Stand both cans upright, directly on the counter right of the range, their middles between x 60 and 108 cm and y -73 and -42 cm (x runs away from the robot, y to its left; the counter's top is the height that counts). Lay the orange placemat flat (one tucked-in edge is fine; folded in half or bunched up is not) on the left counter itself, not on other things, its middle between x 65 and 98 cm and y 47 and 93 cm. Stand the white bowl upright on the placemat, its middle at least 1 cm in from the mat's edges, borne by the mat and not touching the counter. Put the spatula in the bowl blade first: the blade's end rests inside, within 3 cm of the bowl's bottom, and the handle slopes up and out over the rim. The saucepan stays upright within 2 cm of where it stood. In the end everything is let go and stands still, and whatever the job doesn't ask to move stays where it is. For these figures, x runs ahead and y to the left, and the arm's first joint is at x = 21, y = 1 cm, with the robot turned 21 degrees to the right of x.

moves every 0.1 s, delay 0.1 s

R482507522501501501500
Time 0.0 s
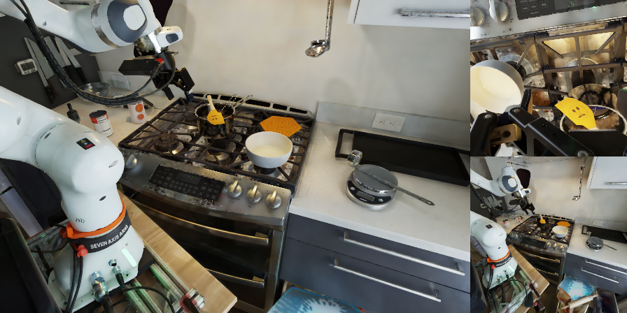C536 R453589442529595512418518555089e389497327

R463513544503502502500
R447519564504503503500
R438522575504504505500
R436523580504504506500
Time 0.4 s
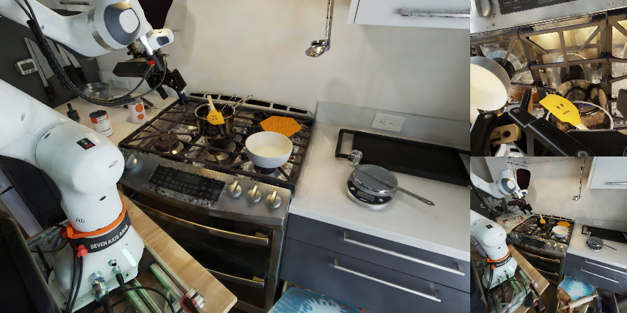C536 R443592451530594514419517556089e390496333

R439523582504505507500
R443522583503505506500
R445522584503505506500
R444522585504505506500
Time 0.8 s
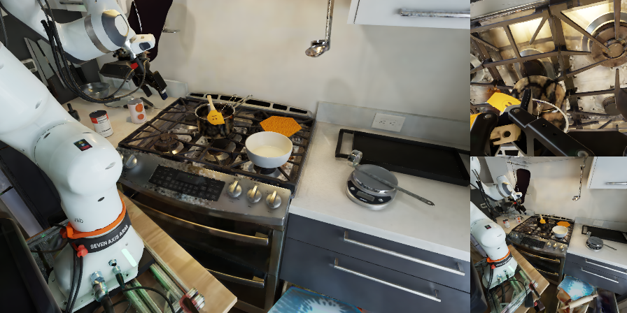C536 R423599472528594517421513560089e397492350

R442522586504505507500
R439521586504505508500
R438521584503505509500
R436520582501505509500
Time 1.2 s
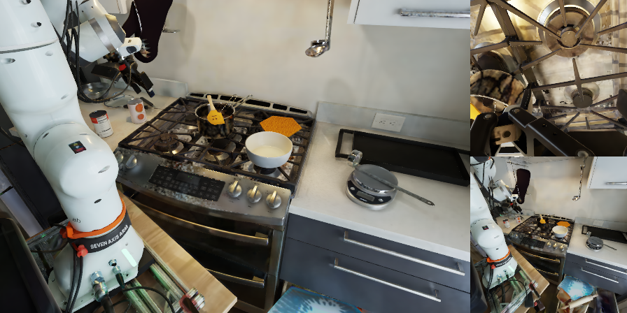C536 R405605493527594522422508562089e412494374

R434521579500505507500
R432521577499505505500
R432521576499504502500
R432520575499504501500
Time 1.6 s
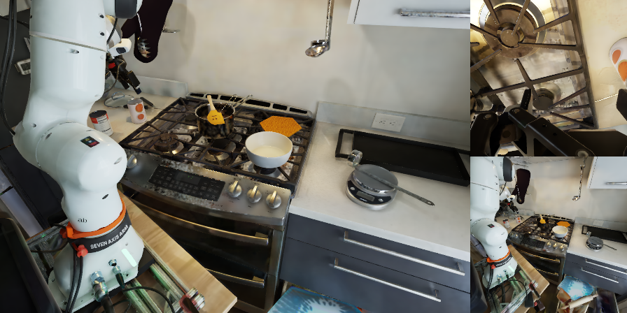C536 R384609514521595524423501563089e422506398

R432519575499504500500
R443526570499504500500
R454533565499504500500
R477536549499504499500
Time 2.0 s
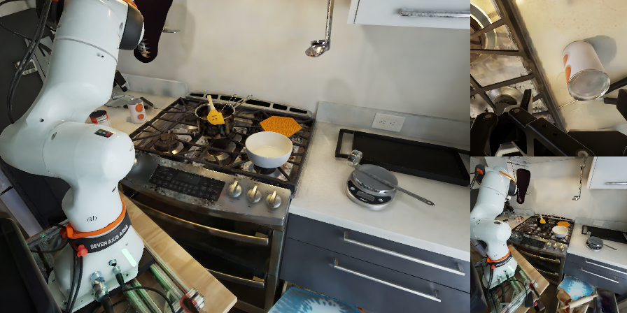C536 R362614531519595524423499564089e414524416

R494535536499503499500
R505522523
R508508515
R507498511
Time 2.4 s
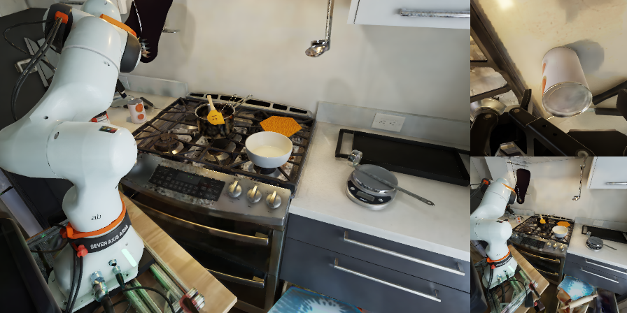C536 R357625540518596523425499566089e407538424

R504494507
R503494505500499497500
R502497503
R502500502
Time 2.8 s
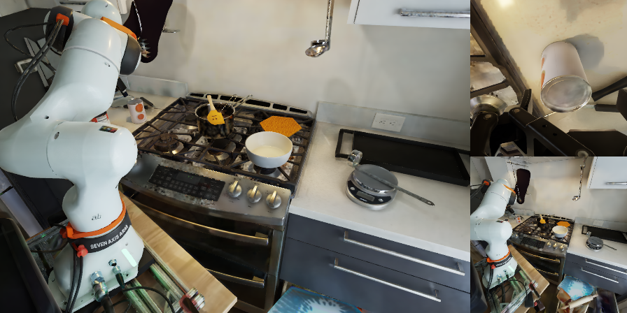C536 R358624542519595523425499566089e406539424

R502502501
R502502501
R502502500
R501500500
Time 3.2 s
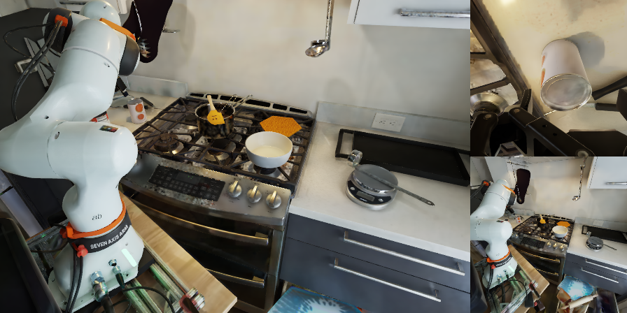C536 R359624542521595523425500566089e405540425

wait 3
R501509501
R502520503
R504529505
R503535507
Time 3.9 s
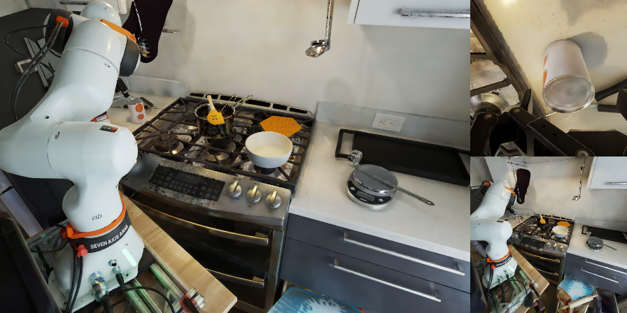C536 R360627542521595522425501566089e405541425

R502537509
R500536511
R504532516
R508528521
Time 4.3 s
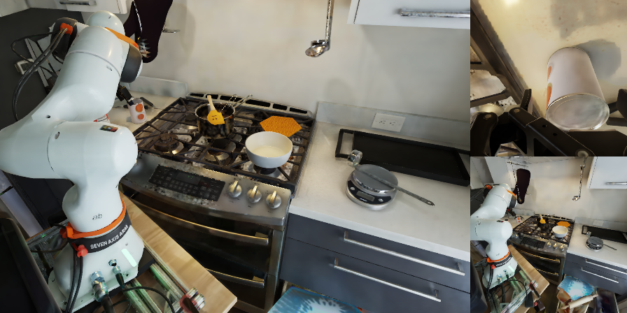C536 R362638543522595521425503566089e405546427

R512524525502500502500
R513522527502500502500
R510517524502500502500
R506514520
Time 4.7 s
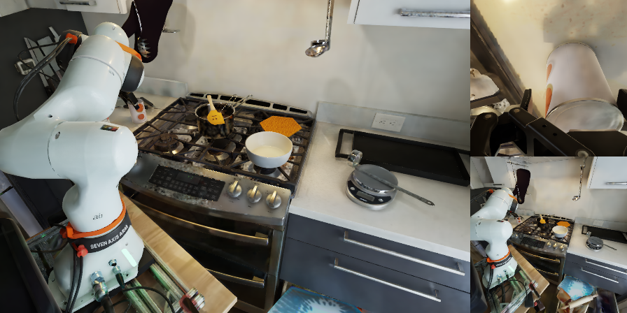C536 R366644548522595521425503566089e404554429

R502509514502500502460
R498505509502500502460
R497502506502500502460
R498502504501500501460
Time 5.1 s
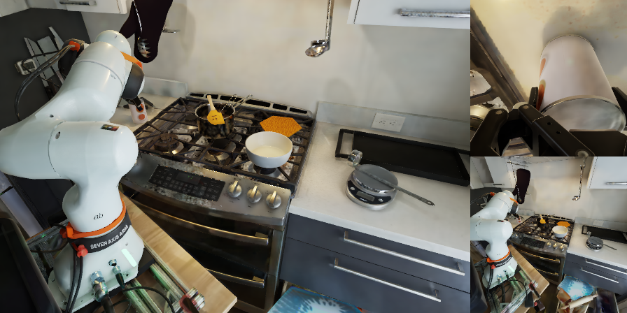C536 R368647551522595522425502566077e403559429

R498502504501500501460
R498502504501500501460
R498502503
R498502503
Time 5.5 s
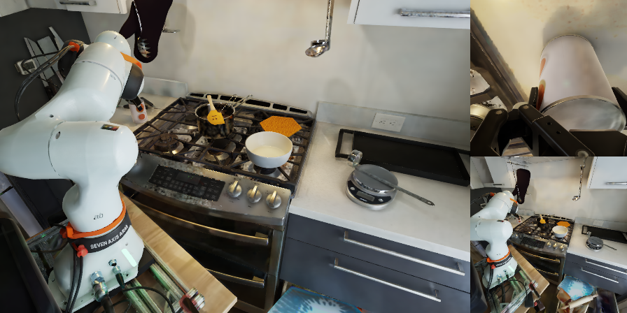C536 R368647551522595522425502566077e402559430

R498502502
R498502501
R498493501
R498485500
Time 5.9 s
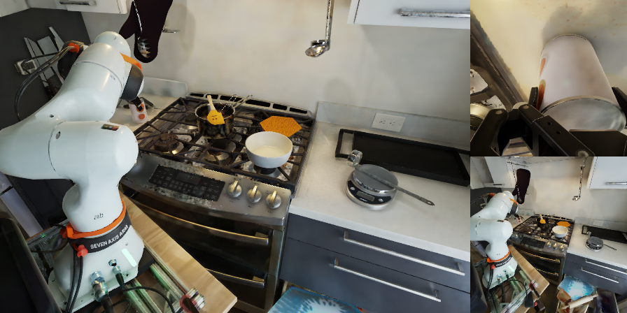C536 R368647552522595523425501566077e402559429

R494470490
R490455480
R486440467
R485429454
R493442458
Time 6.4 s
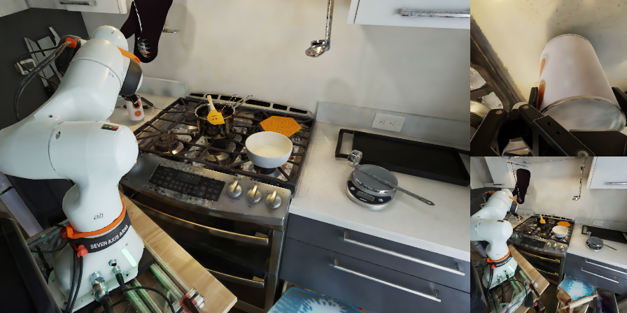C536 R363640550519595524424499565077e402554428

R497443451
R500445446498502498490
R499444443498502498490
R498442441498502497490
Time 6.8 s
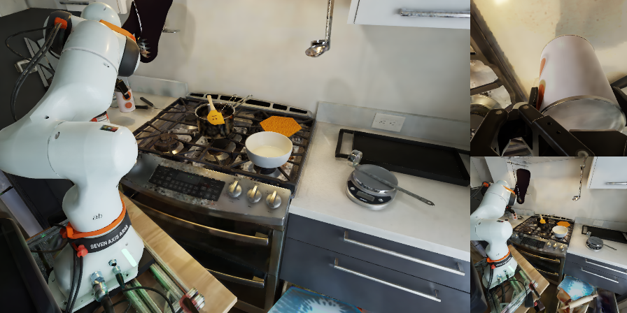C536 R358626543518595525424497565077e405540424

R502451449499502496490
R507463456499503496490
R511476465498503496490
R513485472498503496490
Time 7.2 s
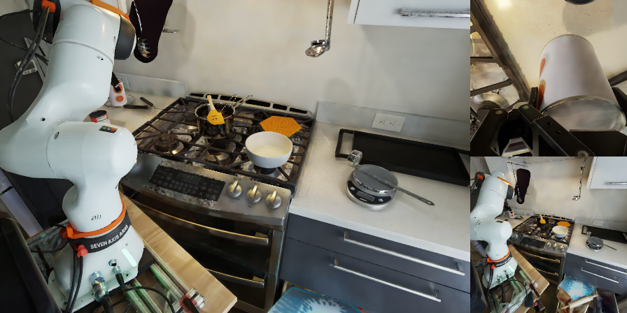C536 R354614535517595525424497565077e407529419

R513488476498503497490
R511488479499503497490
R510487480499502497490
R508485481499502497490
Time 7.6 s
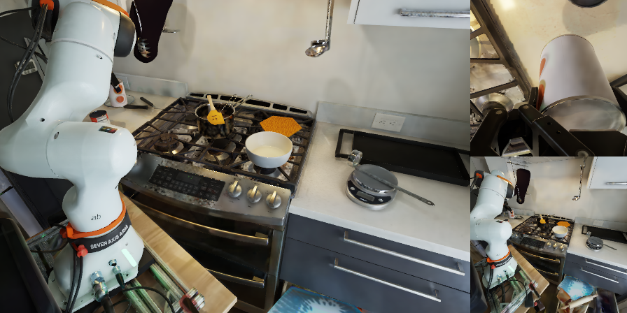C536 R356615533518595524424498565077e407527418

R507486482499502497490
R505489484
R502494488
R500500492
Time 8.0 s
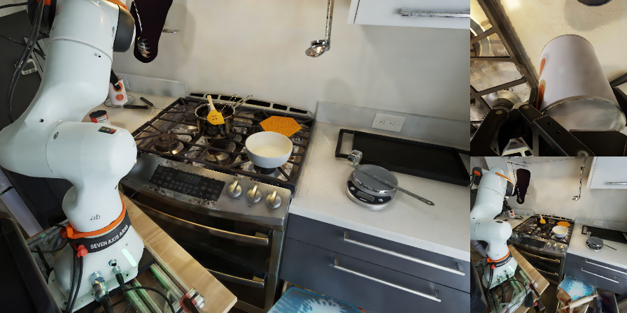C536 R358611530520595523426500567077e409524416

R500503497
R500504501
R500502503
R499501504
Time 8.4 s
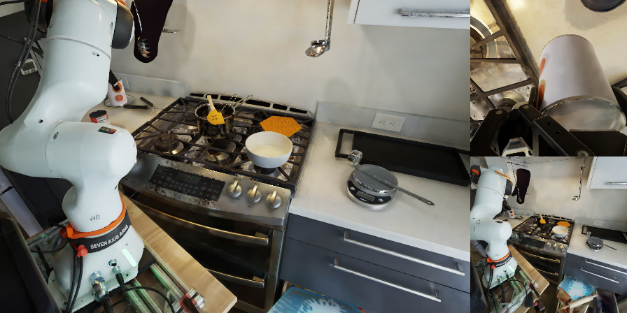C536 R358611527522595522426501567077e409522415

R498500504
R497500504
R497500504
R497500504
R497500504
R497500504
R497500504
R497501504
R497502503
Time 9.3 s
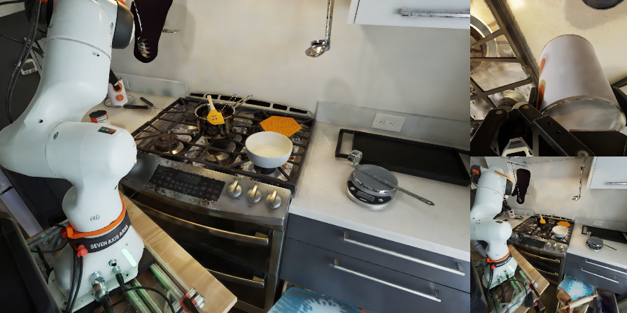C536 R358610528521595522426501567077e409522415

R497502502
R498502502
R499502501
hold
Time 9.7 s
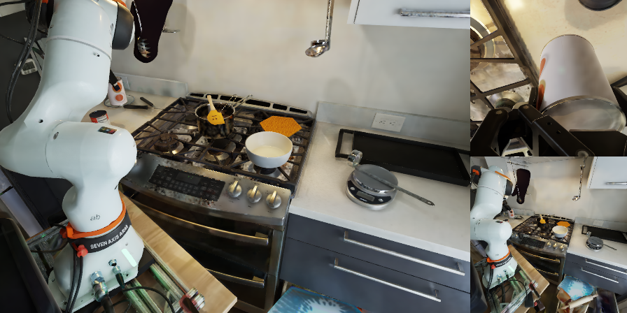C536 R357611528521595523426500567077e409522415

hold
hold
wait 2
R526497485
R551495471
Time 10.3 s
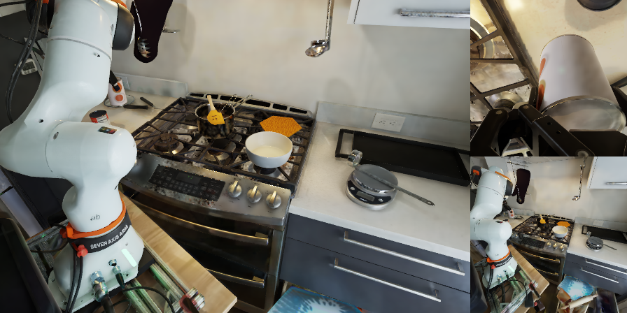C536 R357611529521595523425500567077e410522415

R576493456
R592489442
R598488432
R597489426500500496490
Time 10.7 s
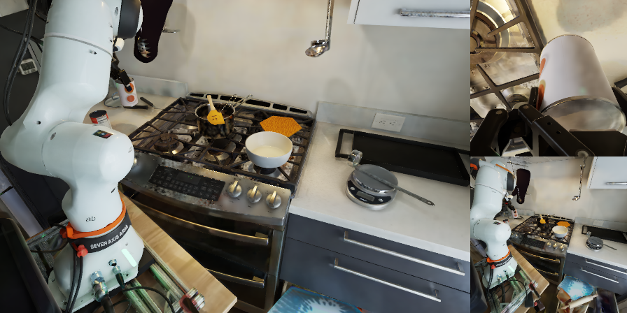C536 R375610524517596523425498566077e417513407

R594491424500500496490
R593493424500500496490
R592495426500501496490
R592495428500501495490
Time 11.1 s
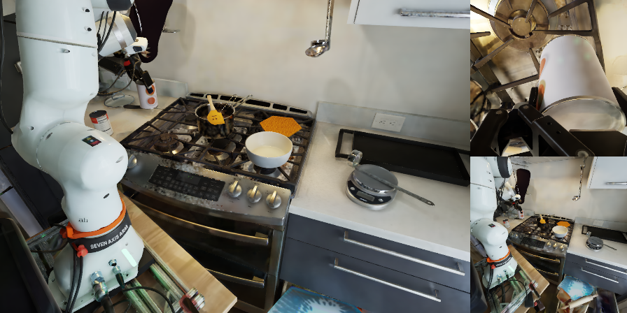C536 R402607511516596523424497565077e422500390

R593496431500501495490
R593496434501501495490
R593496436501502496490
R592496438501502496490
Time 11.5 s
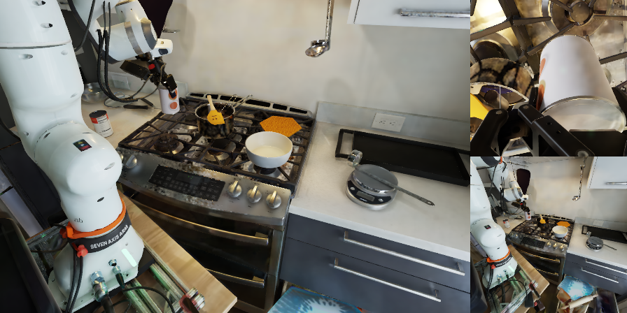C536 R430607497517596523424498565077e419494375

R590497440500501496490
R588498442500501497490
R586499443
R585500445
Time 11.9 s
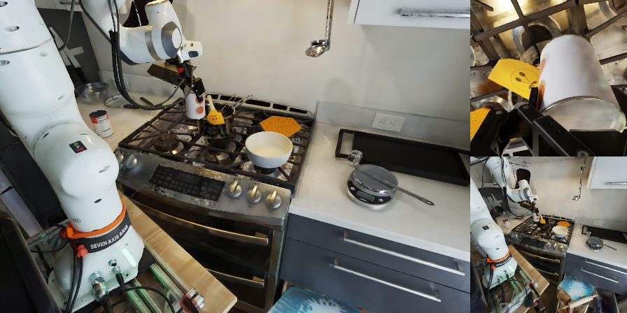C536 R462606482518596523424499565077e418491367

R584501446
R583502448
R582502449
R582503452
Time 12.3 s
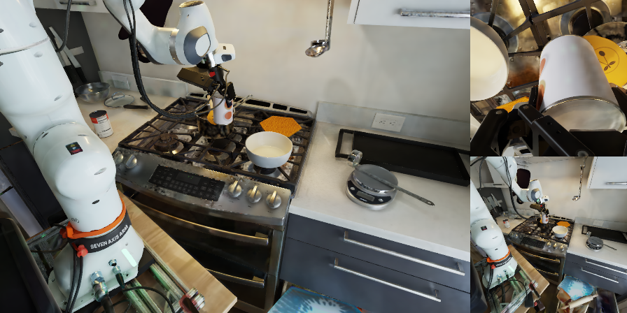C536 R489605469520595523425500566077e421491365

R582506455
R583507459
R585508463
R587508465
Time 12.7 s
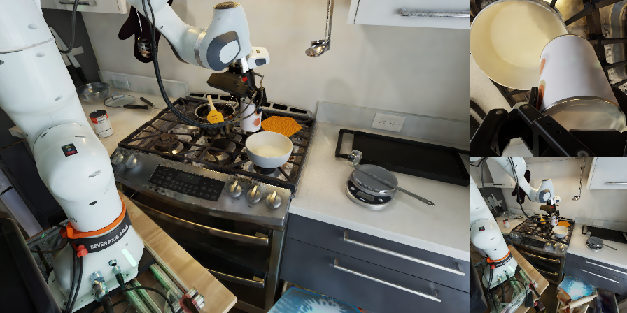C536 R512605457521595523425500566077e427492365

R587509466
R587509465
R587510465
R587511465499500503490
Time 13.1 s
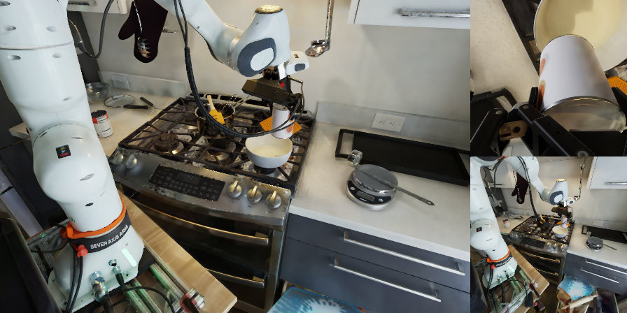C536 R539605446523594524425501566077e438495368

R585519469499500503490
R583528472500500503490
R567543483500501504490
R554556491500501504490
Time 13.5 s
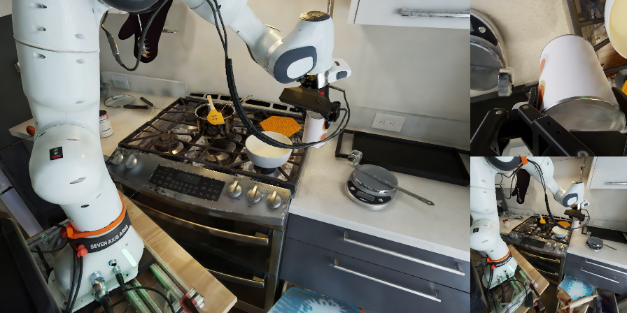C536 R565609436523594523425502566077e453502371

R536567501500501504490
R525572508501501503490
R518568509
R514562508
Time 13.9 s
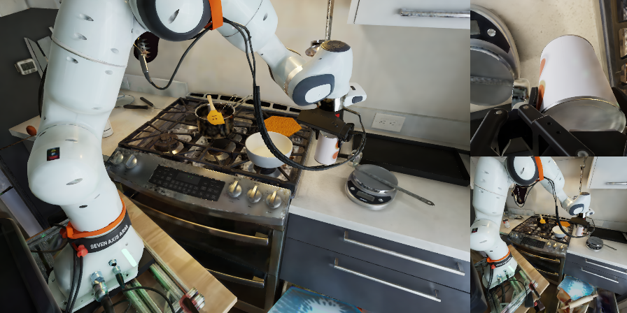C536 R576627435521595522424501566077e466513376

R509552505
R506543503
R504531501
R502522500
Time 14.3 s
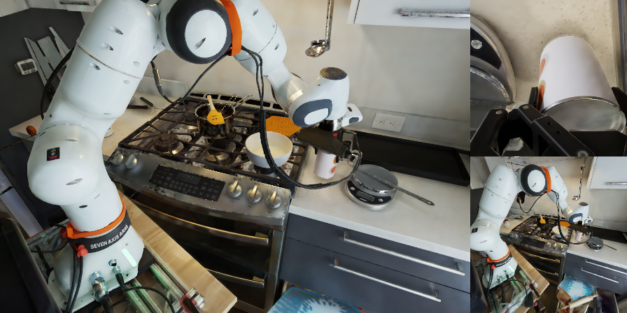C536 R578643437521595522424501565077e474522379

R501512499
R500506499
R499503499
R498503498
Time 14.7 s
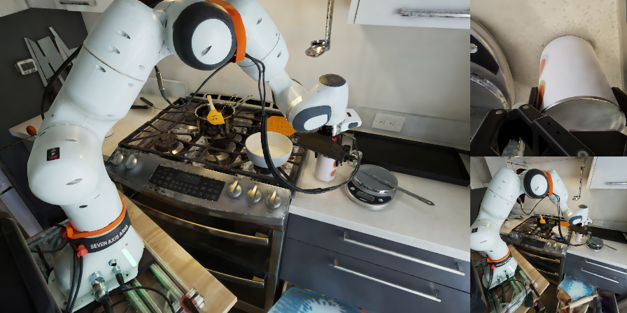C536 R579646438521595522424502566077e475524380

R498504497
R499503497
R498503498
R498503498
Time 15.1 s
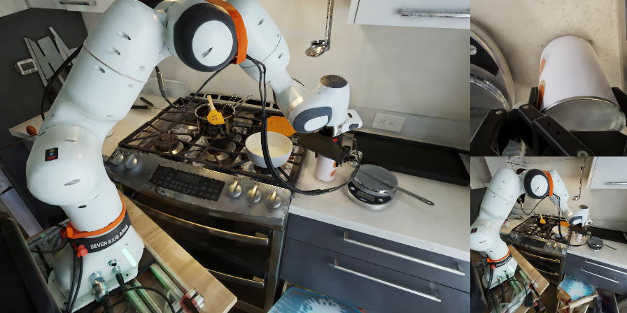C536 R579646437521595524425500566077e476524379

R497503499
R497503499
R497503499
R497503499
R497503499
R497503499
R497503499
R497503499
R497503499
R497503499499499501514
R497503499499499501512
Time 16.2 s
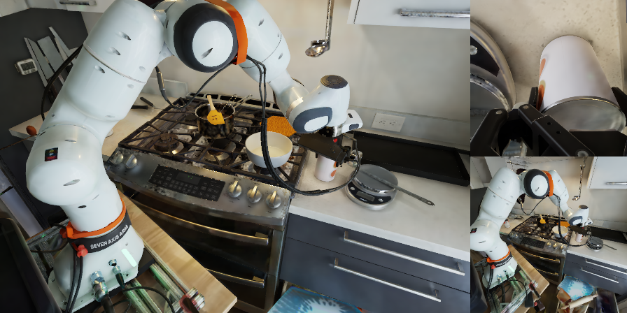C536 R579646437521595524425500567077e476524379

R497503499499500501512
R498502499499500501506
hold
R502497501
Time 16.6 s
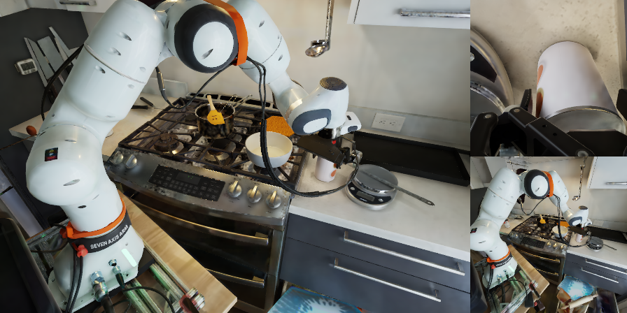C536 R578648437520595523425499566089e476525379

R502496501
R502496501
R502496501
R502497500
R501498499
R500478498
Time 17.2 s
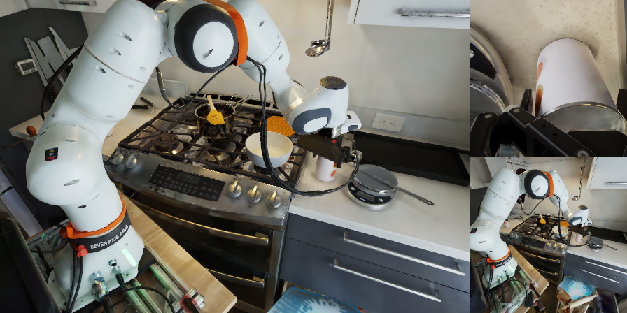C536 R578647437520595524425500566089e476524379

R500457498
R499438498
R497428498
R486428499
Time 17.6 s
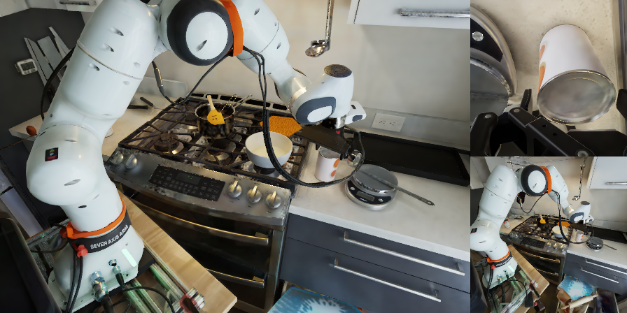C536 R580637438520595524425499566089e473520378

R477432500
R451450505496496502500
R428466509494492503500
R409484512492490503500
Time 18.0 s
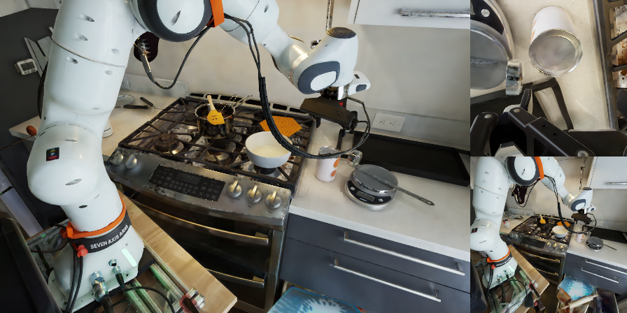C536 R575616441519595524423499564089e464510375

R400494514492489503500
R396499514492489503500
R396499512493489503500
R398498510493489503500
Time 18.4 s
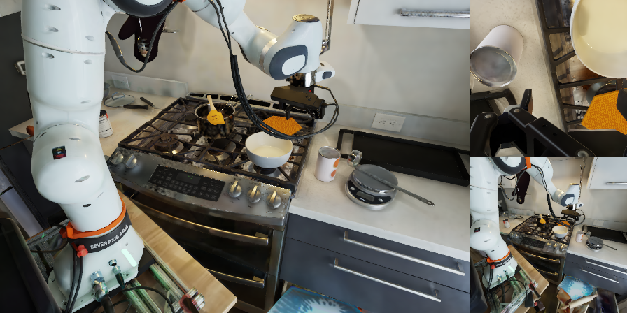C536 R548613449513597520415500553089e451502374

R399497509493490502500
R401497509492490502500
R402497509492489501500
R404497510493489501500
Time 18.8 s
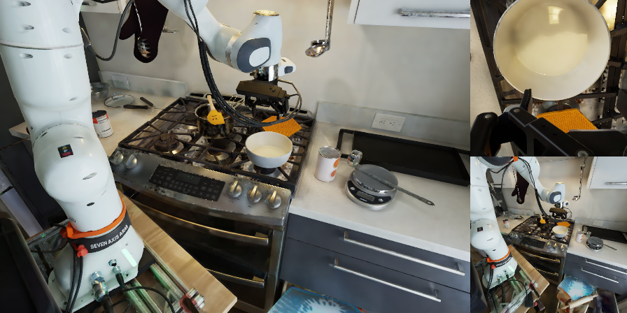C536 R519613456507599514409500542089e438496372

R406497511493489501500
R407497512493489501500
R409497513493488501500
R411497515493489501500
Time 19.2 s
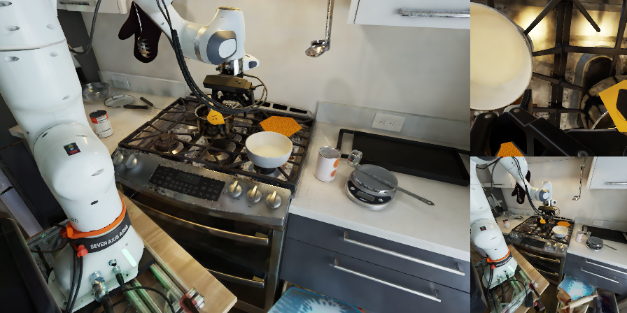C536 R489612462502600508405499530089e428493370

R413497516494489500500
R414497518496493499500
R415497519498495498500
R416497520500497497500
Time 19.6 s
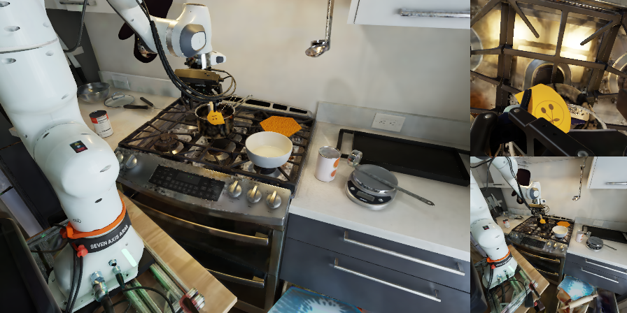C536 R461611470498600503402498519089e421492369

R417497521501498497500
R418497524501499497500
R419497527502499497500
R420497532503499497500
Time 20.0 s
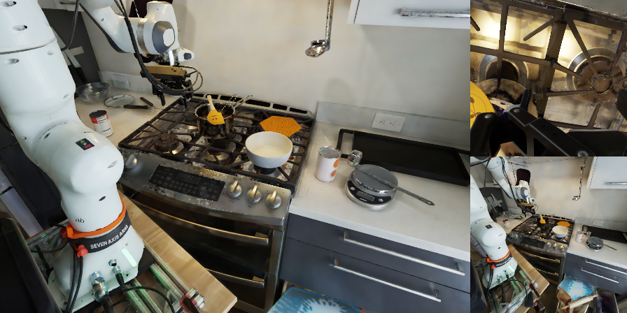C536 R433611477499600503401499516089e417492369

R420497537503499497500
R418501539503498498500
R417504541503498499500
R415508540502498501500
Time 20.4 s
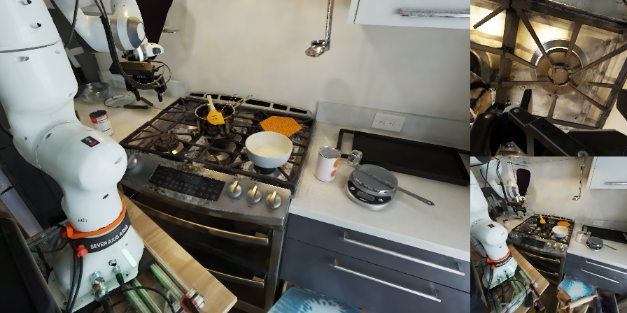C536 R408608485503600506401502513089e414493373

R413511540500498502500
R412514538499497502500
R410516537498497502500
R409518535497497503500
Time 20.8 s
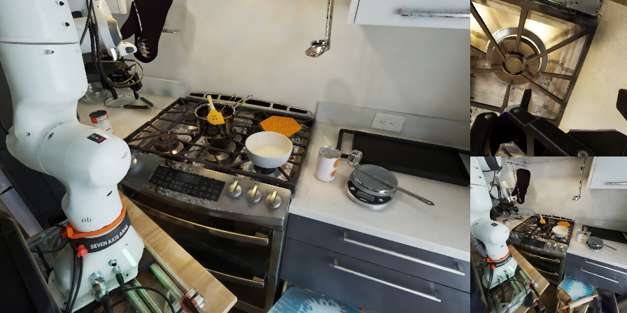C536 R382610493503600508400503509089e415497384

R408519534497497503500
R407519534497497503500
R407519534497497502500
R419528532497498502500
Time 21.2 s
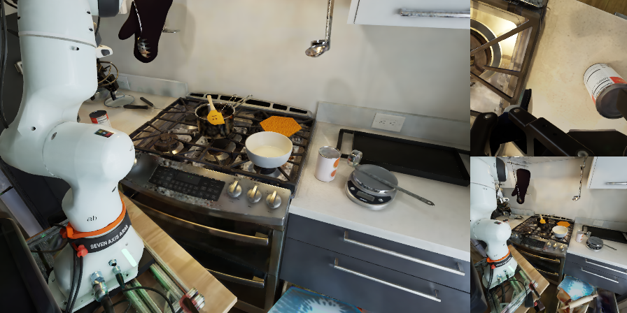C536 R354614499502600506400501504089e412506399

R431536531498499502500
R457539525
R477538520
R491526515
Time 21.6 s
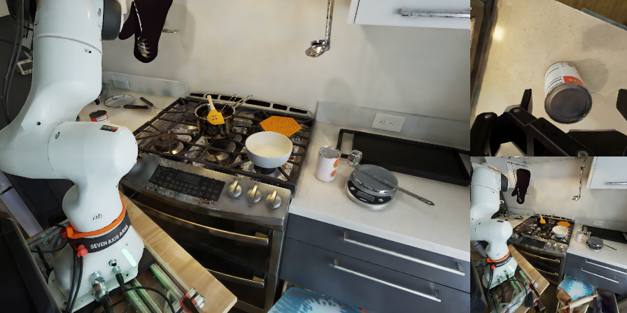C536 R335623504500600504400500502089e405518411

R495513512
R495504510
R494500507
R494500506
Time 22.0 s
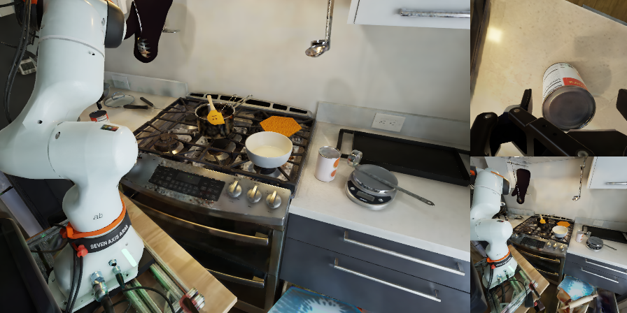C536 R335627506500600502400500503089e404522414

R495501505
R495502504
R497503503
R498502502
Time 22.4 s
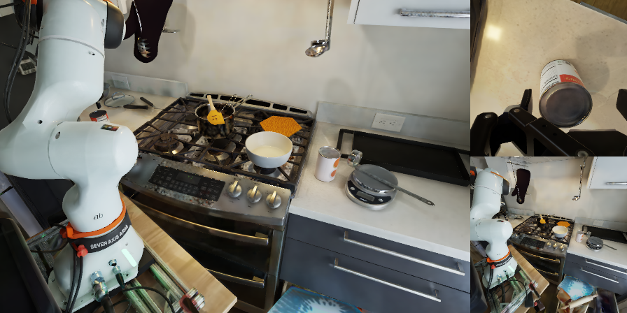C536 R334627507500600503400500503089e403522414

R500501502
hold
hold
hold
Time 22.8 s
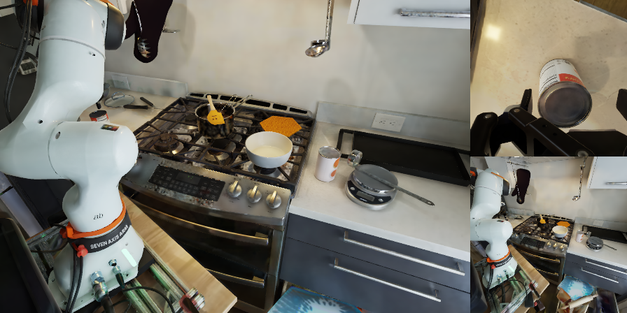C536 R333627508500600503400500503089e403523415

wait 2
R500509500
R501519501
R501527501
R501533502
R501533504
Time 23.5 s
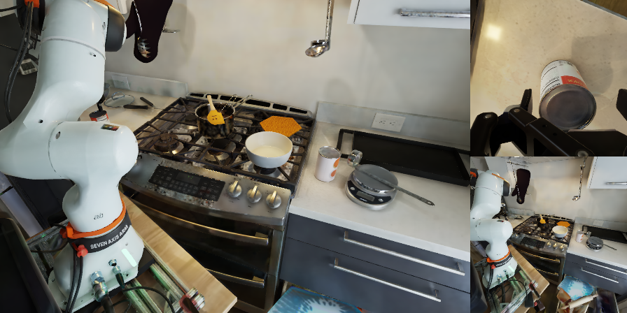C536 R334632508500600503400500503089e403525416

R501532505
R500527513
R499523521
R498519526
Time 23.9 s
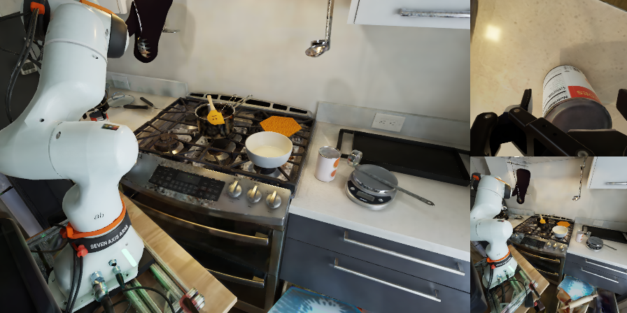C536 R335641509501600503400501503089e402530419

R497518528
R497515523
R498512518
R499507511499497500460
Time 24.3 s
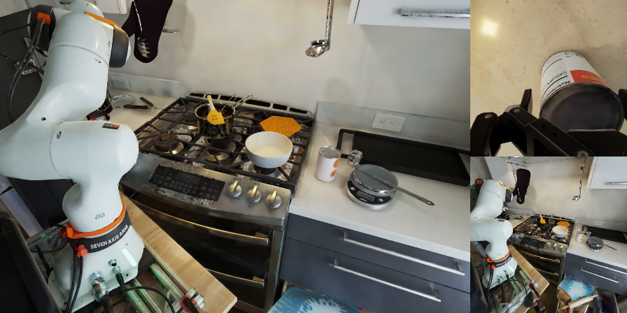C536 R335646516500600504400500505089e400536422

R500503506498497499460
R501501503498498499460
R501499501499498499460
R501499500499498499460
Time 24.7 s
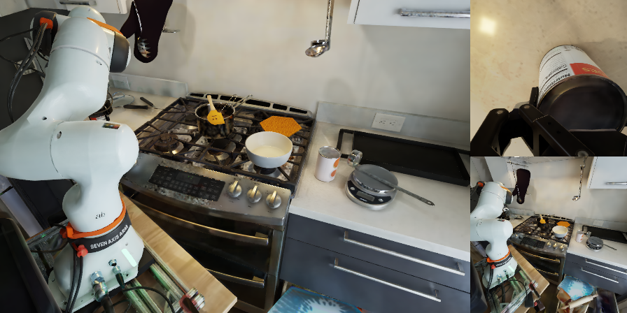C536 R334648518500600504400499504076e399540423

R502499500499498499460
R502499500
hold
hold
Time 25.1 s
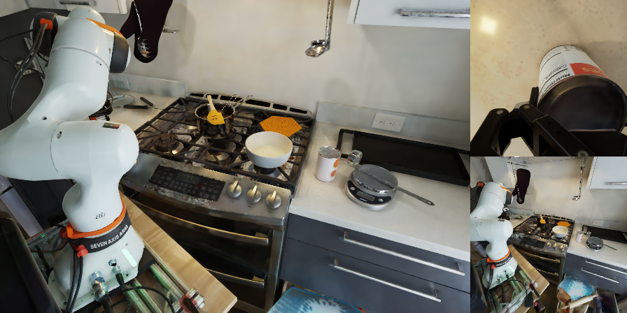C536 R334648518500600504400500503076e399540423

hold
R501491499
R501482500
R500462499
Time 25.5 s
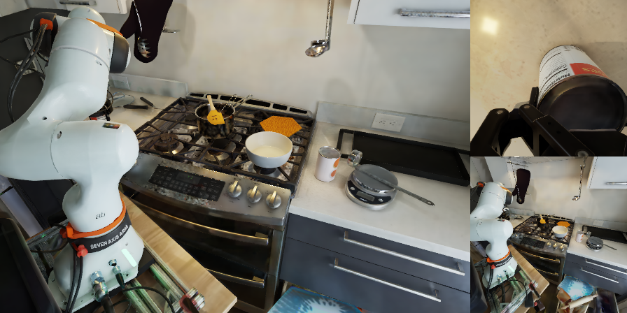C536 R335648518501600503400501502076e399540423

R499443499
R497425496
R496414493
R497415491
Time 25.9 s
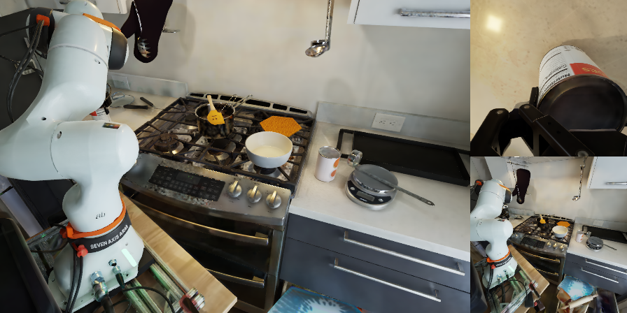C536 R335633520502600504400502502076e399535421

R498420490
R499441490
R500460491
R500478492499500503490
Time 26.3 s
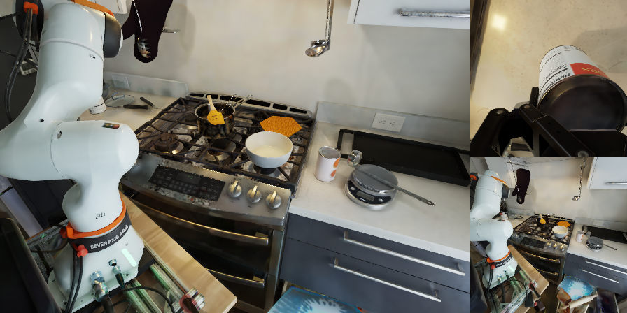C536 R335616519503600504400503502076e399529417

R499488494499500503490
R499491494499500503490
R499491494499500503490
R498491494499500503490
R498491494499500503490
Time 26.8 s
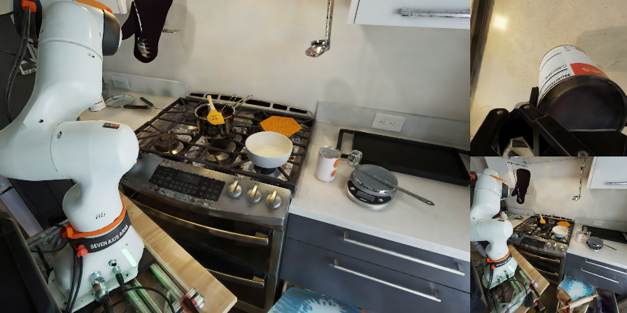C536 R335614519503600504400502502076e399527417

R499491495
R500492496
R501494496
R502498496
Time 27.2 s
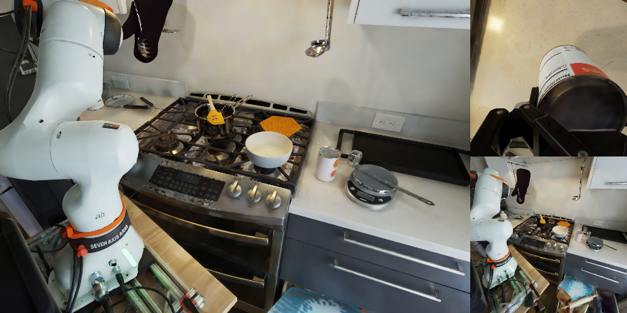C536 R334612518500600503400500502076e400527416

R502500496
R501502498
hold
hold
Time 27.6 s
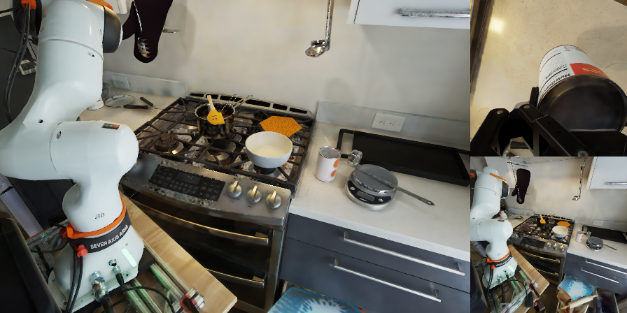C536 R334611517500600503400500502076e400525416

hold
R500500502
R499500502
R499500502
R499499502
R499500502
R499500502
R499500502
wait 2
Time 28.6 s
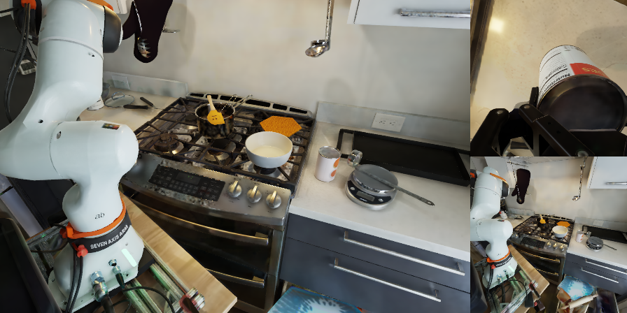C536 R334611517500600503400500502076e400525416

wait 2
R527498489
R554497477
R579495465
R594492456
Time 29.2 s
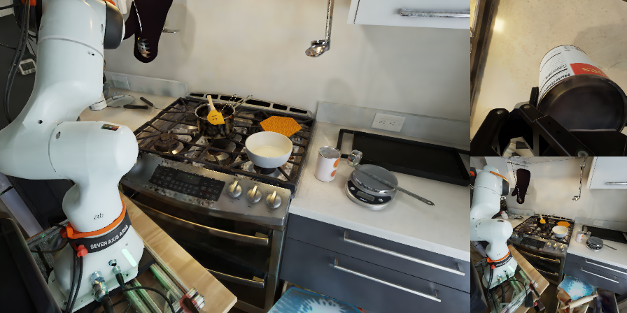C536 R341612516499600504400499503076e404521413

R597490449
R594491444
R590492442
R587492443
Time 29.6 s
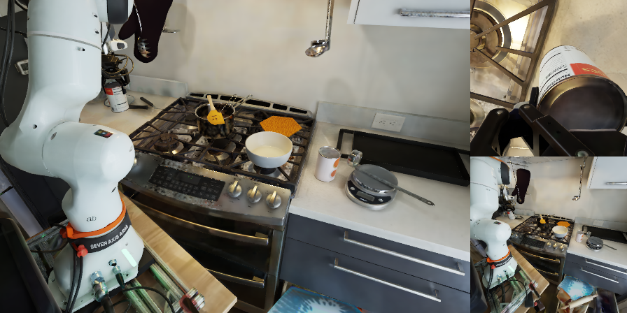C536 R370610507498600503400498504076e416507400

R586492445
R585491448501498498490
R585491450502498498490
R585491452502498498490
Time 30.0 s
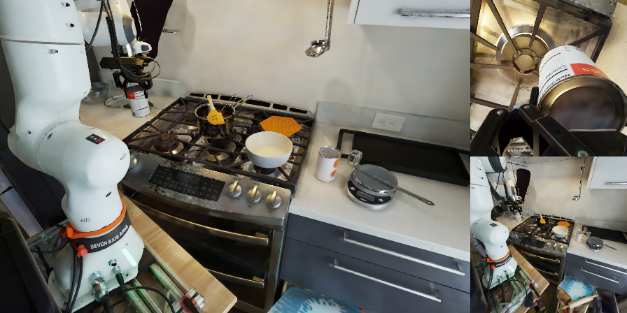C536 R398609494499600502400498505076e418497384

R584491454502497498490
R583491455502497498490
R582491457502497499490
R581492458502497499490
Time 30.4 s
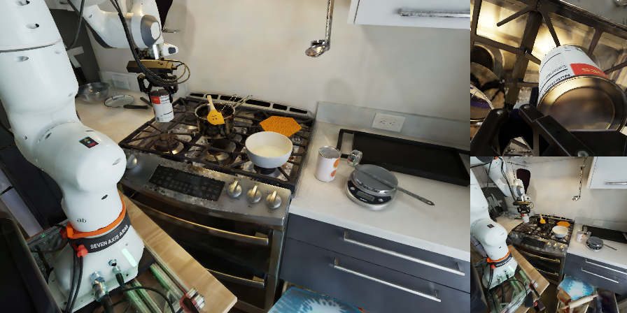C536 R426608481499600502400499505076e417492371

R580493459502497499490
R579493460502497499490
R578494461501497499490
R578494462501496499490
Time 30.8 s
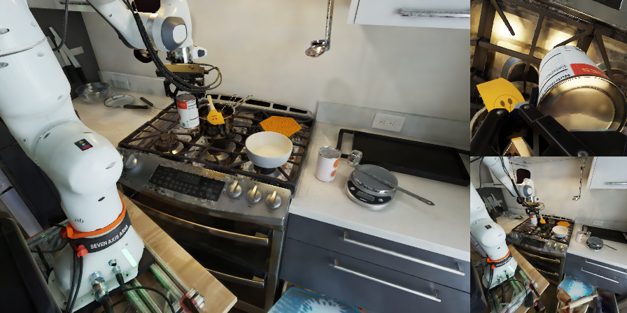C536 R453607467500600502400500506076e416491364

R578495462501496500490
R579496463501496500490
R579497463501496500490
R580498464501496500490
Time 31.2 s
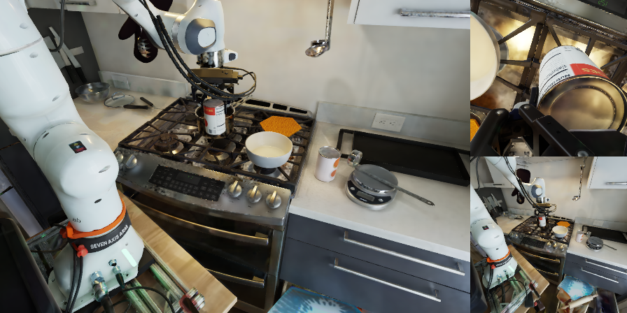C536 R479607454500600503400500506076e419490362

R581500465500496500490
R584501468500496500490
R587502470499496500490
R590503470499496500490
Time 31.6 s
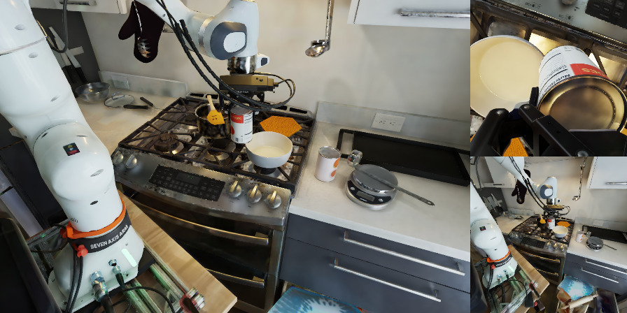C536 R503606439500600505400500506076e424491361

R591504470498496500490
R592505468498496501490
R592505468498496501490
R592506467497496502490
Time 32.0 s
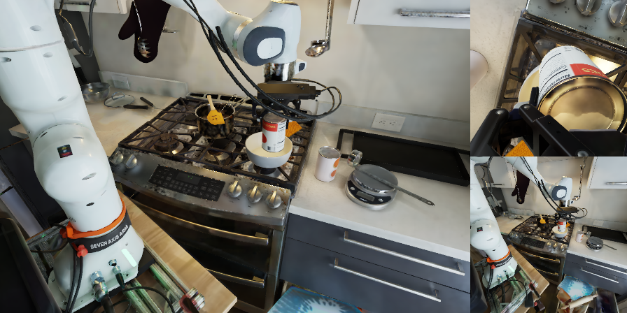C536 R529607426502600506400502506076e435493364

R589514469498496502490
R587522471498496503490
R573539480498496503490
R559552488498496504490
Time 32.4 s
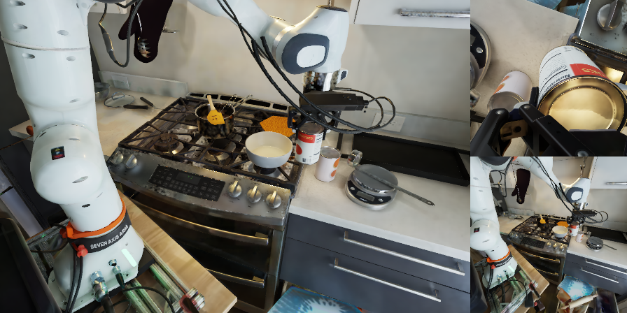C536 R554609413503600505400503506076e449499368

R541565499499496504490
R529571506500496502490
R522569509500496501490
R517564510500497501490
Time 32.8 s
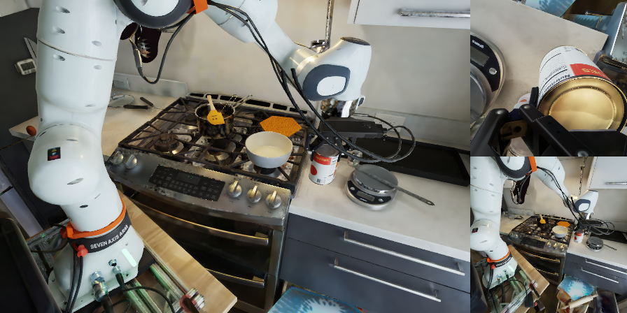C536 R564627408500600503400500505076e462508372

R514554510500497501490
R512545511501497500490
R510534511501497500490
R509525511502497500490
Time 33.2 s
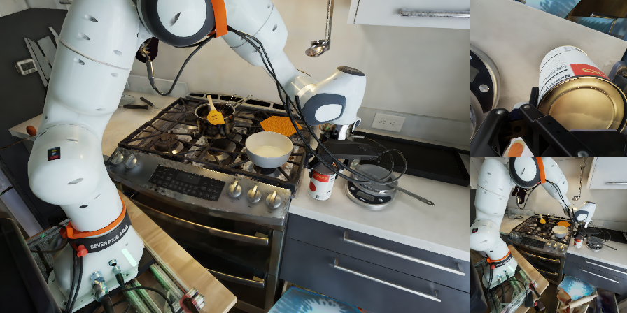C536 R566642408500600502400500505076e469514375

R508515511502497501490
R508509510502497501490
R507506510501496500490
R506506510501496501490
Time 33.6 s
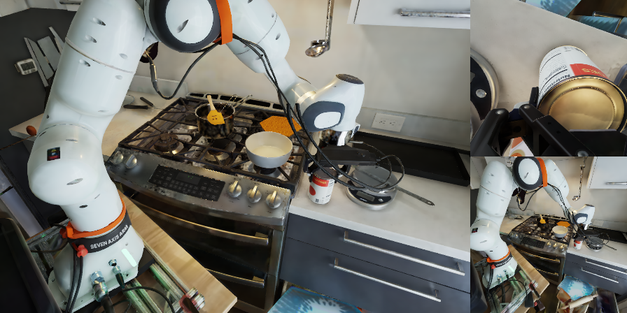C536 R566646408500600503400500506076e471517375

R505506510501497501490
R504506508
R503505504
R501503501
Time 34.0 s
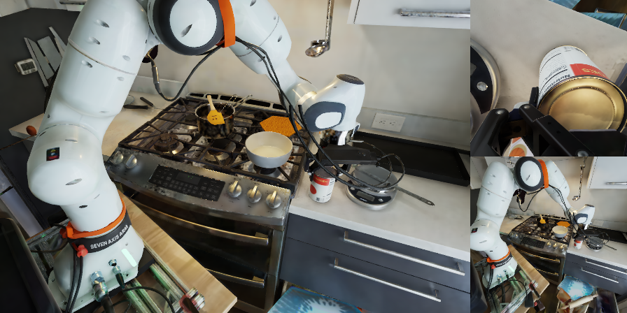C536 R568647411501600504400500503076e472518376

hold
R498501499
R497501499
R497501499
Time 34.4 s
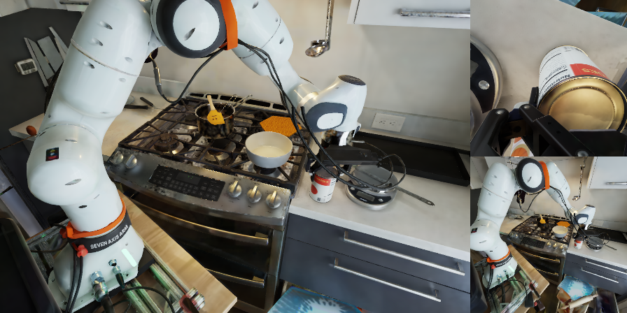C536 R568647411500600504400500503076e473519376

R497501499
R498501499
R498501499
R498501499
R498501499
R498501499
R498501499
R498501499
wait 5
R498501499500500500514
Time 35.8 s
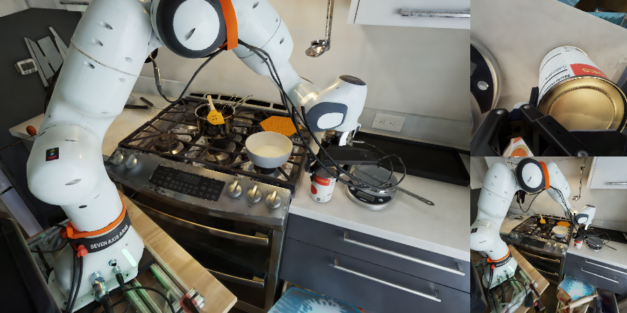C536 R568647411500600504400500503076e473519376

R498501499500500500514
R498501499500500500514
R499500500500500500507
hold
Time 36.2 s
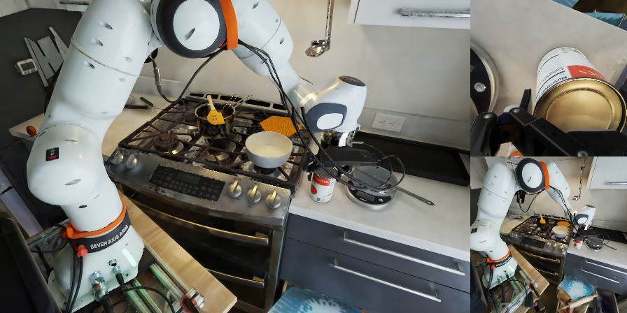C536 R567648411499600503400499503089e473519376

R502498501
R502498501
R502498501
R502498501
R502498501
R502498501
R502476501
R502455500
R500436500
R498426498
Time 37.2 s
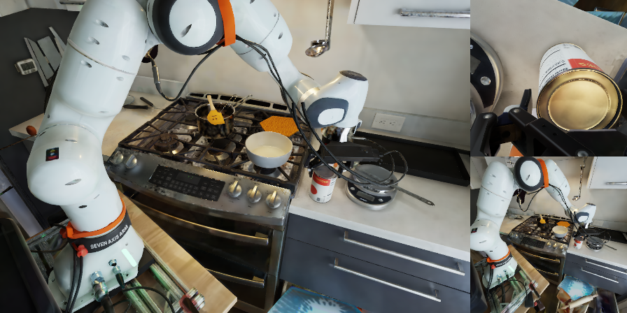C536 R568642412500600504400500503089e471516375

R491426506499499500460
R485431514499498499460
R470453537501493497463
R457474557502488494472
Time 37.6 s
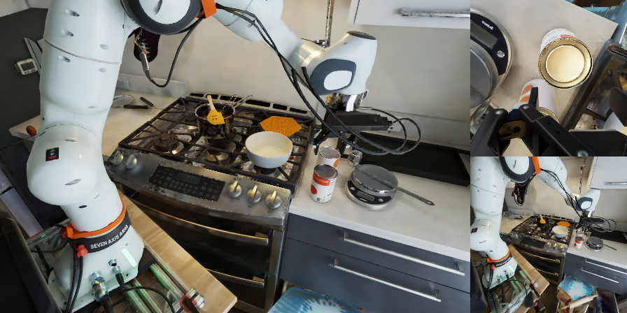C536 R567619415501600506400501500072e463508372

R445494570502485493482
R441506574503484492492
R442510573504484491500
R444510571504485491500
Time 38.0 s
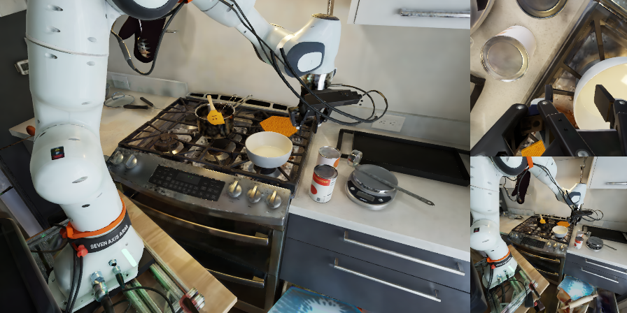C536 R552615438505599511402507483049e454503374

R448509570504484490500
R451508571505484489500
R458510575502481489500
R464511577499479490500
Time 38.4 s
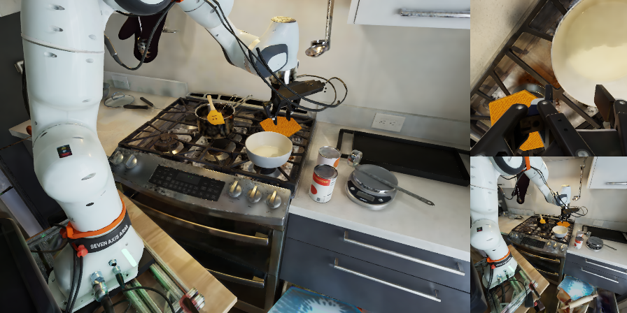C536 R535617462512598518408517465049e449503379

R479516582495476490500
R493521588492473489500
R508531580487478497500
R515541569483483505500
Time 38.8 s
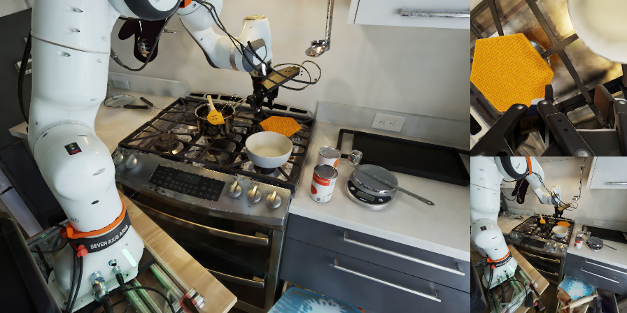C536 R524618485517597516423523441049e449507387

R520543548486490508500
R522543533490495506500
R519533520494498503500
R513522513497498502500
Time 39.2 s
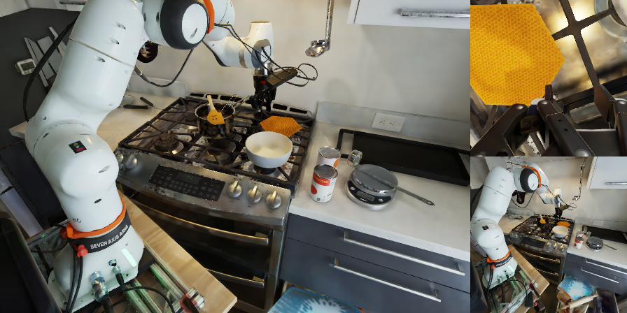C536 R526628497510599505428511431049e457521399

R508511510
R505505507
R503504506
R501505505
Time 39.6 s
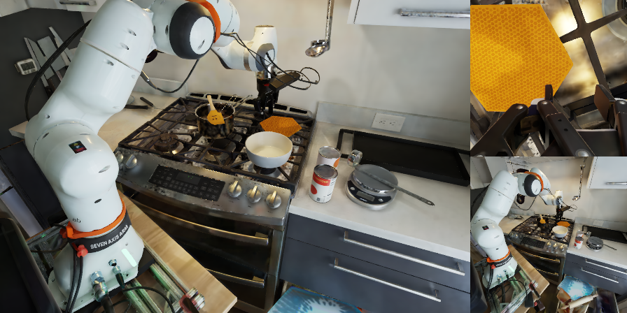C536 R528631499509600504429509431049e459526402

R501507504
R501507503
R501504502
hold
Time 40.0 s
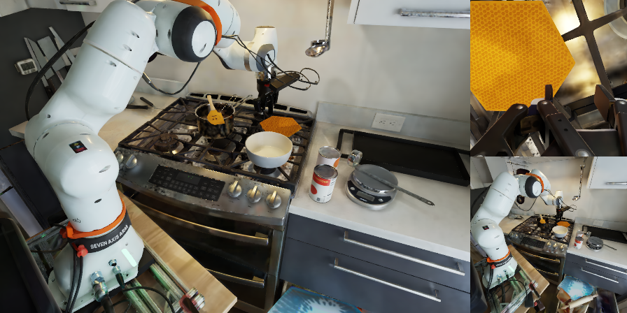C536 R528632500508600503429508430049e460528403

hold
R501498499
R500498498
R500499498
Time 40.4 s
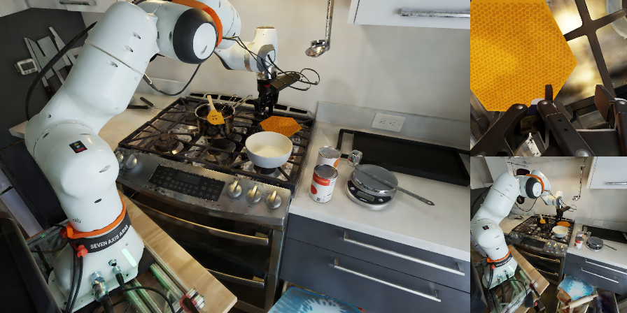C536 R528632500508600503429508430049e460528403

R499499498
R499499498
R499499498
R499499498
R499499498
R499499498
R499499498
R499499498
R499499498
R499499498
R499499498
R499502499500509500500
R498504500501517500500
R497507502501523501500
R496509504502526501500
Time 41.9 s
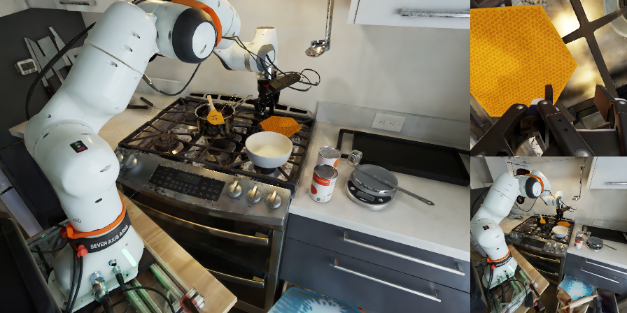C536 R529633500509600502424509436049e460528404

R496510505503528502500
R496512507504528503500
R497516507504526503500
R498521508504523503500
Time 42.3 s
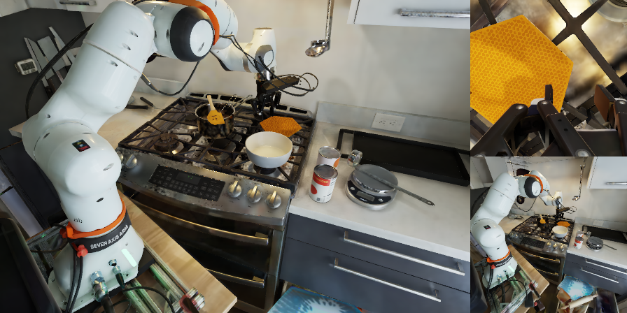C536 R528634500510599501410509457049e458529405

R500530508503516502500
R502537509503510502500
R504541511503506501500
R506543512504504501500
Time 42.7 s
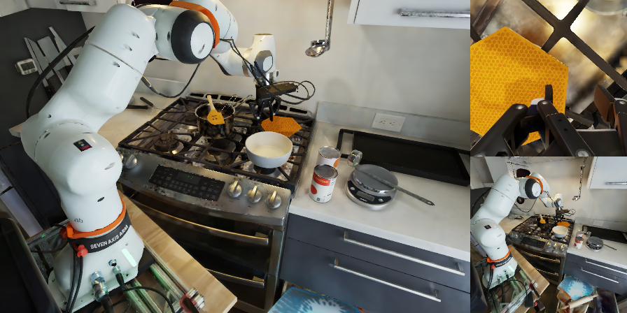C536 R527640498509600499405508470049e459531407

R507536513504503500500
R507529514504503500500
R506519515504503500460
R506512515504503500460
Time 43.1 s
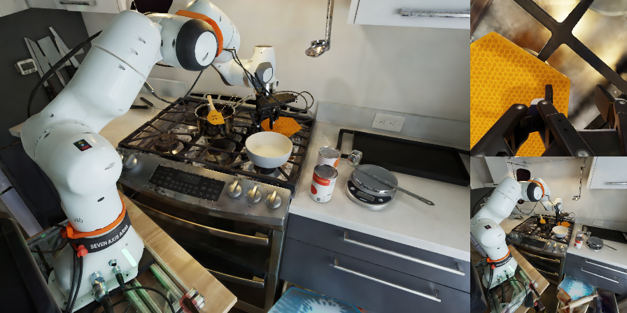C536 R528649498508600499405507471048e460535408

R506508515504503500460
R505507515504503500464
R504507513504502500473
R502506509503501500482
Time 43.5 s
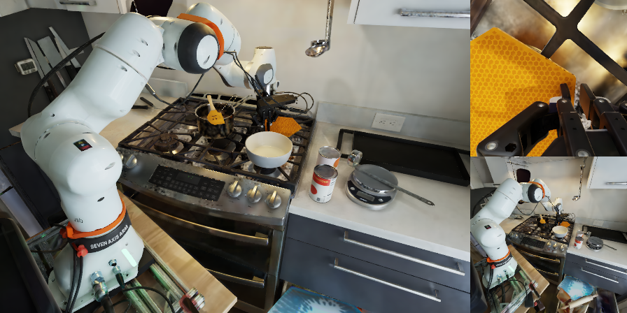C536 R529650500509600500404508472014e461537409

R501504505502501500491
R500501503501500500492
R500499501500500500492
R499498501
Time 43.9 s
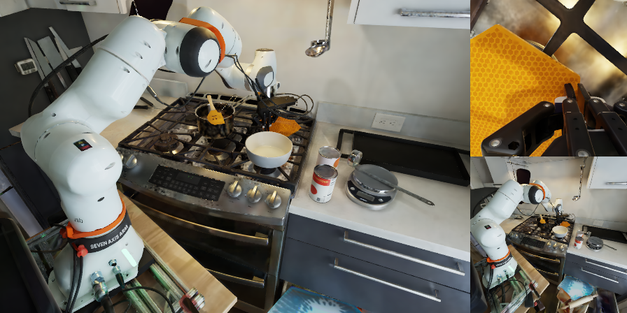C536 R529651502509600502404509474009e461539410

hold
hold
hold
R499491498
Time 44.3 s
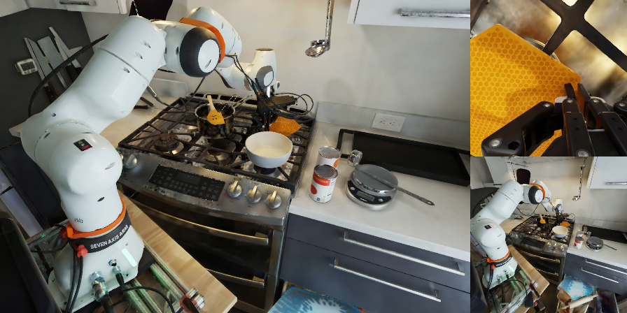C536 R529651502509600502404509473009e461539410

R499481498
R498461496498500499492
R496443492495500498492
R493427486492500497492
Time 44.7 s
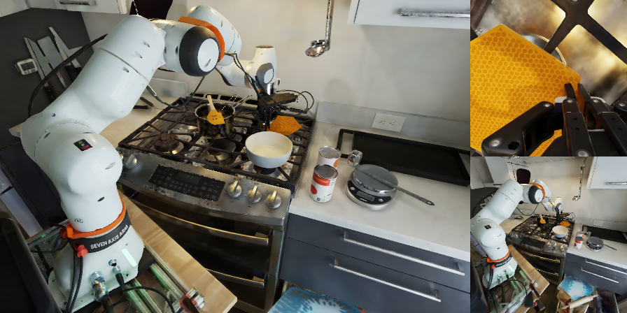C536 R530647504510599503404510473009e460537409

R492419482490501495492
R491418478489501494492
R492420475489501494492
R493422473489501494492
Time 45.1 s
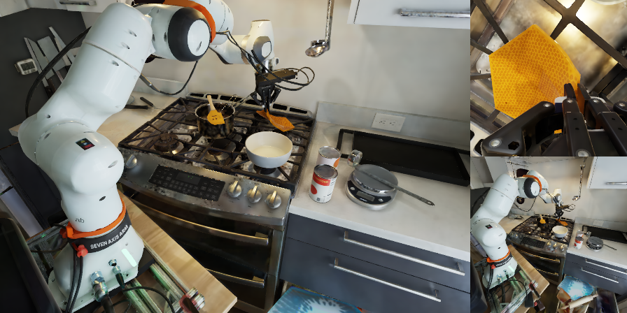C536 R528625504513599498404512473009e455529407

R495424472489501494492
R496428473489501494492
R497432475490501494492
R498449478492501495492
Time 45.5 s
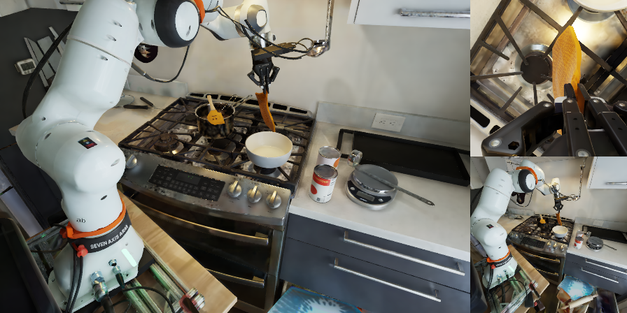C536 R526603500518598491405515472009e451522405

R500465481493501496492
R502481483494501497492
R504490484495501497492
R504494485495501497492
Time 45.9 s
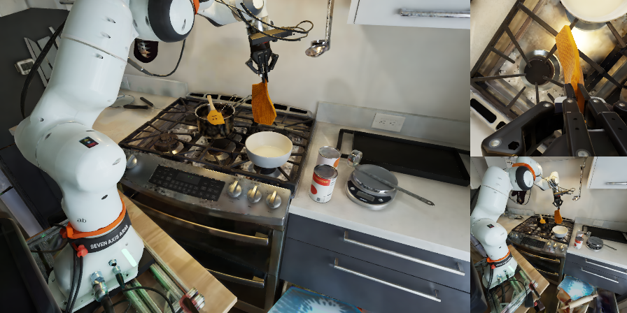C536 R524593499520597488405516472009e449519404

R504494486496501498492
R503495486496501498492
R503495486496501498492
R502495488497500498492
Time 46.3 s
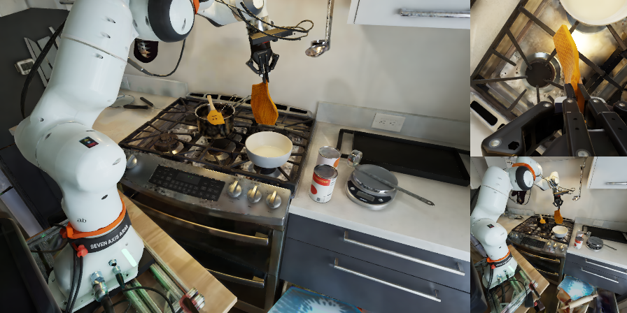C536 R525593497521597487405517472009e449519404

R501495492
R499496494
R498498495
R498500496
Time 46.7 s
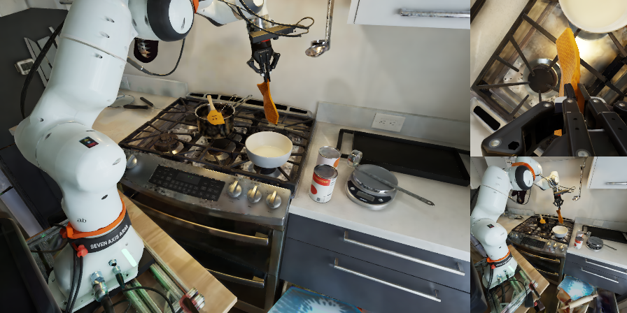C536 R526591496522596485406518472009e448519403

R498502497
R499502499
hold
hold
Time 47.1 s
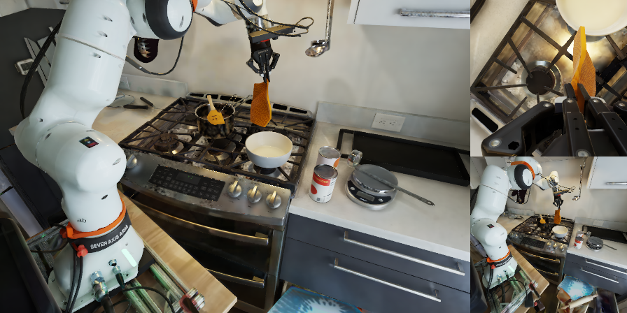C536 R525592494522596484406517472009e448518403

R501500502
R501500502
R501500502
R501500502
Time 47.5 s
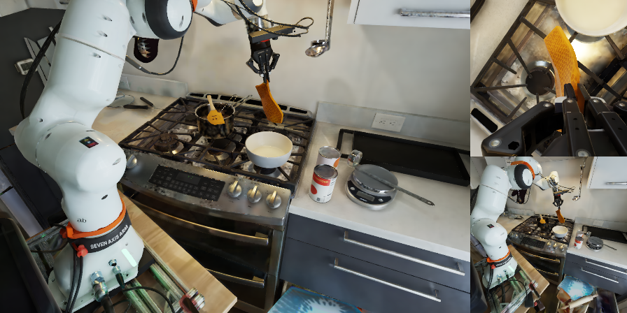C536 R525592494522596484406517472009e448518403

R501500502
R501501502
hold
hold
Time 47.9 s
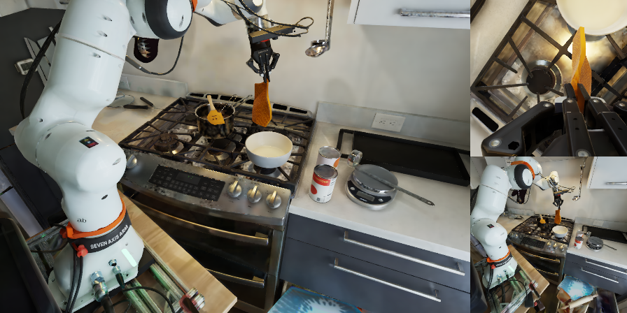C536 R525592495522596485406517472009e448518403

hold
hold
hold
R479482488499508504492
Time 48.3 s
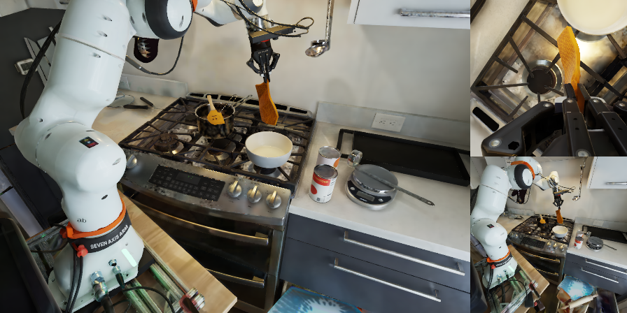C536 R526592495522596485406518472009e448517402

R458465475498516508492
R436450465497522512492
R422442461497525515492
R410447467498526516492
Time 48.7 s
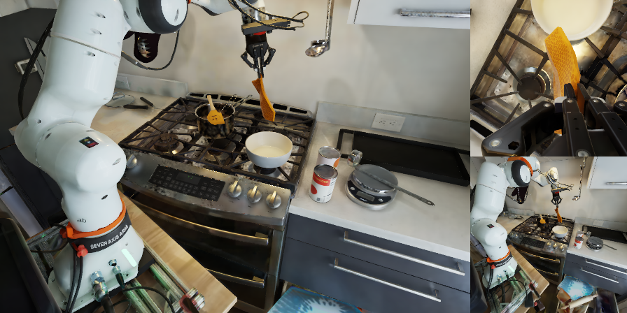C536 R516583489514597480402512486009e445513399

R403457474498526516492
R398473487499524516492
R396486497499523516492
R396494504500522515492
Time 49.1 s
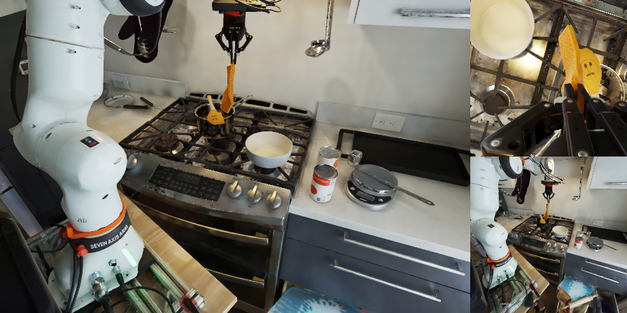C536 R489570483494598479401497512009e438505392

R397498508500522515492
R398499509500521515492
R400498511501521514492
R402503515502522514492
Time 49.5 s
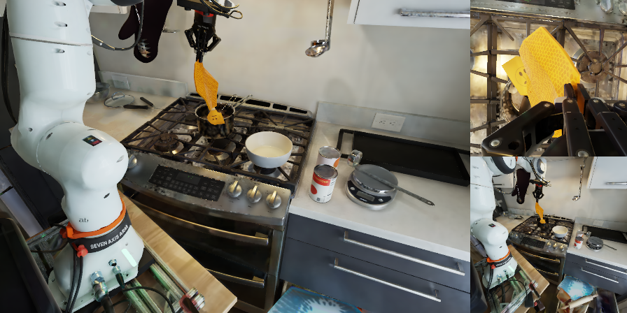C536 R458569486476596482407483534009e432500387

R404508517503523514492
R410522521505522515492
R416535524508521517492
R427550527510519517492
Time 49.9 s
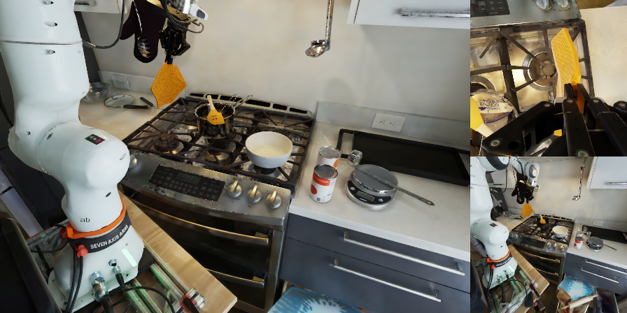C536 R429573493461592493420469551009e426497383

R436559528511519517492
R440562531511518517492
R441562533512517517492
R441553537509511513492
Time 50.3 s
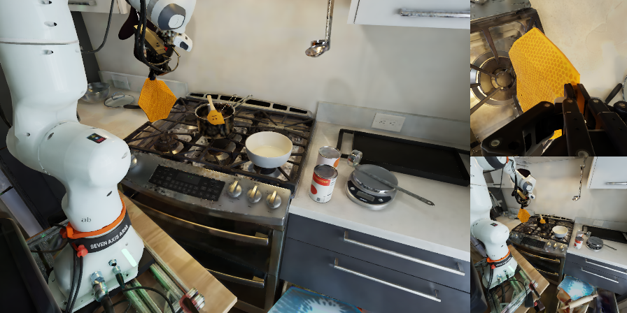C536 R408592502446584512438451561009e423497383

R441546541506506508492
R439536546504502505492
R436530551503501504492
R436527555502501505492
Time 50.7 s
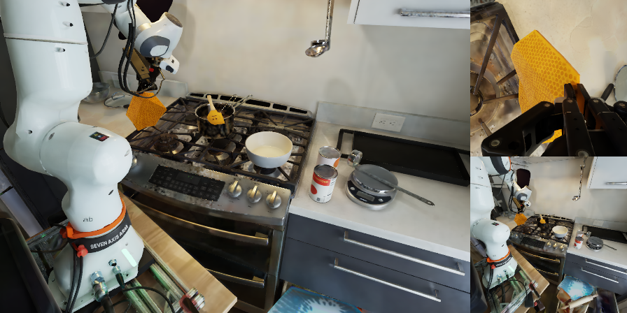C536 R390608509443580520445445562009e422501391

R437529558502501505492
R442532556503501507492
R447536554504502508492
R451539552505502510492
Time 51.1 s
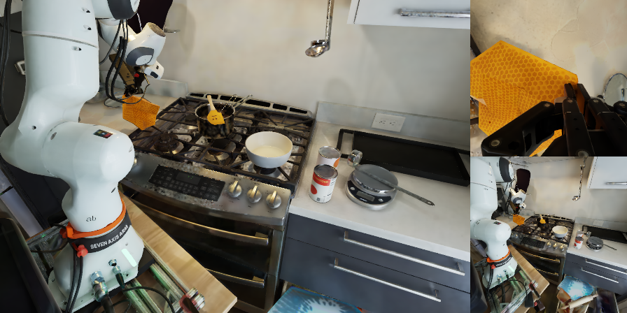C536 R371615520441578522445442561009e420508402

R453540550506503511492
R457542547507502511492
R460544545507501510492
R463545542507501510492
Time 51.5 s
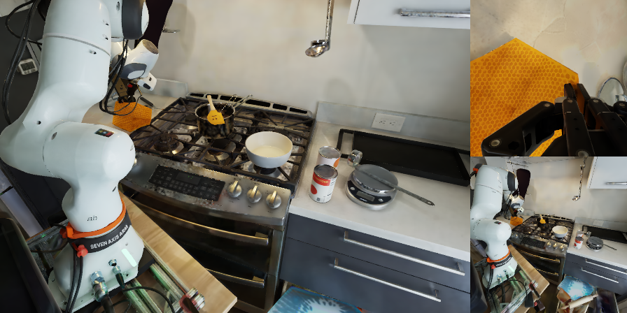C536 R358627528437573526451436559009e419519413

R465545541507501509492
R465543538506502509492
R464542535506502508492
R461536531505502506492
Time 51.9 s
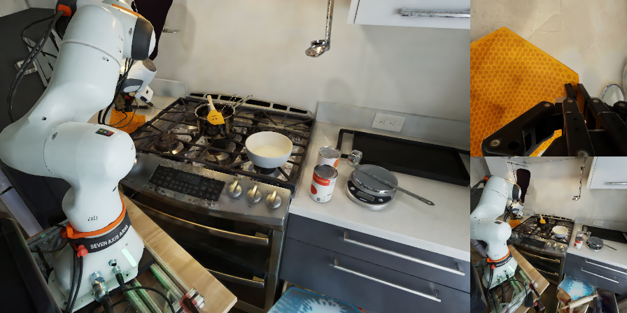C536 R349639534433568529455431556009e418532421

R460531527504501505492
R459526524503501504492
R458523522503501503492
R462521520502502503492
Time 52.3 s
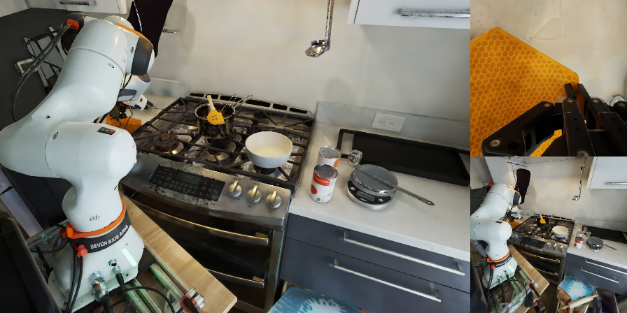C536 R338648537431566531456429555009e413542426

R466521519502502503492
R478517517501502503492
R488513516500502502492
R496509514
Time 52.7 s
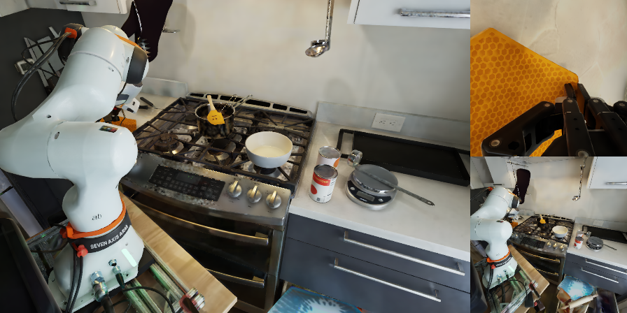C536 R328651538431565531457428554009e408548428

R499507513
R499507511
R499508510
R498508509
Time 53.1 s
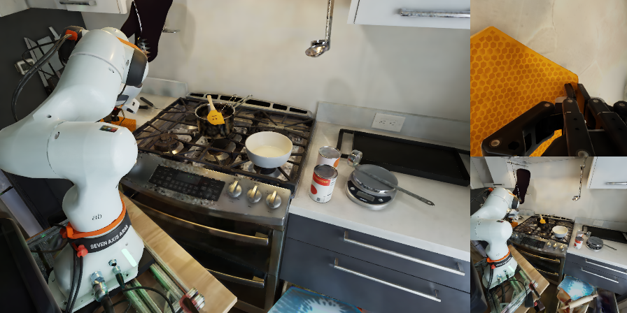C536 R328652540430564532458427554009e407550428

R498504508
R499500507
R500497504
R501496502
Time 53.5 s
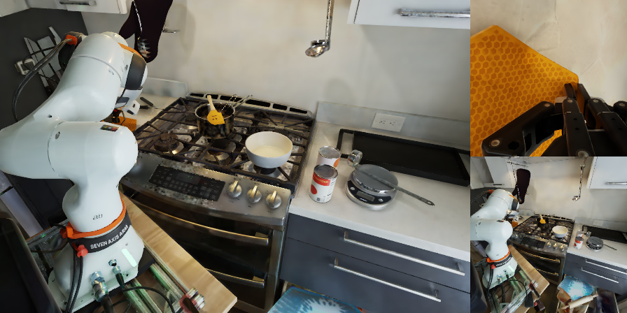C536 R328654542431564533458427555009e406553429

R501497499
R500498498
R500500497
R500500497
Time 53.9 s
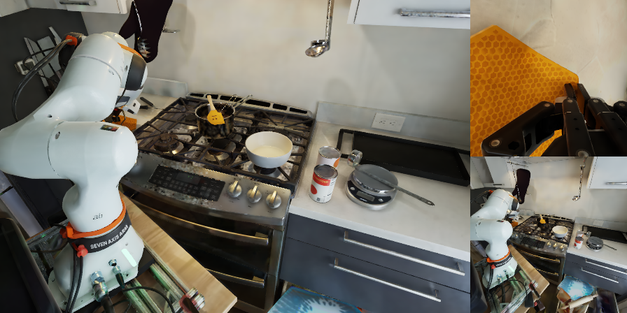C536 R328654543430564533459427555009e406553429

R500500497
R501500497
R501500497
R501500497
R501500497
R501500497
R501499498
R501499498
R501499498
R501498499
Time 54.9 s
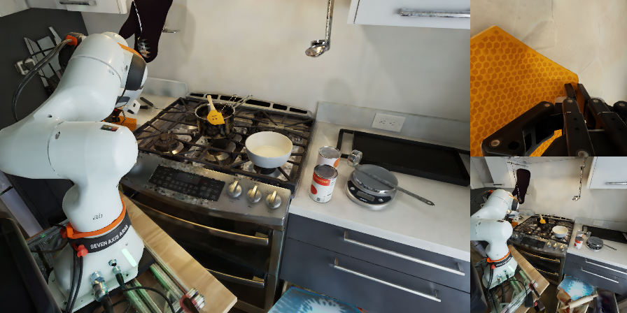C536 R328654542430564532459427555009e406553429

R501498499
R500498499
R500498499
R500498499
R500498499
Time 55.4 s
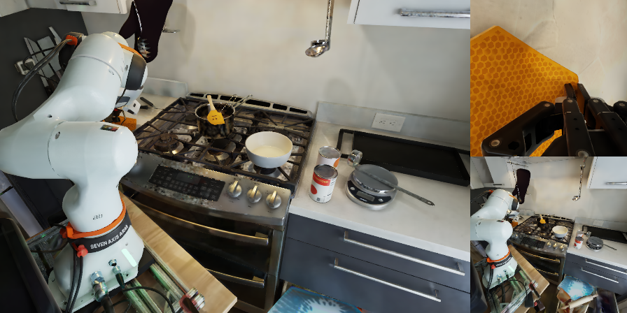C536 R328654542430564532459427555009e406553429

hold
hold
hold
hold
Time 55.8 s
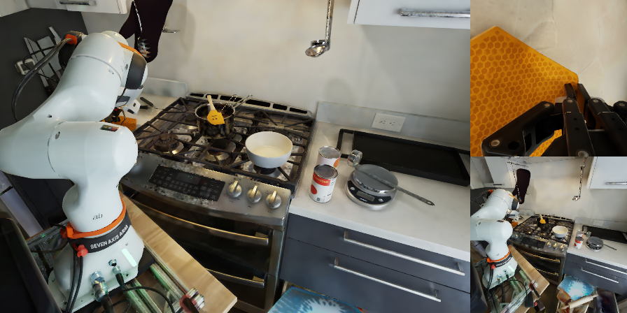C536 R328654542430564532459427555009e406552429

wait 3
R500500501501500500540
R500500501501500500540
R500501501501500500539
R501501501501500500530
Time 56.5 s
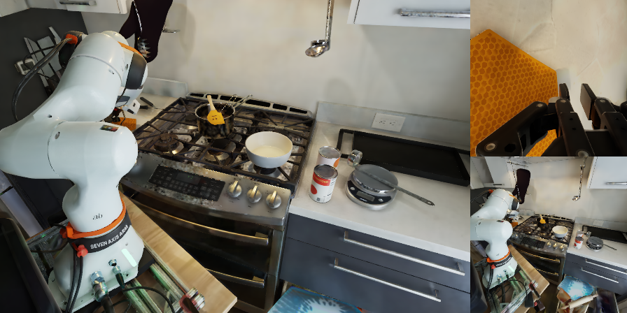C536 R328653542430564532459427555024e406552429

R501502501501500500521
R501502501501500500512
hold
hold
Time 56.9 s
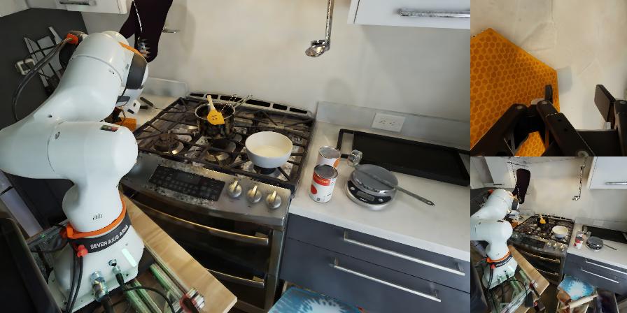C536 R328653542430564532459427554050e407552429

hold
hold
hold
hold
hold
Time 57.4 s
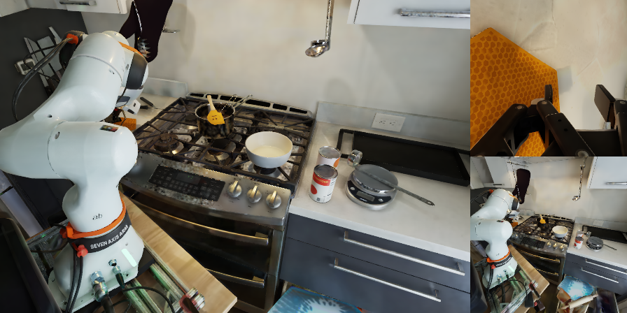C536 R328653542430564532459427554050e407552429

hold
R502481494
R505461488
R515445478499500499500
R525436470498499497500
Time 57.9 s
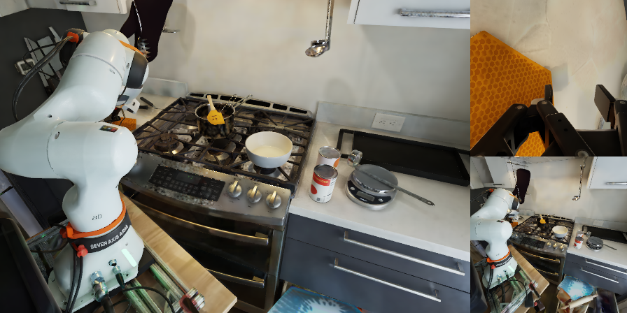C536 R328649542429562534460426554050e408549428

R543442461495497486500
R558452453491496475500
R571465447487496467500
R580471445486497463500
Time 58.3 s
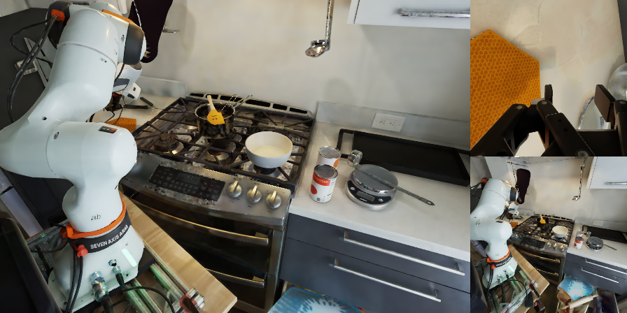C536 R338634536437571531450432553050e410532421

R583474445486498462500
R585476445486498462500
R586477446486499463500
R586478448487499463500
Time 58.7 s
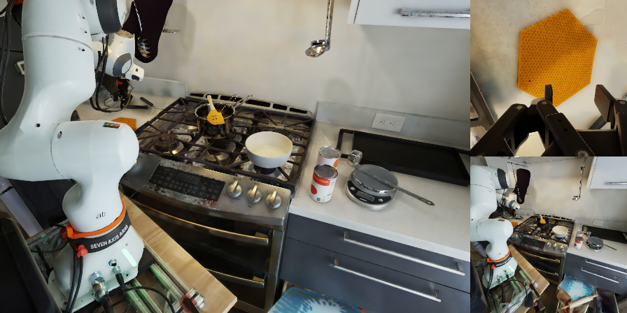C536 R364628523470594518424465555050e405515408

R587479448489499469500
R587479449491500476500
R589480448493500485500
R592481446494500491500
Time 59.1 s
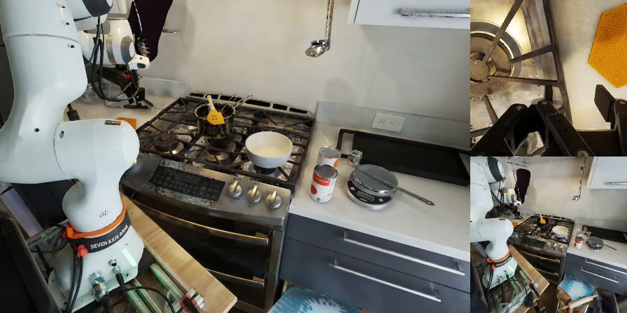C536 R385624513494599511417489554050e406507400

R592481445495499494500
R593481443495498496500
R591481443495497497500
R588482443495497498500
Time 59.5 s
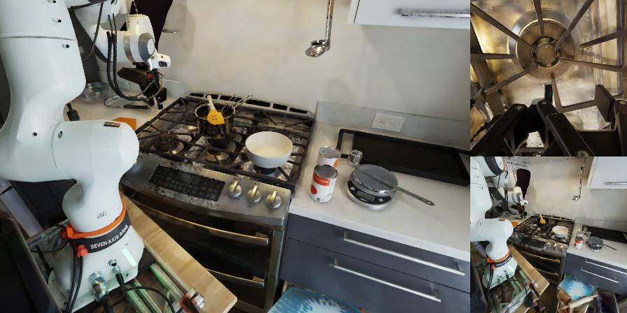C536 R413622502498600507416495554050e413501391

R586482444495497498500
R584483446496497498500
R583484447496497499500
R583485448496497499500
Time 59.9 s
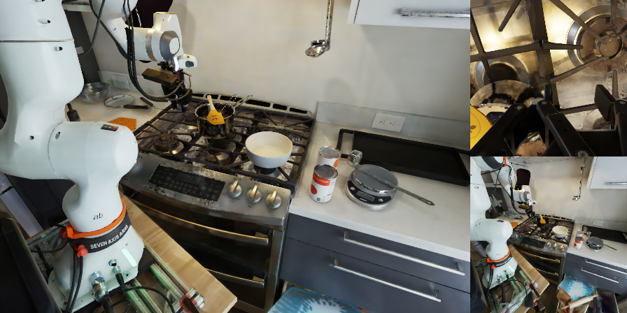C536 R440619489499600504415497552050e420497383

R583486449496497499500
R583487450496497500500
R582488451497497501500
R582490453498497502500
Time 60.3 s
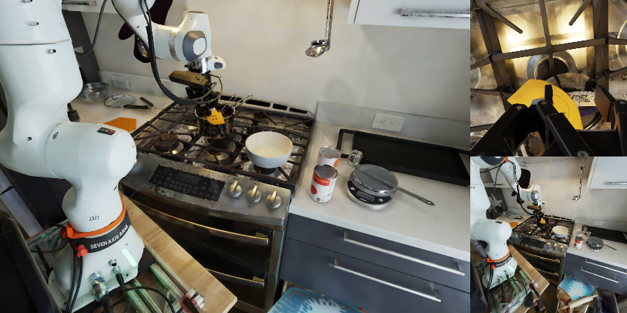C536 R467617476499600502413498550050e425495378

R581491455500498503500
R581492457500498504500
R582493460500498504500
R584495464500498504500
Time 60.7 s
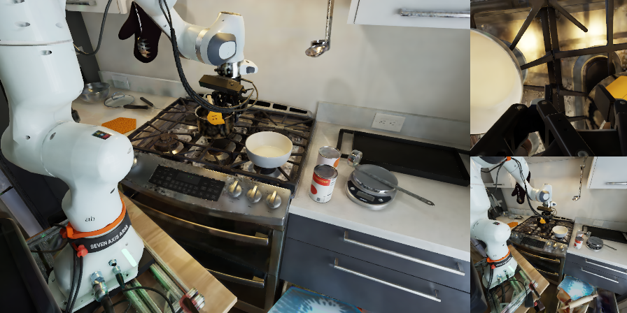C536 R493617462497600503412496548050e430495376

R587498467500498504500
R589500468499498505500
R590501469499498505500
R592502469499498505500
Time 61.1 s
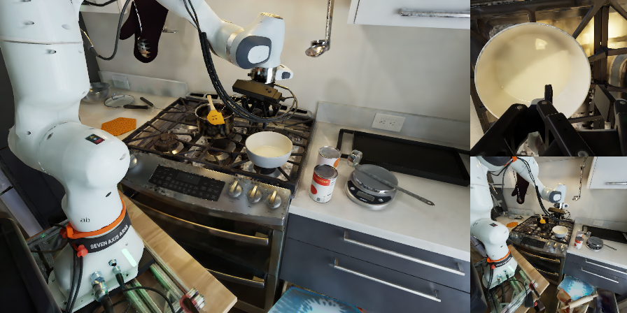C536 R518616450494600506412492546050e438498379

R582511474499498504500
R573520478499498503500
R548525489498498503500
R528527499498499502500
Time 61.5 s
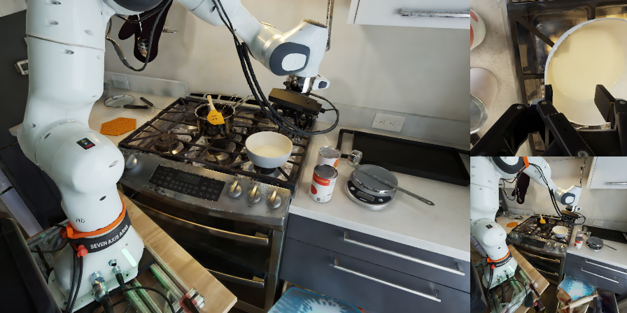C536 R541620440491599507411489545050e449505384

R513517505498499502500
R507506508
R507497506
R507493504
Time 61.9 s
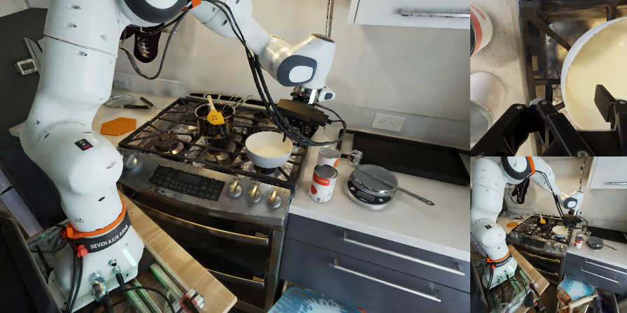C536 R544627440489599506411488544050e454510388

R507492502
R506493501
R504495500
R503497499
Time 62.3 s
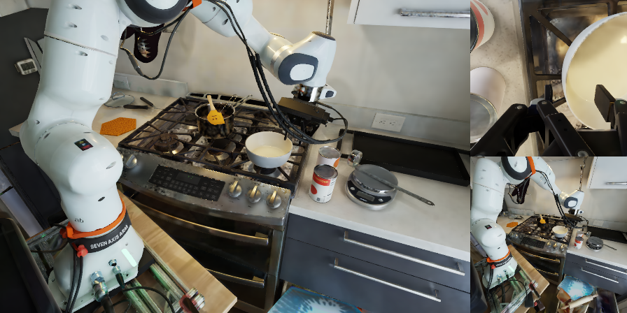C536 R545626440490599506411488544050e454510388

hold
hold
hold
hold
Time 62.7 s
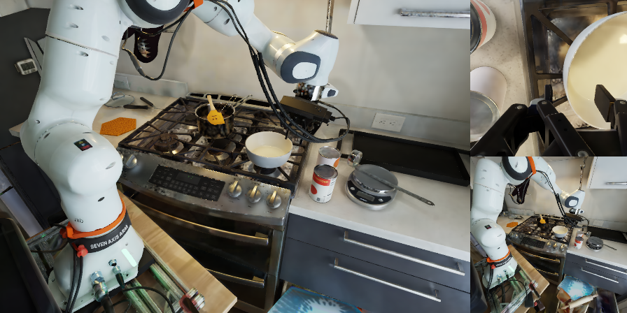C536 R546625440489599506411487544050e455511388

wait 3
R499509500
R499518501
R498527502
R498533503
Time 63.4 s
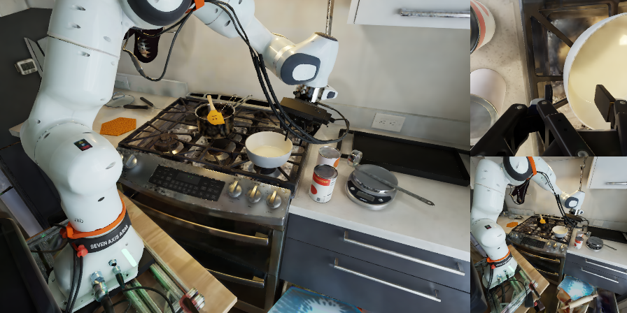C536 R545628440488599505411487544050e455512389

R500535504
R500535504
R500528503
R500522502502501498500
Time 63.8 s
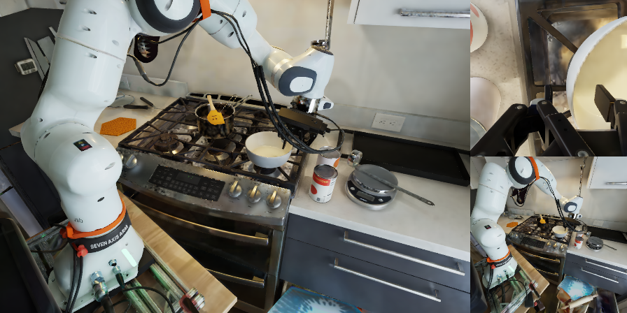C536 R544637441487599503411487544050e458515392

R500512501502501498460
R501506501503500498460
R501502502503500498460
R501501502503500498464
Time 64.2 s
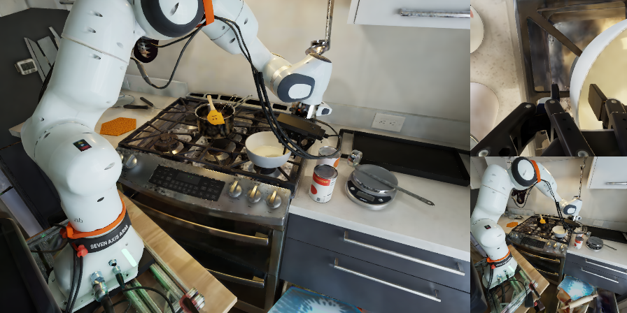C536 R544641441487599503411487545032e459517393

R501501502503500498473
R501501502503500498482
R499501500502500498491
R498501499501499499495
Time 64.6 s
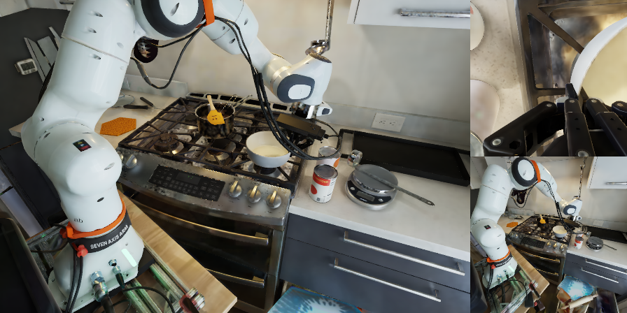C536 R545641441488599504412488545006e459517393

R497500498501499499495
R497500498501499500495
R497500498
R497501498
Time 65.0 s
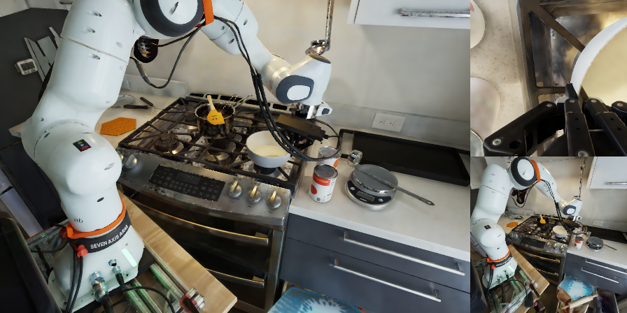C536 R545641442489599505411488544006e459516393

R497501498
R497501499
R498492499
R499483500
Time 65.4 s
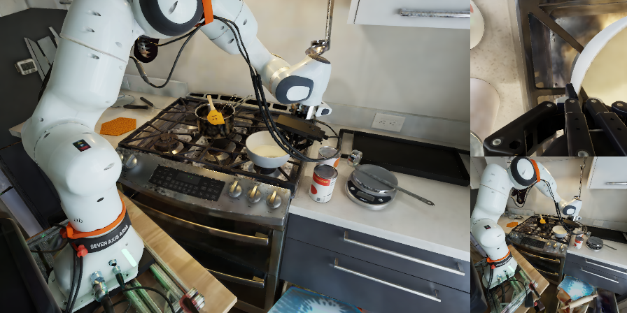C536 R545642441489599506411488544005e458516392

R499464500
R500445500
R499428499
R499418497
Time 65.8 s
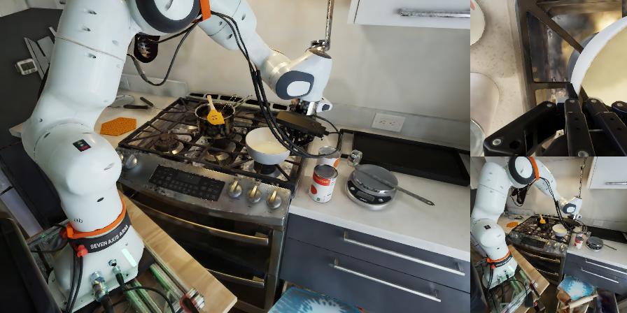C536 R544636442489599507411487543005e457513390

R500418496497502501495
R501423495497502500495
R503442495496502500495
R503459495496503500495
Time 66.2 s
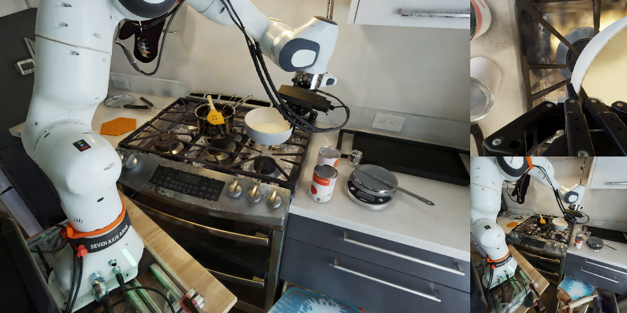C536 R543615442489599509410486542005e452506384

R504476495495503501495
R505486496495503501495
R506490496495502500495
R507490496495502500495
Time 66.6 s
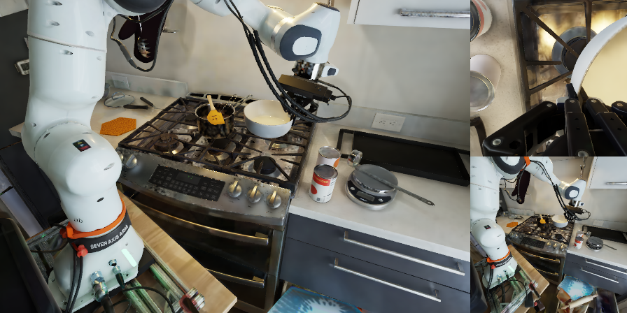C536 R543609442489599509410486542005e450504382

R507490496495502500495
R507490497496502500495
R507491499497502500495
R506494500
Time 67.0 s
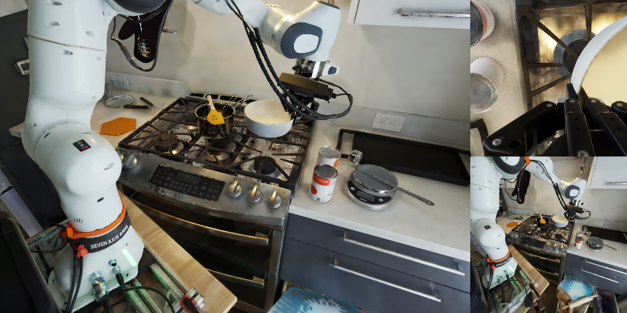C536 R543608441489599507411487543005e450504382

R504498501
R503501501
R501503502
R500502501
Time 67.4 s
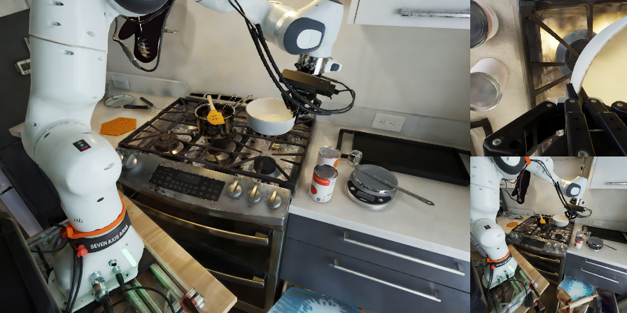C536 R544606441489599506411487544005e450505382

hold
hold
hold
hold
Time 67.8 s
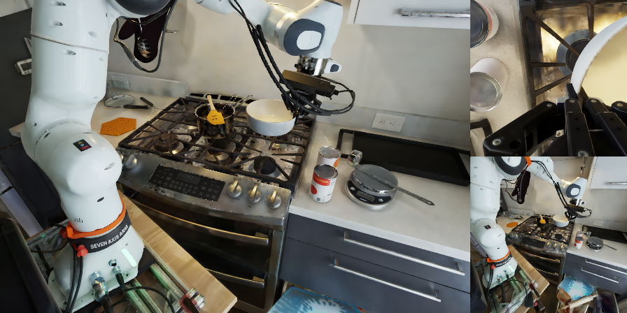C536 R545607441489599505411488544005e450505383

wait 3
R474497514
R448495528500501500495
R425494539
R411492543501502499495
R408493541
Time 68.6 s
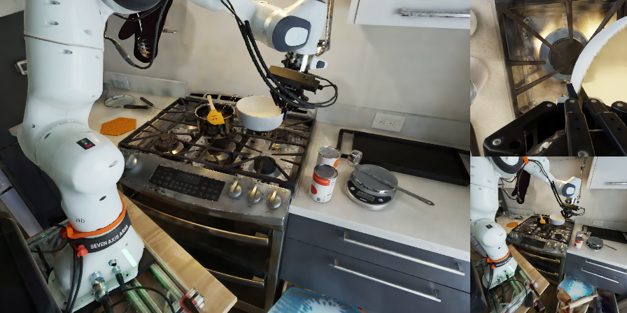C536 R532606450488599504412487545005e446503383

R409494536502502498495
R410496532502502498495
R412497531502502498495
R413499531502502498495
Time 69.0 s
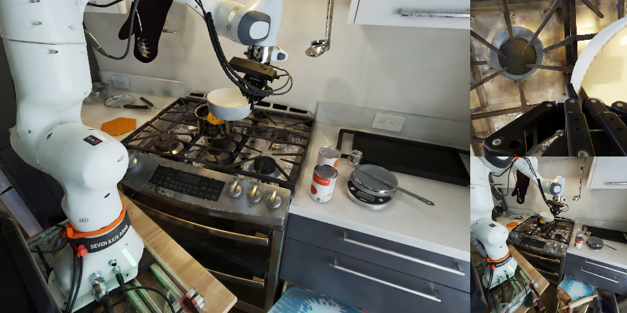C536 R505604465488599503412487546005e436498380

R414500531502503498495
R415500531502503498495
R416500532503502498495
R417501532503502498495
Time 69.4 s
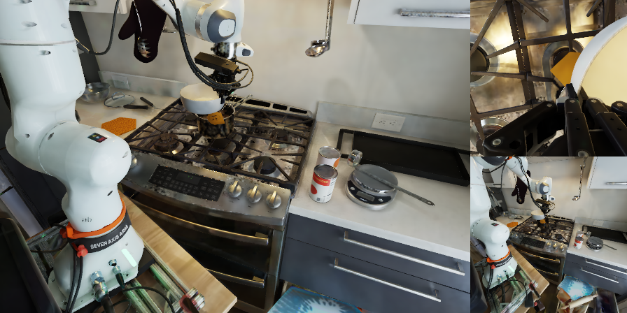C536 R478604476487599503413487548005e429495378

R417501532502502498495
R418504532502503498495
R418506533502503498495
R420511534502502498495
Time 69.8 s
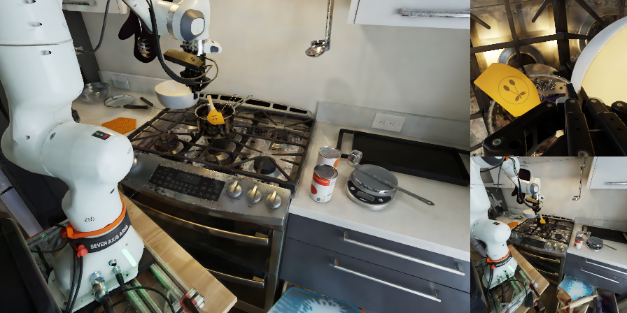C536 R451604487488599504414487550005e424495378

R421515535502502498495
R422521537
R422524540
R422526543
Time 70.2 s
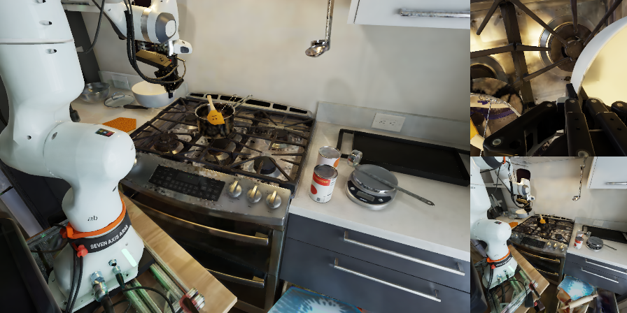C536 R425607495489599504415488551005e419496382

R421527545
R421528546
R420528547
R419528548
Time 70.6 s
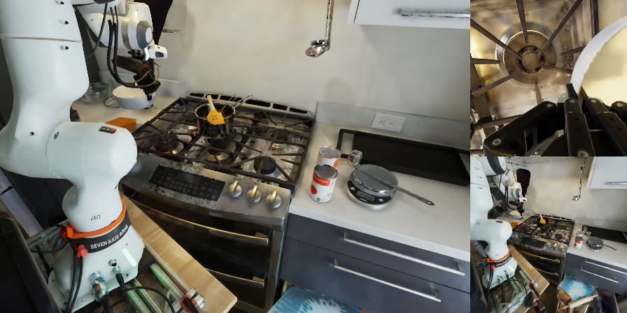C536 R400614505490599504415489551005e415501392

R418528549
R421533547502502501495
R425538546
R445547537
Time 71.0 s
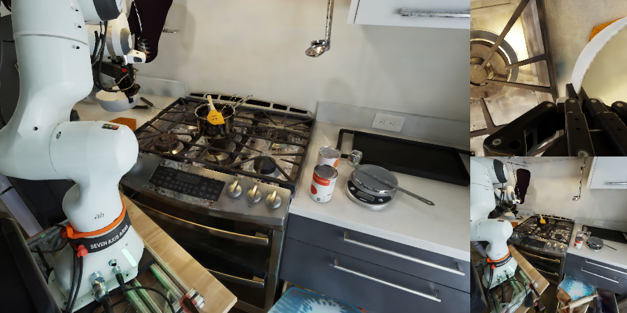C536 R375621515491599504415490551005e409510404

R463553530
R482556522
R492556517
R496548513
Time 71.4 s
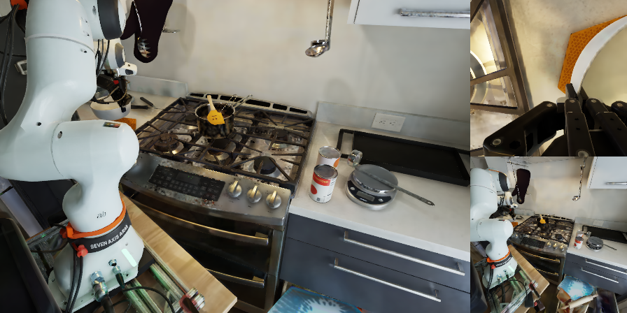C536 R364636520490599504415490552005e404521413

R497540511
R497529510503500501495
R497520509503500501495
R496511508503500501495
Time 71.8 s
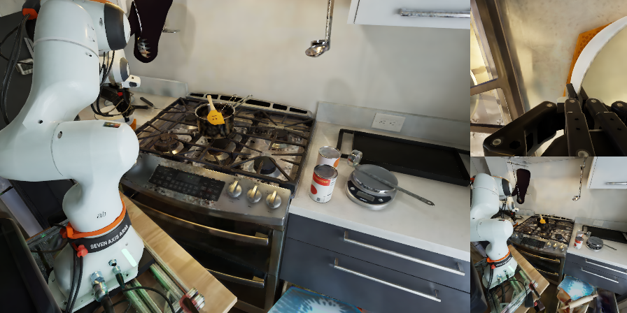C536 R364648521490599504415490552005e403528418

R496505508
R497502507
R497502507
R497503506
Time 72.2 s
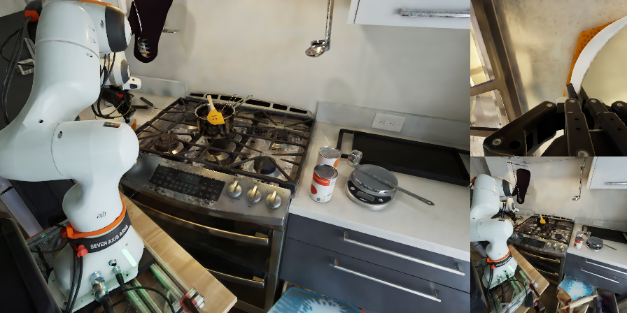C536 R364650522490599504415489552005e403529419

R497503505
R497503504
R497503503
R498501502
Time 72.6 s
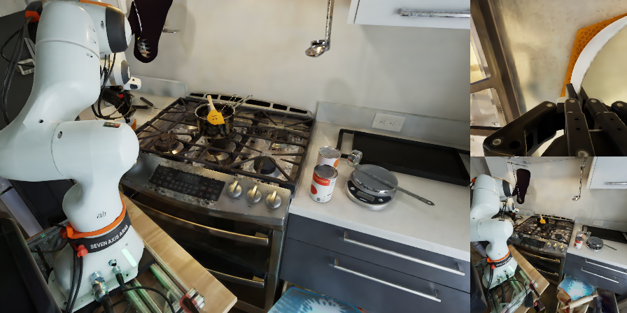C536 R363650523490599506415488552005e403529419

R498500501
hold
hold
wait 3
R500500499500500500535
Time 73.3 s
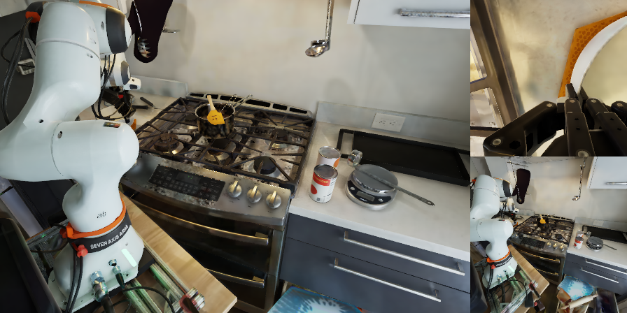C536 R363650523489599506415488552005e403530419

R500500499500500500535
R501500499500500500533
R501501498499500500524
R502502498499500500515
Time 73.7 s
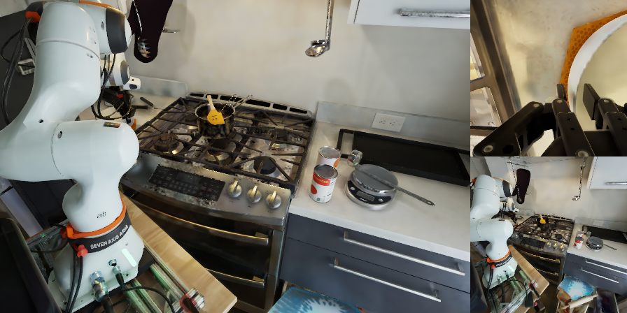C536 R362650524489599507415487552030e403530419

R502502498499500500506
R502502498
R502502498
R502502498
R501501498
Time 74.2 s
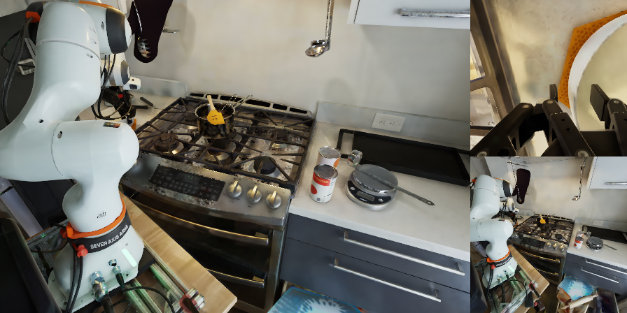C536 R363650524489599507415487552041e403530419

R501501498
R500500498
R500500498
R502480497
R504460496
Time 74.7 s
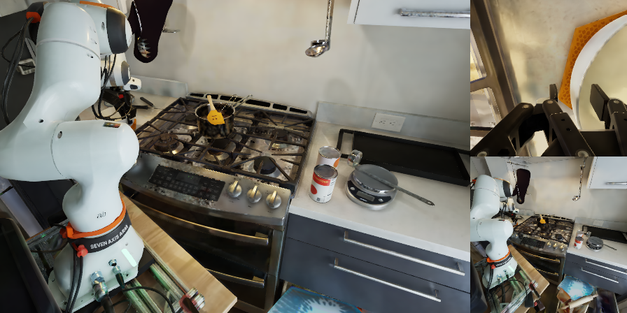C536 R363651523489599506415488552041e403529419

R513442494501498499500
R522430491502497498500
R546431484506488493500
R566438477509480489500
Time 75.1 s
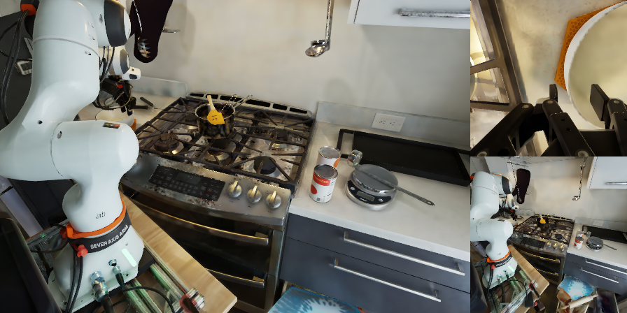C536 R366637525490599508415487551041e406523415

R582449471511475487500
R589455469512473486500
R592462469513474488508
R592467470513476491508
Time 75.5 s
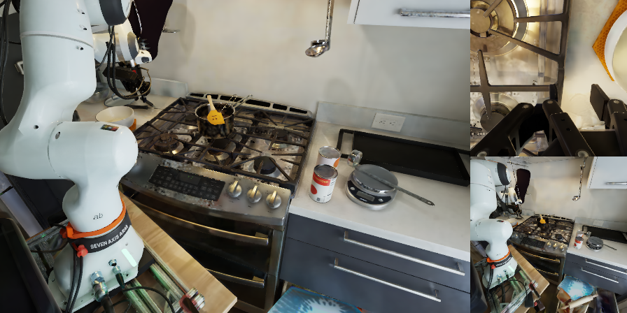C536 R390622523499599517405494529042e413511404

R593473472512479494506
R592477474511481496500
R590480477511482499500
R588481480511483500500
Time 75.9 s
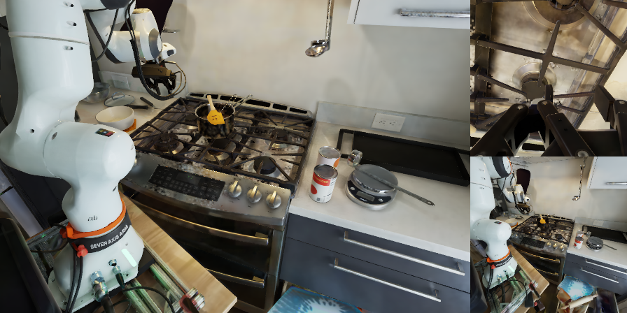C536 R420615518501596527400499509049e421502394

R588481482511483500500
R588481484511483499500
R582482486511485499500
R577483489511486499500
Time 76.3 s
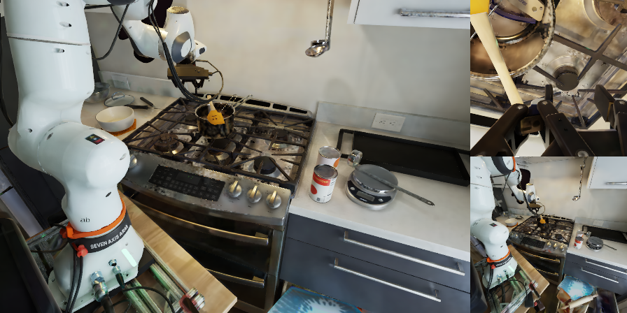C536 R449611514495594534400498492049e428500388

R556486493508490499500
R538489497506494499500
R516491502504496499500
R503493504503497500500
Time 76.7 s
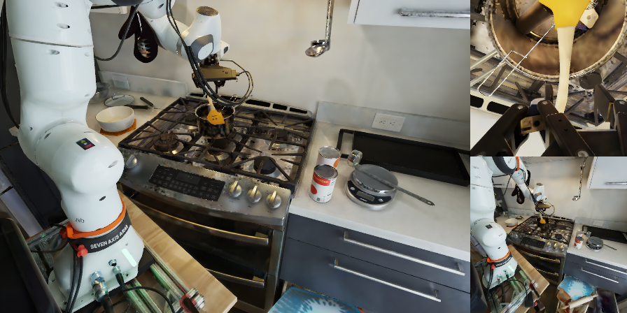C536 R468609510493592539401500484049e433500386

R498494505502498501500
R500495505
R502495504
R503495503
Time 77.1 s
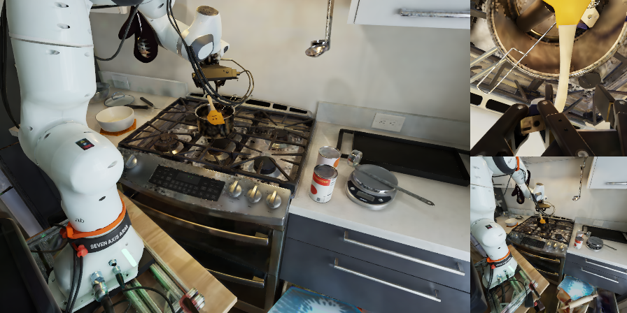C536 R467608511493591540402500482049e433500386

R503496503
R502498501
hold
hold
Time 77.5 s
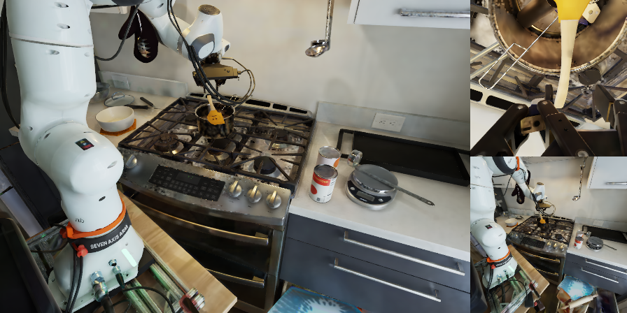C536 R468607511492591541402500482049e434500386

hold
hold
R498504513
R496508526
R494511537
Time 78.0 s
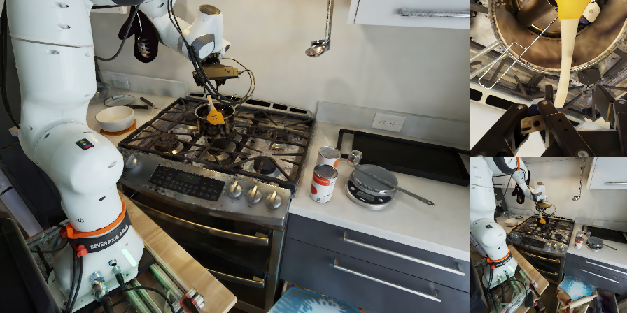C536 R468607512492591541402499481049e434501387

R493515544500502499500
R494516547
R495516549499503499500
R497518544499503499500
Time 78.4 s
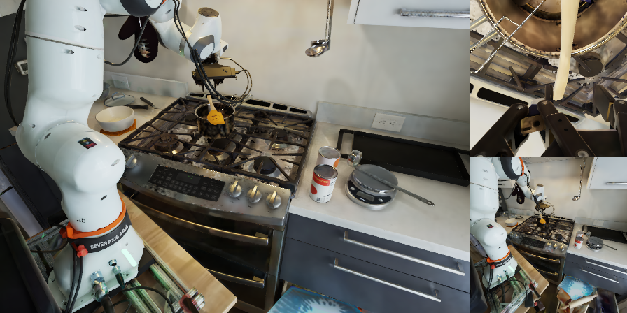C536 R465610523491590542402499481049e436505394

R499520537499503499500
R501525525499502498500
R503529514499502498500
R503530507500502498500
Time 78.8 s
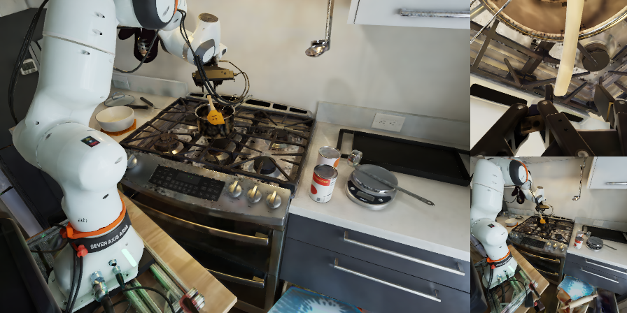C536 R463616532490591541402498481049e439512401

R504530504501503497500
R503525503501502497500
R502521502501502497500
R502514502501501497500
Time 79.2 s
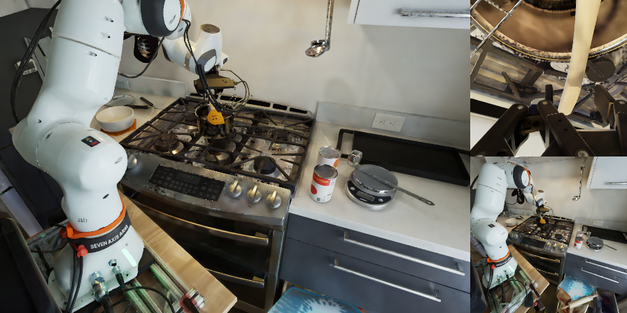C536 R464625532490591540402497483049e440515404

R501509502501501497500
R501506502502501496500
R501505502502501496500
R501504501502500496460
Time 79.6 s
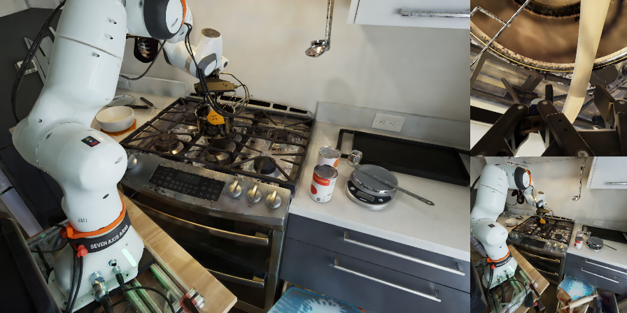C536 R464628532490591540401497483049e441517405

R500504501501500497460
R500503500501500497460
R500502501501500497464
R500502501501500497473
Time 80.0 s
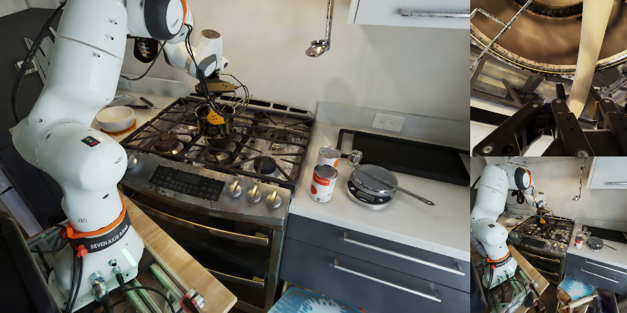C536 R464628532490591540401497484022e441517406

R500502501501500497483
R500502501501500497483
R499502500501501498483
R498502499
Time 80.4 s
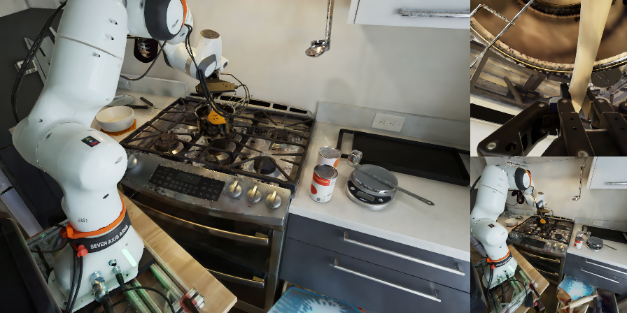C536 R465628532492591541402499482017e441517406

R498502498
R498501498
R498501498
R498494497
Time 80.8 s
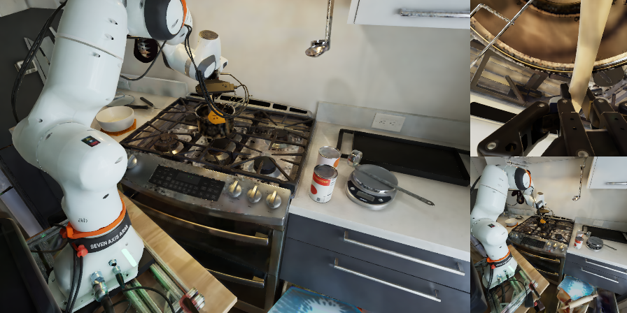C536 R465628533493590542401500483017e441517406

R498487497
R498474497
R498461497
R499450496
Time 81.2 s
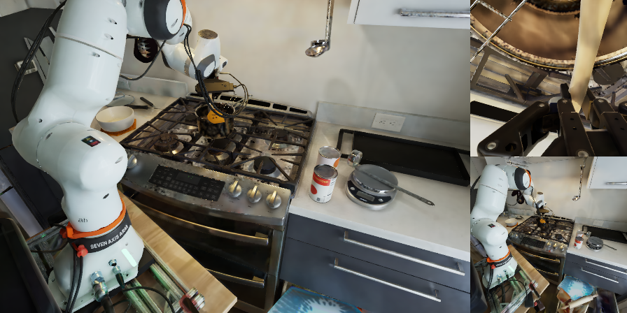C536 R464627533493590543401500484017e441516405

R500444495
R500452494
R501463494
R502477494
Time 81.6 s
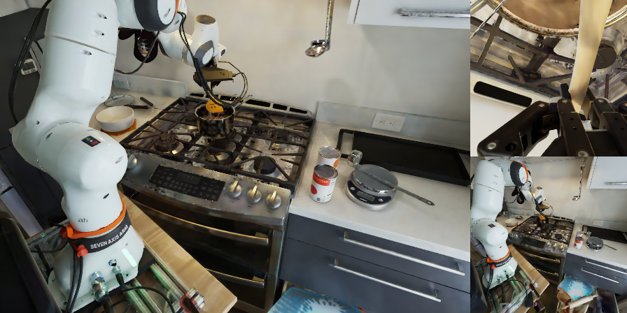C536 R464615533494590543401501484017e438512402

R503486495
R504491495
R504492495
R504492495
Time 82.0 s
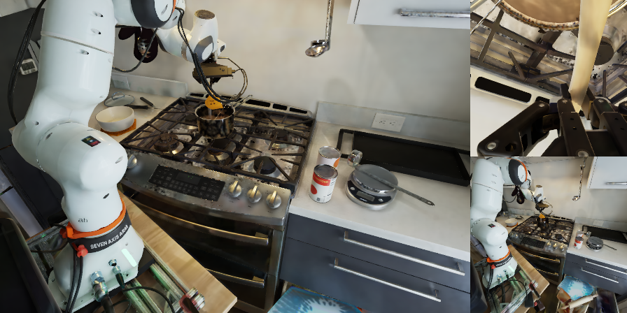C536 R463612533494590543401500484017e438511400

R504492495
R504491496
R503492498
R501494500
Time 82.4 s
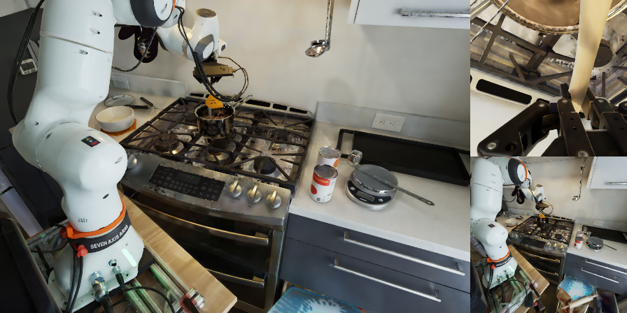C536 R464611532493591542401500484017e438510400

R500497501
R499500502
R500502502
R500502502
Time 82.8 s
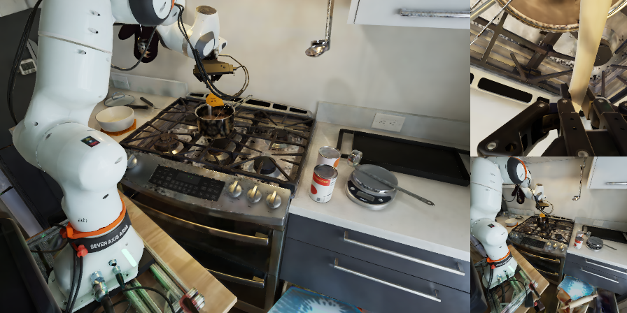C536 R464610532493591541401500484017e437510399

R500502502
R500502502
R500502502
R500502502
R500502502
R500502502
R500502502
R500501502
R500500502
R500499502
hold
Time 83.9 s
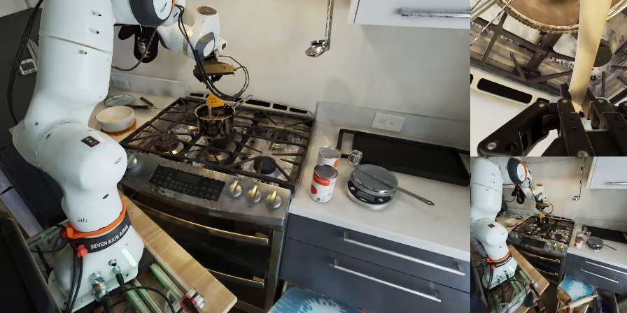C536 R464610532493591541401500484017e438510399

hold
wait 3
R470503499502495501490
R442505498504490502490
R418507496505487503490
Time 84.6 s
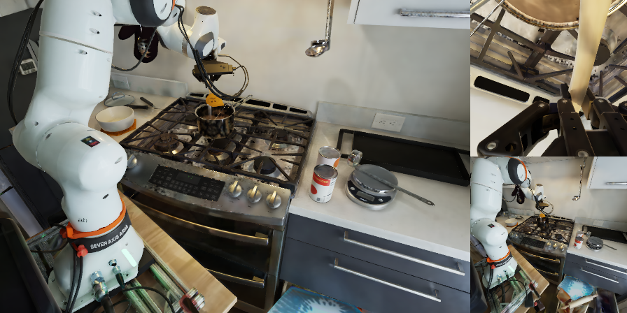C536 R461610533491591542402500481017e437510399

R408508491506487504490
R408507486507487504490
R411505483507487503490
R413504481507487502490
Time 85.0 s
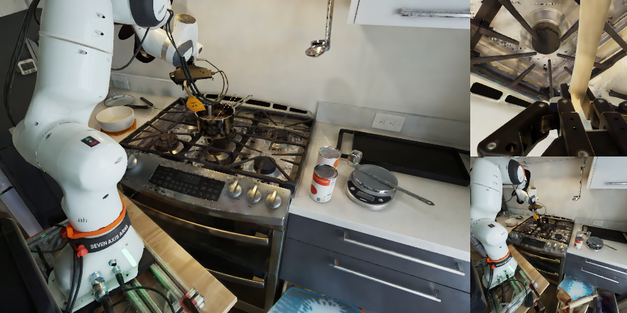C536 R432613534480587545406496465017e434509400

R415503480506487502490
R416504480506487502490
R417505482506487502490
R417506484507487502490
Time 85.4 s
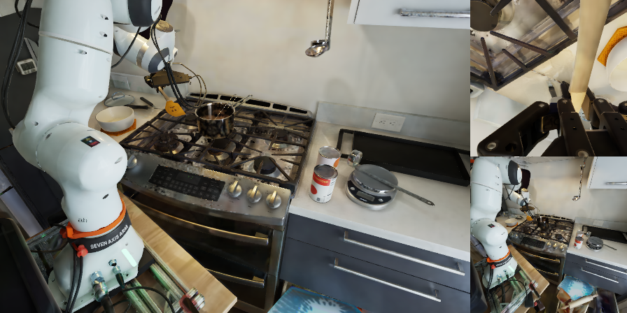C536 R403615532469583546414495450017e431509400

R416509487507487502490
R415511489507487503490
R414512491507487503490
R414512495507487503490
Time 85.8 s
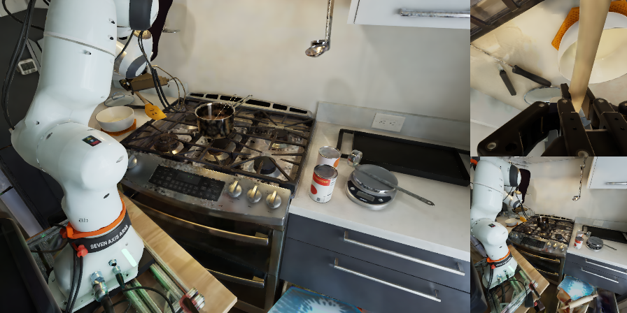C536 R375616528459579545423496436017e428511403

R414511500507486503490
R414508509507484503490
R413506517506483503490
R414505526505480504490
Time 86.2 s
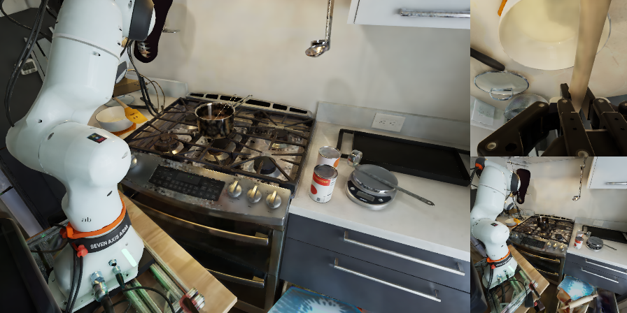C536 R347618526449575541435497424017e423517410

R414505531504478504490
R416506538503477504490
R417506544502477504490
R421510545502477504490
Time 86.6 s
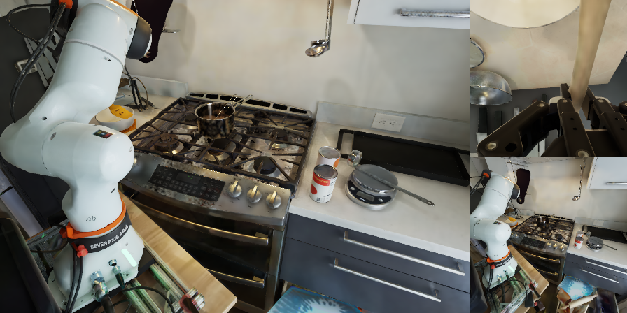C536 R320617531437572530454498411017e416530420

R444511537502483503490
R453509538503487503490
R466507533503489503490
R479517524503493504490
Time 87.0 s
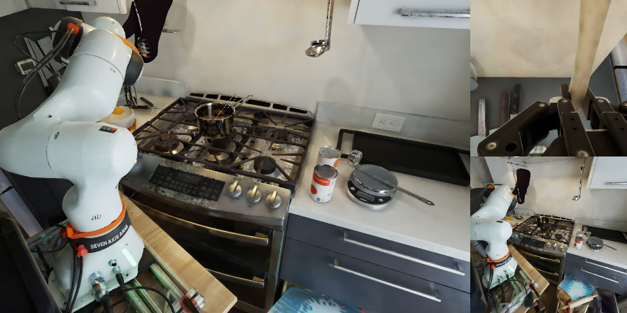C536 R302620539430569518473497404017e405548427

R489527516503496506490
R499535508503498506490
R505536503502499507490
R503526502502500506490
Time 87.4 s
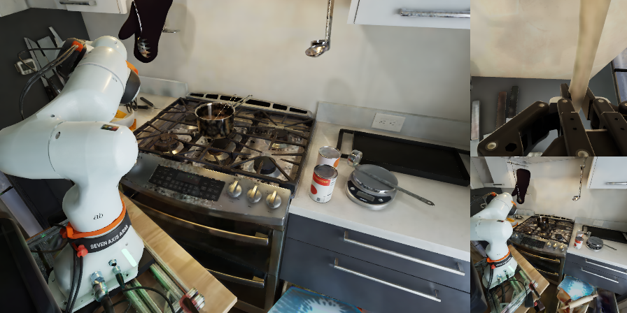C536 R300629543427567515478498403017e400561429

R499517501502501505490
R494505500501501504490
R491497499501500503490
R490493500
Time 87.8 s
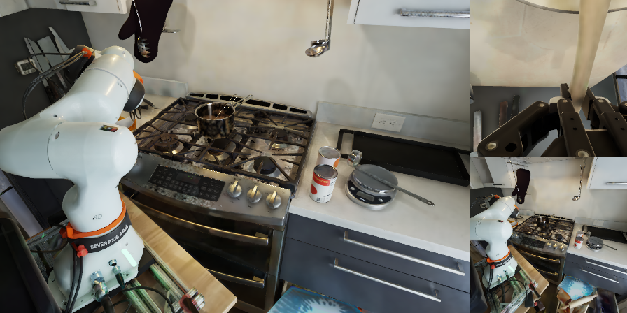C536 R303637543425565516478498403017e402566430

R492492500
R492494500
R492495499
R493496500
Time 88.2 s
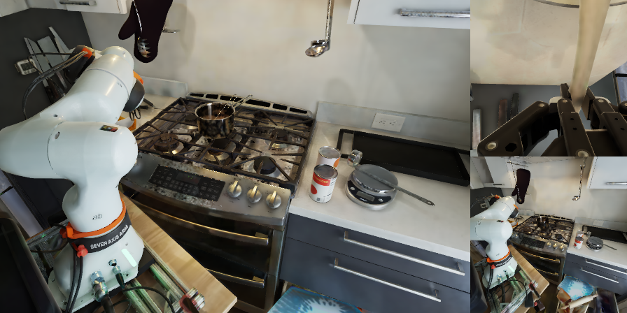C536 R302636543425564516478498402017e402566430

R495497500
R497498501
hold
hold
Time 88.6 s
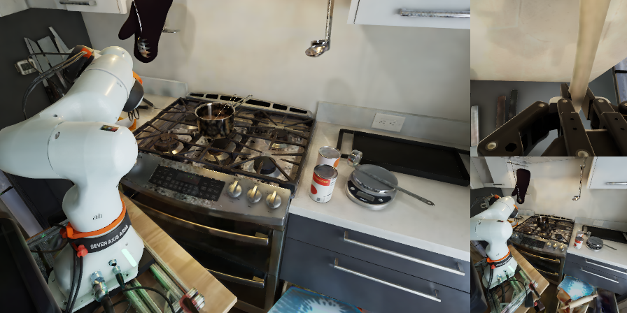C536 R301635543424563516478498402017e402566430

hold
hold
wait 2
R501501500500501499532
R501501500500501499532
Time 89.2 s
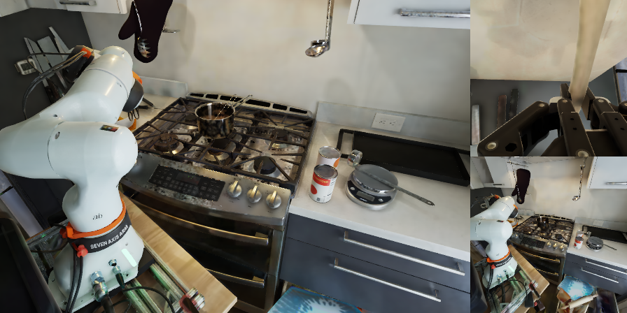C536 R300634543424563516478498403017e401566430

R500501499500500499532
R500502498500500499523
R501501498500500500514
R501501499500500500505
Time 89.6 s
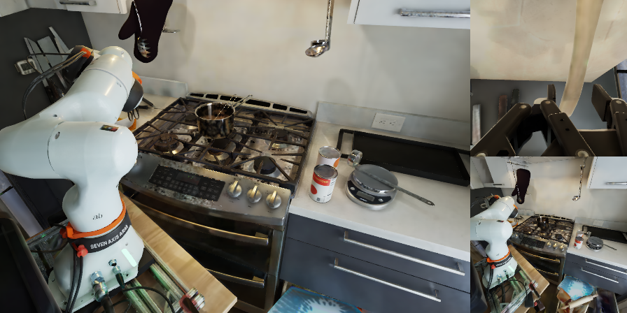C536 R300635544424563517477499403050e401566430

hold
R501501498
R501500498
R500500498
R501500498
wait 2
R510485494499500499500
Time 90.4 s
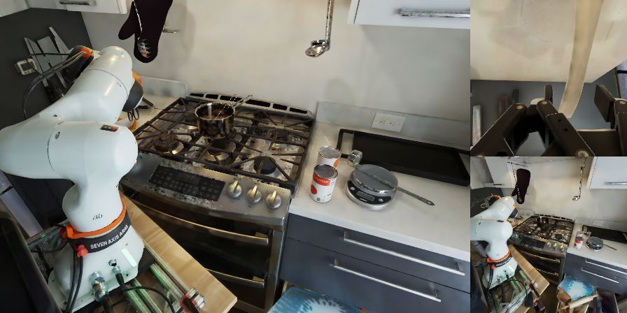C536 R300635544424563517477499403050e402565430

R518470490
R517460472500501489500
R513456454499502480500
R526465449499503472500
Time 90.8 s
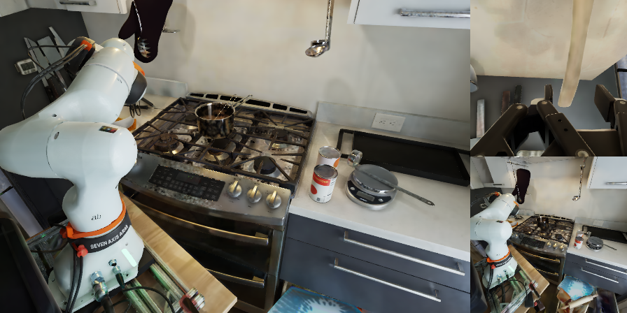C536 R304629542426565518476501403050e405557429

R544475452499504467500
R566485465500506466500
R579491474500506466500
R581493478499506467500
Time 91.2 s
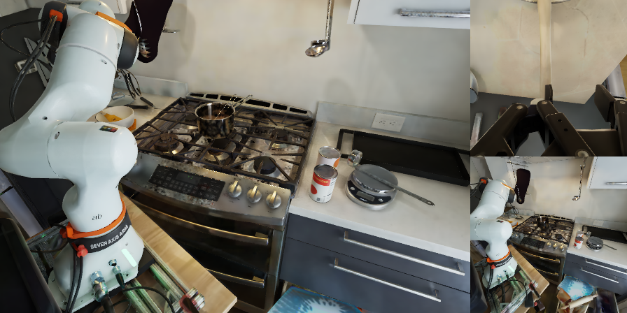C536 R314621532447582521475509404050e406534422

R577493478499505468500
R567491479499504471500
R559491479499504473500
R540492482499503479500
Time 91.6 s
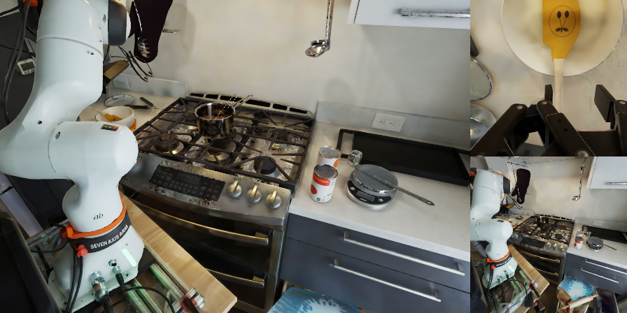C536 R340620530475594524474517405050e406521414

R524494485500502485500
R507496488500501490500
R498498490499500494500
R494498492499500495500
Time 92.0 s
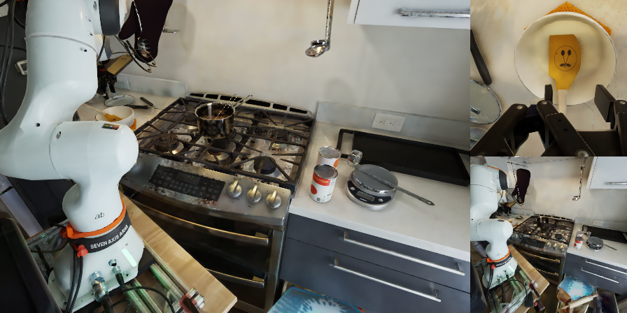C536 R350618527487596525473521406050e405517410

R493498494499499496500
R492497495500499496500
R492497495500499496500
R492497495
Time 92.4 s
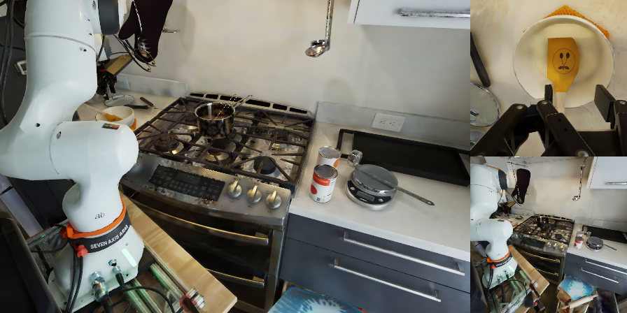C536 R350619527489596524474521406050e405516409

R494497497
R498498500
hold
R502501502
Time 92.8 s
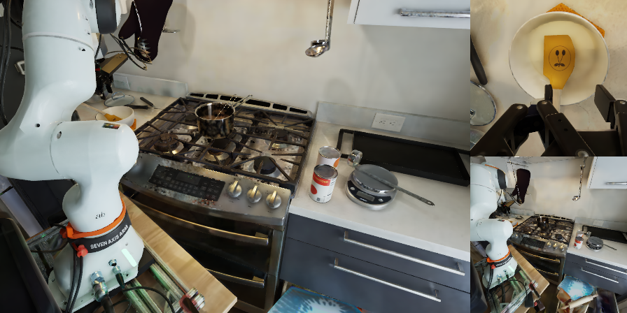C536 R348618525491597524475521406050e404516409

R501501502
R499501502
R499501502
R498501502
R498501502
R498501502
R498501502
R498500502
R498501502
R499501501
R499501501
R499501501
R499501501
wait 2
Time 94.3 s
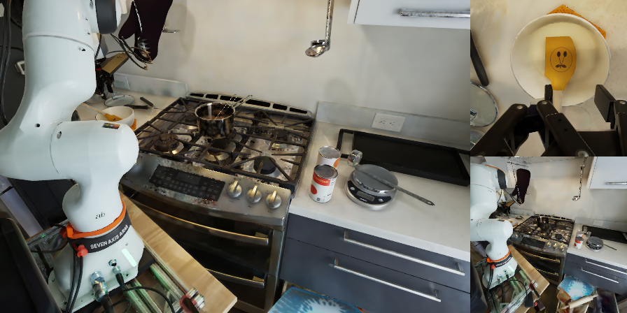C536 R348618526491597524475521406050e404516409

hold
hold
hold
hold
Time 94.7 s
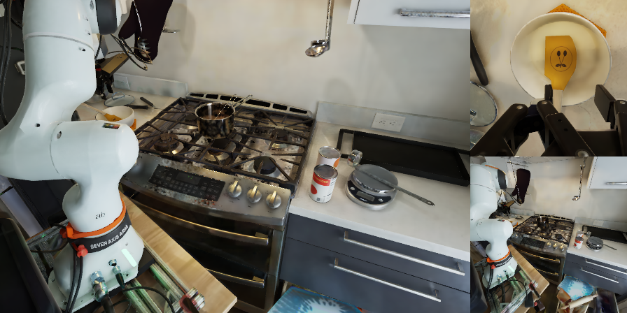C536 R348618526491597524475521406050e404516409

hold
hold
hold
hold
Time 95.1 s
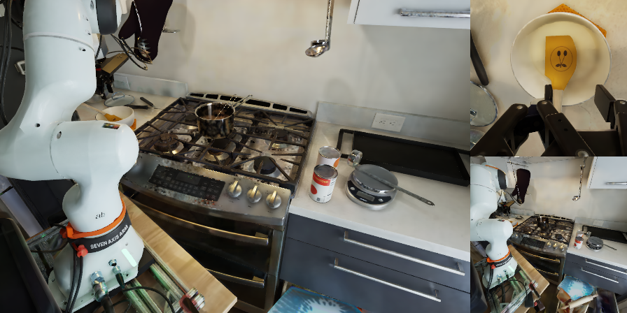C536 R348618526491597524475521406050e404516409

hold
hold
hold
hold
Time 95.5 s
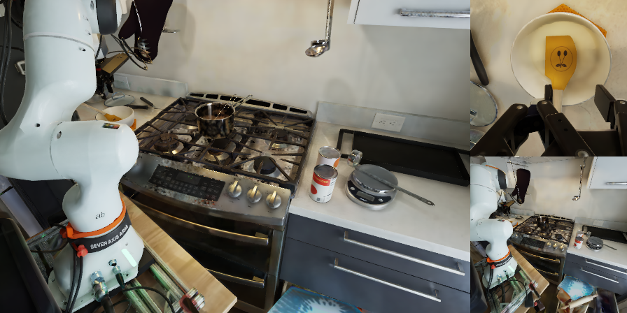C536 R348618526491597524475521406050e404516409

done
